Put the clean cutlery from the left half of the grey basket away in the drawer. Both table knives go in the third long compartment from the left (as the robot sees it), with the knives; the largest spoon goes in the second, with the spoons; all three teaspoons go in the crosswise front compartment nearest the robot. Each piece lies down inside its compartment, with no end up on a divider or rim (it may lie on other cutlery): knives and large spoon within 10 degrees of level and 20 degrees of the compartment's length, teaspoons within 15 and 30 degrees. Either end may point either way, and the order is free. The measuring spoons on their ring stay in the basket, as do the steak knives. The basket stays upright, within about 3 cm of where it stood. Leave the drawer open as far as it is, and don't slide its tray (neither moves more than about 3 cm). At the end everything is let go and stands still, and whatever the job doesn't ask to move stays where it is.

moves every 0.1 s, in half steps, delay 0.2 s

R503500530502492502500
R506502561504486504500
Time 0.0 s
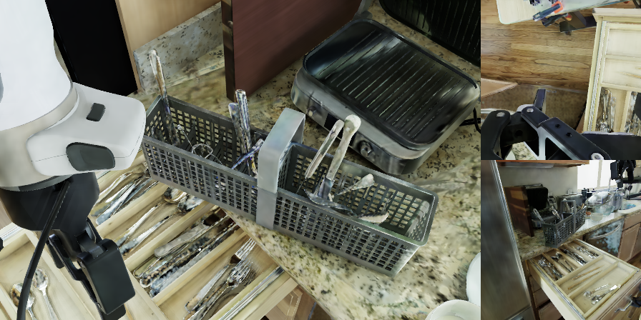C556 R464619290506594467433528568088e405543207

R509502575505484507500
R509502571503484508500
R507498569505484507500
R505500571505484507500
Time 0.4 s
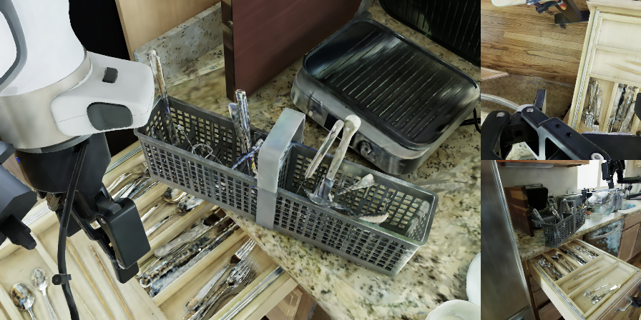C556 R466619301506595470425524562088e410541214

R507502571505484507500
R509500569503484506500
R507500571503484506500
R507500571505484507500
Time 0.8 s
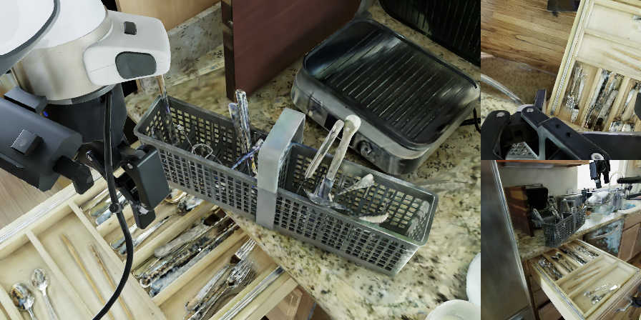C556 R467619316505596474417519553088e417540223

R509500571505484507500
R507498569505484507500
R507500571503484506500
R507502571503484506500
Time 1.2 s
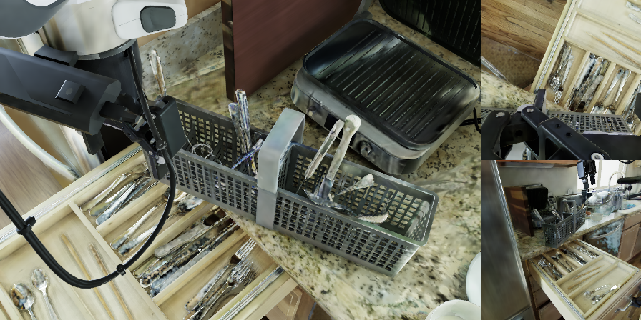C556 R469620330504598478411513543088e423540233

R507500569503484506500
R507500569505484507500
R509498569505484507500
R508498565503486506500
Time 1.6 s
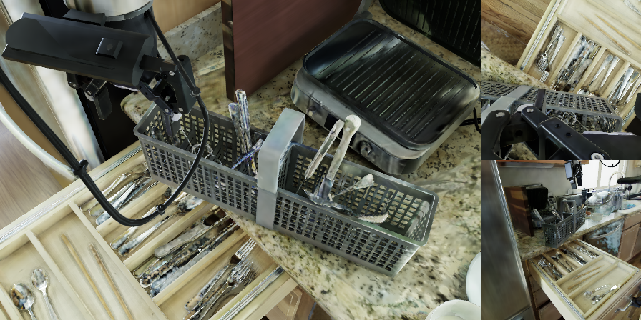C556 R470620344502598482406508532088e430543243

R504500541502492504500
R503498530502492502500
R501496528502492502500
R503500534502492502500
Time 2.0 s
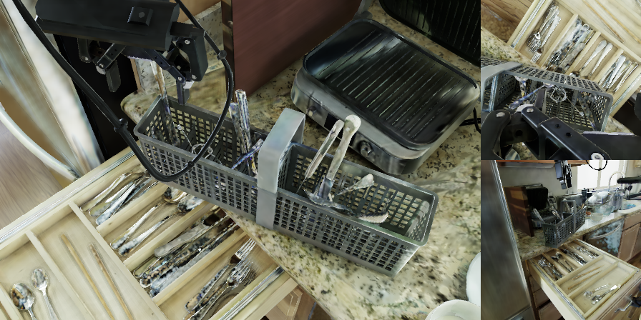C556 R472621355499599484403503524088e435547252

R505504529500494502500
R506498521500496502500
R502496516500496502500
R503498514500496500500
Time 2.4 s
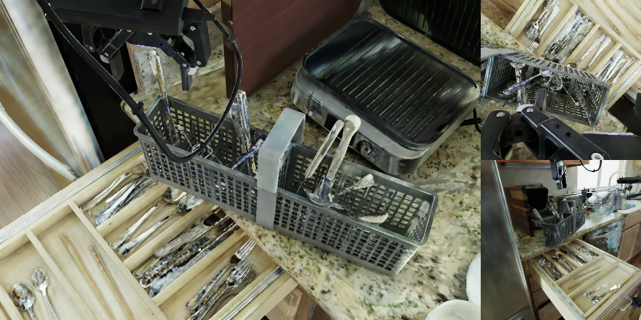C556 R472621361498599485402501520088e437549256

R501502514502496500500
R500498516
R503500514502496502500
R503502510
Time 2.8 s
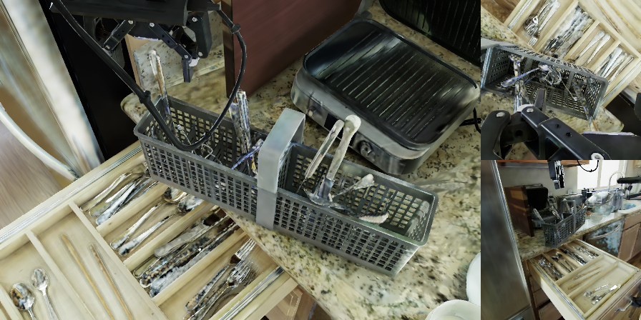C556 R472620364498599486401501517088e439550258

R500500502
hold
hold
hold
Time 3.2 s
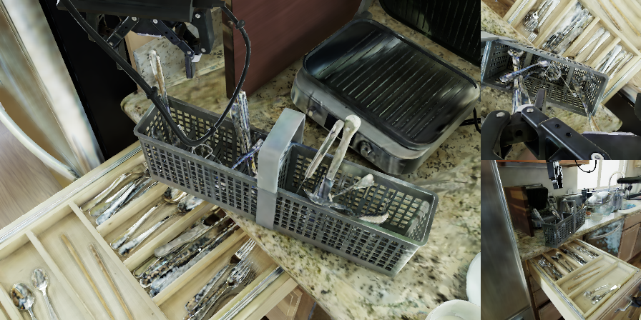C556 R473621366498599487401500515088e439551259

hold
R498506516510492505494
R497512530519482508494
R499520536527478511489
R497520534525476510494
R497518536525478510488
R499518536525478510494
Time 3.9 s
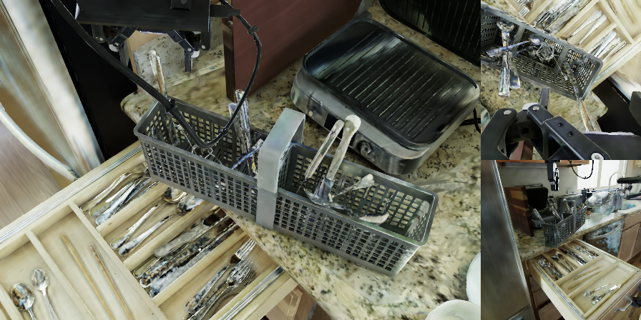C556 R472623372493600499400493502078e440550258

R499520536527478513488
R497518534525478512494
R495516536525478510488
R496516538525476510492
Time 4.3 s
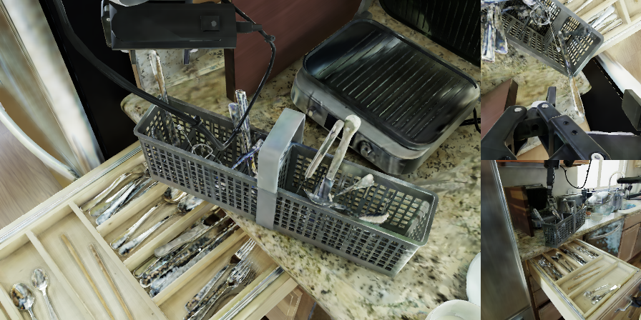C556 R472626379483597516402486483067e441550256

R498518538525478510488
R499518536525478512494
R497516534523480510489
R497512530519482508494
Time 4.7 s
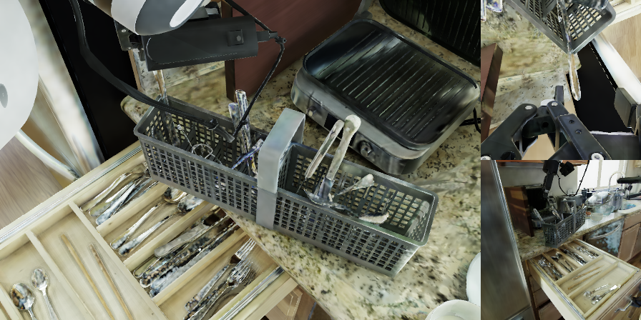C556 R471630387472592529408483464053e444551257

R500508524516486505495
R498504516510492505500
R501506510508494505494
R499504512510492503494
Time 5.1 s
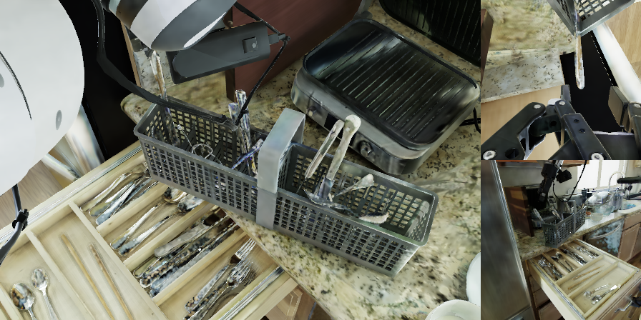C556 R470632392463586536414483452044e448554259

R498506516510492505495
R500508516510492505500
R500506516510492505500
R501504510508494503500
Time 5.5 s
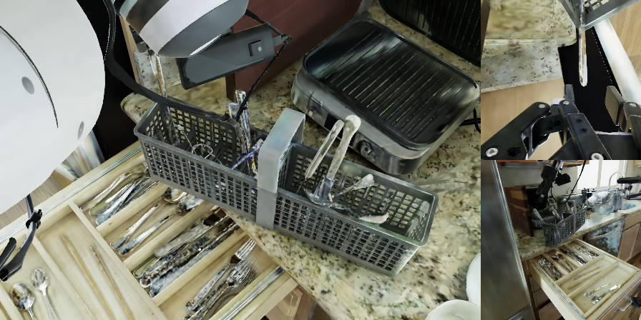C556 R470633395459582539417484446038e450555260

R499502506
R500500502
hold
hold
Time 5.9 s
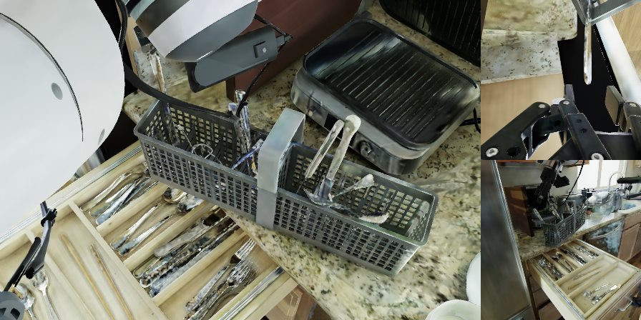C556 R469634396456580541420485443038e451556262

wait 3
R490526501500498500500
R480552502500496500500
R477560506
R485546507
R489528505
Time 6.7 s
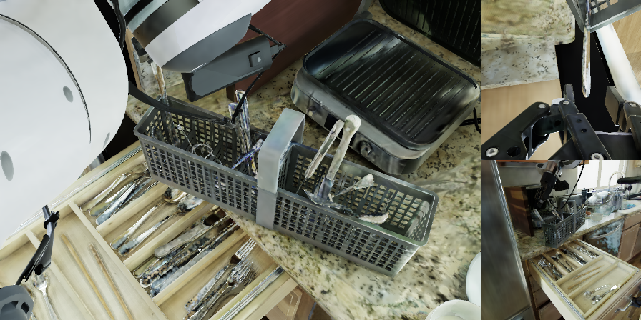C556 R467640396455580540420485441038e452557263

R491528505
R493522505
R496514504
R498502502500498500462
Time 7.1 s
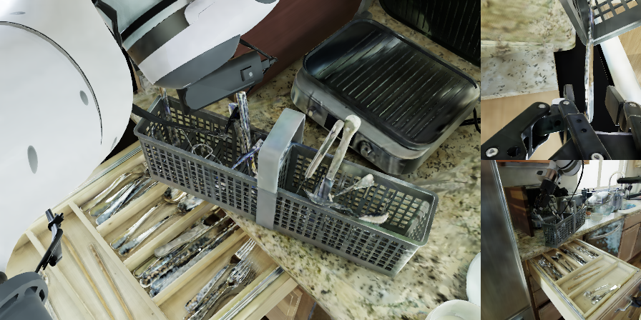C556 R465647397455580540420485441038e453559264

R500500500500498500462
R500500500500498500464
R500500500500500500474
R500500500500500500483
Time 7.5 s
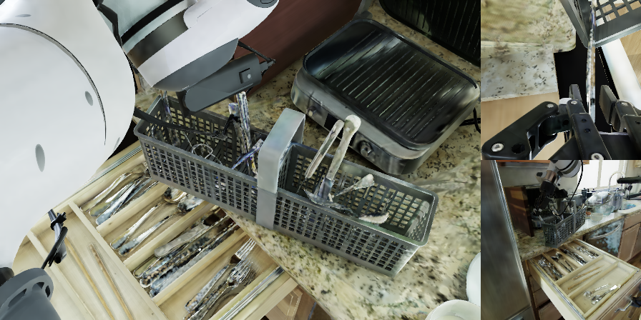C556 R464648398455580540421485441021e453559265

R500500500500500500492
R500500500500500500493
R500500500500500500493
R500500500500500500493
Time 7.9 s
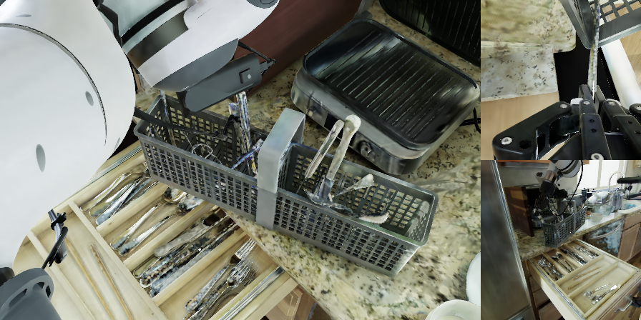C556 R464648398455580540421485441007e453559265

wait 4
R497468508
R494436518
R492414519
R491422515498498498493
R487428511498494496493
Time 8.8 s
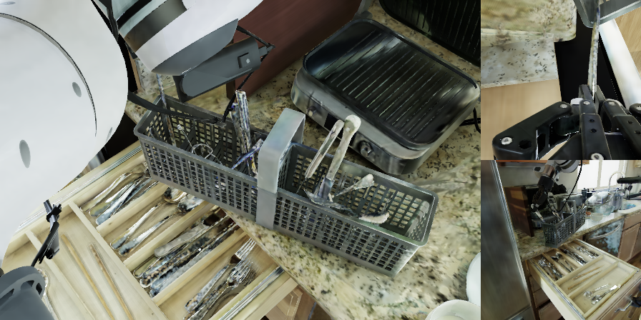C556 R463640400455580541421485441007e452559265

R481422510499492494493
R476412504497490490493
R470412497497488488493
R467412493497486486493
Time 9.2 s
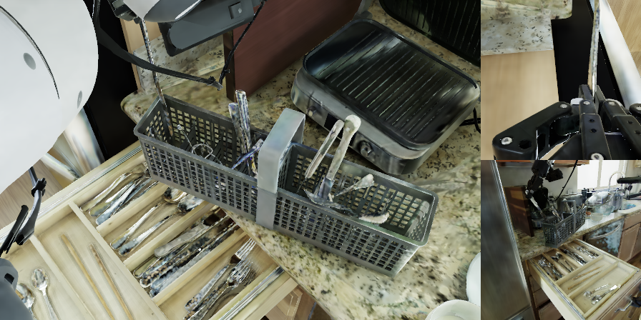C556 R460623403456581538423488437007e449557264

R467412491499484486493
R482450494499492492493
R496488498
R508514501
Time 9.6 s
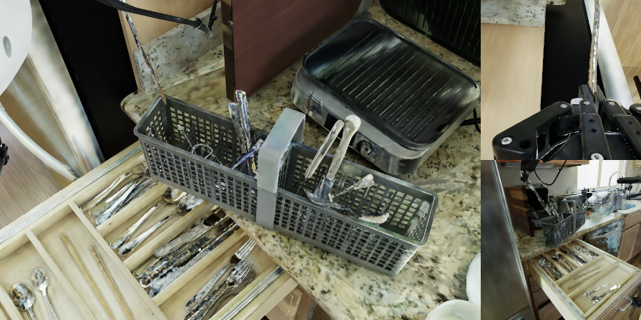C556 R453605402460585534430495429007e446556264

R504504502
R500496500
hold
hold
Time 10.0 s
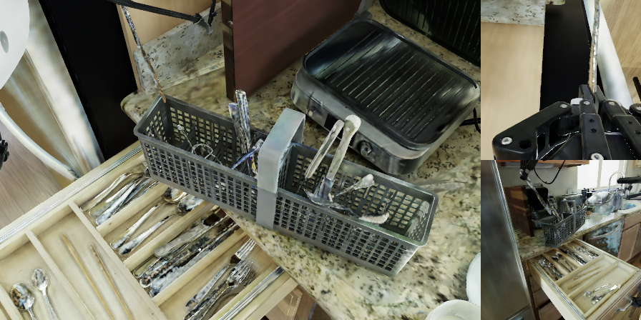C556 R453605402460585533430495429007e446556264

hold
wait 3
R480504478498488496493
R460508456497478492493
R449508443497476492493
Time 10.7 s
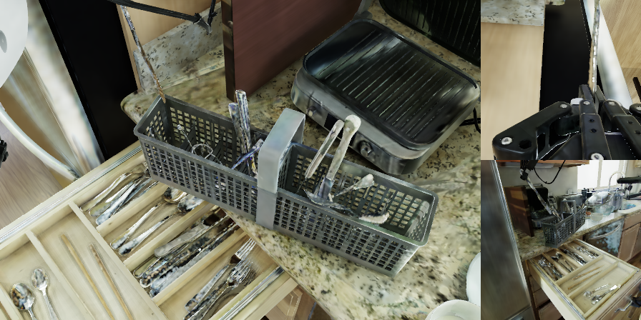C556 R453605401460586533431495428007e445555263

R455506445497476492493
R457510444497476494493
R457510444497476494493
R457512442497476492493
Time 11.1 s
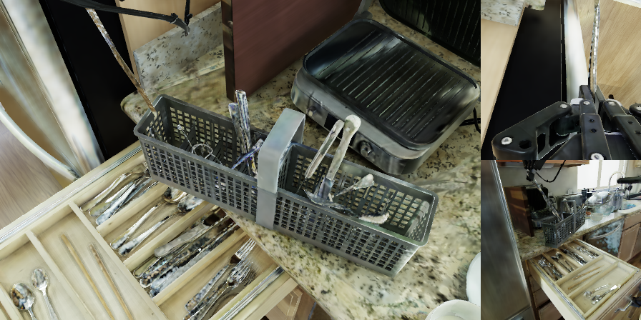C556 R443607391461589523444497417007e440550258

R460514440497474492493
R465516444497476492493
R469524445497476492493
R467528443497474492493
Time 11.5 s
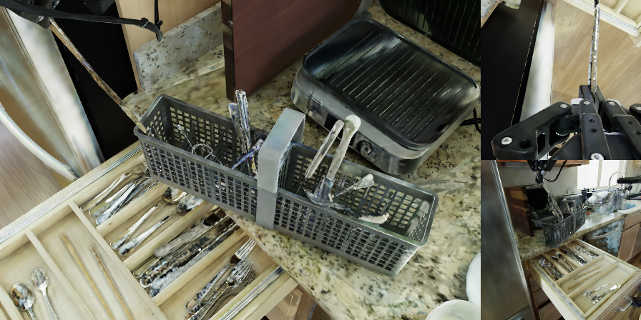C556 R434609379463592514460498408007e434546252

R473528451497476492493
R480532454497476492493
R482538452497472492493
R486538458497478494493
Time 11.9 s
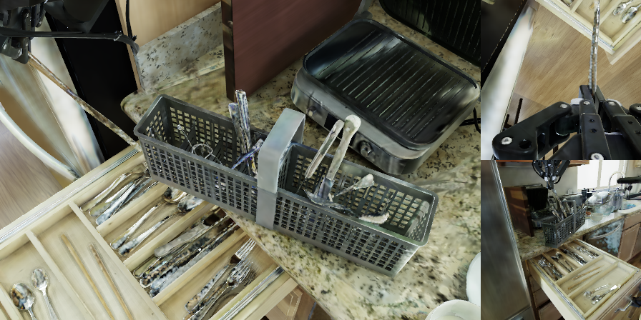C556 R428615368467594506477498403007e429544246

R489542463497478492493
R494548461497474490493
R493550463497476492493
R499550468499478494493
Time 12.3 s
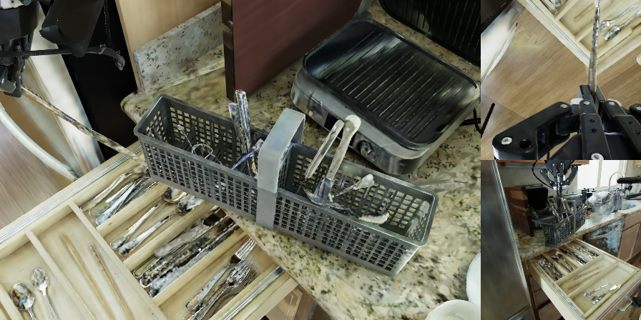C556 R425624359473596497495495400007e426543244

R503552468499476492493
R505556468497476492493
R505556470499476492493
R507554467497474492493
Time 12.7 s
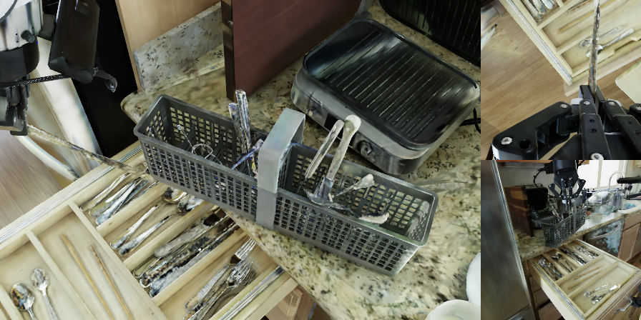C556 R425635352479597491512493401007e424542242

R509556467497478492493
R509556469497478492493
R513556469499474492493
R515554467499476492493
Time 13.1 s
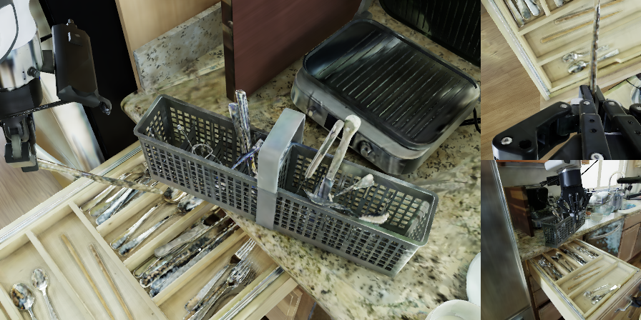C556 R426646345488598485528489405006e424542242

R513554467499476492493
R517554465497474492493
R517554467497476492493
R519556470497478492493
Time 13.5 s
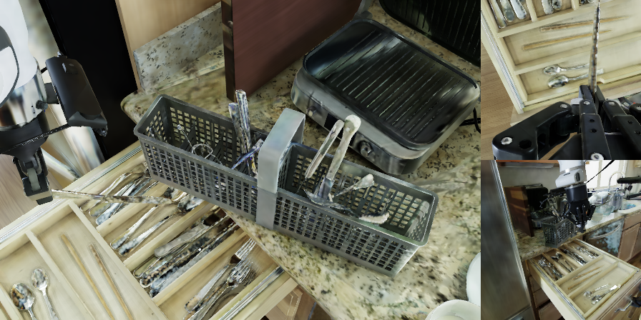C556 R429658338497598482545485412006e423542242

R521556470497476492493
R523554470497476492493
R527556474499478492493
R530556477501478490493
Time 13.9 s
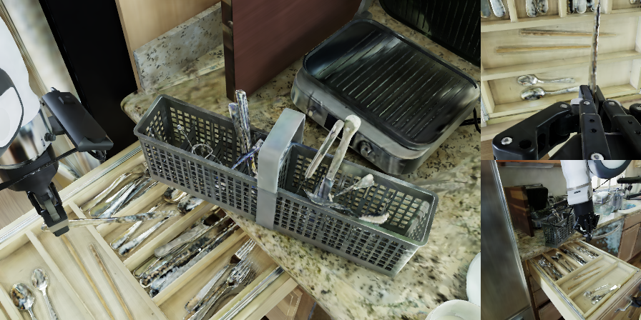C556 R433669331506598479558479421006e424542243

R532562477501476490493
R536564485501480486493
R539562496504484484493
R540562502505486484493
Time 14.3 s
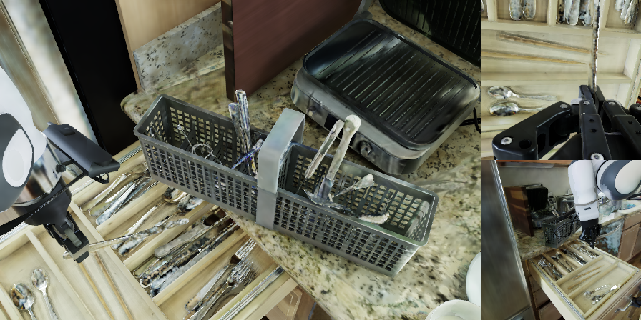C556 R439681326517597481569474432006e426543245

R526540500505490490493
R527538511509494489493
R534542523511496485493
R542564526514496481493
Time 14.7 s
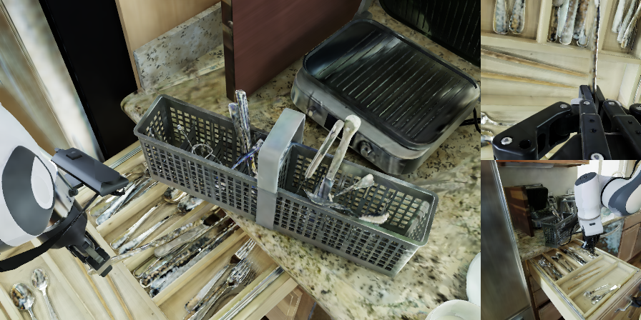C556 R446692326528595486572470438006e432546252

R528546519509498489493
R530532525511500487493
R533532531511500485493
R539552536514500483493
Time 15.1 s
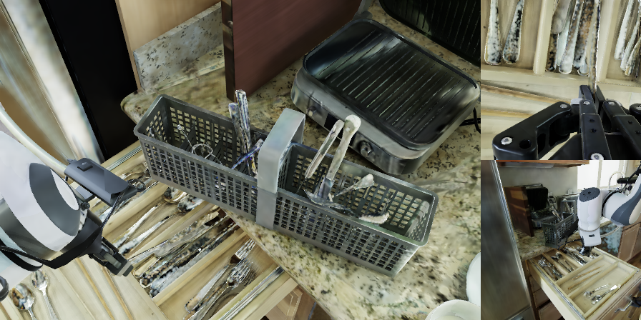C556 R452701330537593494570468437006e438551260

R528544525509500491493
R524528522509500489493
R517524516509500489493
R517534516507500491493
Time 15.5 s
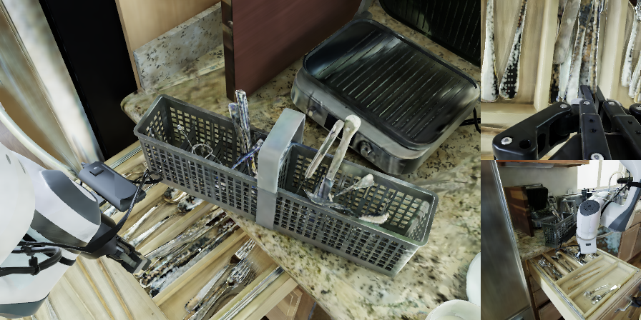C556 R458709335545589501567467434006e442557267

R517530514505500494493
R519516514505500492493
R511512509505500492493
R508516505505500494493
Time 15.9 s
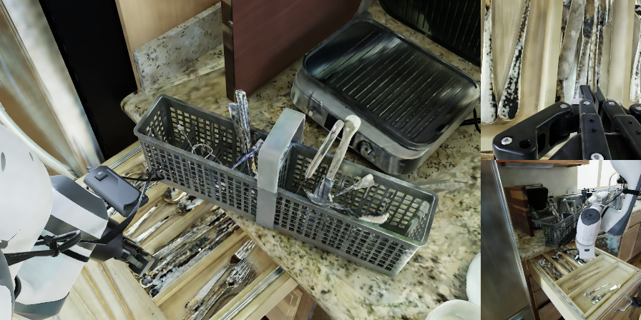C556 R461714338550587506566467432006e443561272

R509514507
R513512507502500496493
R507510507
R504508504
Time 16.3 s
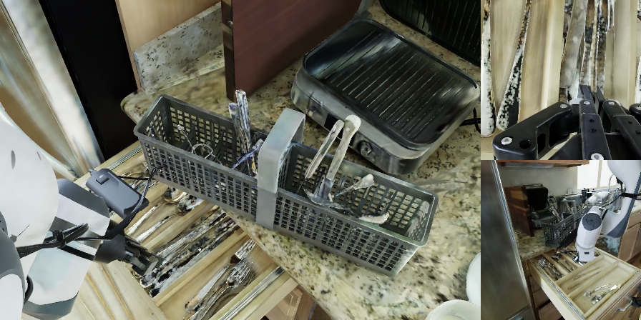C556 R463717339552585508565466432006e443563274

R504506500
R506504501500502498518
R504504500500502498518
R502502500500500498518
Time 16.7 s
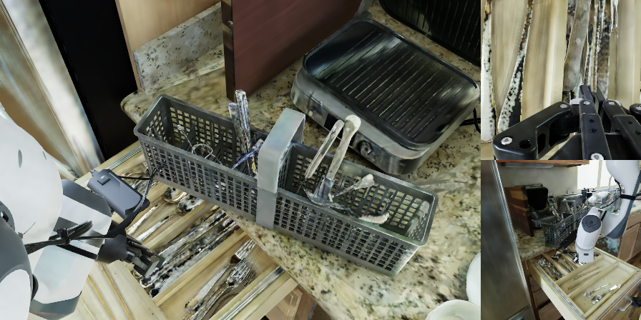C556 R463718340553584508565466431007e443564275

R502502500500500498509
hold
R500504502
hold
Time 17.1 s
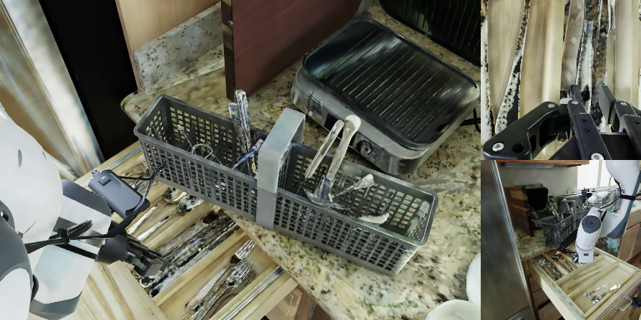C556 R463718340554584508564466431025e443564275

hold
hold
hold
hold
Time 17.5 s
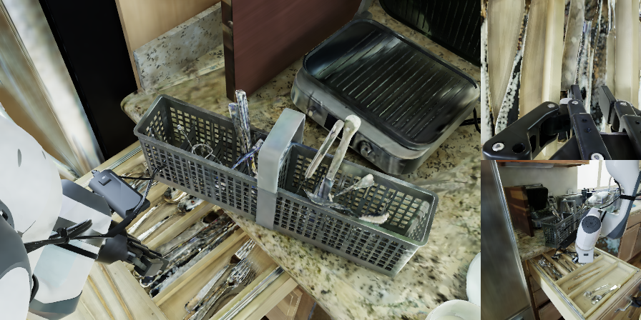C556 R464718340554584508564466431024e443564276

hold
hold
hold
hold
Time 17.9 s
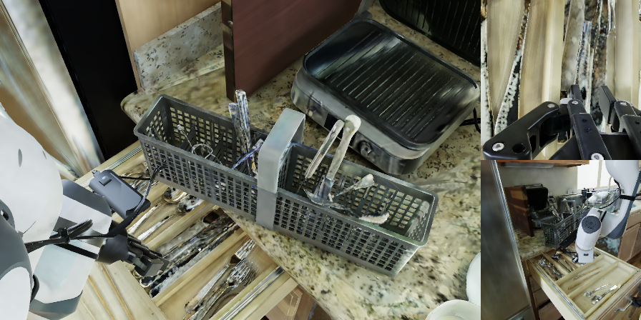C556 R464718340554584508564466431024e443564276

hold
R476464482501508506500
R453428461503518512500
R462396454500528516500
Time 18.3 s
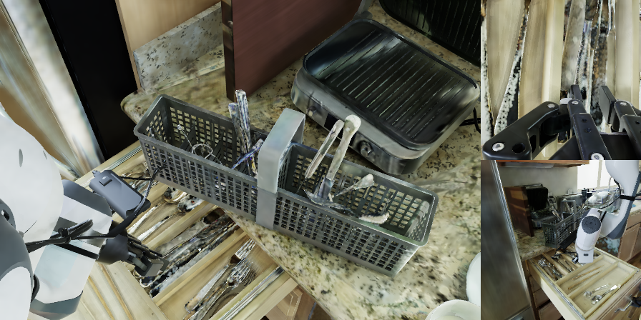C556 R463718340553584508563467430024e442562274

R485394462496532516500
R511414485496534520500
R523424494494534518500
R528424499494534518500
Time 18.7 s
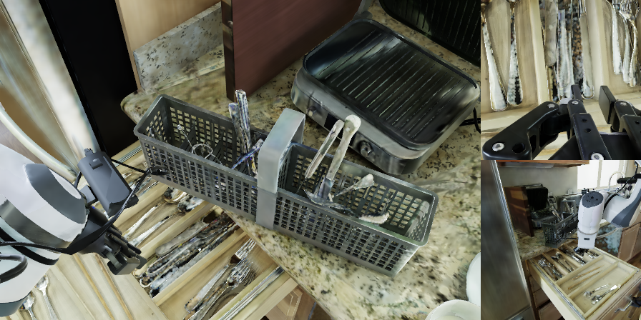C556 R457700334544590500551475418024e437551260

R524424500494534520500
R522422500494534520500
R524424498494534520500
R522424500494534520506
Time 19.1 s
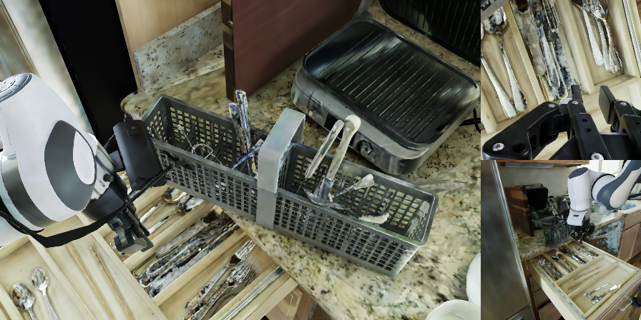C556 R462684336530595489532480407024e434547252

R522424500496534520506
R522424500496532520505
R522424502496532520500
R522426502496534520500
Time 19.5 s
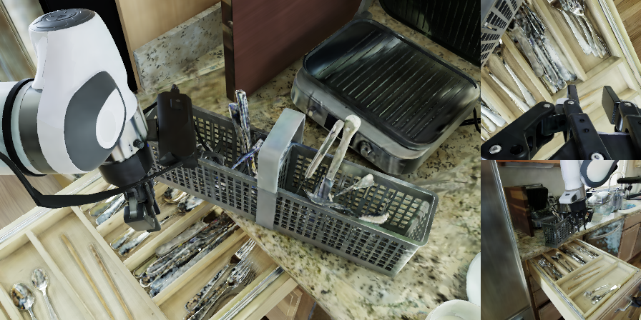C556 R468669338514597482509481402031e434545248

R522426506496534520500
R521432510496534520500
R523434516498534522500
R526440521500534522500
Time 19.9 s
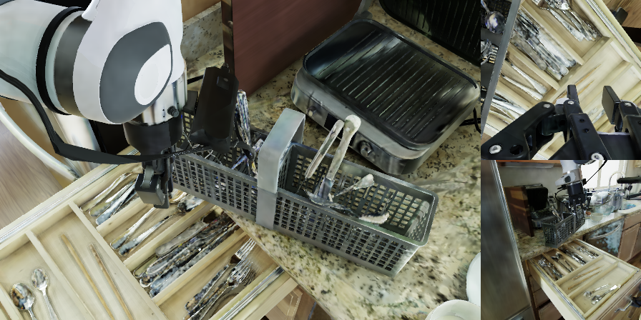C556 R473654340496598480487480403031e436545248

R528442525502532520500
R529450531502532518500
R529454537504534518500
R532464545506532519505
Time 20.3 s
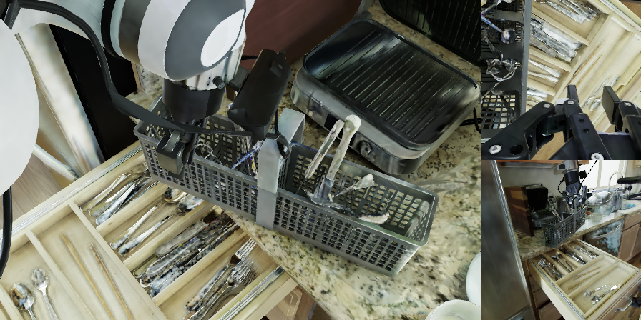C556 R480642345478596485466478409031e443548251

R533470549506530519505
R517482532503518512500
R517488534505516511500
R522490546509522509500
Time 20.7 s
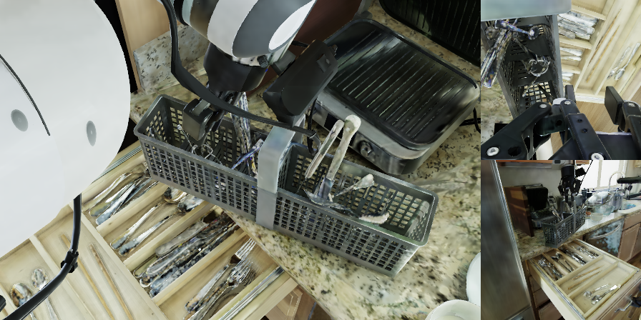C556 R488636355465594496448477418036e451553256

R527492549509522511500
R530500547509520511500
R525496551509520511500
R525494551509520509500
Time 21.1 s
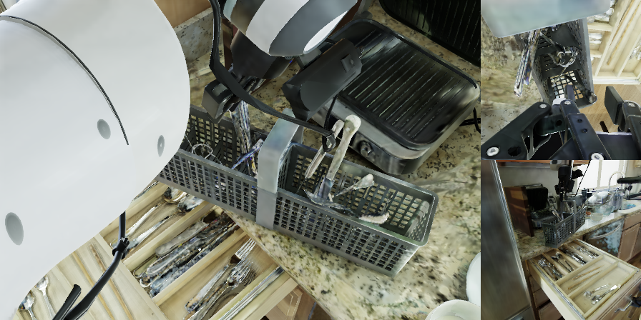C556 R494636364460592506437478425036e457558260

R513496529505510507500
R510496523506508505500
R508492523506510505500
R512494525506510505500
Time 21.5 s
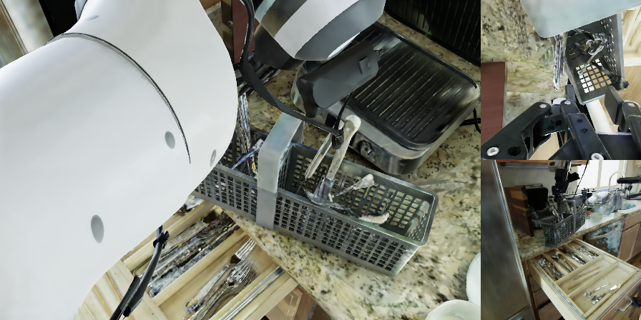C556 R499636373458589516430479432036e461563263

R508498519504506504500
R505494515504506504500
R503492512504504504500
R501494510504504504500
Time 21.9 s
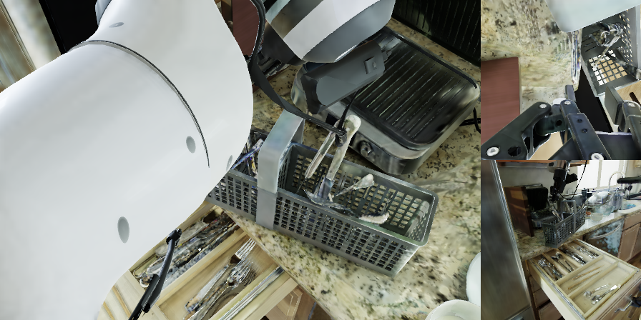C556 R502637378457588522425479437036e463566265

R503496510
R503496510502504504500
R501494508
R496492504
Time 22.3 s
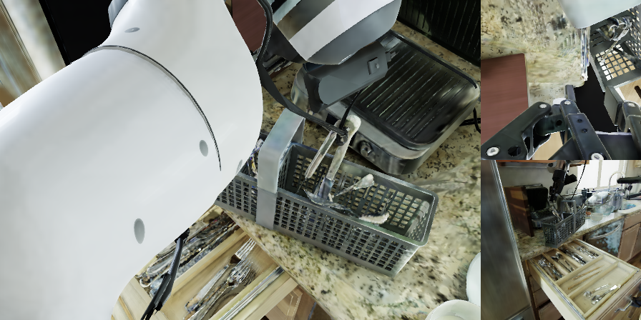C556 R504637381457587525424479439036e464567266

R494492499
R494492497
R494494495
R494494495
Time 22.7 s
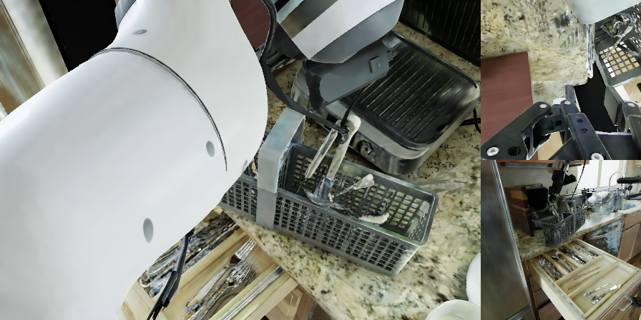C556 R504637382456586526423479440036e465568266

R494494495
R496494498
R498496498
hold
hold
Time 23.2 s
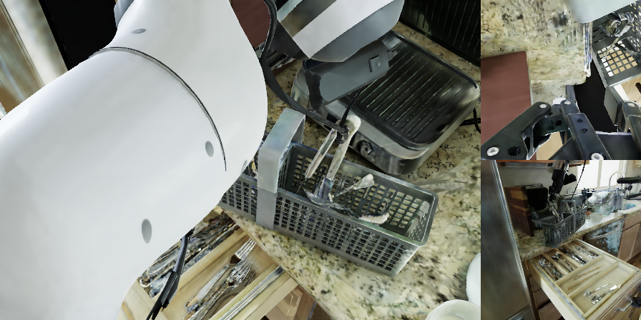C556 R504636381456586525423478440036e465568266

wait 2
R490524499
R482550498
R482556500
R488542501
R492526501
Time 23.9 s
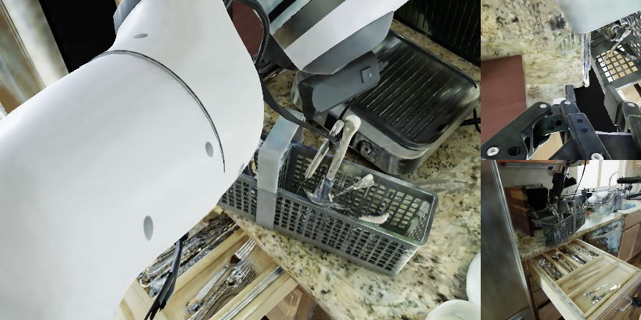C556 R501642381455586525424478439036e465567266

R492528501
R496524504
R498514502
R500504502502502500464
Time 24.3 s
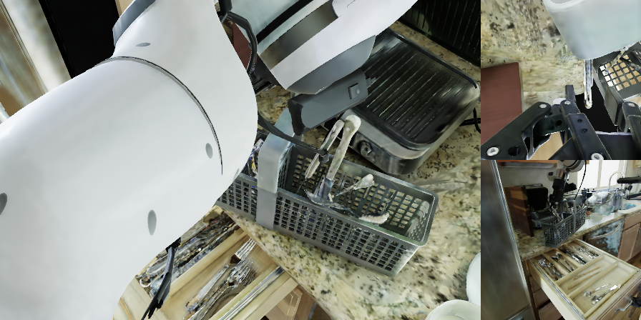C556 R499649381455586525424478439036e464567266

R500502502502502500464
R502500502500500498467
R502500502500500498476
R502500502500500498486
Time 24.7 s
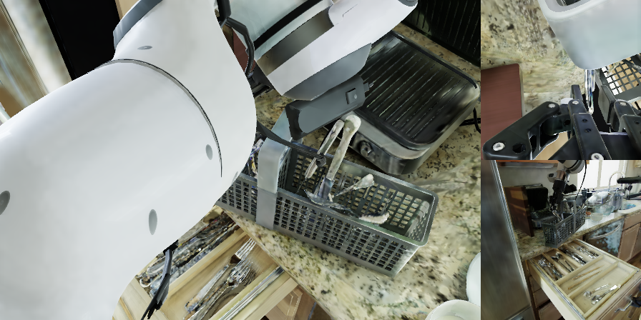C556 R499650381455586526423478440019e464567265

R500502500500500500493
R500500500500500500493
R500500500500500500493
hold
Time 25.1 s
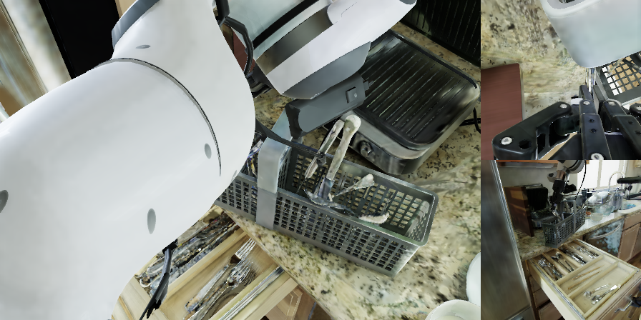C556 R499650381456586526423479440007e464567266

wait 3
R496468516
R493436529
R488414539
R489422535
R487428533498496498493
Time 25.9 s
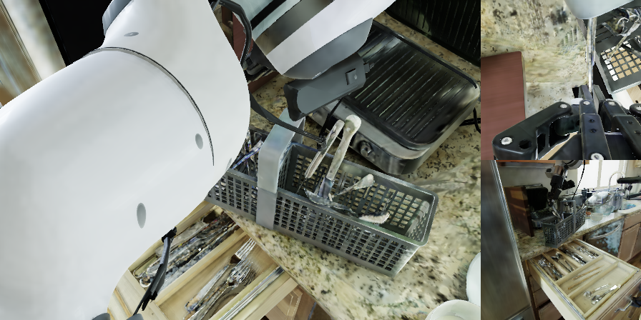C556 R498641385456586527423479440007e463567267

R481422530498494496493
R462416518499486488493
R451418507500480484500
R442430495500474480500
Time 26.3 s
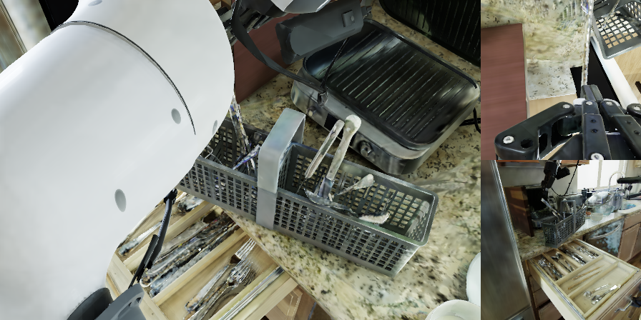C556 R494625391457587525425481437001e462570271

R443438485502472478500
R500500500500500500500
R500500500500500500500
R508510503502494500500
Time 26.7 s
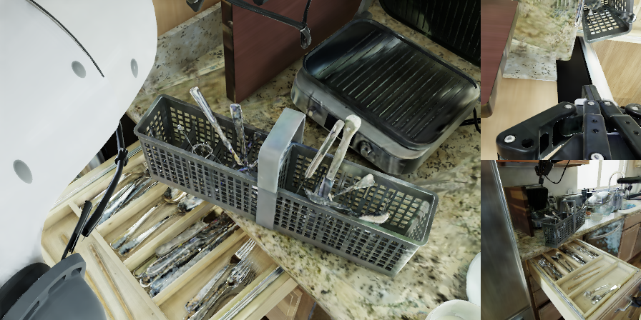C556 R483611391465592520434491426000e456566271

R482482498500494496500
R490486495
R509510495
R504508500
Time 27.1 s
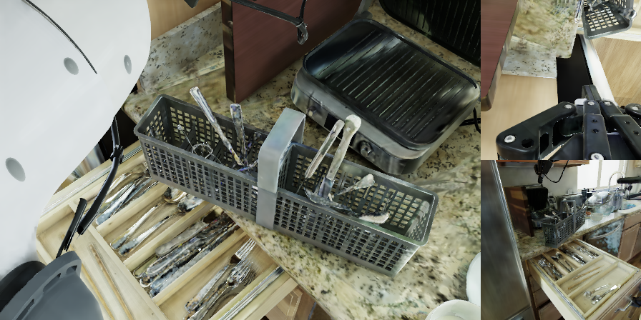C556 R483610391465592520435491425000e456566271

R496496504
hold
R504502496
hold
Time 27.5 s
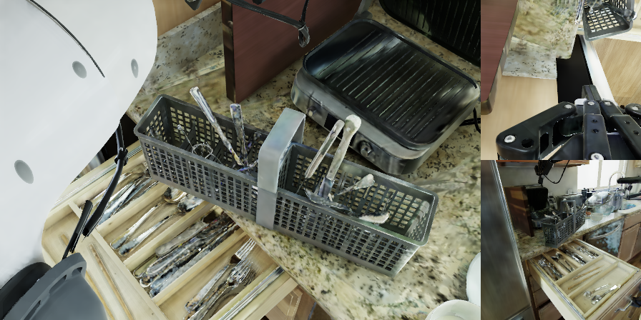C556 R483611392465591520435491425000e456566271

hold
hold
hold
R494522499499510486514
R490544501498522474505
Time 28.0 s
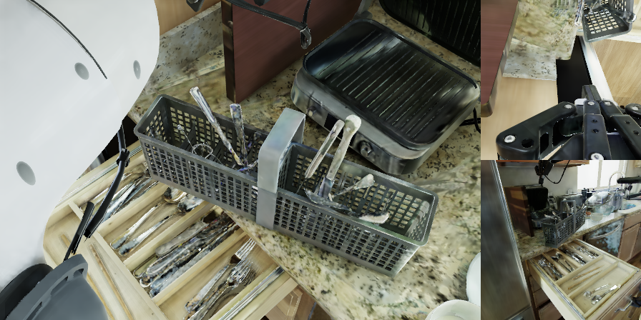C556 R484611391464591520435491425000e455565270

R480558498497526466507
R482556496499526468500
R494554497499526468508
R492554497499524468505
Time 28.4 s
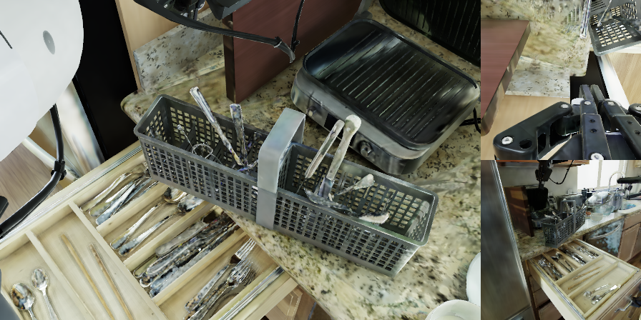C556 R481619391484596522425502434007e448557265

R486552499499524468509
R488552499499526468505
R498532498500516480500
R496524498500512484500
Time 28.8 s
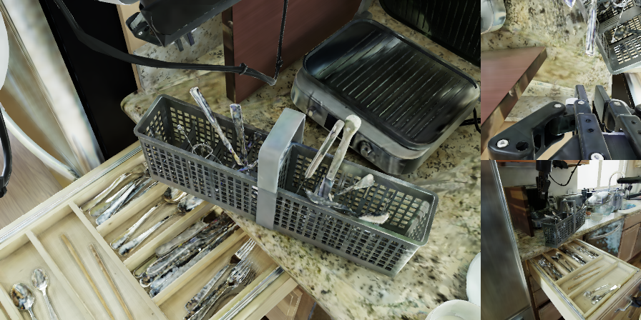C556 R479630391510597521417520448017e440553262

R502520496500516482500
R492532497500516480500
R490522503501508488500
R506512499501508492509
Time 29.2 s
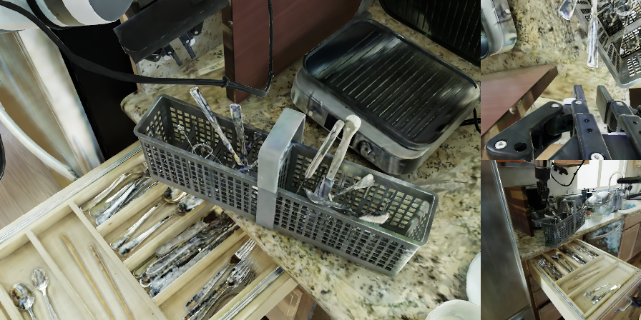C556 R478637391525595518415531457019e437552263

R506510499501508490509
R492518501499508490507
R494516501501508490500
R502512500501508492500
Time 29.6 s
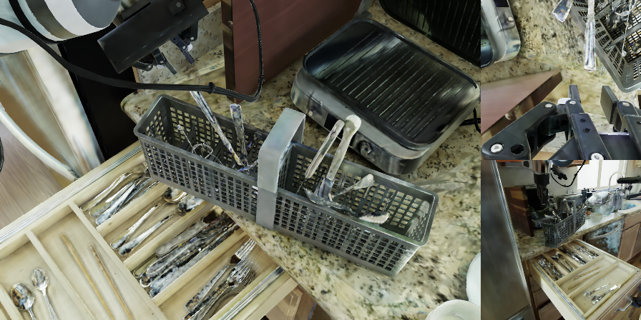C556 R477640391533593516415537461028e436553264

R500512498501508492500
R498514500501506492500
R500508498501504494500
hold
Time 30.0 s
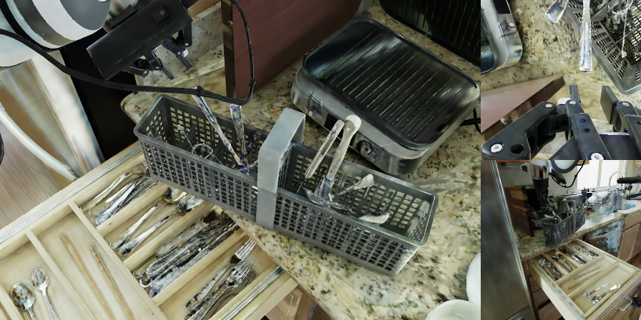C556 R476643391539591515416542466028e435554265

hold
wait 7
R515522495
R527544491
R531552493
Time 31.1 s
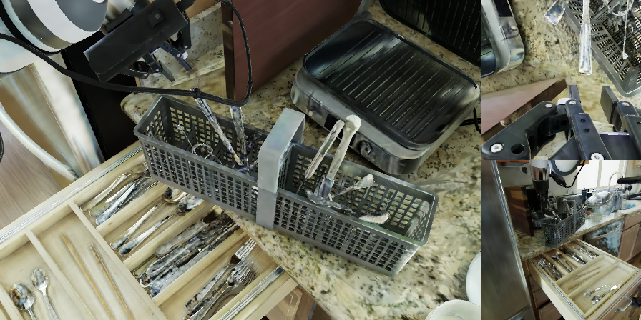C556 R477644390541590514416544467028e434554266

R524540498
R516526498
R516524496
R514520499
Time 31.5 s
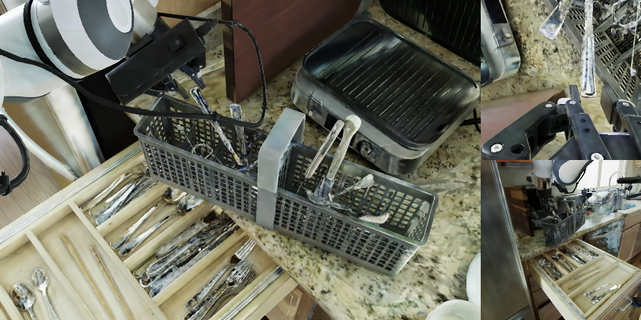C556 R482653389541590514416543467028e436555267

R510512501
R504504502500500500472
R502502502500500500472
R502502502500500500475
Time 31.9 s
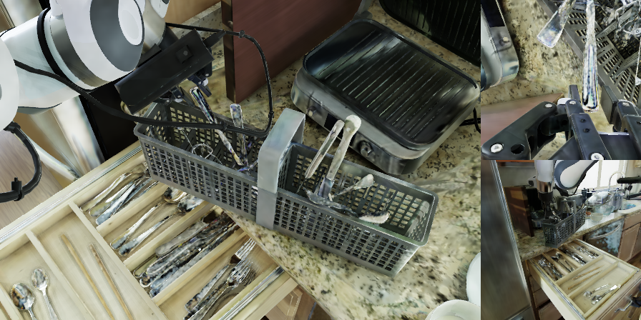C556 R484656388541590514416543467027e437556268

R502500502500500500483
R502500502500500500483
R502500502500500500483
hold
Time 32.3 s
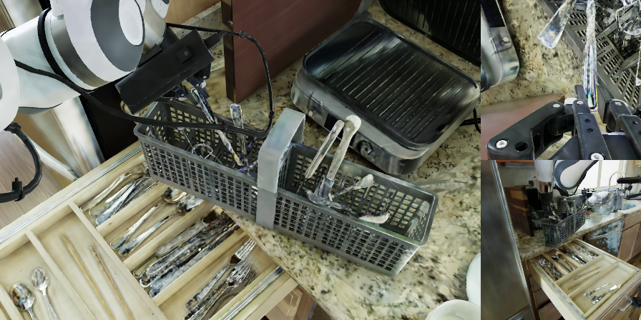C556 R484656388541590514416543467017e437556268

hold
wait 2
R484486521
R468472541
R468474539
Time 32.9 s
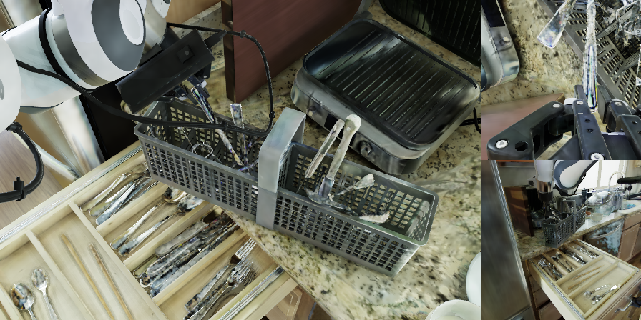C556 R484656389541590514416543467017e437556269

R469476535
R470474537
R471474535
R463470535
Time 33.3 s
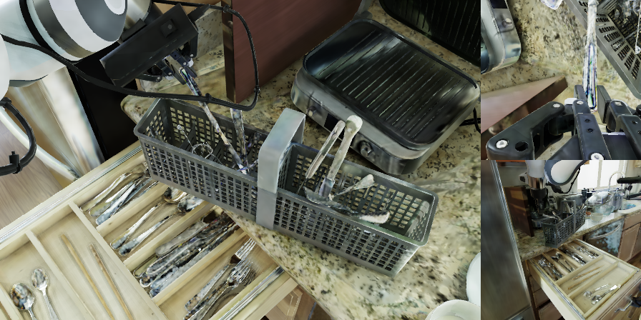C556 R478651397541590515416544467017e436559272

R462464541498498500490
R444442535494490497490
R436432518490484495490
R445426483491476493490
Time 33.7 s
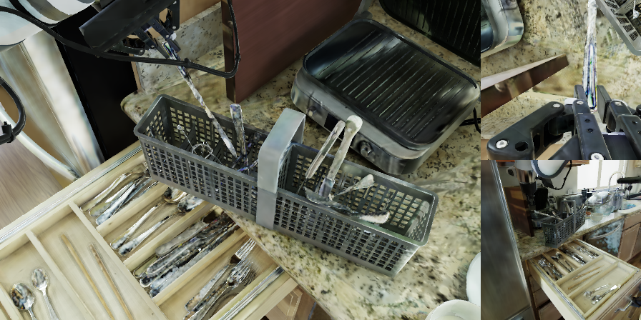C556 R470643405541590515417544465017e434562276

R453428461489470491490
R475460465492482495490
R491488485
R504510502
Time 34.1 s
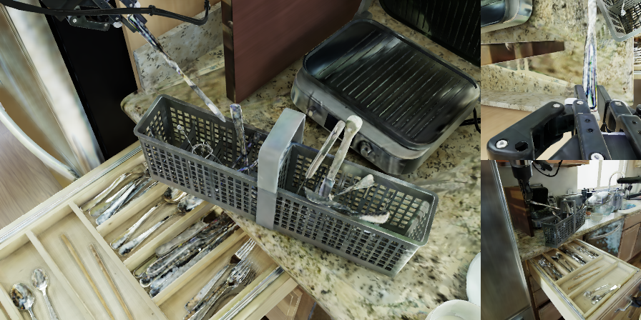C556 R459629403543589516427545449017e430558273

R500506502
R496494498
R496496496
R498500496
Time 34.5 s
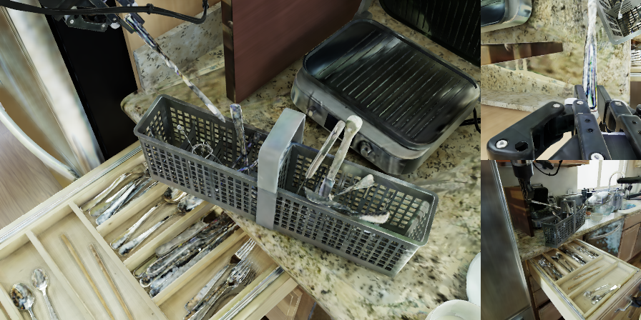C556 R460629403543589516427545448017e430557272

hold
hold
hold
hold
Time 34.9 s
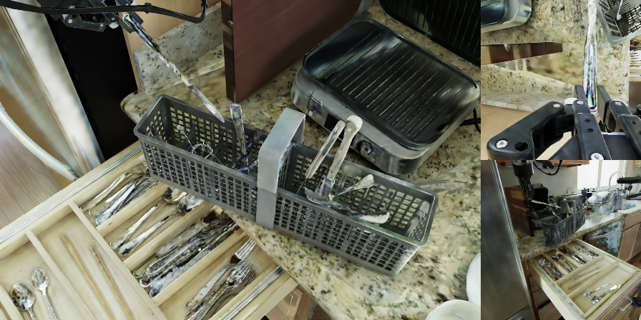C556 R459629402543589516427544448017e430557271

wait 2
R482504476496490502490
R464508452490480501490
R456510434490478503490
R476506460494488501490
R481508464494486501490
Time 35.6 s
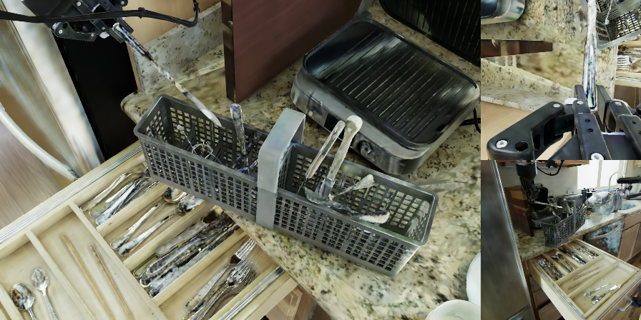C556 R454630396541590515432541439017e429554267

R472510455492480501490
R460508436490478503490
R476500456494486501490
R482506462494486503490
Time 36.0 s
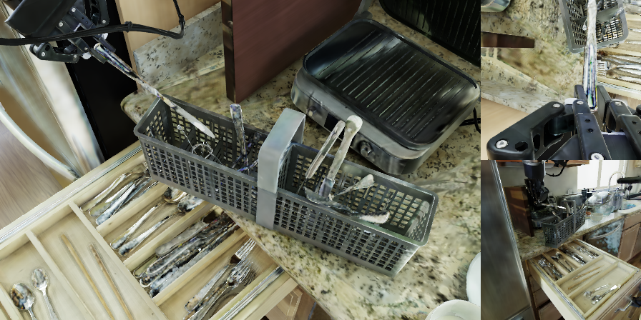C556 R449632387538591515440537429017e427549259

R476514454490480503490
R466512432490476503490
R464508432490476501490
R470518435488474503490
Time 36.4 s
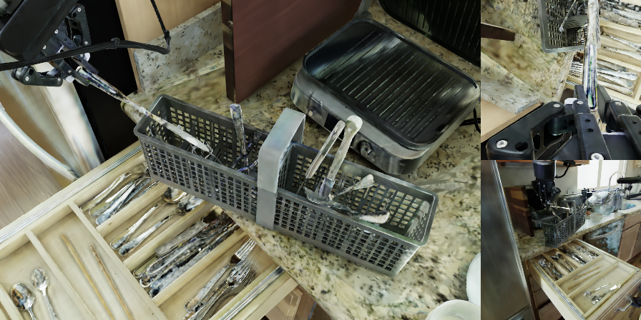C556 R443633376535593513450530419017e425545250

R477522446490478503490
R479524448490476503490
R479528444488472503490
R482526454490478503490
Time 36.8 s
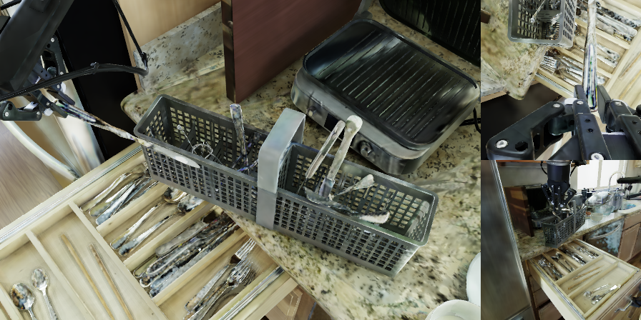C556 R437637364531594512465523409017e422542240

R486528456490478501490
R486536453486472501490
R490534461490480503490
R495534465492478503490
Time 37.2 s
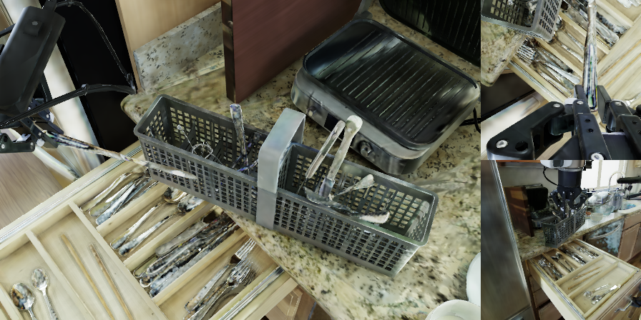C556 R434643354528596508482514402017e420541234

R498542462488470503490
R495538467490480503490
R501538470490480501490
R503540464486470501490
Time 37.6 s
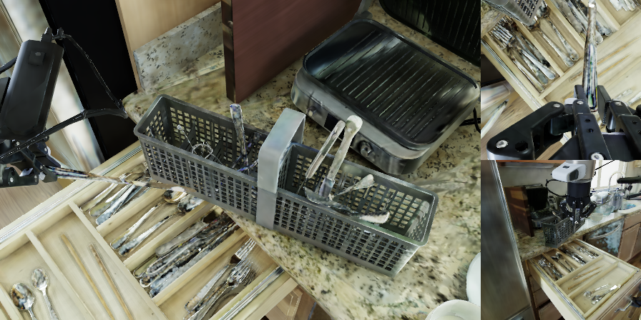C556 R432651345524597505500505400017e419540232

R501536468490480503490
R505536472492480503490
R509538467486470503490
R505534470490480501490
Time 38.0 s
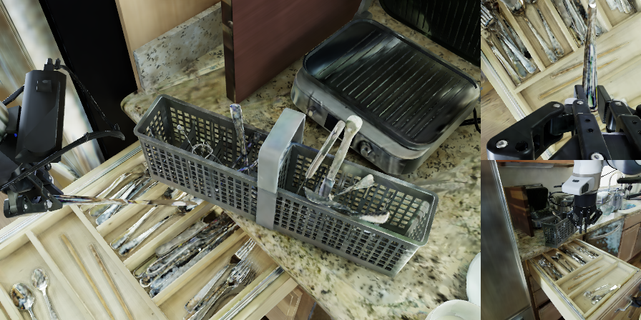C556 R433659339523597501516497401017e420540232

R508534477492480503490
R513538469486470503490
R522554456482466502490
R524552464484466502490
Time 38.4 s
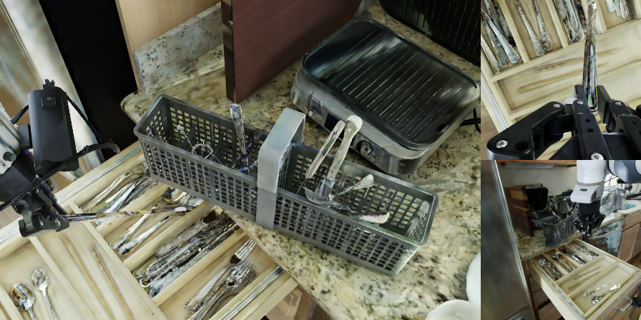C556 R435666332521598496534489407017e420540232

R529550469484464500490
R533552469484464500490
R540558482490468497490
R541558490495474493490
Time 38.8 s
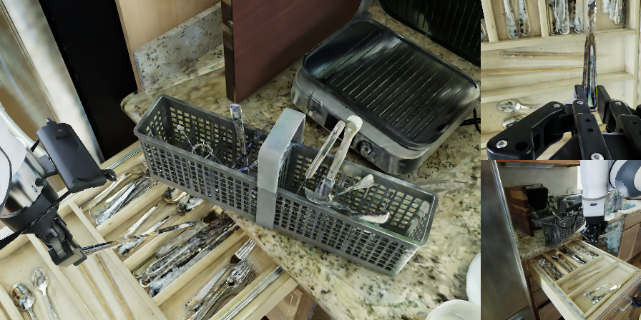C556 R440677324521597489557479421017e422541236

R539552496497478492490
R535554507501484488490
R538556520507490485490
R540562524510492483490
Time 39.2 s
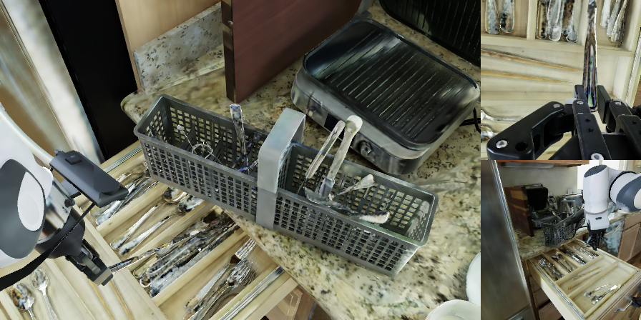C556 R447688321527596489570473434017e426543244

R527542517507494489490
R528536523511496487490
R531540529516498483490
R535558533516500481490
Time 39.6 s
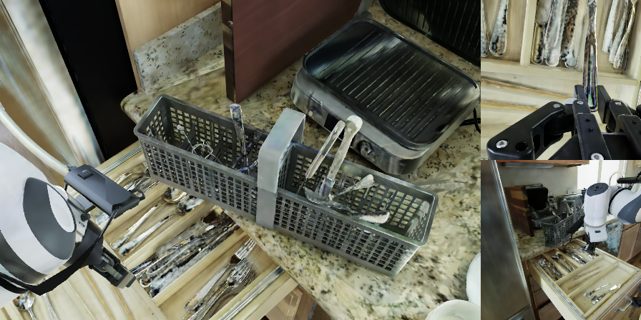C556 R454698325536593496570470436017e430547255

R524546526511500487490
R518530526509498489490
R516526518509500491490
R517534516509500491490
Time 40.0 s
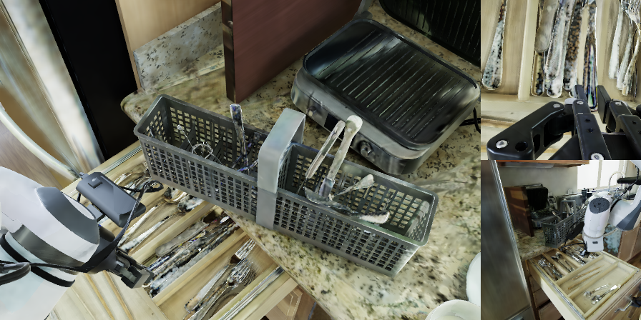C556 R460707330546589504567468433017e433553265

R512530517507498493490
R509520515507498493490
R509514511505500494490
R507514509505500494490
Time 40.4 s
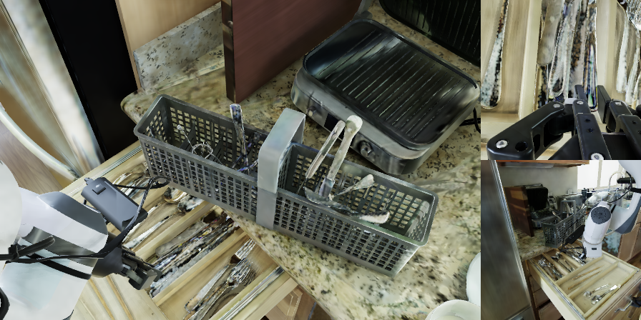C556 R462713332551586508566468432017e434557270

R505514509
R507514509504500496490
R505510509
R503506506
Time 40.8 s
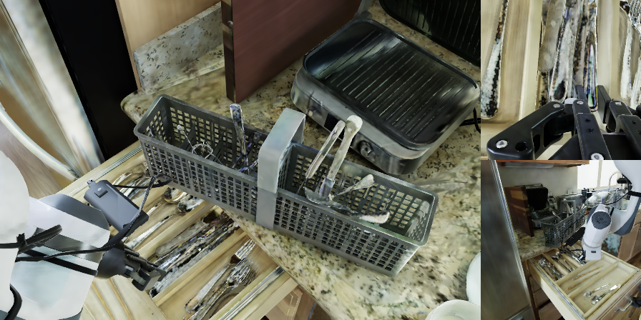C556 R464715333553584510565468431017e434559273

R498506504
R500506504502500498514
R500506504502500498514
R500502504500498498514
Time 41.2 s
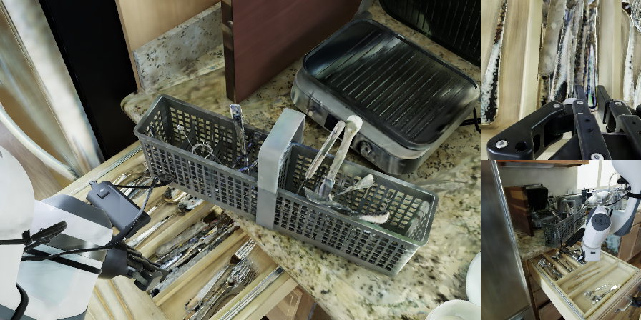C556 R464717334553584511564468430017e434560274

R500502502500498500507
hold
hold
hold
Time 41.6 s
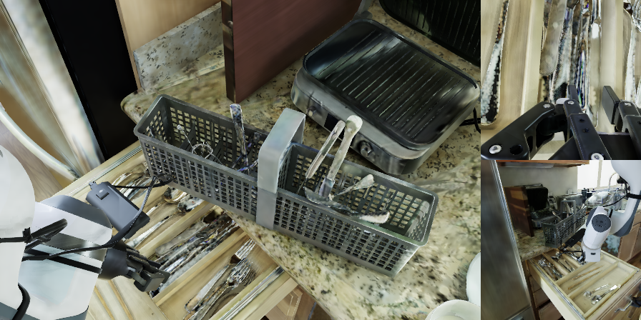C556 R464717334554583512565468431031e434560275

hold
hold
hold
hold
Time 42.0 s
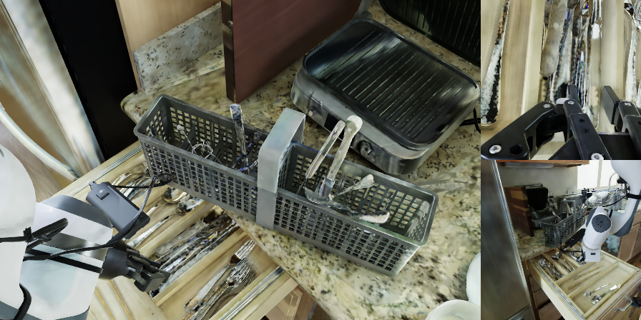C556 R464717334554583512565468431031e434560273

R489460491506516505500
R480420482511530509500
R477402484509534507500
R485422487506536505500
R490450501502538502500
R493452507502536500500
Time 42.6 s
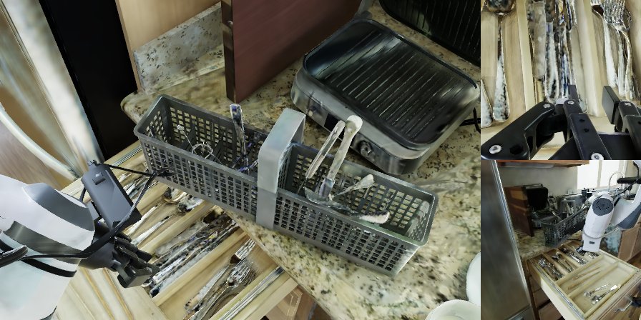C556 R461703332552585508550477416031e431552263

R497448510502536498500
R495450508502536500500
R495452510500538500500
R493452509500538500500
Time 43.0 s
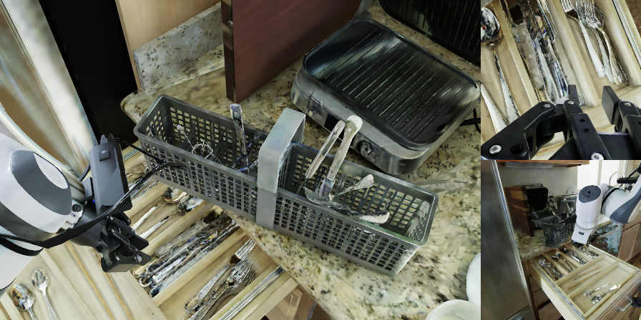C556 R461693334552585496525480405031e429549258

R493452511502538498500
R495452512502536498500
R495452510502536500500
R493452511502538500500
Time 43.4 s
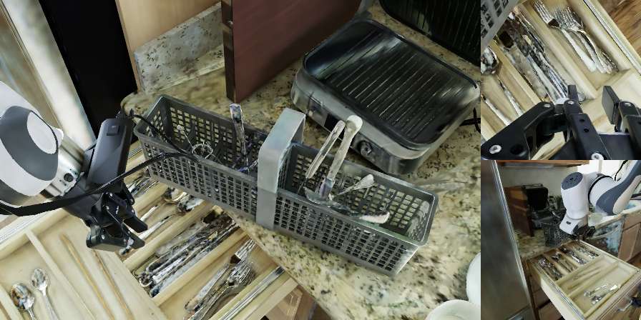C556 R460683337550585484498482402031e428548257

R493452511502538500500
R491454511502536500500
R491456511502536500500
R493454511502538500500
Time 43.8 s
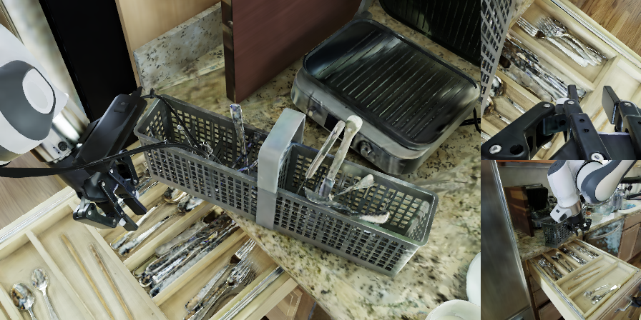C556 R460673339545585473471486405031e428548258

R493454511502538500500
R493454513502536502500
R493456513502536500500
R495456514502538500500
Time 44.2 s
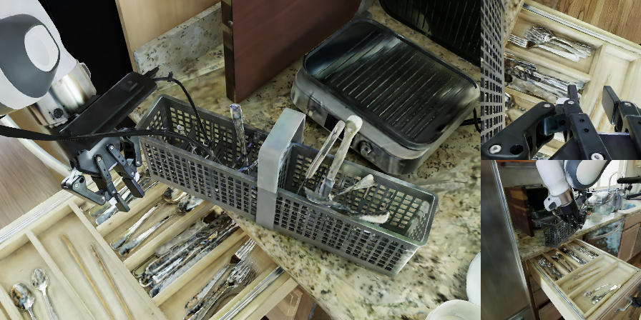C556 R459663342537586465446489417031e428549259

R495458516502538500500
R495458516502536502500
R494460518502536500500
R494460518504536500500
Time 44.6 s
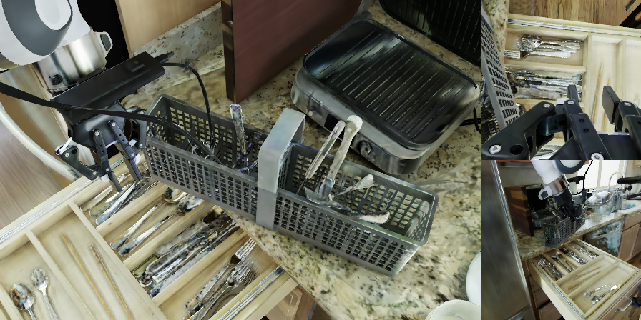C556 R459654345527587458425491434031e429551262

R496464522504536498500
R496464522504536498500
R498470524504536498500
R500472526504538498500
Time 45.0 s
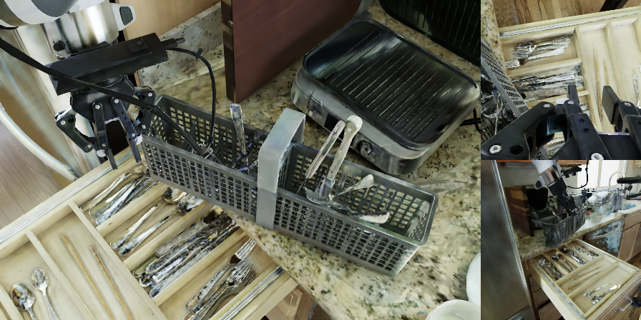C556 R459647349517588456410495457031e431553265

R503476528504536498500
R503480532504536498500
R505490537505536494500
R508496541507534495500
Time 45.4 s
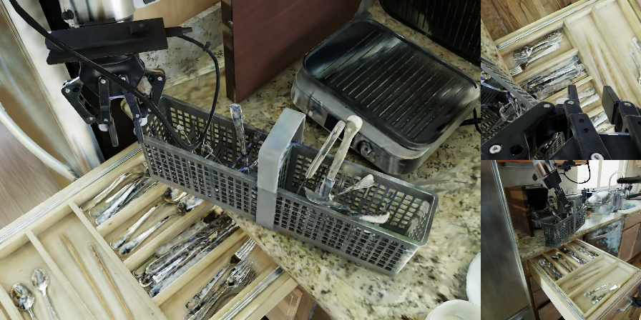C556 R461641355507590456401499483031e433557270

R512506545507530493500
R510510539505526494500
R509510533503520494500
R500504518502510498500
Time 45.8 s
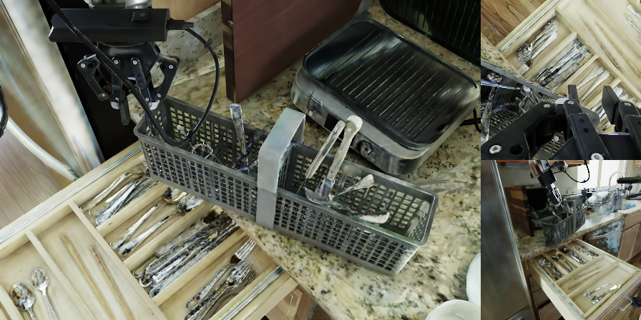C556 R464641363502591460400506507031e435561275

R501500514502508498500
R499502514502510498500
R502504518502510498500
R500506516502508498500
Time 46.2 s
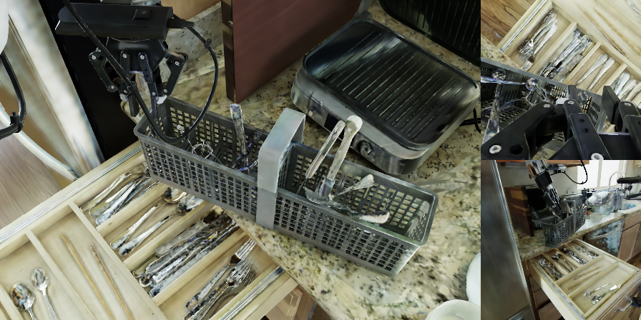C556 R466643368501592461402509517031e436565279

R499502514502508498500
R499500514502508498500
R501502514502508498500
R499502510
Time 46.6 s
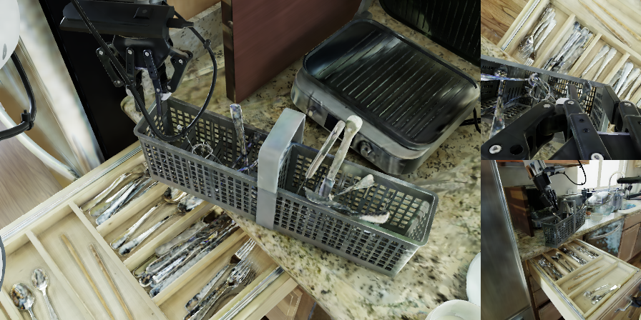C556 R467644371501593462404511524031e437567281

R494500503
R492498501
R494498499
R494498499
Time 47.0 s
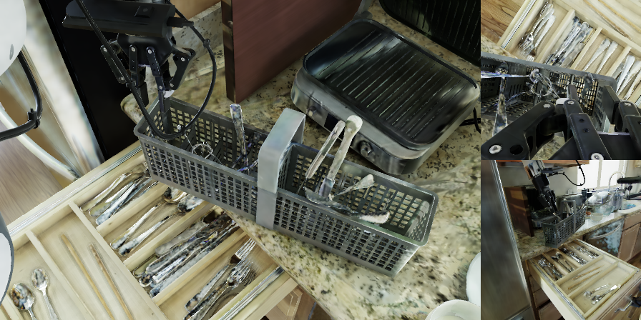C556 R468645372501593463404512527031e437569282

R494498499
R496498500
hold
hold
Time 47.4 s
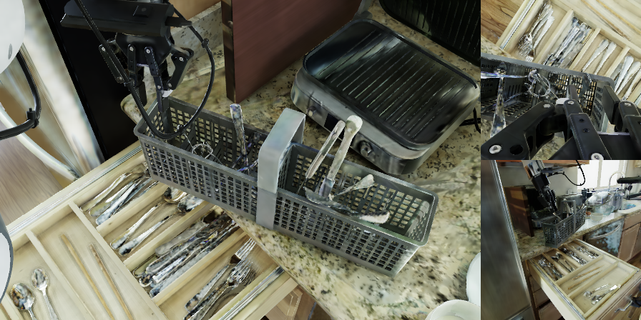C556 R467644372501593463404511527031e437569282

hold
hold
R499522492500502500500
R500546484
R500552484
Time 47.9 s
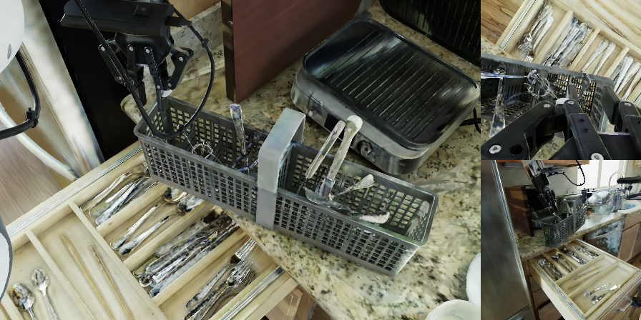C556 R467645372500593463404511527031e437569282

R499540488
R499524490
R499528490
R499524492
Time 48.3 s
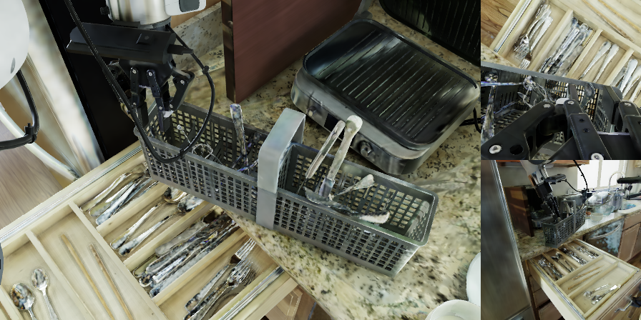C556 R467653369500593463404511527031e437567280

R498514496
R500502498500502500469
R500500500500502500469
R500502500500500500472
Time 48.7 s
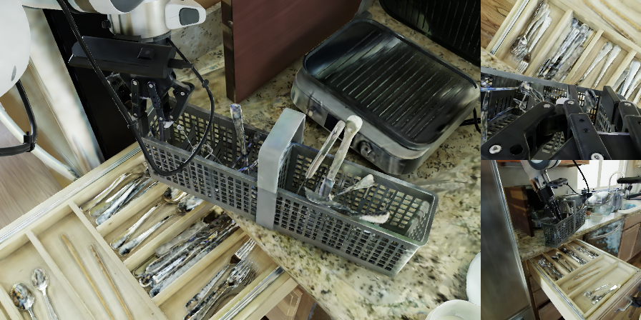C556 R466657368500593463405511528029e437566280

R500502502500500500481
R500502502500500500491
hold
hold
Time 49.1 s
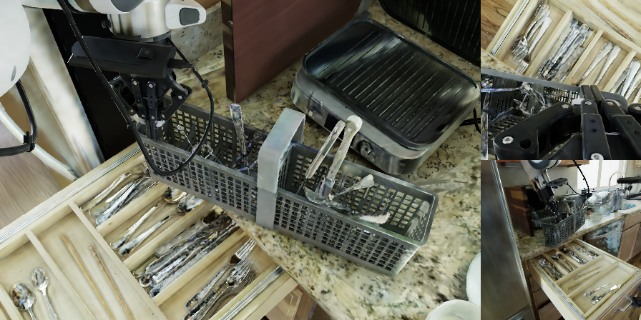C556 R466657368500593463405511528004e437566280

hold
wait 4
R500468500
R500434500
R495402491504502496496
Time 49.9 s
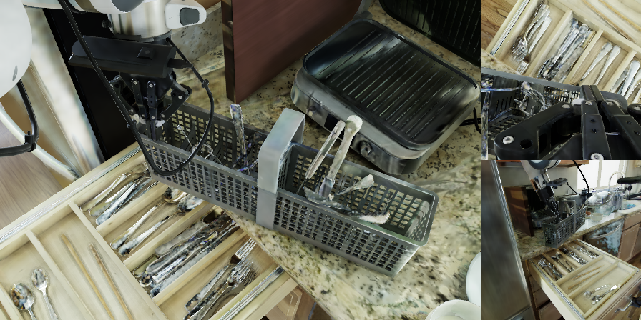C556 R466657368500593463405511528003e437565279

R489398485507504495496
R482406478511508491496
R478408476513510491496
R476402476517510490496
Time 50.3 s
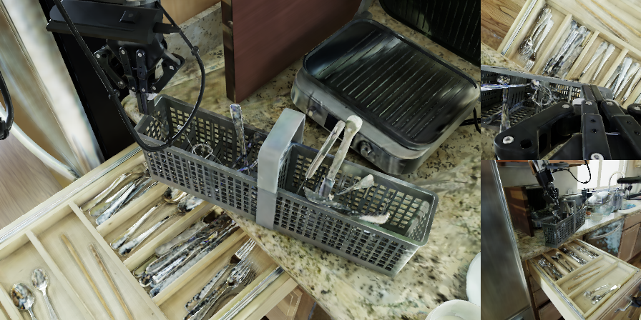C556 R465639367502594467406512531003e435560274

R478400474517510488496
R488444483509506493496
R495488489
R504514498
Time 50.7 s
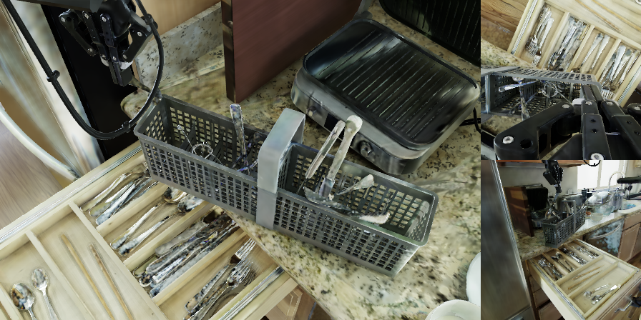C556 R461619364507597478409515539003e431551262

hold
R499488494
R497492492
hold
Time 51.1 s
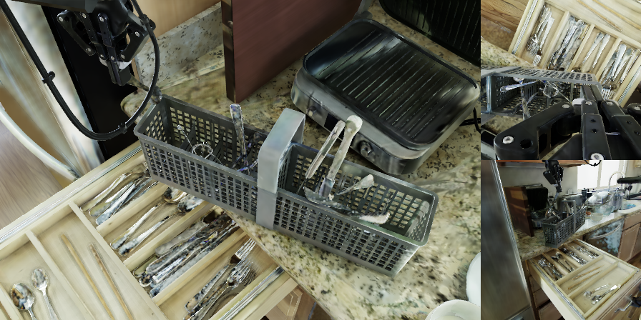C556 R461620364507597478410516540003e431551261

hold
hold
hold
hold
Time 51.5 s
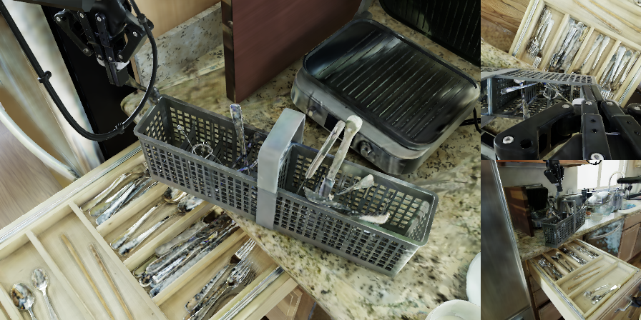C556 R461619363507597478410515540003e430550261

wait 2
R473498489495512491496
R446496477490524483496
R452496481491518485496
R455498484493520487496
R460500476489528485496
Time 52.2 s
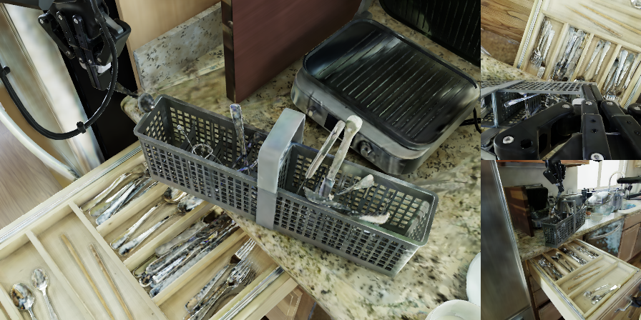C556 R454619361511596473415523547003e428550261

R434502476486532479496
R429502483486532477496
R445510483488532481496
R452512481488532481496
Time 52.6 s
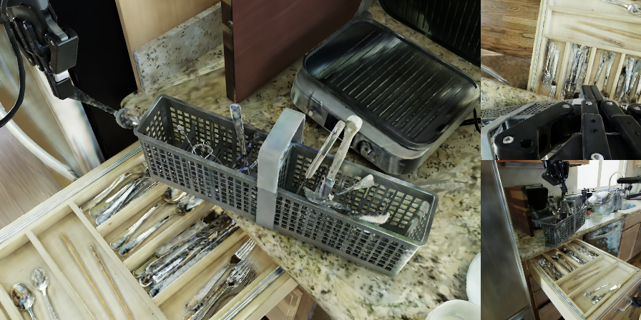C556 R442619356516592463430536561003e425551262

R448520479492532479496
R446524479492532477496
R454536474496532478496
R458544472496532478496
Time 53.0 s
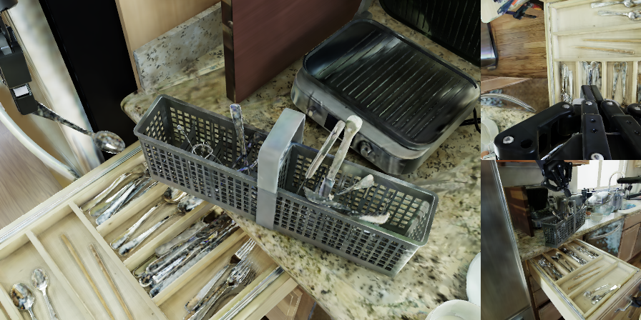C556 R431622352518586453452550572003e421553267

R465554469500530480496
R469556469504528480496
R480542476503518486496
R484542474505516486496
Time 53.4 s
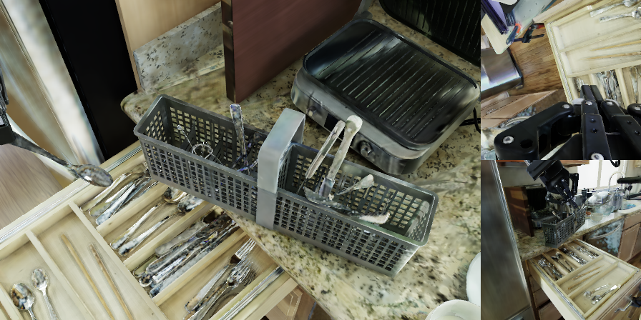C556 R422632346520582447478557579003e419554267

R484550474508520483496
R485556470507518485496
R485556470508518483496
R487554471508520481496
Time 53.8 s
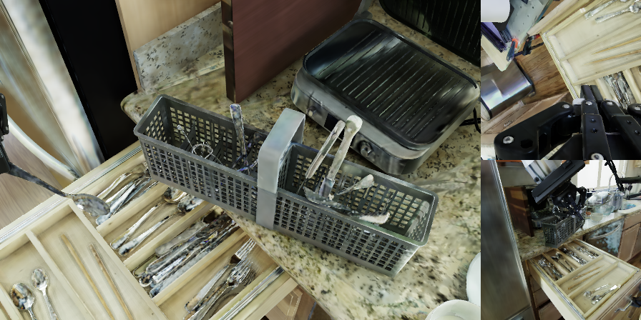C556 R419642340522582447496555583003e418552264

R489554473508518483496
R491558473508518483496
R493556473508520483496
R494552473507516485496
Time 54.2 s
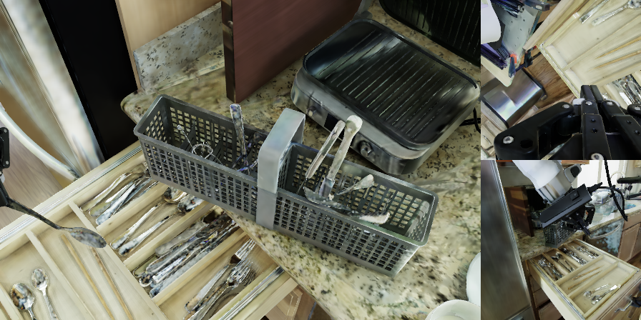C556 R415654334525582448514550585003e417551262

R492556475508516483496
R496556476508520481496
R496552478508518483496
R498556478508518483496
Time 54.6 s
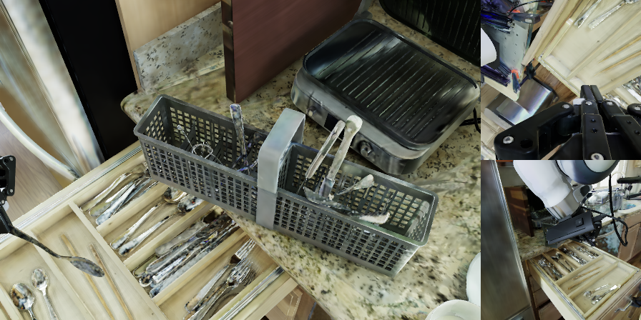C556 R414665329527581448532543584003e416551262

R498556474508520481496
R500554478507516485496
R500556478508516483496
R504554476508522481496
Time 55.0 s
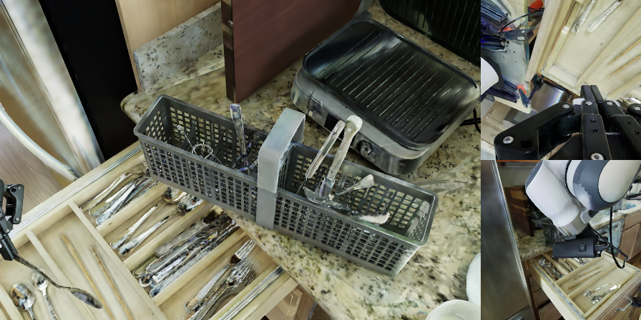C556 R413676323530580448549534581003e414552264

R504550478506518482496
R504556478508516483496
R506554476510520481496
R504548476507516485496
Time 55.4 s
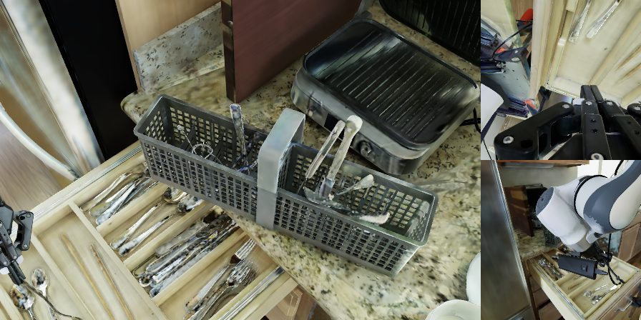C556 R413687318532579448563523574003e413554267

R508552481505516484496
R510554483508520483496
R510558481505516484496
R509554489505510488496e464526521
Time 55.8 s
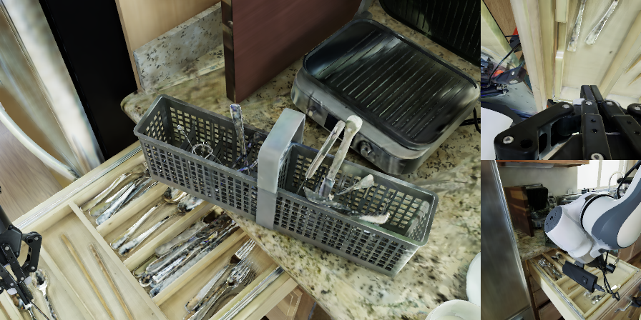C556 R415697313534577447575511565003e411557271

R506538503503508492496e458524516
R499534506502506496496
R502532504
R508526505500504498496
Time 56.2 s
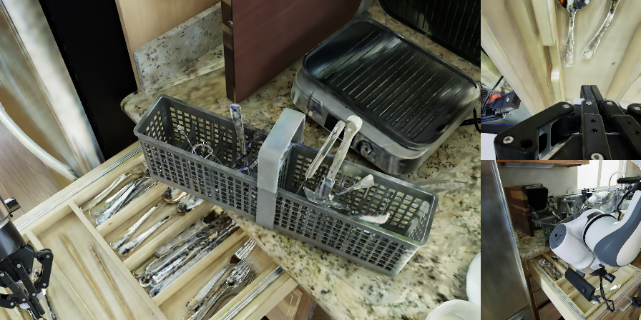C556 R416707311536576446581504559003e406562275

R504518502e467516505
R498516502500504498496e456516502
R496516502
R500516500500502498496
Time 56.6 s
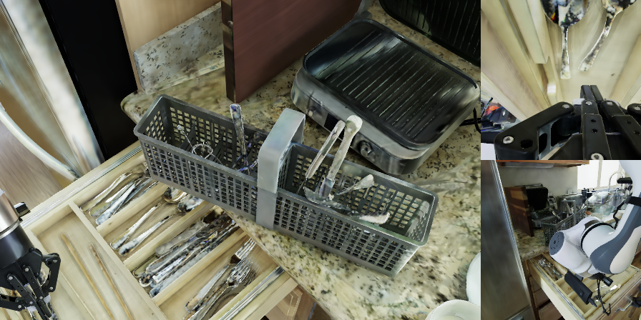C556 R417712312535576445582503557003e403565278

R508514503
R502508502e468512497
R496506500e459512492
R494506499500500500525
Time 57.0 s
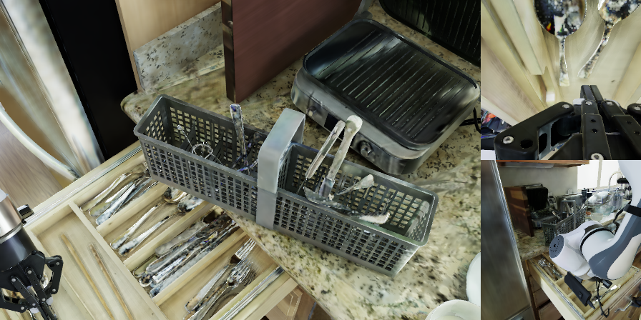C556 R418715312535576445583502556003e398567278

R498506500500500500525
R508502503500500500524
R502500502500500500515e486504497
R498502498500500500506e484504496
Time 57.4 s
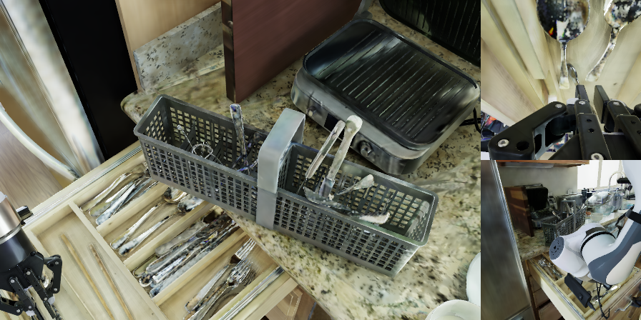C556 R417716312535576445583501555018e393569277

R498502498
hold
R504500502
hold
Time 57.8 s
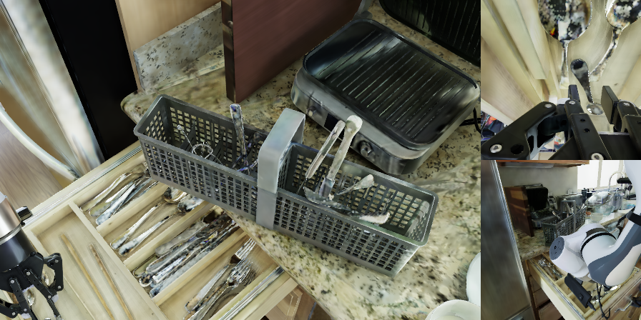C556 R417716312535576445583502555029e392569277

hold
hold
hold
hold
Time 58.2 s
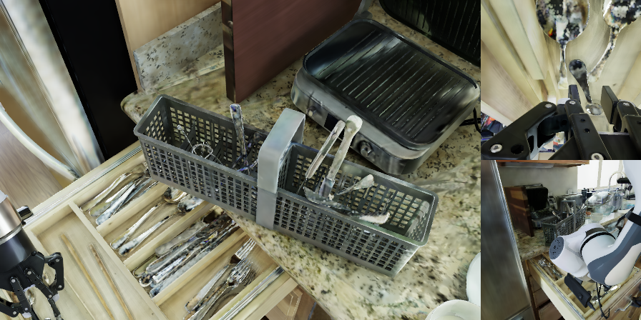C556 R417716312535576445583502556028e392569277

hold
hold
hold
hold
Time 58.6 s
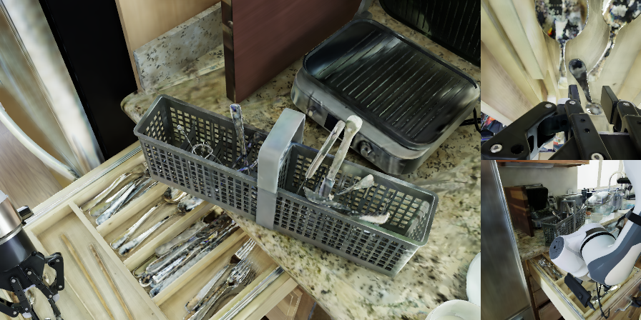C556 R417716312535576445583501555028e392568276

R504456504500496502500
R509412509502492504500
R531386515501490506500
R550398519499490508500e539446451
R572422525497492506500e531470473
R572426529497490508500
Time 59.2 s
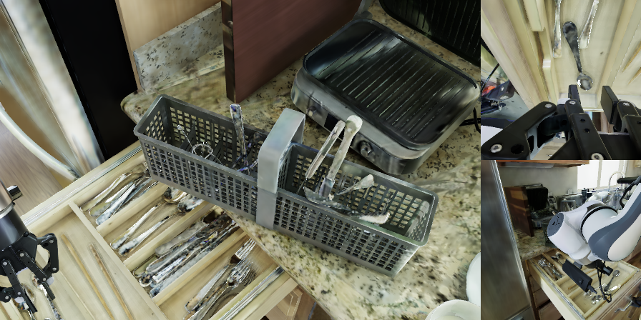C556 R421699315535578448580504560029e398559268

R569422531497490508500
R574420529497492508500
R573422531495492508500
R571424531495490508500
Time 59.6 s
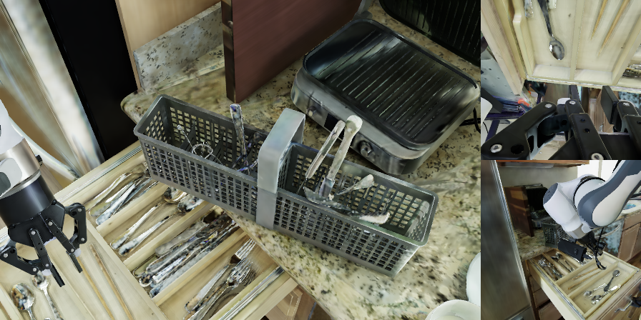C556 R435683321533580449575510565029e406553263

R573422531495490508500
R574422529497492508500
R572420529497492508500
R572422529495490508500
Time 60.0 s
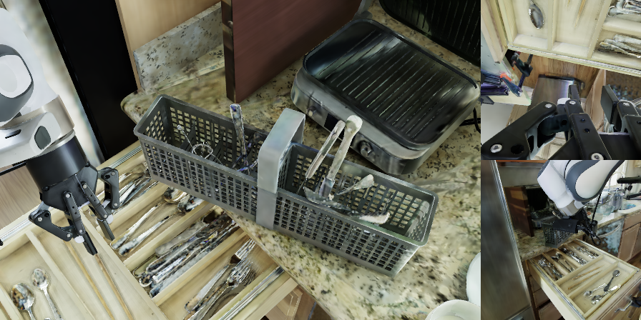C556 R450668327531581450570517569028e412550261

R573424531495490508500
R577428535497492508500
R583434540501490508500
R582440542503488508500
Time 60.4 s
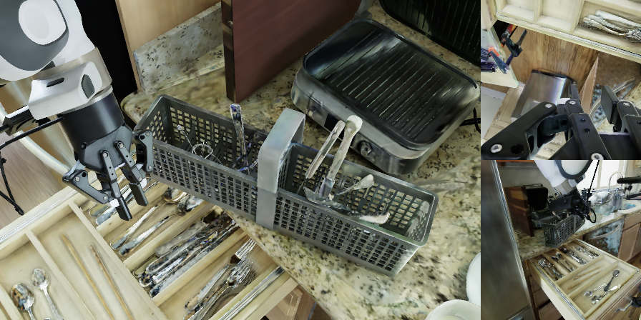C556 R465652333529582450564522574028e417550261

R572462541505488507500
R563478538505490507500
R559488538507490507500
R558496540512488505500e525508514
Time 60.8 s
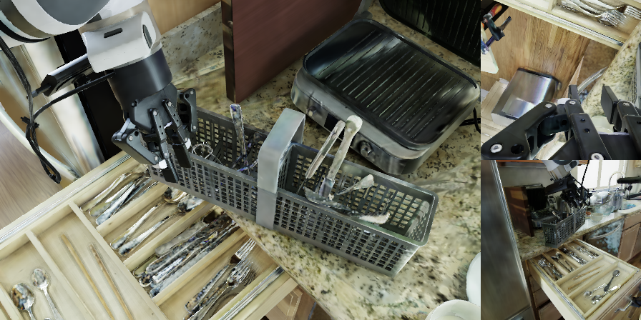C556 R481642342528585456556523580028e420552264

R560506542516488505500e527506509
R553516539516488505500
R534512525510494503500
R524508522508496503500
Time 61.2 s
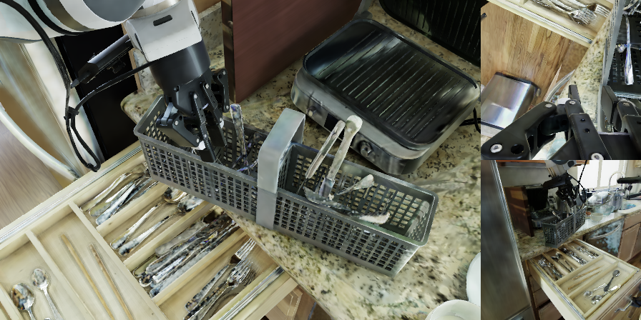C556 R493642350528590466547518586028e424553267

R524508522508494503500
R532510523508494503500
R525510516506496503500
R515506515504496502500
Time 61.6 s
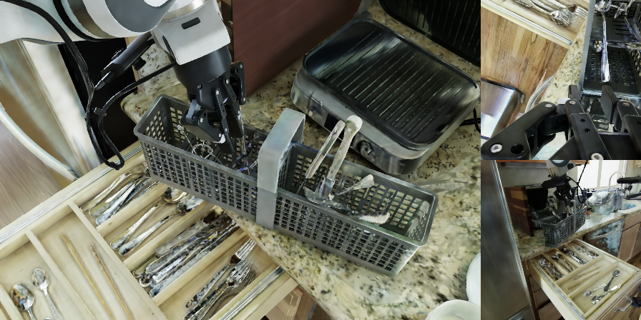C556 R499644355527593474543513589028e426555268

R513504511504496500500
R515504509504498500500
R511506509504498500500
R511506509504498502500
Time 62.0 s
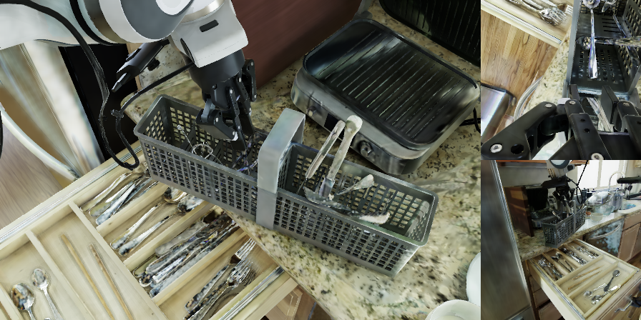C556 R502645357527594478540510591028e427556270

R513504509
R509502507
R504502504
hold
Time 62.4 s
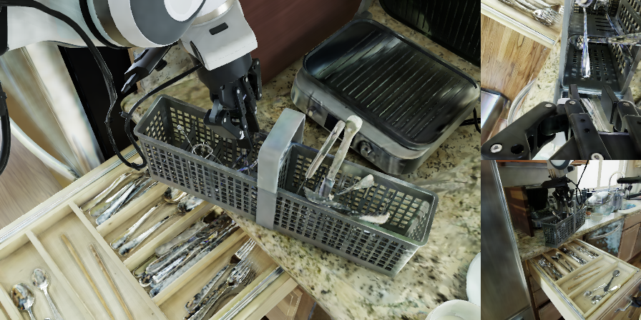C556 R504646359526595480539509592028e428556270

hold
hold
R504528496
R507558493
R506552497
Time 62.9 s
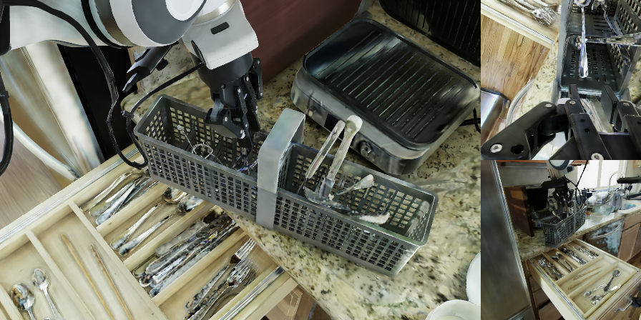C556 R504647359526595480539509592028e428557271

R504540498
R502530500
R504542496
R508544497
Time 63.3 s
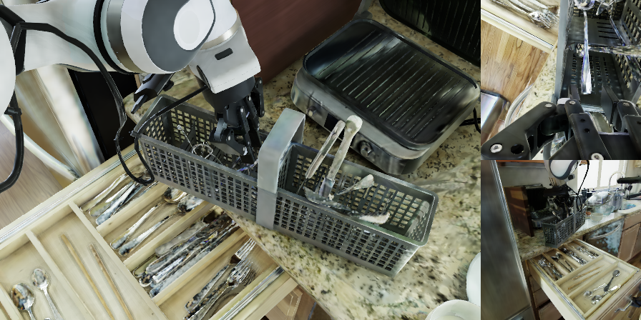C556 R505656358526594480539509592028e428558273

R504524500
R502512500
R500506502502498500471
R500504502502498500471
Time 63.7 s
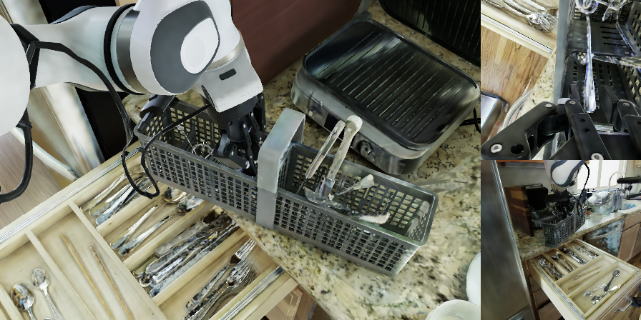C556 R506663357526594480539509592028e428560275

R500502500500500500474
R500498498500500500484
R500498500500500500488
R500500500500500500488
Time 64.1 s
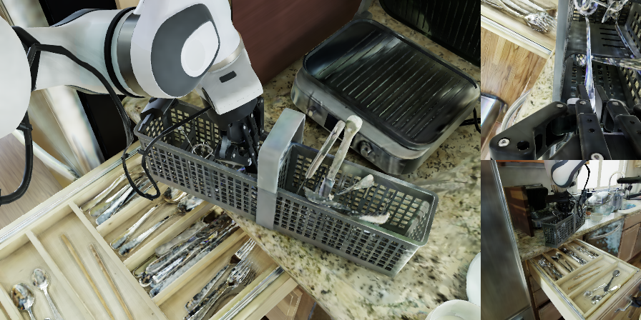C556 R506663357526595480539508592012e428559274

R500500500500500500488
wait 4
R502464500
R502428498
R502398496
R500400496
R500406500
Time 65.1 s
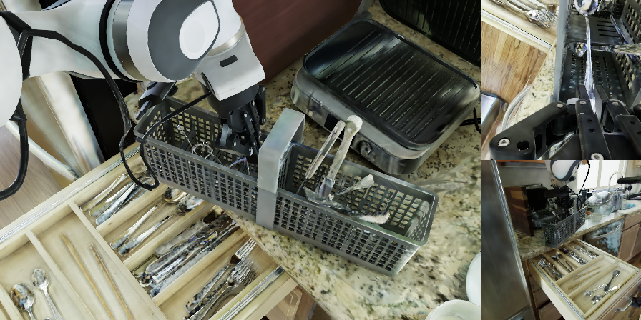C556 R506654358526595481539508592012e429557272

R498400500
R498392498
R500392498
R500440500
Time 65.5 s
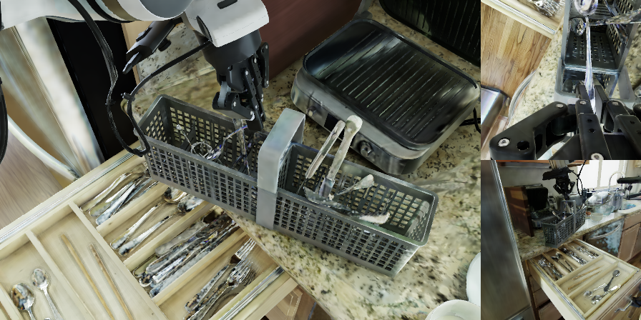C556 R506633358526595481539508592012e429554267

R500484500
R502514500
R502506502
R498496500
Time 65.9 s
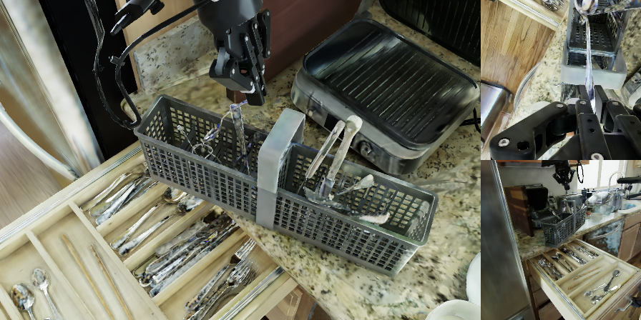C556 R506622357526595480539509592012e429553266

R498496498
hold
hold
hold
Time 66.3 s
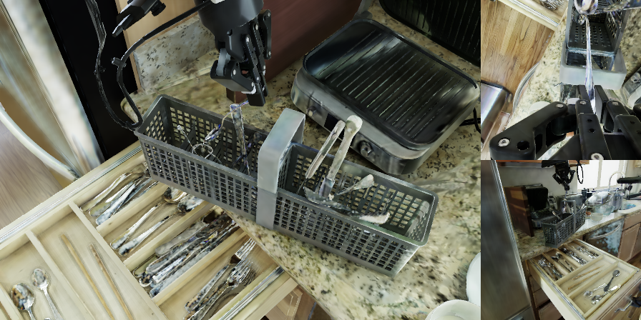C556 R507622357526595480539508592012e429553266

R495504493491488505490
R491506487483474510490
R487508485479470512490
R487508487479472512490
R483512486479472512490
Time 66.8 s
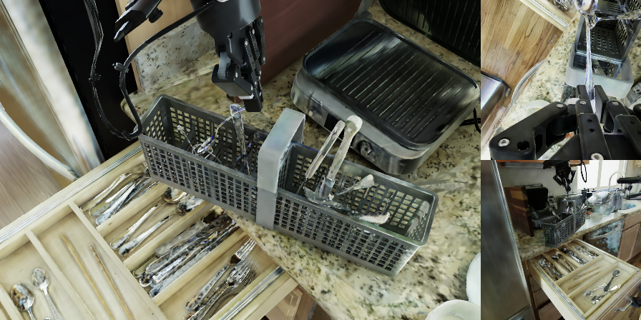C556 R505623355524594476527518595012e429554267

R481514488479470512490
R479520490481470512490
R477526490481470510490
R475534492483470510490
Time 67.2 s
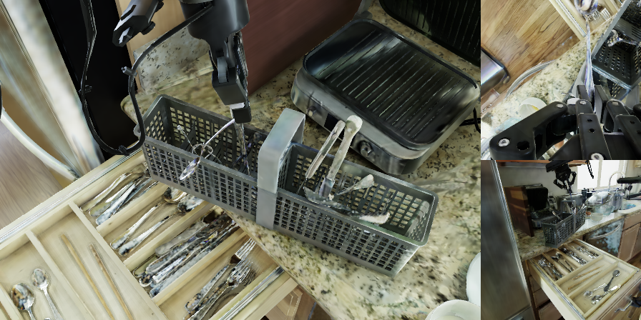C556 R501626353521592467503534594012e429556270

R471540491485468513490
R469544493487468513490
R466546495487468513490
R460550494487466513490
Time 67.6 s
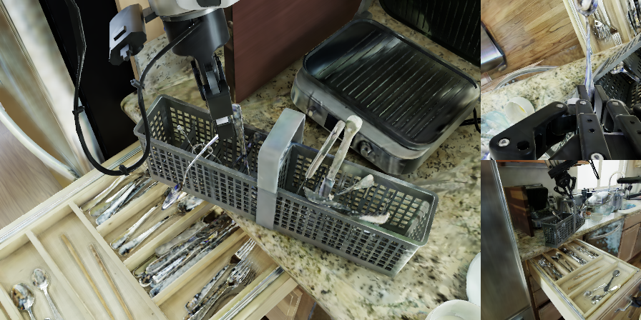C556 R495634351521589460478544587012e428557271

R460552496489466513490
R460554494491468513490
R458554494491470515490
R474532496495480508490
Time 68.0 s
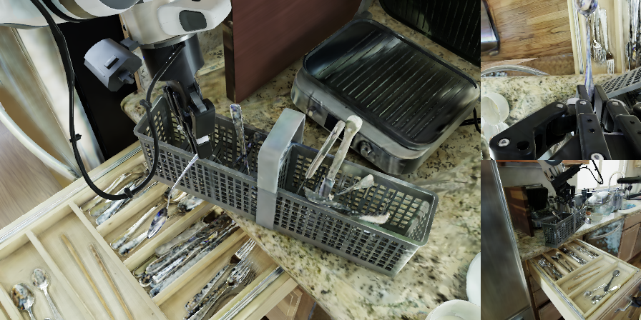C556 R486645350522588457453548574012e426557271

R472532495495480508490
R465540493493474511490
R467538493493480509490
R468538495495480508490
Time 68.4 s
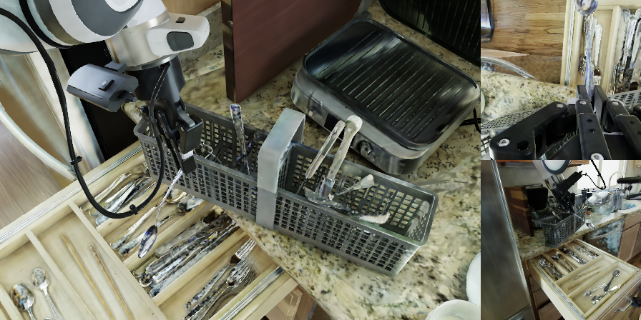C556 R479653349522587456437547562012e425556271

R465538493493474511490
R465536491495480508490
R465538491493480507490
R463538488493476511490
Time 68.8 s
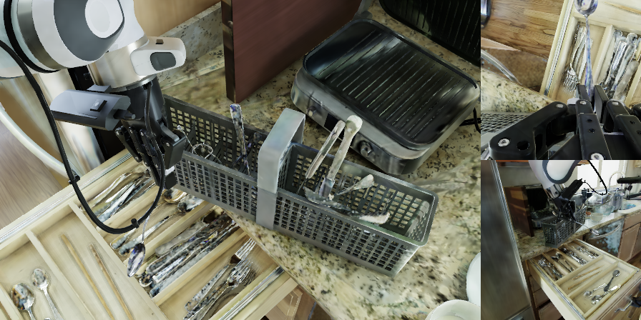C556 R471662347523586455425545548012e423556271

R463536490495480510490e504498496
R461538488495480510490
R461536484493476511490
R463534484493478509490
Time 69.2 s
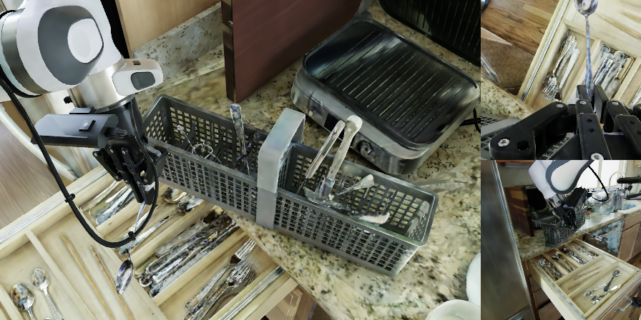C556 R463670345524586455415541534012e422556271

R459536486495478508490
R457534484493476509490
R460534482495480510490
R460534480495478510490
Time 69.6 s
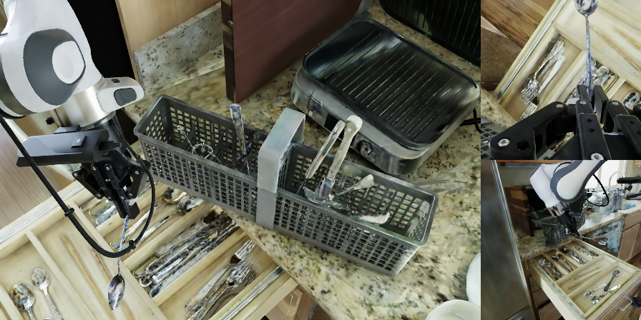C556 R455677342525585454408536517012e421556271

R458534478493474511490
R458532478493478507490
R456532480495480508490
R458534478495476512490
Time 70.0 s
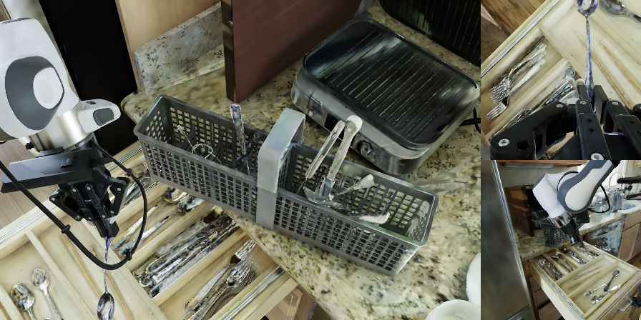C556 R446684337526585453404529499012e419556271

R460532476495478510490
R456532474493478509490
R454530472493476511490
R458530474495480510490
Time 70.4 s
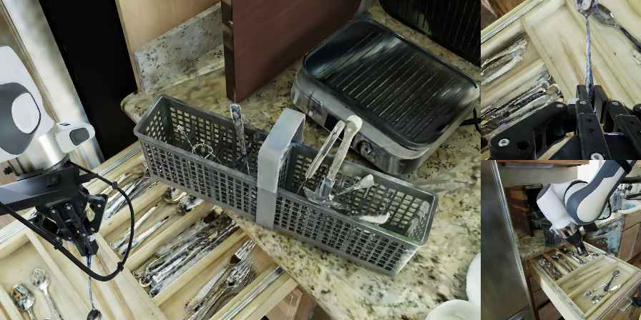C556 R437691332527584454404522483012e417556271

R456532472495480510490
R455530470493476511490
R457530470493478509490
R459534470495480510490
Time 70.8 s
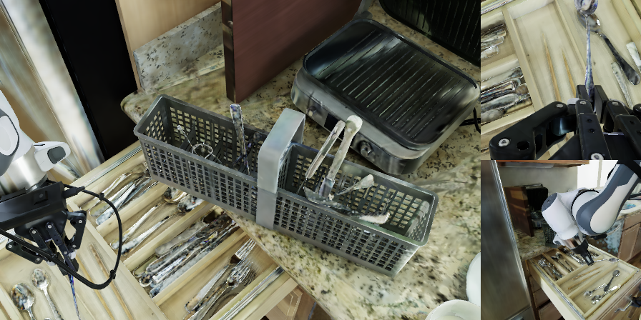C556 R428697326529584454407513466012e415557271

R461536470493478511490
R461538468493478511490
R472540479495484508490
R485536493497490506490
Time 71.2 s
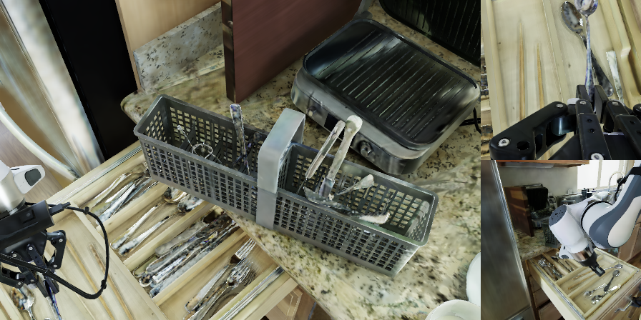C556 R419705319530584454413504451012e413558272

R492534497498492504490
R492528497498494504490
R492520497e509510513
R494516499500496502490
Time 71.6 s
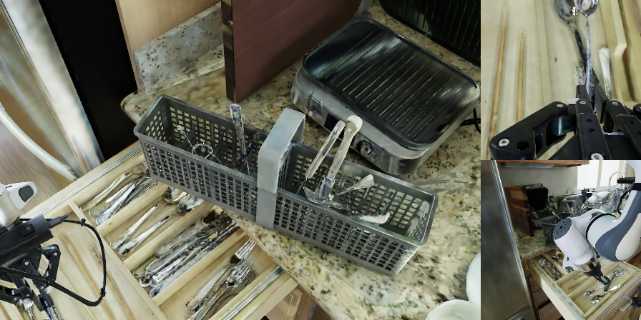C556 R416712316530583454417499445012e411561275

R498514502
R496514500500496502490
R494514499
R496510500500496502490
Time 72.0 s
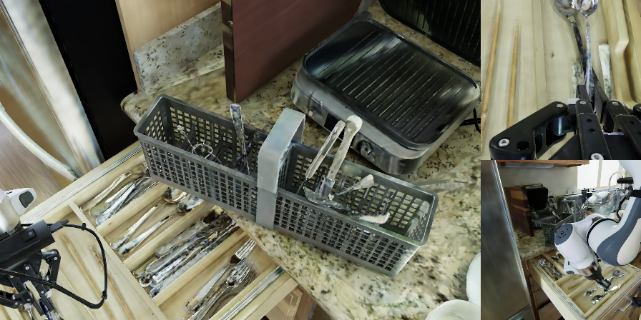C556 R415715316530583454418498443012e412563277

R498506502
R498504502
R498504502500500500514
R498504502500500500514
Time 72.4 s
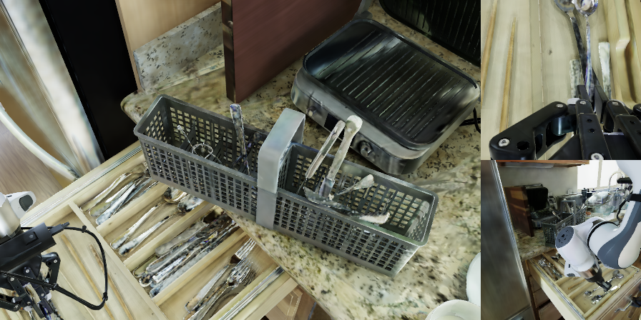C556 R415717315530583454419496442012e412564278

R498502504500500500514
R498500504500500500507
hold
hold
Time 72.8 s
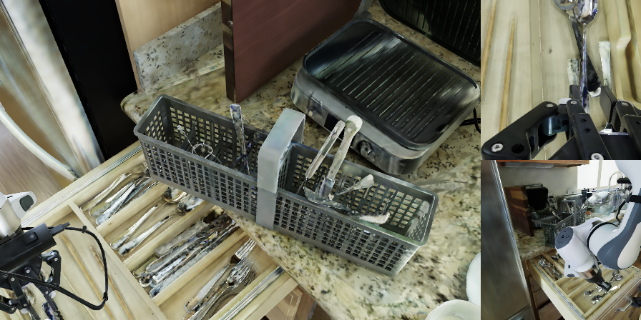C556 R415718315530583454419496442026e412564279

hold
hold
R506452505508502499500
R511406509514506499500
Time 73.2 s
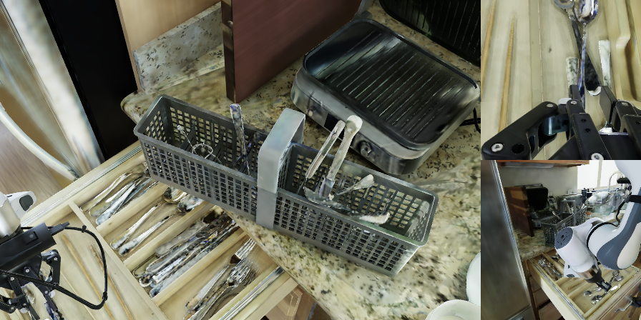C556 R414718315530583453419496442026e412563277

R533380517520508502500
R548396521520508502500
R561422530520510502500
R563422534520508502500
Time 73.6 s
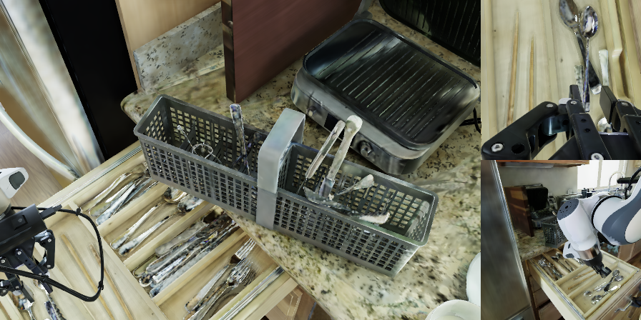C556 R419700319528588461416503446026e416553265

R565416534520508502505
R565416532520508502505
R563418532520508502505
R563418534522508502500
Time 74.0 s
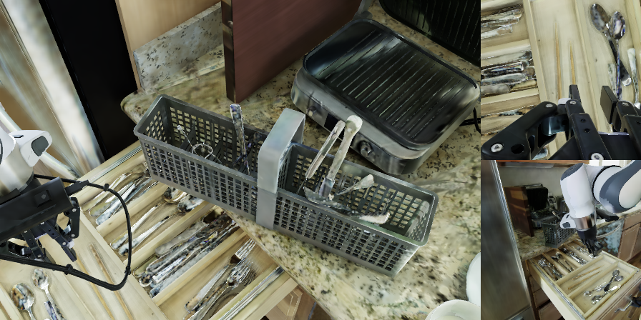C556 R432683327525593473412510453029e421545251

R563418534522510502500
R565420536522510502500
R565420538520508502500
R565420538520508502500
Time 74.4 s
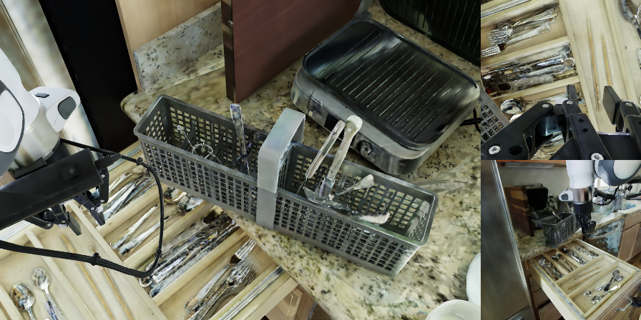C556 R446665335522597486409516462033e425542239

R566426542522508502505
R568432549524508502506
R560452548520508502505
R550466545516508504500
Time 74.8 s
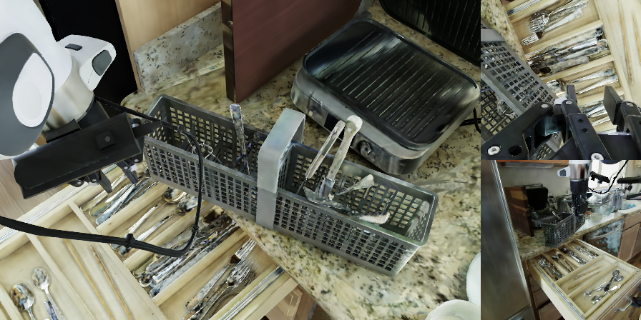C556 R460648343522598500407521471036e427541233

R542476544514506503500
R529484529510502501500
R531490531510502501500
R536492544514506501500
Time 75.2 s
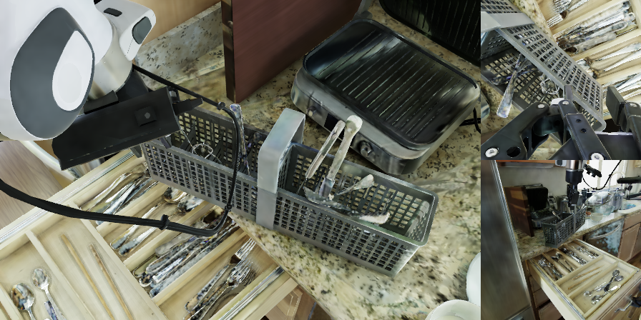C556 R471641352521597510405523479039e428541235

R553492555516508502500
R533498535510502503500
R525500537510502503500
R536502546512504501500
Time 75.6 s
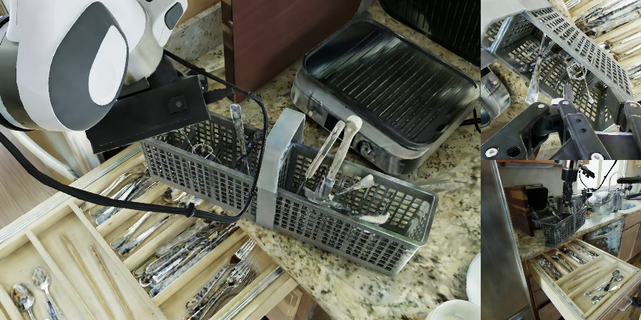C556 R479639360521596518404524485039e430542240

R549506555514506501500
R532508539510504501500
R521500530508502501500
R519498528508502501500
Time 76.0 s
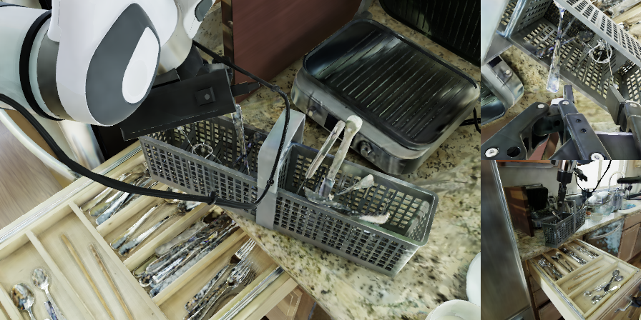C556 R487640369521595524404524490039e431544247

R525504531508502501500
R520506524506502501500
R512500517
R511498515504500500500
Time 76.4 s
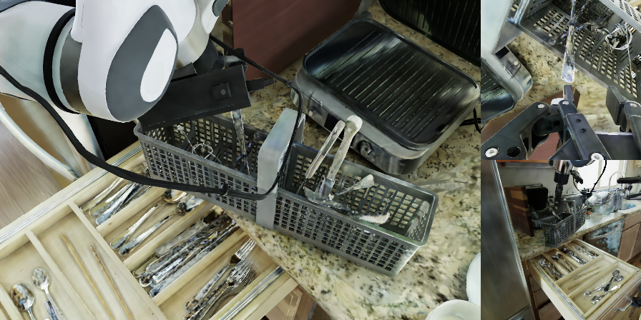C556 R491641374522593528403525493039e432546251

R511502513504500500500
R511502513
R509500513504502502500
R509498513
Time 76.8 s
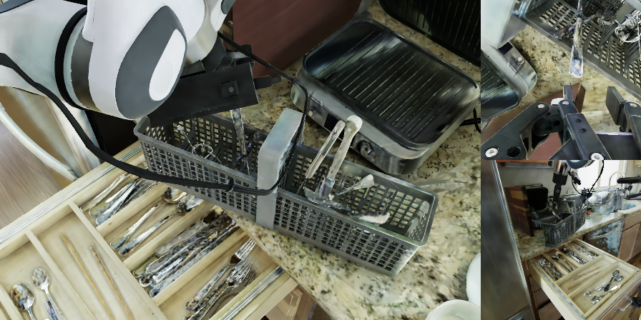C556 R494641377522593530403525494039e433547254

R505500509
R502500504
hold
hold
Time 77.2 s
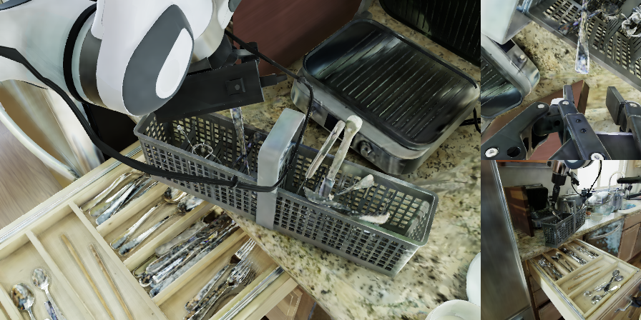C556 R495641379522592531403524496039e433548255

hold
R508528501504498500500
R516556500
R520564500
R514548503
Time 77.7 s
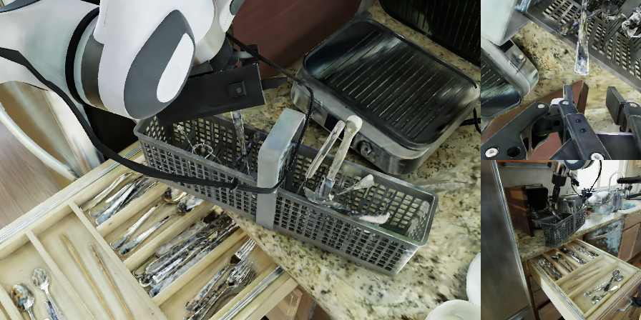C556 R496644379521592532403524495039e433548256

R506528505
R510530501
R508524503
R504512502
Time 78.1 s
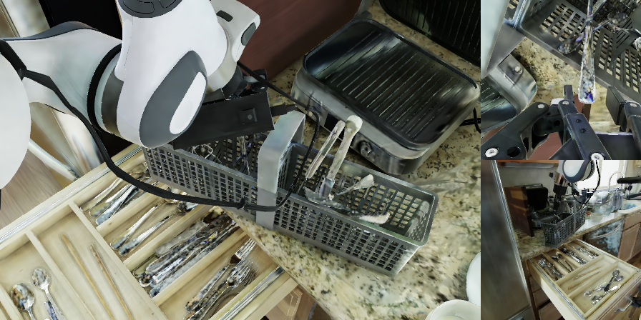C556 R499654379521592532403524495039e435551261

R500500502502500500461
R500498500502500500461
R500500500502500500463
R498500500500500500473
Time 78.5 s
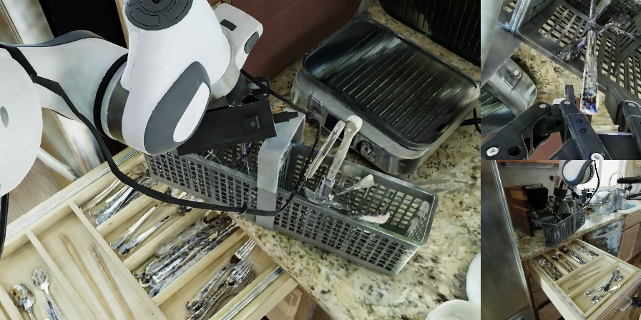C556 R500657379521592533403524496032e435552262

R498498500500500500481
R500498500500500500481
R500498500500500500481
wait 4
R499464506
R501426510
R499400514
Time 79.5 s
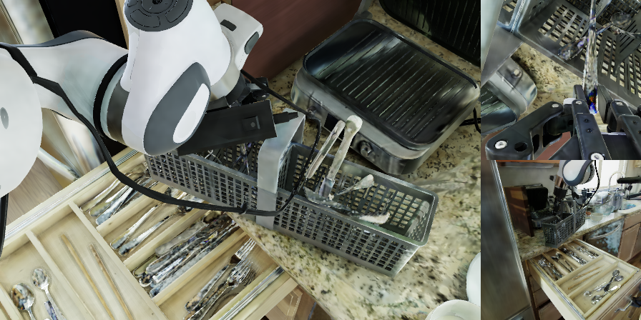C556 R500656379521592533403524496019e435551262

R497404512
R486412517496494496490
R474408520495490493490
R456404522493484493490
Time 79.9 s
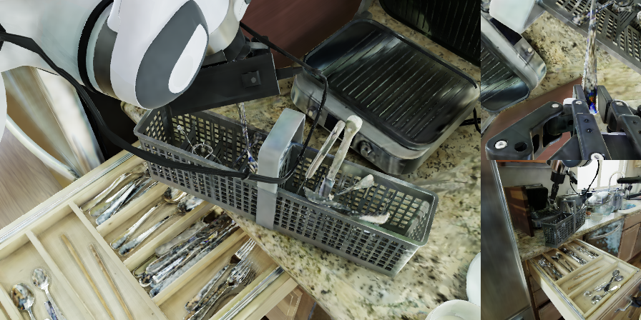C556 R499637382521592534403524495019e434549257

R446408521493480491490
R465450513495486493490
R492488503
R510510499
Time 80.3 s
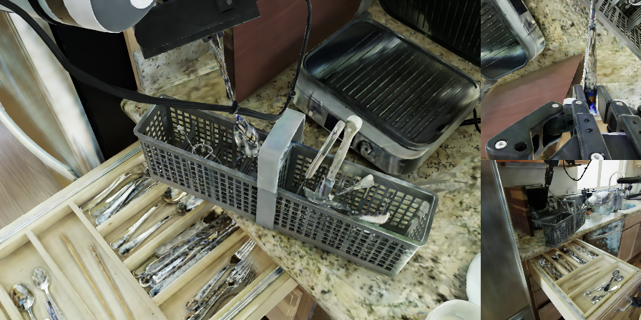C556 R490618386522592532406529482018e432547254

R504504504
R498498504
hold
hold
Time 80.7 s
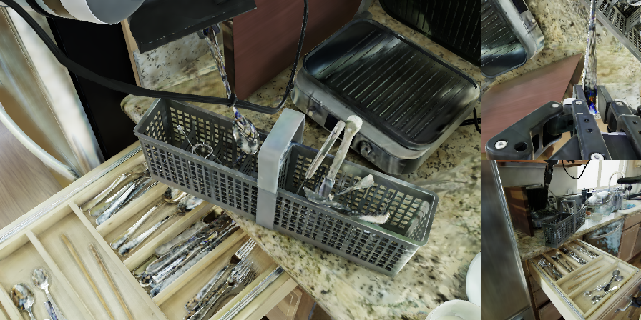C556 R490618386522592532406529481018e431547254

hold
R473506491496490500490
R446510481492478497490
R430512473492476499490
R437508468492476499490
R441512466490474497490
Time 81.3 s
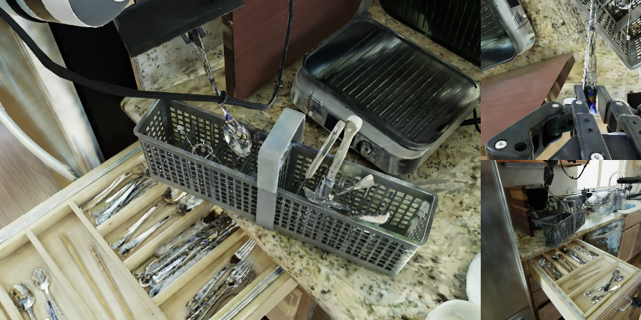C556 R482619385520593531409529471018e430546251

R439512470490476497490
R437512470490476499490
R441514466490474499490
R445514469492476499490
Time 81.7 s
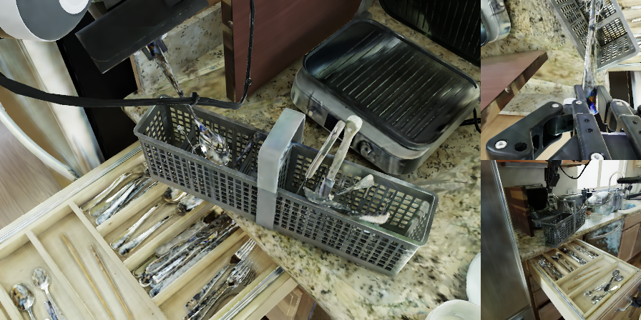C556 R470621379517595528416528453018e428543245

R443518468492476499490
R443524468490472497490
R452522473490476497490
R454526474490476497490
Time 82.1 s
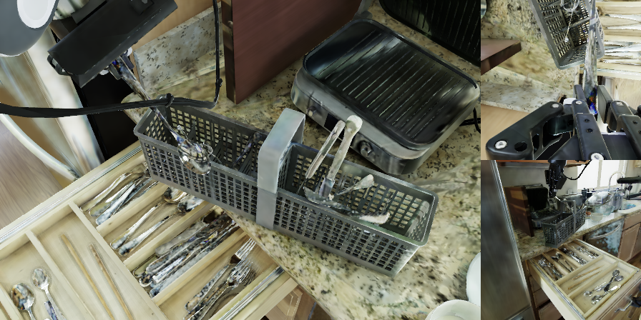C556 R458625373513596524427526436018e427542240

R455530470490472499490
R458528476492478499490
R460530476492478499490
R460538476490470497490
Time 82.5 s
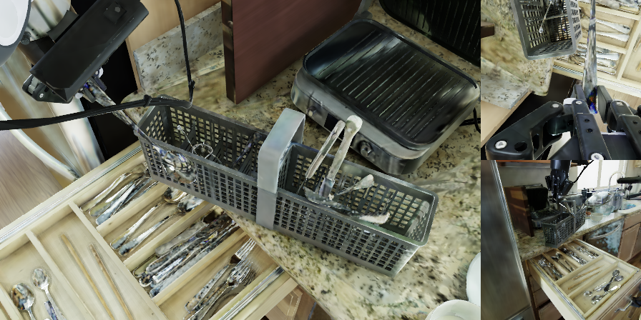C556 R448631367511598519441522422018e426541238

R466534479492478499490
R470536481492478499490
R470542477490470499490
R470538481492478499490
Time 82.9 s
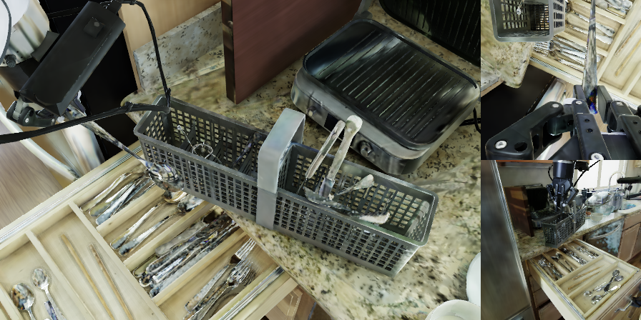C556 R441638363509598515456517412018e425541238

R471538483492478499490
R474542477488470497490
R478538482490478499490
R479538484492478499490
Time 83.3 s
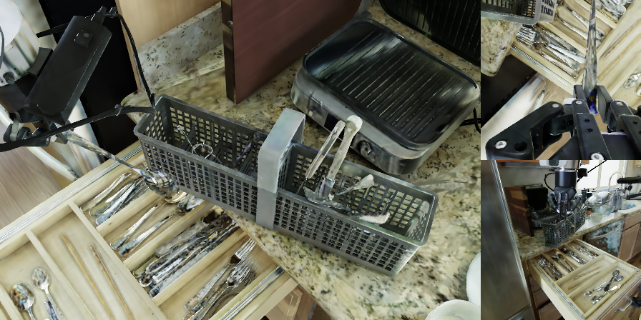C556 R435646359508599509474511404018e425542239

R480542476490468497490
R471558465486464497490
R471558469488464497490
R481550470488464499490
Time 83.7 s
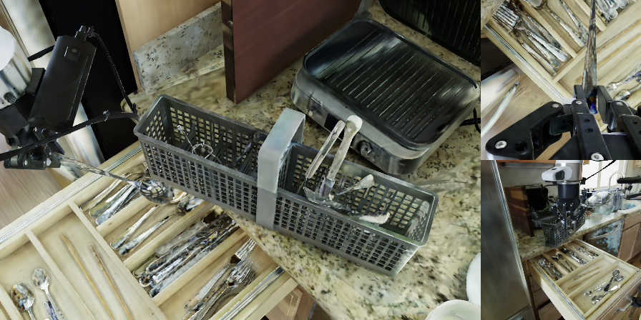C556 R430655354509600503495504400018e424542241

R485550468488464497490
R487552471486464497490
R487552471486464497490
R493548473486464497490
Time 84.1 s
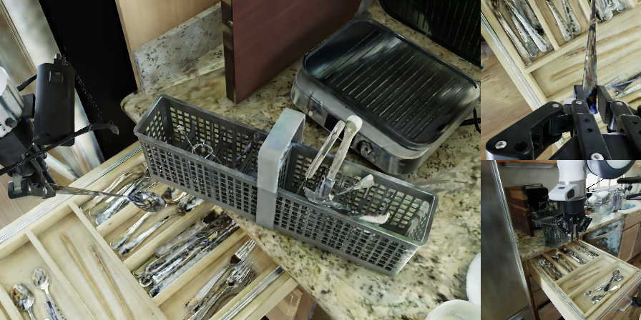C556 R426666347511599496522494403018e422543245

R495546471488464497490
R498546474488462497490
R500548476488462497490
R508552483488464495490
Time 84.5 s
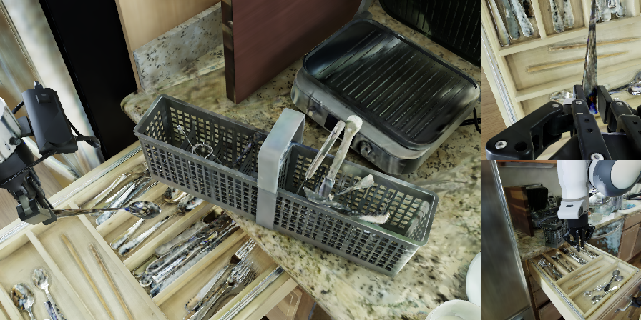C556 R424676341515598490547484413018e421545249

R513554487491464493490
R526558500495470487490
R533560511502474484490
R531550513504480484490
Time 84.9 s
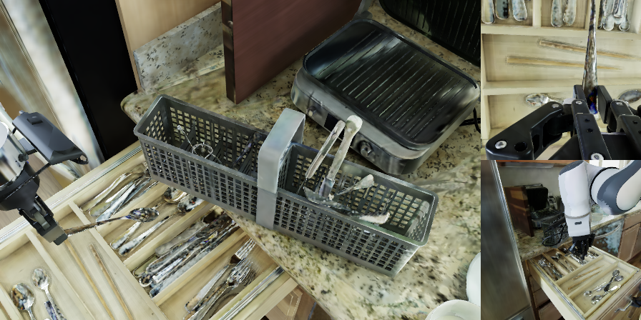C556 R426687337523596487567475430018e420547256

R532544521507490485490
R539538532514498483490
R546546541516498481490e504530547
R530536525509498487490e505522535
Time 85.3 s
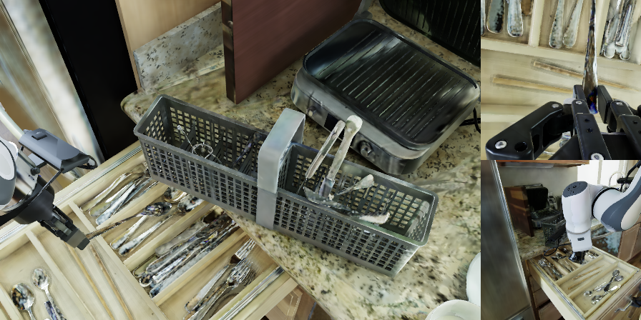C556 R433697341535594493571469437018e419551263

R527530529511498487490
R535528535515500485490
R542542540516500481490
R532536527509500489490
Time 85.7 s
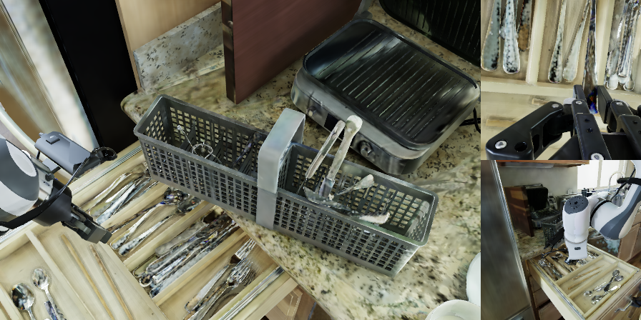C556 R440704347544590502568468435018e419556271

R522524526509500491490
R518520520509500491490
R519530516509498489490
R513526515507498493490
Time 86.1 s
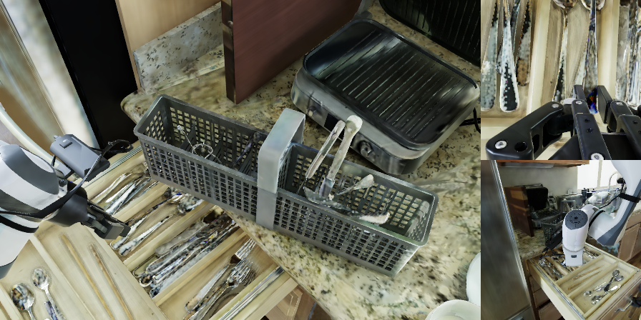C556 R446711353552585508565467432018e417562278

R513514513507500495490
R513510511504500496490
R509512509504500496490
R505514507504500496490
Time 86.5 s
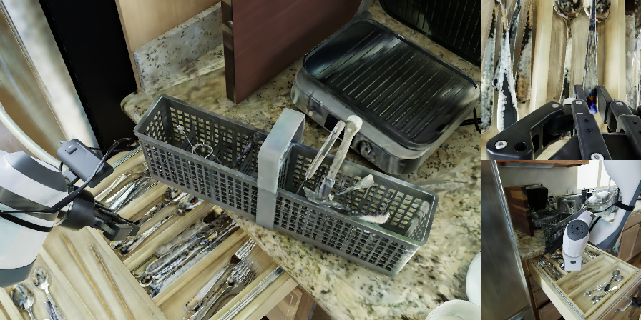C556 R449715356556582512564467431018e414567282

R507510509505500494490
R506508505
R502506504
hold
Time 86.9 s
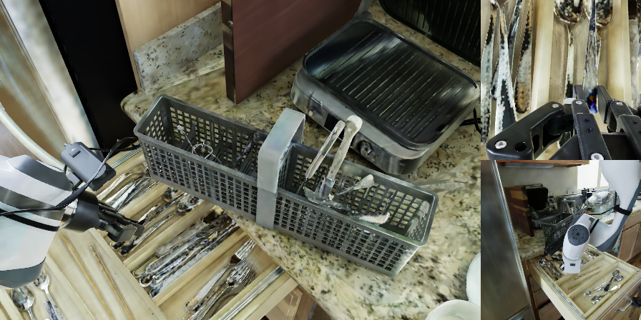C556 R451718357558580514563467430018e413569284

R500504500500500500514
R500506500500500500514
R500506500500500500514
R498508498500500502507
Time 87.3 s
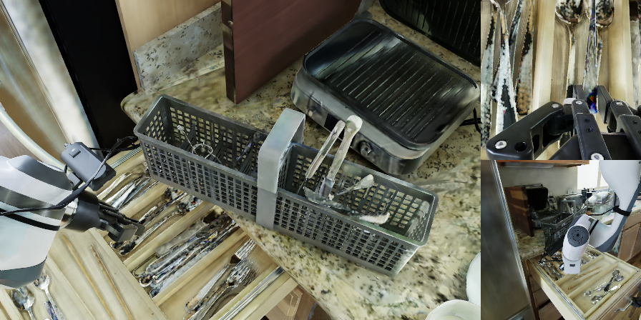C556 R451718357559580515563466430022e412570284

R496510498
R496510498
R496508498
R496508498
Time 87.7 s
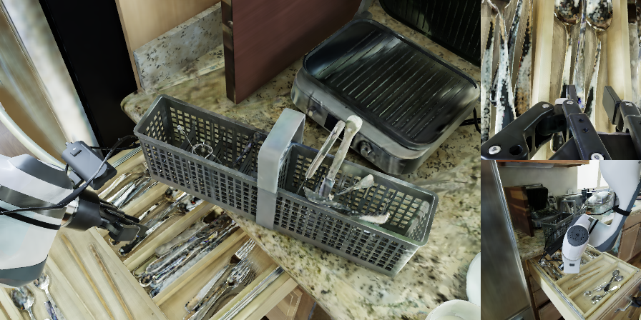C556 R452718358559579515563466430032e412570284

R496508498
R496508498
R496508498
R496508498
R496508498
R496508498
R496508498
R487470487510512505500
R476432478519524508500
R484410474523528508500
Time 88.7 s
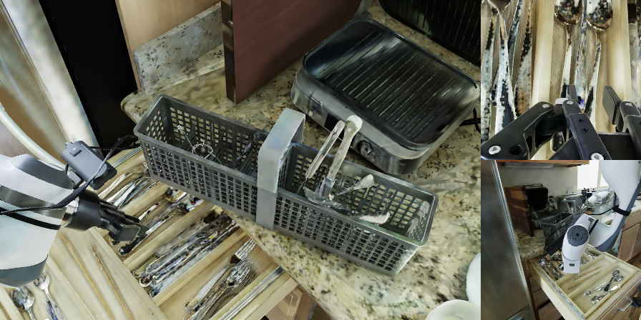C556 R451717358559580515562468428032e413568283

R498420476521528508500
R514446481521530508500
R517448486521530510500
R519446488521528510500
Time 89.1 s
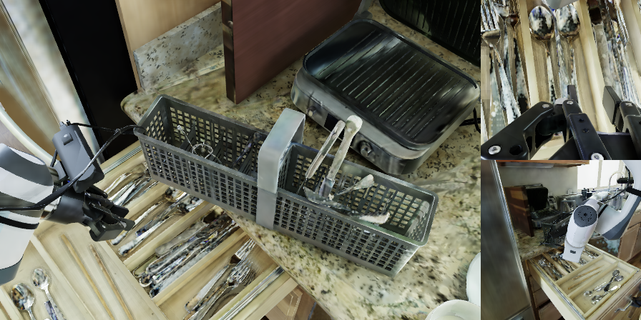C556 R449702354557581516547485413032e415558272

R521448486521530510500
R521452488521530510500
R519452488521528510500
R521450488521528510500
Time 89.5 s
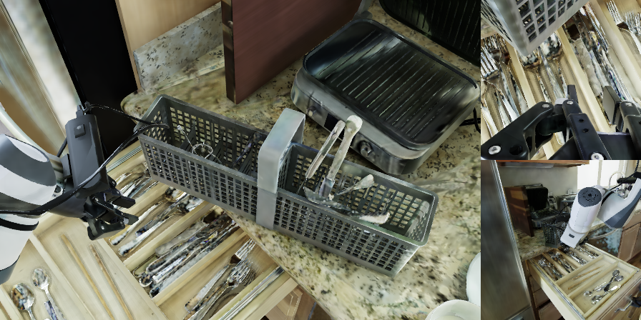C556 R454690352555582517527503404032e419551263

R521448486521530510500
R521450488519530510500
R521450488519528510500
R521450488521528510500
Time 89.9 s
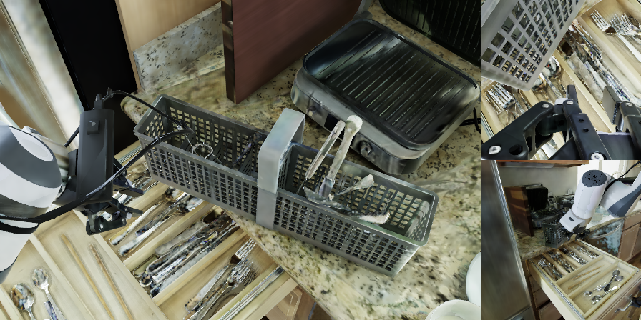C556 R459680351553583519504520402032e423546253

R523450486521530510500
R521450486521530510504
R519452488519530510500
R521452488521528510505
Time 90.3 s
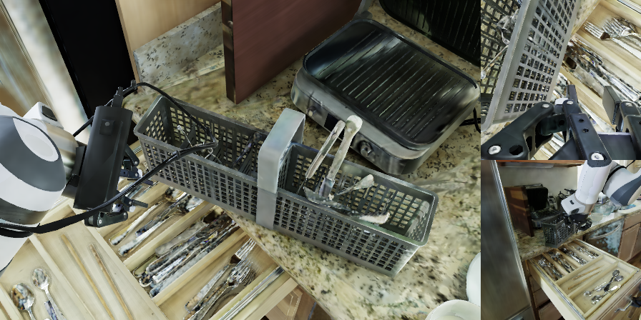C556 R464669349551583521481535408033e427543243

R521452488521528510500
R521456490521530510500
R523458492519530510500
R522460496519530510500
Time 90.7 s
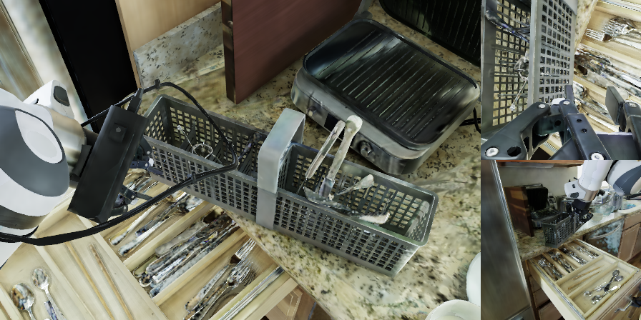C556 R468658347550583524460546421038e430541234

R524460498521530510500
R524466498521528510500
R526470500519528510500
R526474506519530512500
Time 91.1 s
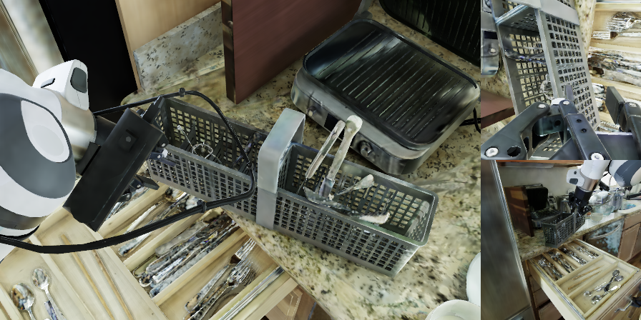C556 R474650347549583526440554441038e432540227

R525474510521530512500
R527482513521528512500
R529486515521528512500
R530492519519530512500
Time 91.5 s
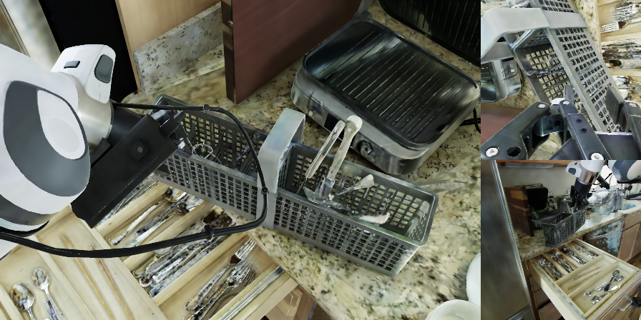C556 R479644348548583527425556464038e432540225

R530496525519530512500
R531506531519528512500
R535512535521528512500
R536518540521530514500
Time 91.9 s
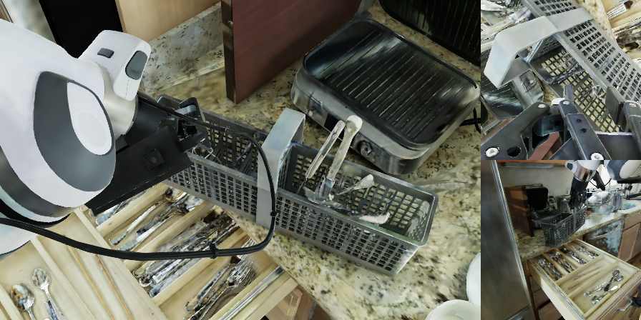C556 R486642352547583529415552490038e432541229

R536522544519530514500
R534520539517526512500
R527516535515522509500
R522512526513516509500
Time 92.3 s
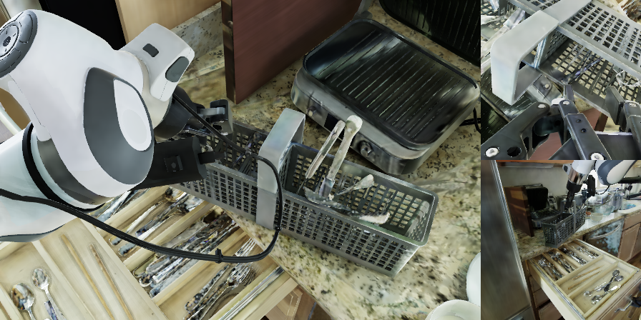C556 R493646360546583531411543516038e432542239

R513506513506508505500
R511508511506508503500
R509508511506510505500
R513506515506508505500
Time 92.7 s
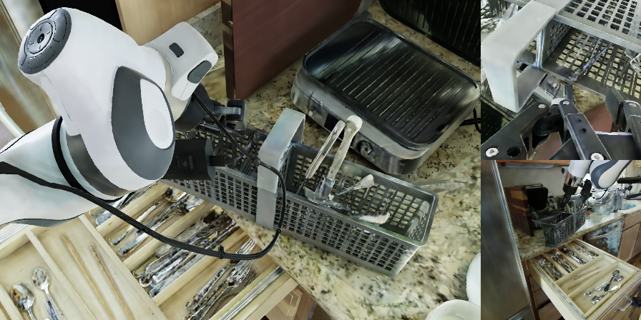C556 R497648365545583532412537528038e432544246

R511506513506508505500
R509506511506508503500
R509506509506508503500
R511506511504506502500
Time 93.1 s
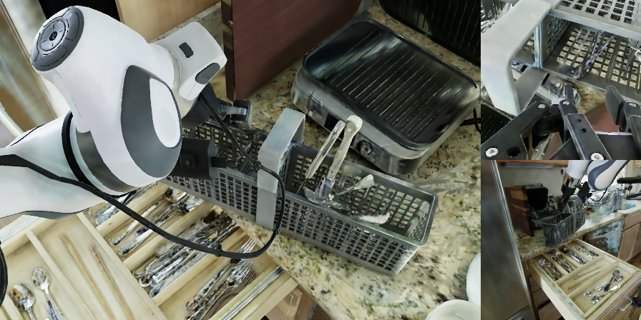C556 R499649367545583533413533536038e432545250

R507504509
R502502504
hold
hold
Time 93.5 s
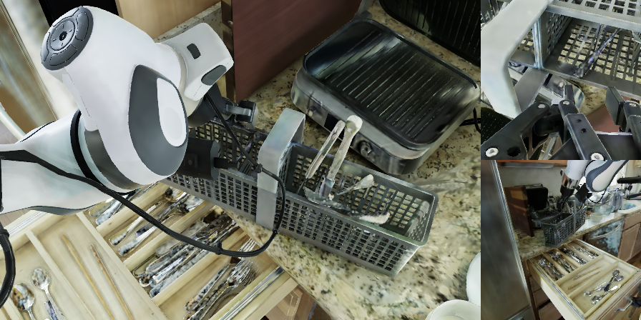C556 R501650369546583533414532540038e432546252

hold
R512524499502500502500
R522546500
R526560504
R517552508
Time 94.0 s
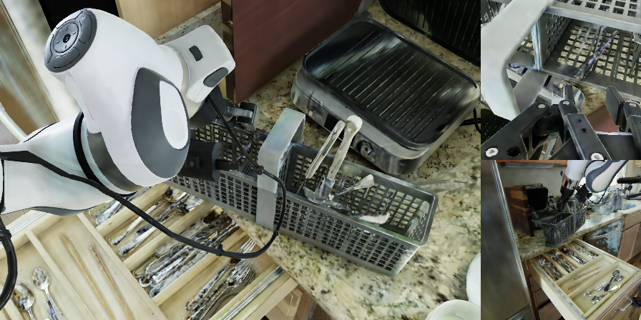C556 R502652368545583533414531540038e432547253

R509536507
R508532505
R506530505
R503530506
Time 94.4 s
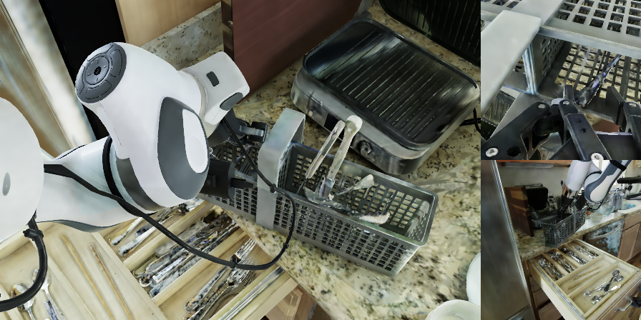C556 R505662369545583534413531539038e433551261

R491516509503502508500
R481502512506502517500
R475494512508498519500
R473496507508498519500
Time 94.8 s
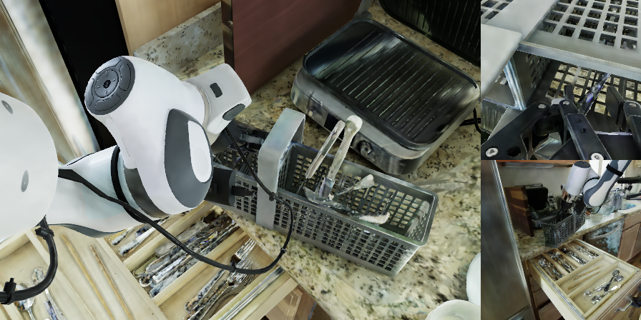C556 R504667371542584535413527541038e434553264

R471500511508500519495
R471498513506498519495
R470498515506498517491
R471500513508498517495
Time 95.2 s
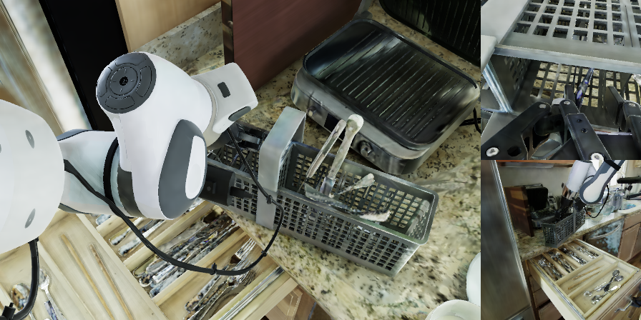C556 R500666372531586540410513542035e438551261

R485500507505500511468
R496500500502500504472
R500500498498500500475
R498500500498500500484
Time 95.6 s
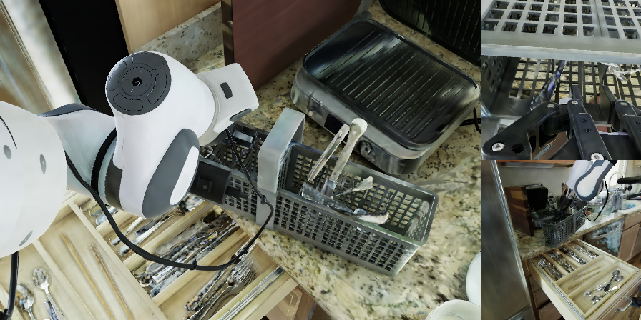C556 R496666375523587544409502542020e440551259

R498500500500500500493
hold
hold
hold
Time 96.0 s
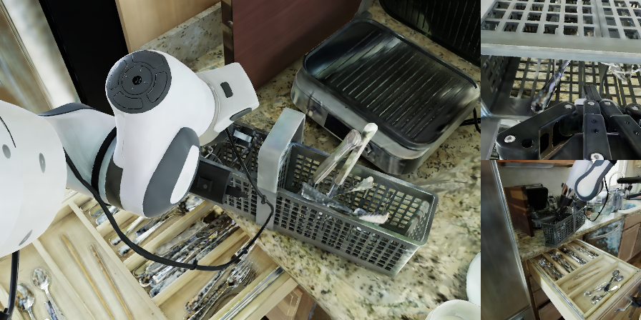C556 R496666374523587543409503542000e440551259

hold
hold
hold
hold
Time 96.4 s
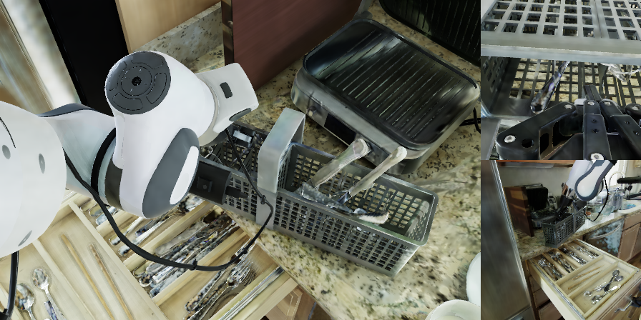C556 R496666374523587543409503542000e440551259

R504464498
R509428495
R509400493
R505402494
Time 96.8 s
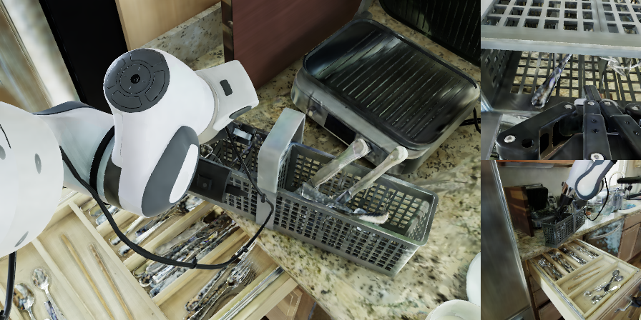C556 R496661375523587544409503542000e439550257

R502404498
R502400498
R502392496
R504394498
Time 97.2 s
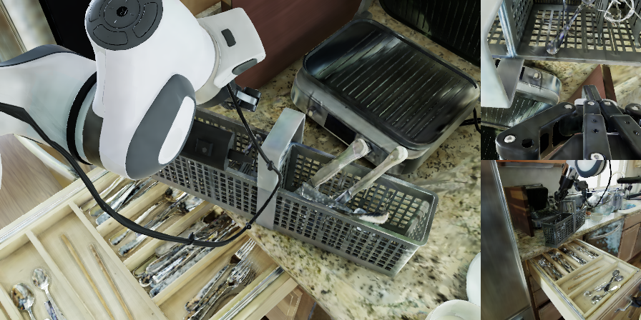C556 R497640374523587544409503542000e435545247

R504442498
R500486500
R500514502
R502504504
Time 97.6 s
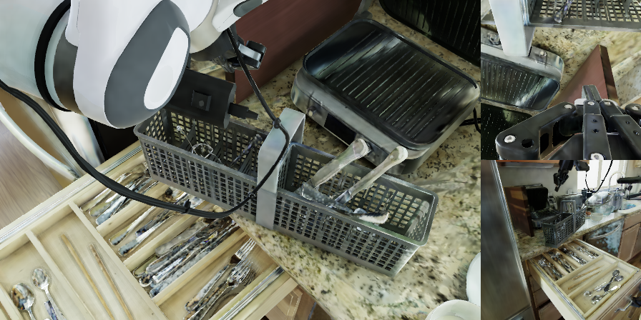C556 R498623373523587543409503542000e432543241

hold
hold
hold
hold
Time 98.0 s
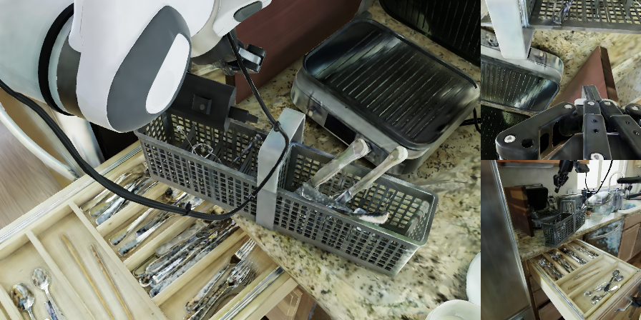C556 R498624373523587543409503542000e432543242

hold
R503530494491500491514
R505560488484502482514
R507558491486504483512
R507550495488502483516
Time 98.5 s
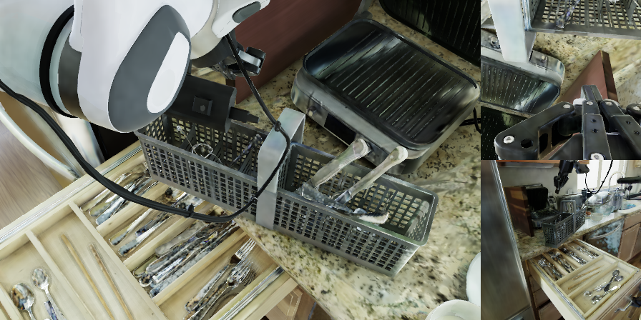C556 R498628372525588540409508541007e432543242

R509544489486502483514
R507552491485504485511
R502532498493502491500
R506518497495502491514
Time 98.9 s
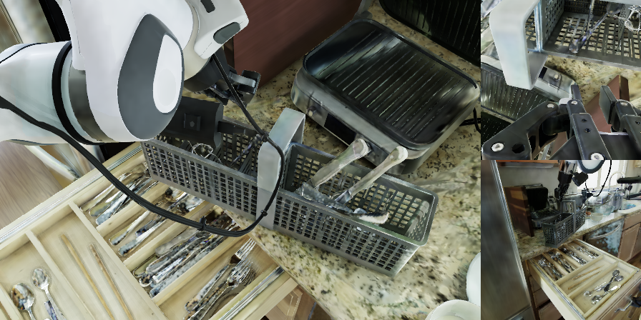C556 R499639370536588529412523541027e434545247

R505518494495502491514
R503528494493502491514
R502522498495500493506
R504514498497500494500
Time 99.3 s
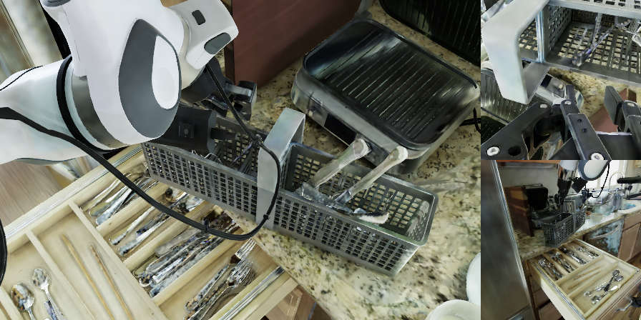C556 R500645369542588525414530540039e435546250

R502512498496502496500
R502514498496502496500
R502514498496500496500
R502512498497500494500
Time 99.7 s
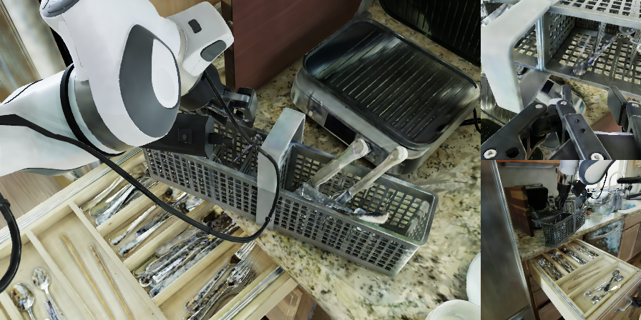C556 R500648368545587522415534540042e435547252

R502508498
hold
hold
hold
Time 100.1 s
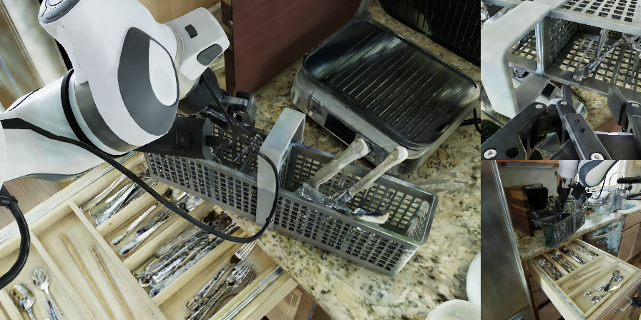C556 R500650368547586520416537539042e435547253

hold
hold
R510524501
R522548502
R529564507
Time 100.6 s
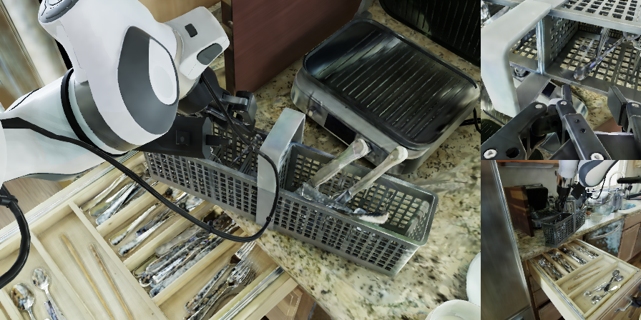C556 R501650368547586520416537539042e436548254

R529556509
R517540508502500502500
R507532507
R503530506
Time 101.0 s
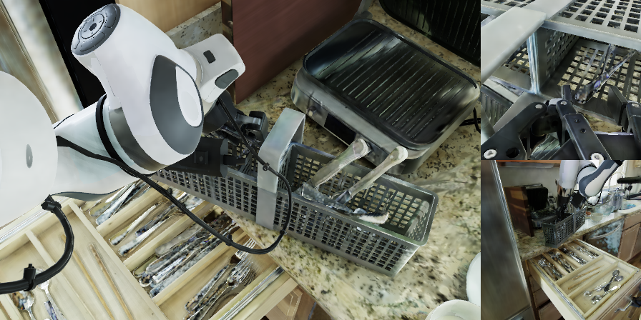C556 R505662369547586519416537539042e439551259

R503528508502500502500
R497512510505500507495
R489498509507500511495
R483490506508498517490
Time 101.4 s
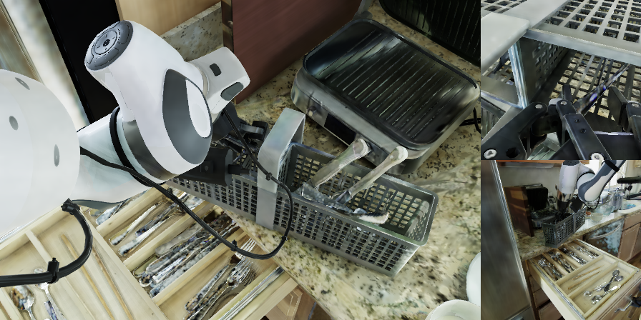C556 R506668370545587520415535540041e441553262

R479492506508498521494
R481494506510498523490
R479496508512498525495
R477496510512498523491
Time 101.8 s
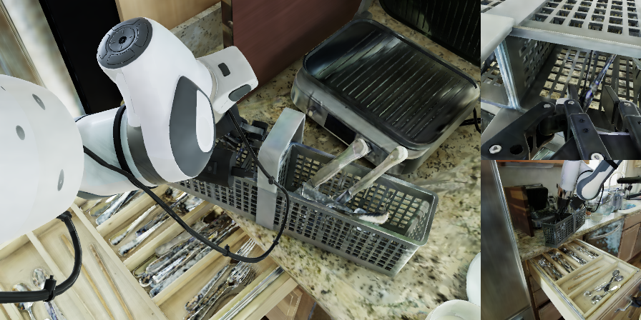C556 R503667371535590525412523541030e442553261

R477498510510498519500
R479500510507498515500
R481504508505498511500
R494508503503500508500
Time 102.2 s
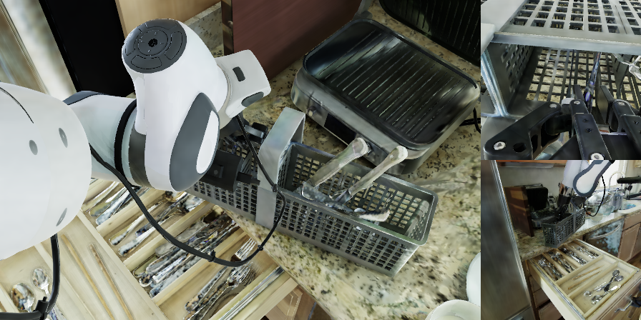C556 R499666373522592532410507542021e444552259

R498512502503500506500
R500508502502498502478
R500502502502498500478
R500498502502500500481
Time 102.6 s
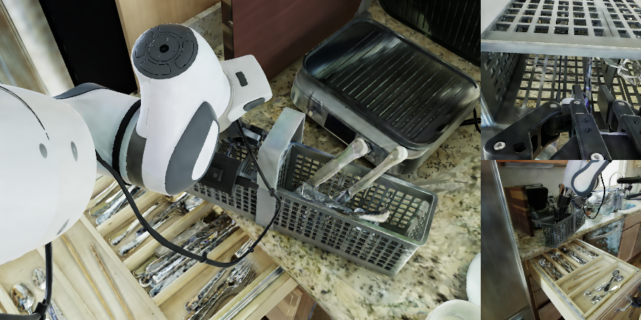C556 R497668373517593533409501542020e445552259

R502498502502500500488
R502498500500500500488
R502498500500500500488
hold
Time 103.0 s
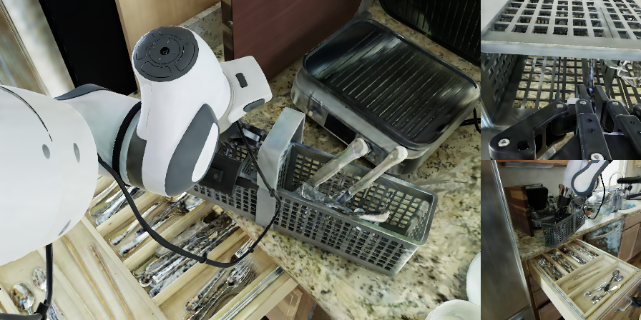C556 R497668374517593534409501542012e445552259

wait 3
R500466498
R502432496
R501404494
R499406492
R500406496
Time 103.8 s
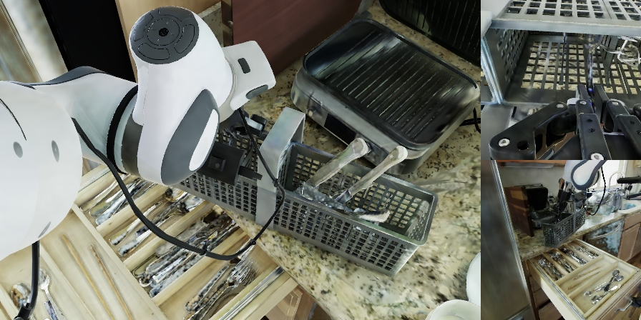C556 R498658374517592534409501542012e443550255

R502396496
R500388496
R500390496
R502440498
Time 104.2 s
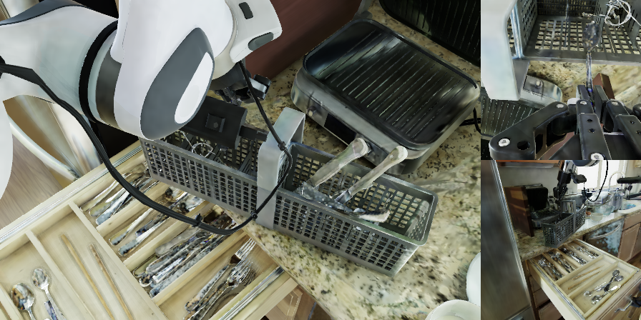C556 R498636373517592534409501542012e437546248

R502488498
R502518500
R502508502
hold
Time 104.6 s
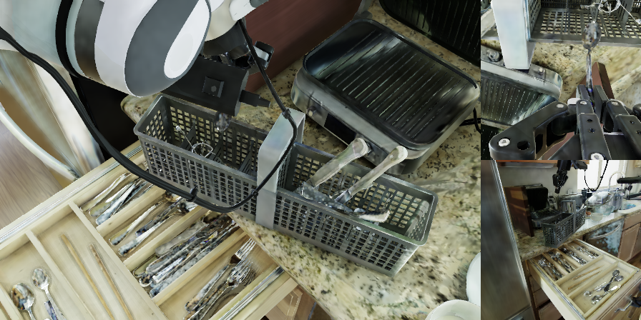C556 R498626372516593534409501542012e435544245

hold
hold
hold
hold
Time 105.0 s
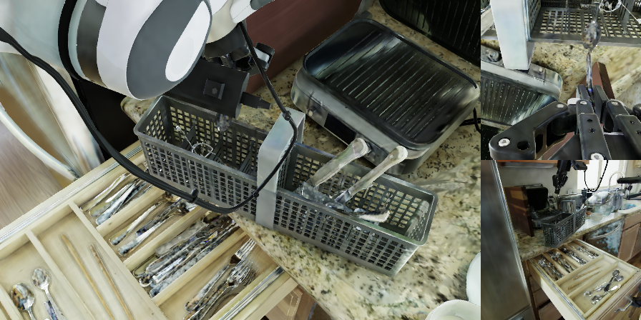C556 R499626373517593534409501542012e435544245

hold
R482502476492492499490
R462502452482482496490
R459498448482482498490
R458502454482482498490
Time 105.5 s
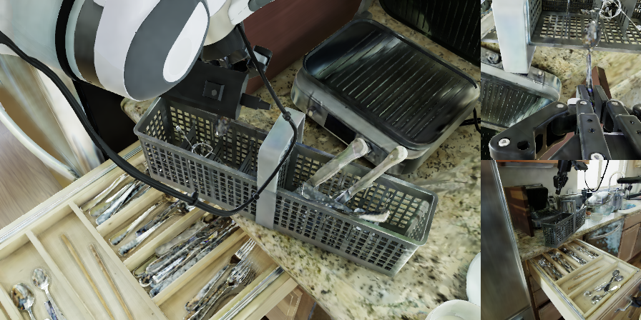C556 R497627370516594531407503538012e434544244

R458516454478480498490
R462514460482484496490
R457514466484482496490
R453528467480478498490
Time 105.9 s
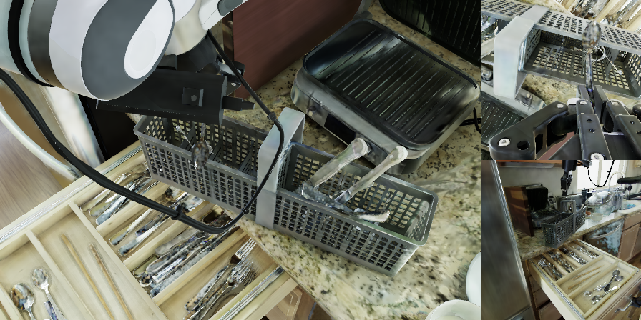C556 R488628360514597519403510524012e430542240

R460530476482484498490
R461530484484484496490
R460540482480482496490
R455544484482482498490
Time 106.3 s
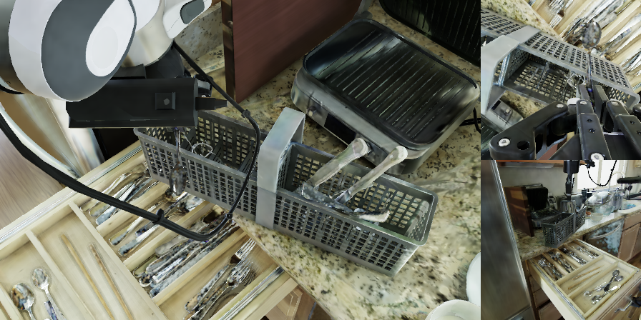C556 R479633354514599508401514509012e427542238

R459542488484484498490
R461544484482482498490
R453548487480482496490
R453550491482482496490
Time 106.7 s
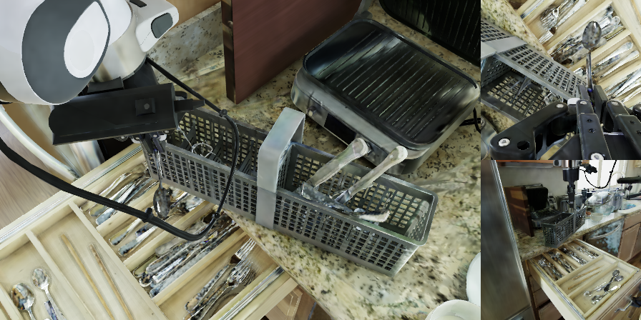C556 R470642350516599497401516494012e427542241

R457548486482482496490
R455550486482482498490
R455550486482482498490
R455548486482482498490
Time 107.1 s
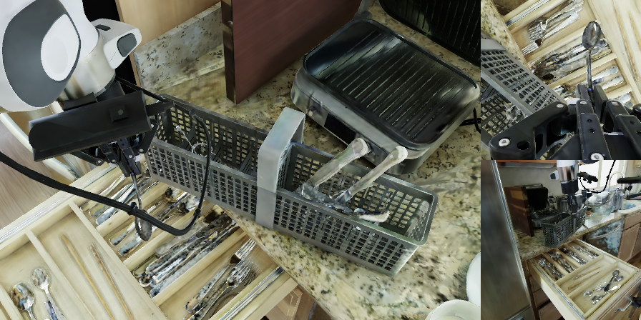C556 R460652347519597486404516478012e428543245

R455550484482482496490
R473530491488490497490
R473530489488490497490
R467536485486486499490
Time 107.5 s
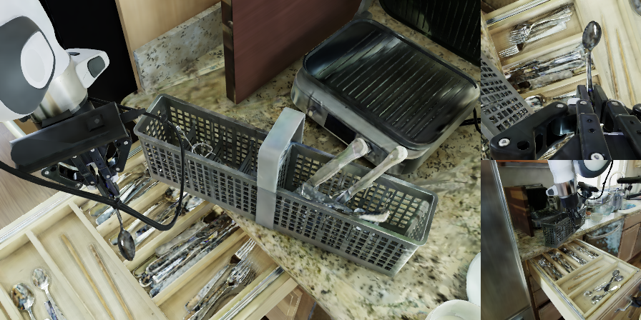C556 R451663344523595477407514465012e429546251

R450554479482482498490
R469536489490490499490
R477530488488490499490
R467534485486486499490
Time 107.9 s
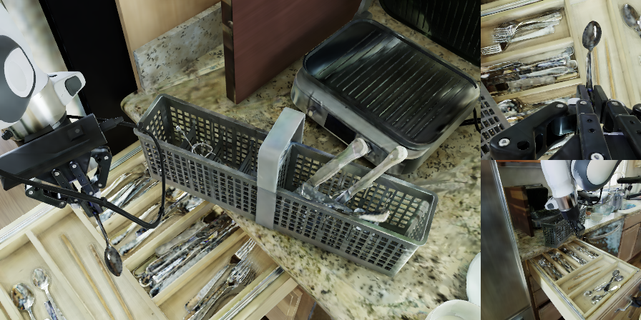C556 R443671341527592470412511454012e429548257

R450554477482482496490
R467536489490490497490
R475528486488490499490
R469534483484486498490
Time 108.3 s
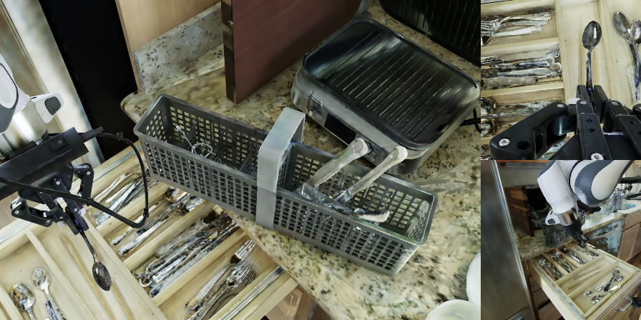C556 R436679337532588464417508445012e428551263

R452554475482482496490
R467538487490490497490
R475528486490490499490e507520527
R470532481484486498490e507526533
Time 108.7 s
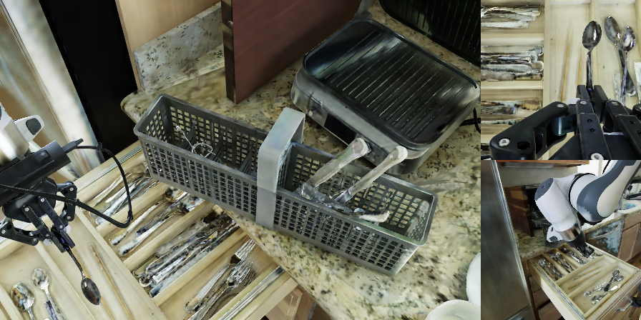C556 R429688333537583459423503436012e428555269

R452552473482484498490
R467538485490490499490
R477530486490490499490
R474536481486488499490
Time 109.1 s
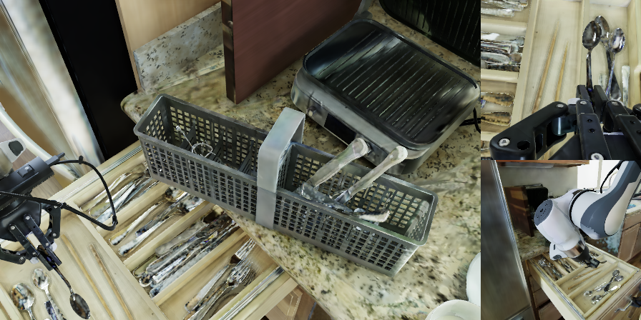C556 R422696328542579455429497429012e427561276

R460556474484486496490
R471540487490490497490
R490528497494494499490
R498528500496496502490
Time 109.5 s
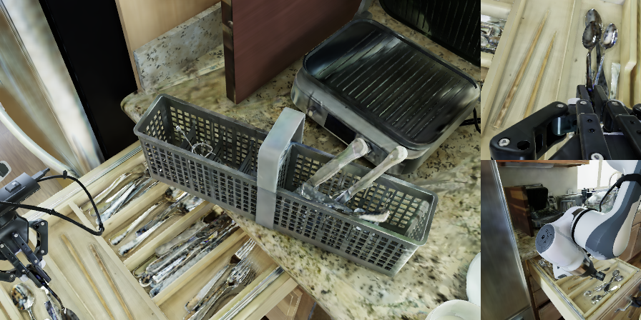C556 R416704324548574452436492424012e425567283

R494538495494496499490
R492534497
R494522501498498500490
R498514502
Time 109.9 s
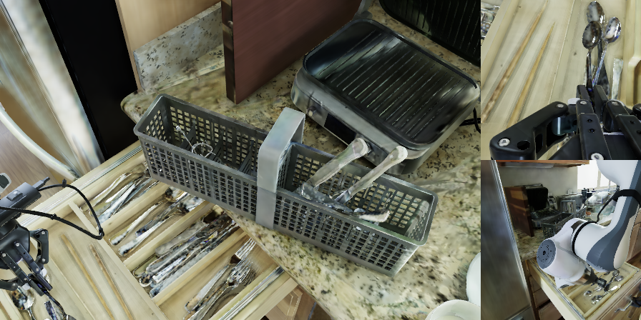C556 R415711323550572451438490422012e424572287

R498516500498498502490
R496516502498498502490
R496516500498498500490
R496510502
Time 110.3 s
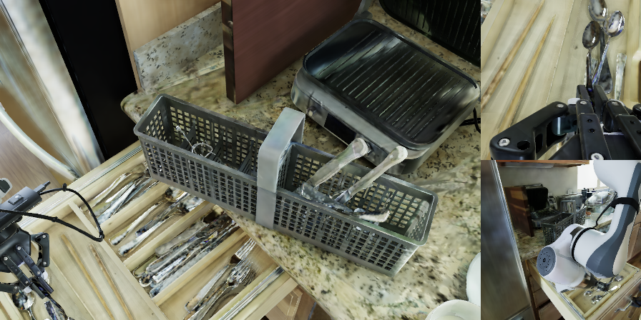C556 R414714322550571451439489421012e424575289

R498506502
R498504502
R500504500498500502514
R498506500498498502514
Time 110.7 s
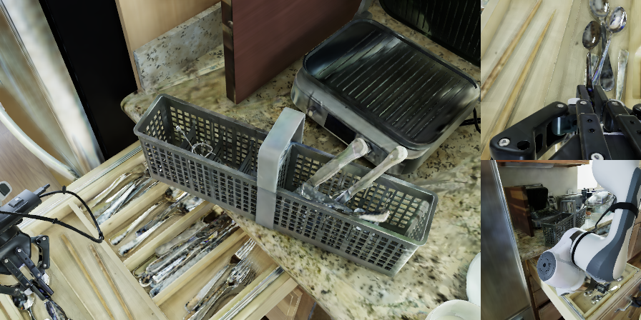C556 R414716322551571451440489421012e423576290

R498502502500500500514
R498500502500500500506
hold
hold
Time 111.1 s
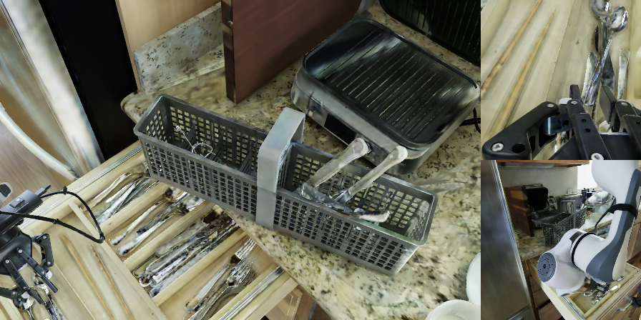C556 R414717322551571451440488421026e423577290

hold
hold
hold
hold
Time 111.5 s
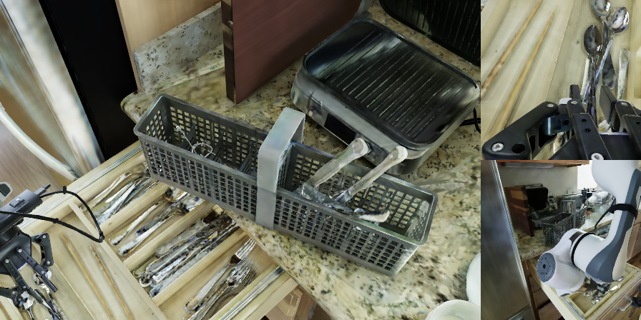C556 R414717322551571451440488421026e423576289

hold
R500454498502500502500
R502408496504502502500
R513380485515506511516
R519394474522508520516
R527420464530510525529
R525422466530510523520
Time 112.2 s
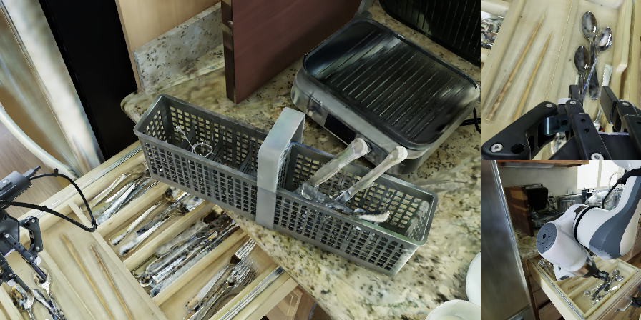C556 R415699322546576454438490422032e424563277

R519420470530510523529
R519418468530510525520
R523420470530510525531
R523420468530510525526
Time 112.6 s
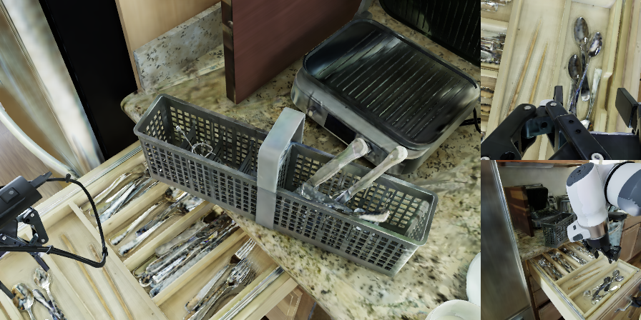C556 R420682316529591469434496425060e421545247

R510456481517506514517
R501490492506500505509
R494512501
R503504506
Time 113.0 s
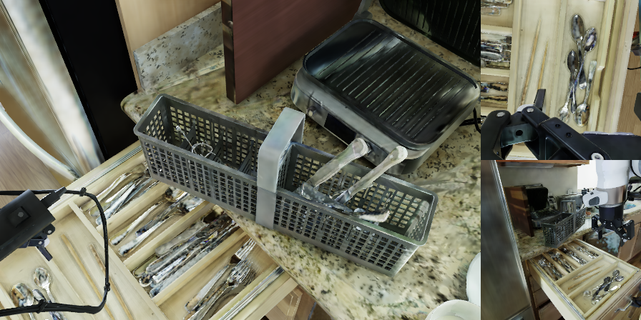C556 R423669311515597483430499428088e410540220

R506496501
hold
hold
hold
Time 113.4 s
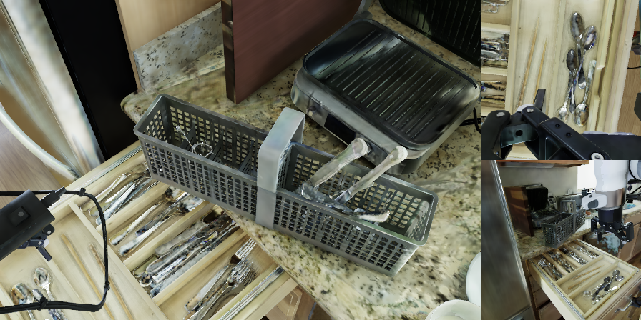C556 R423670312515597483430498428088e411540222

hold
hold
hold
hold
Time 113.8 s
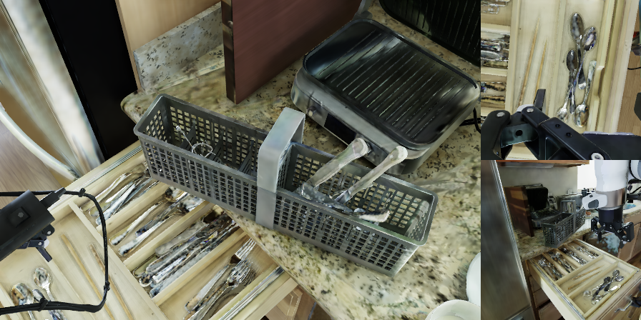C556 R423670312515597483430498428088e411540222

hold
hold
hold
hold
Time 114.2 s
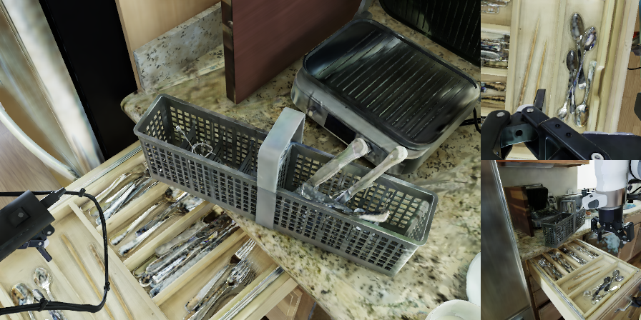C556 R423670312515597483430498428088e411540222

hold
hold
hold
hold
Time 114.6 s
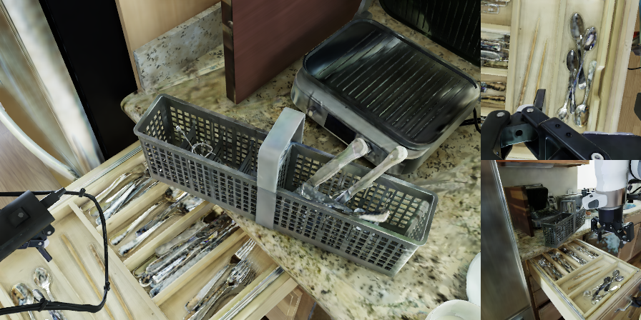C556 R423670312515597483430498428088e411540222

done
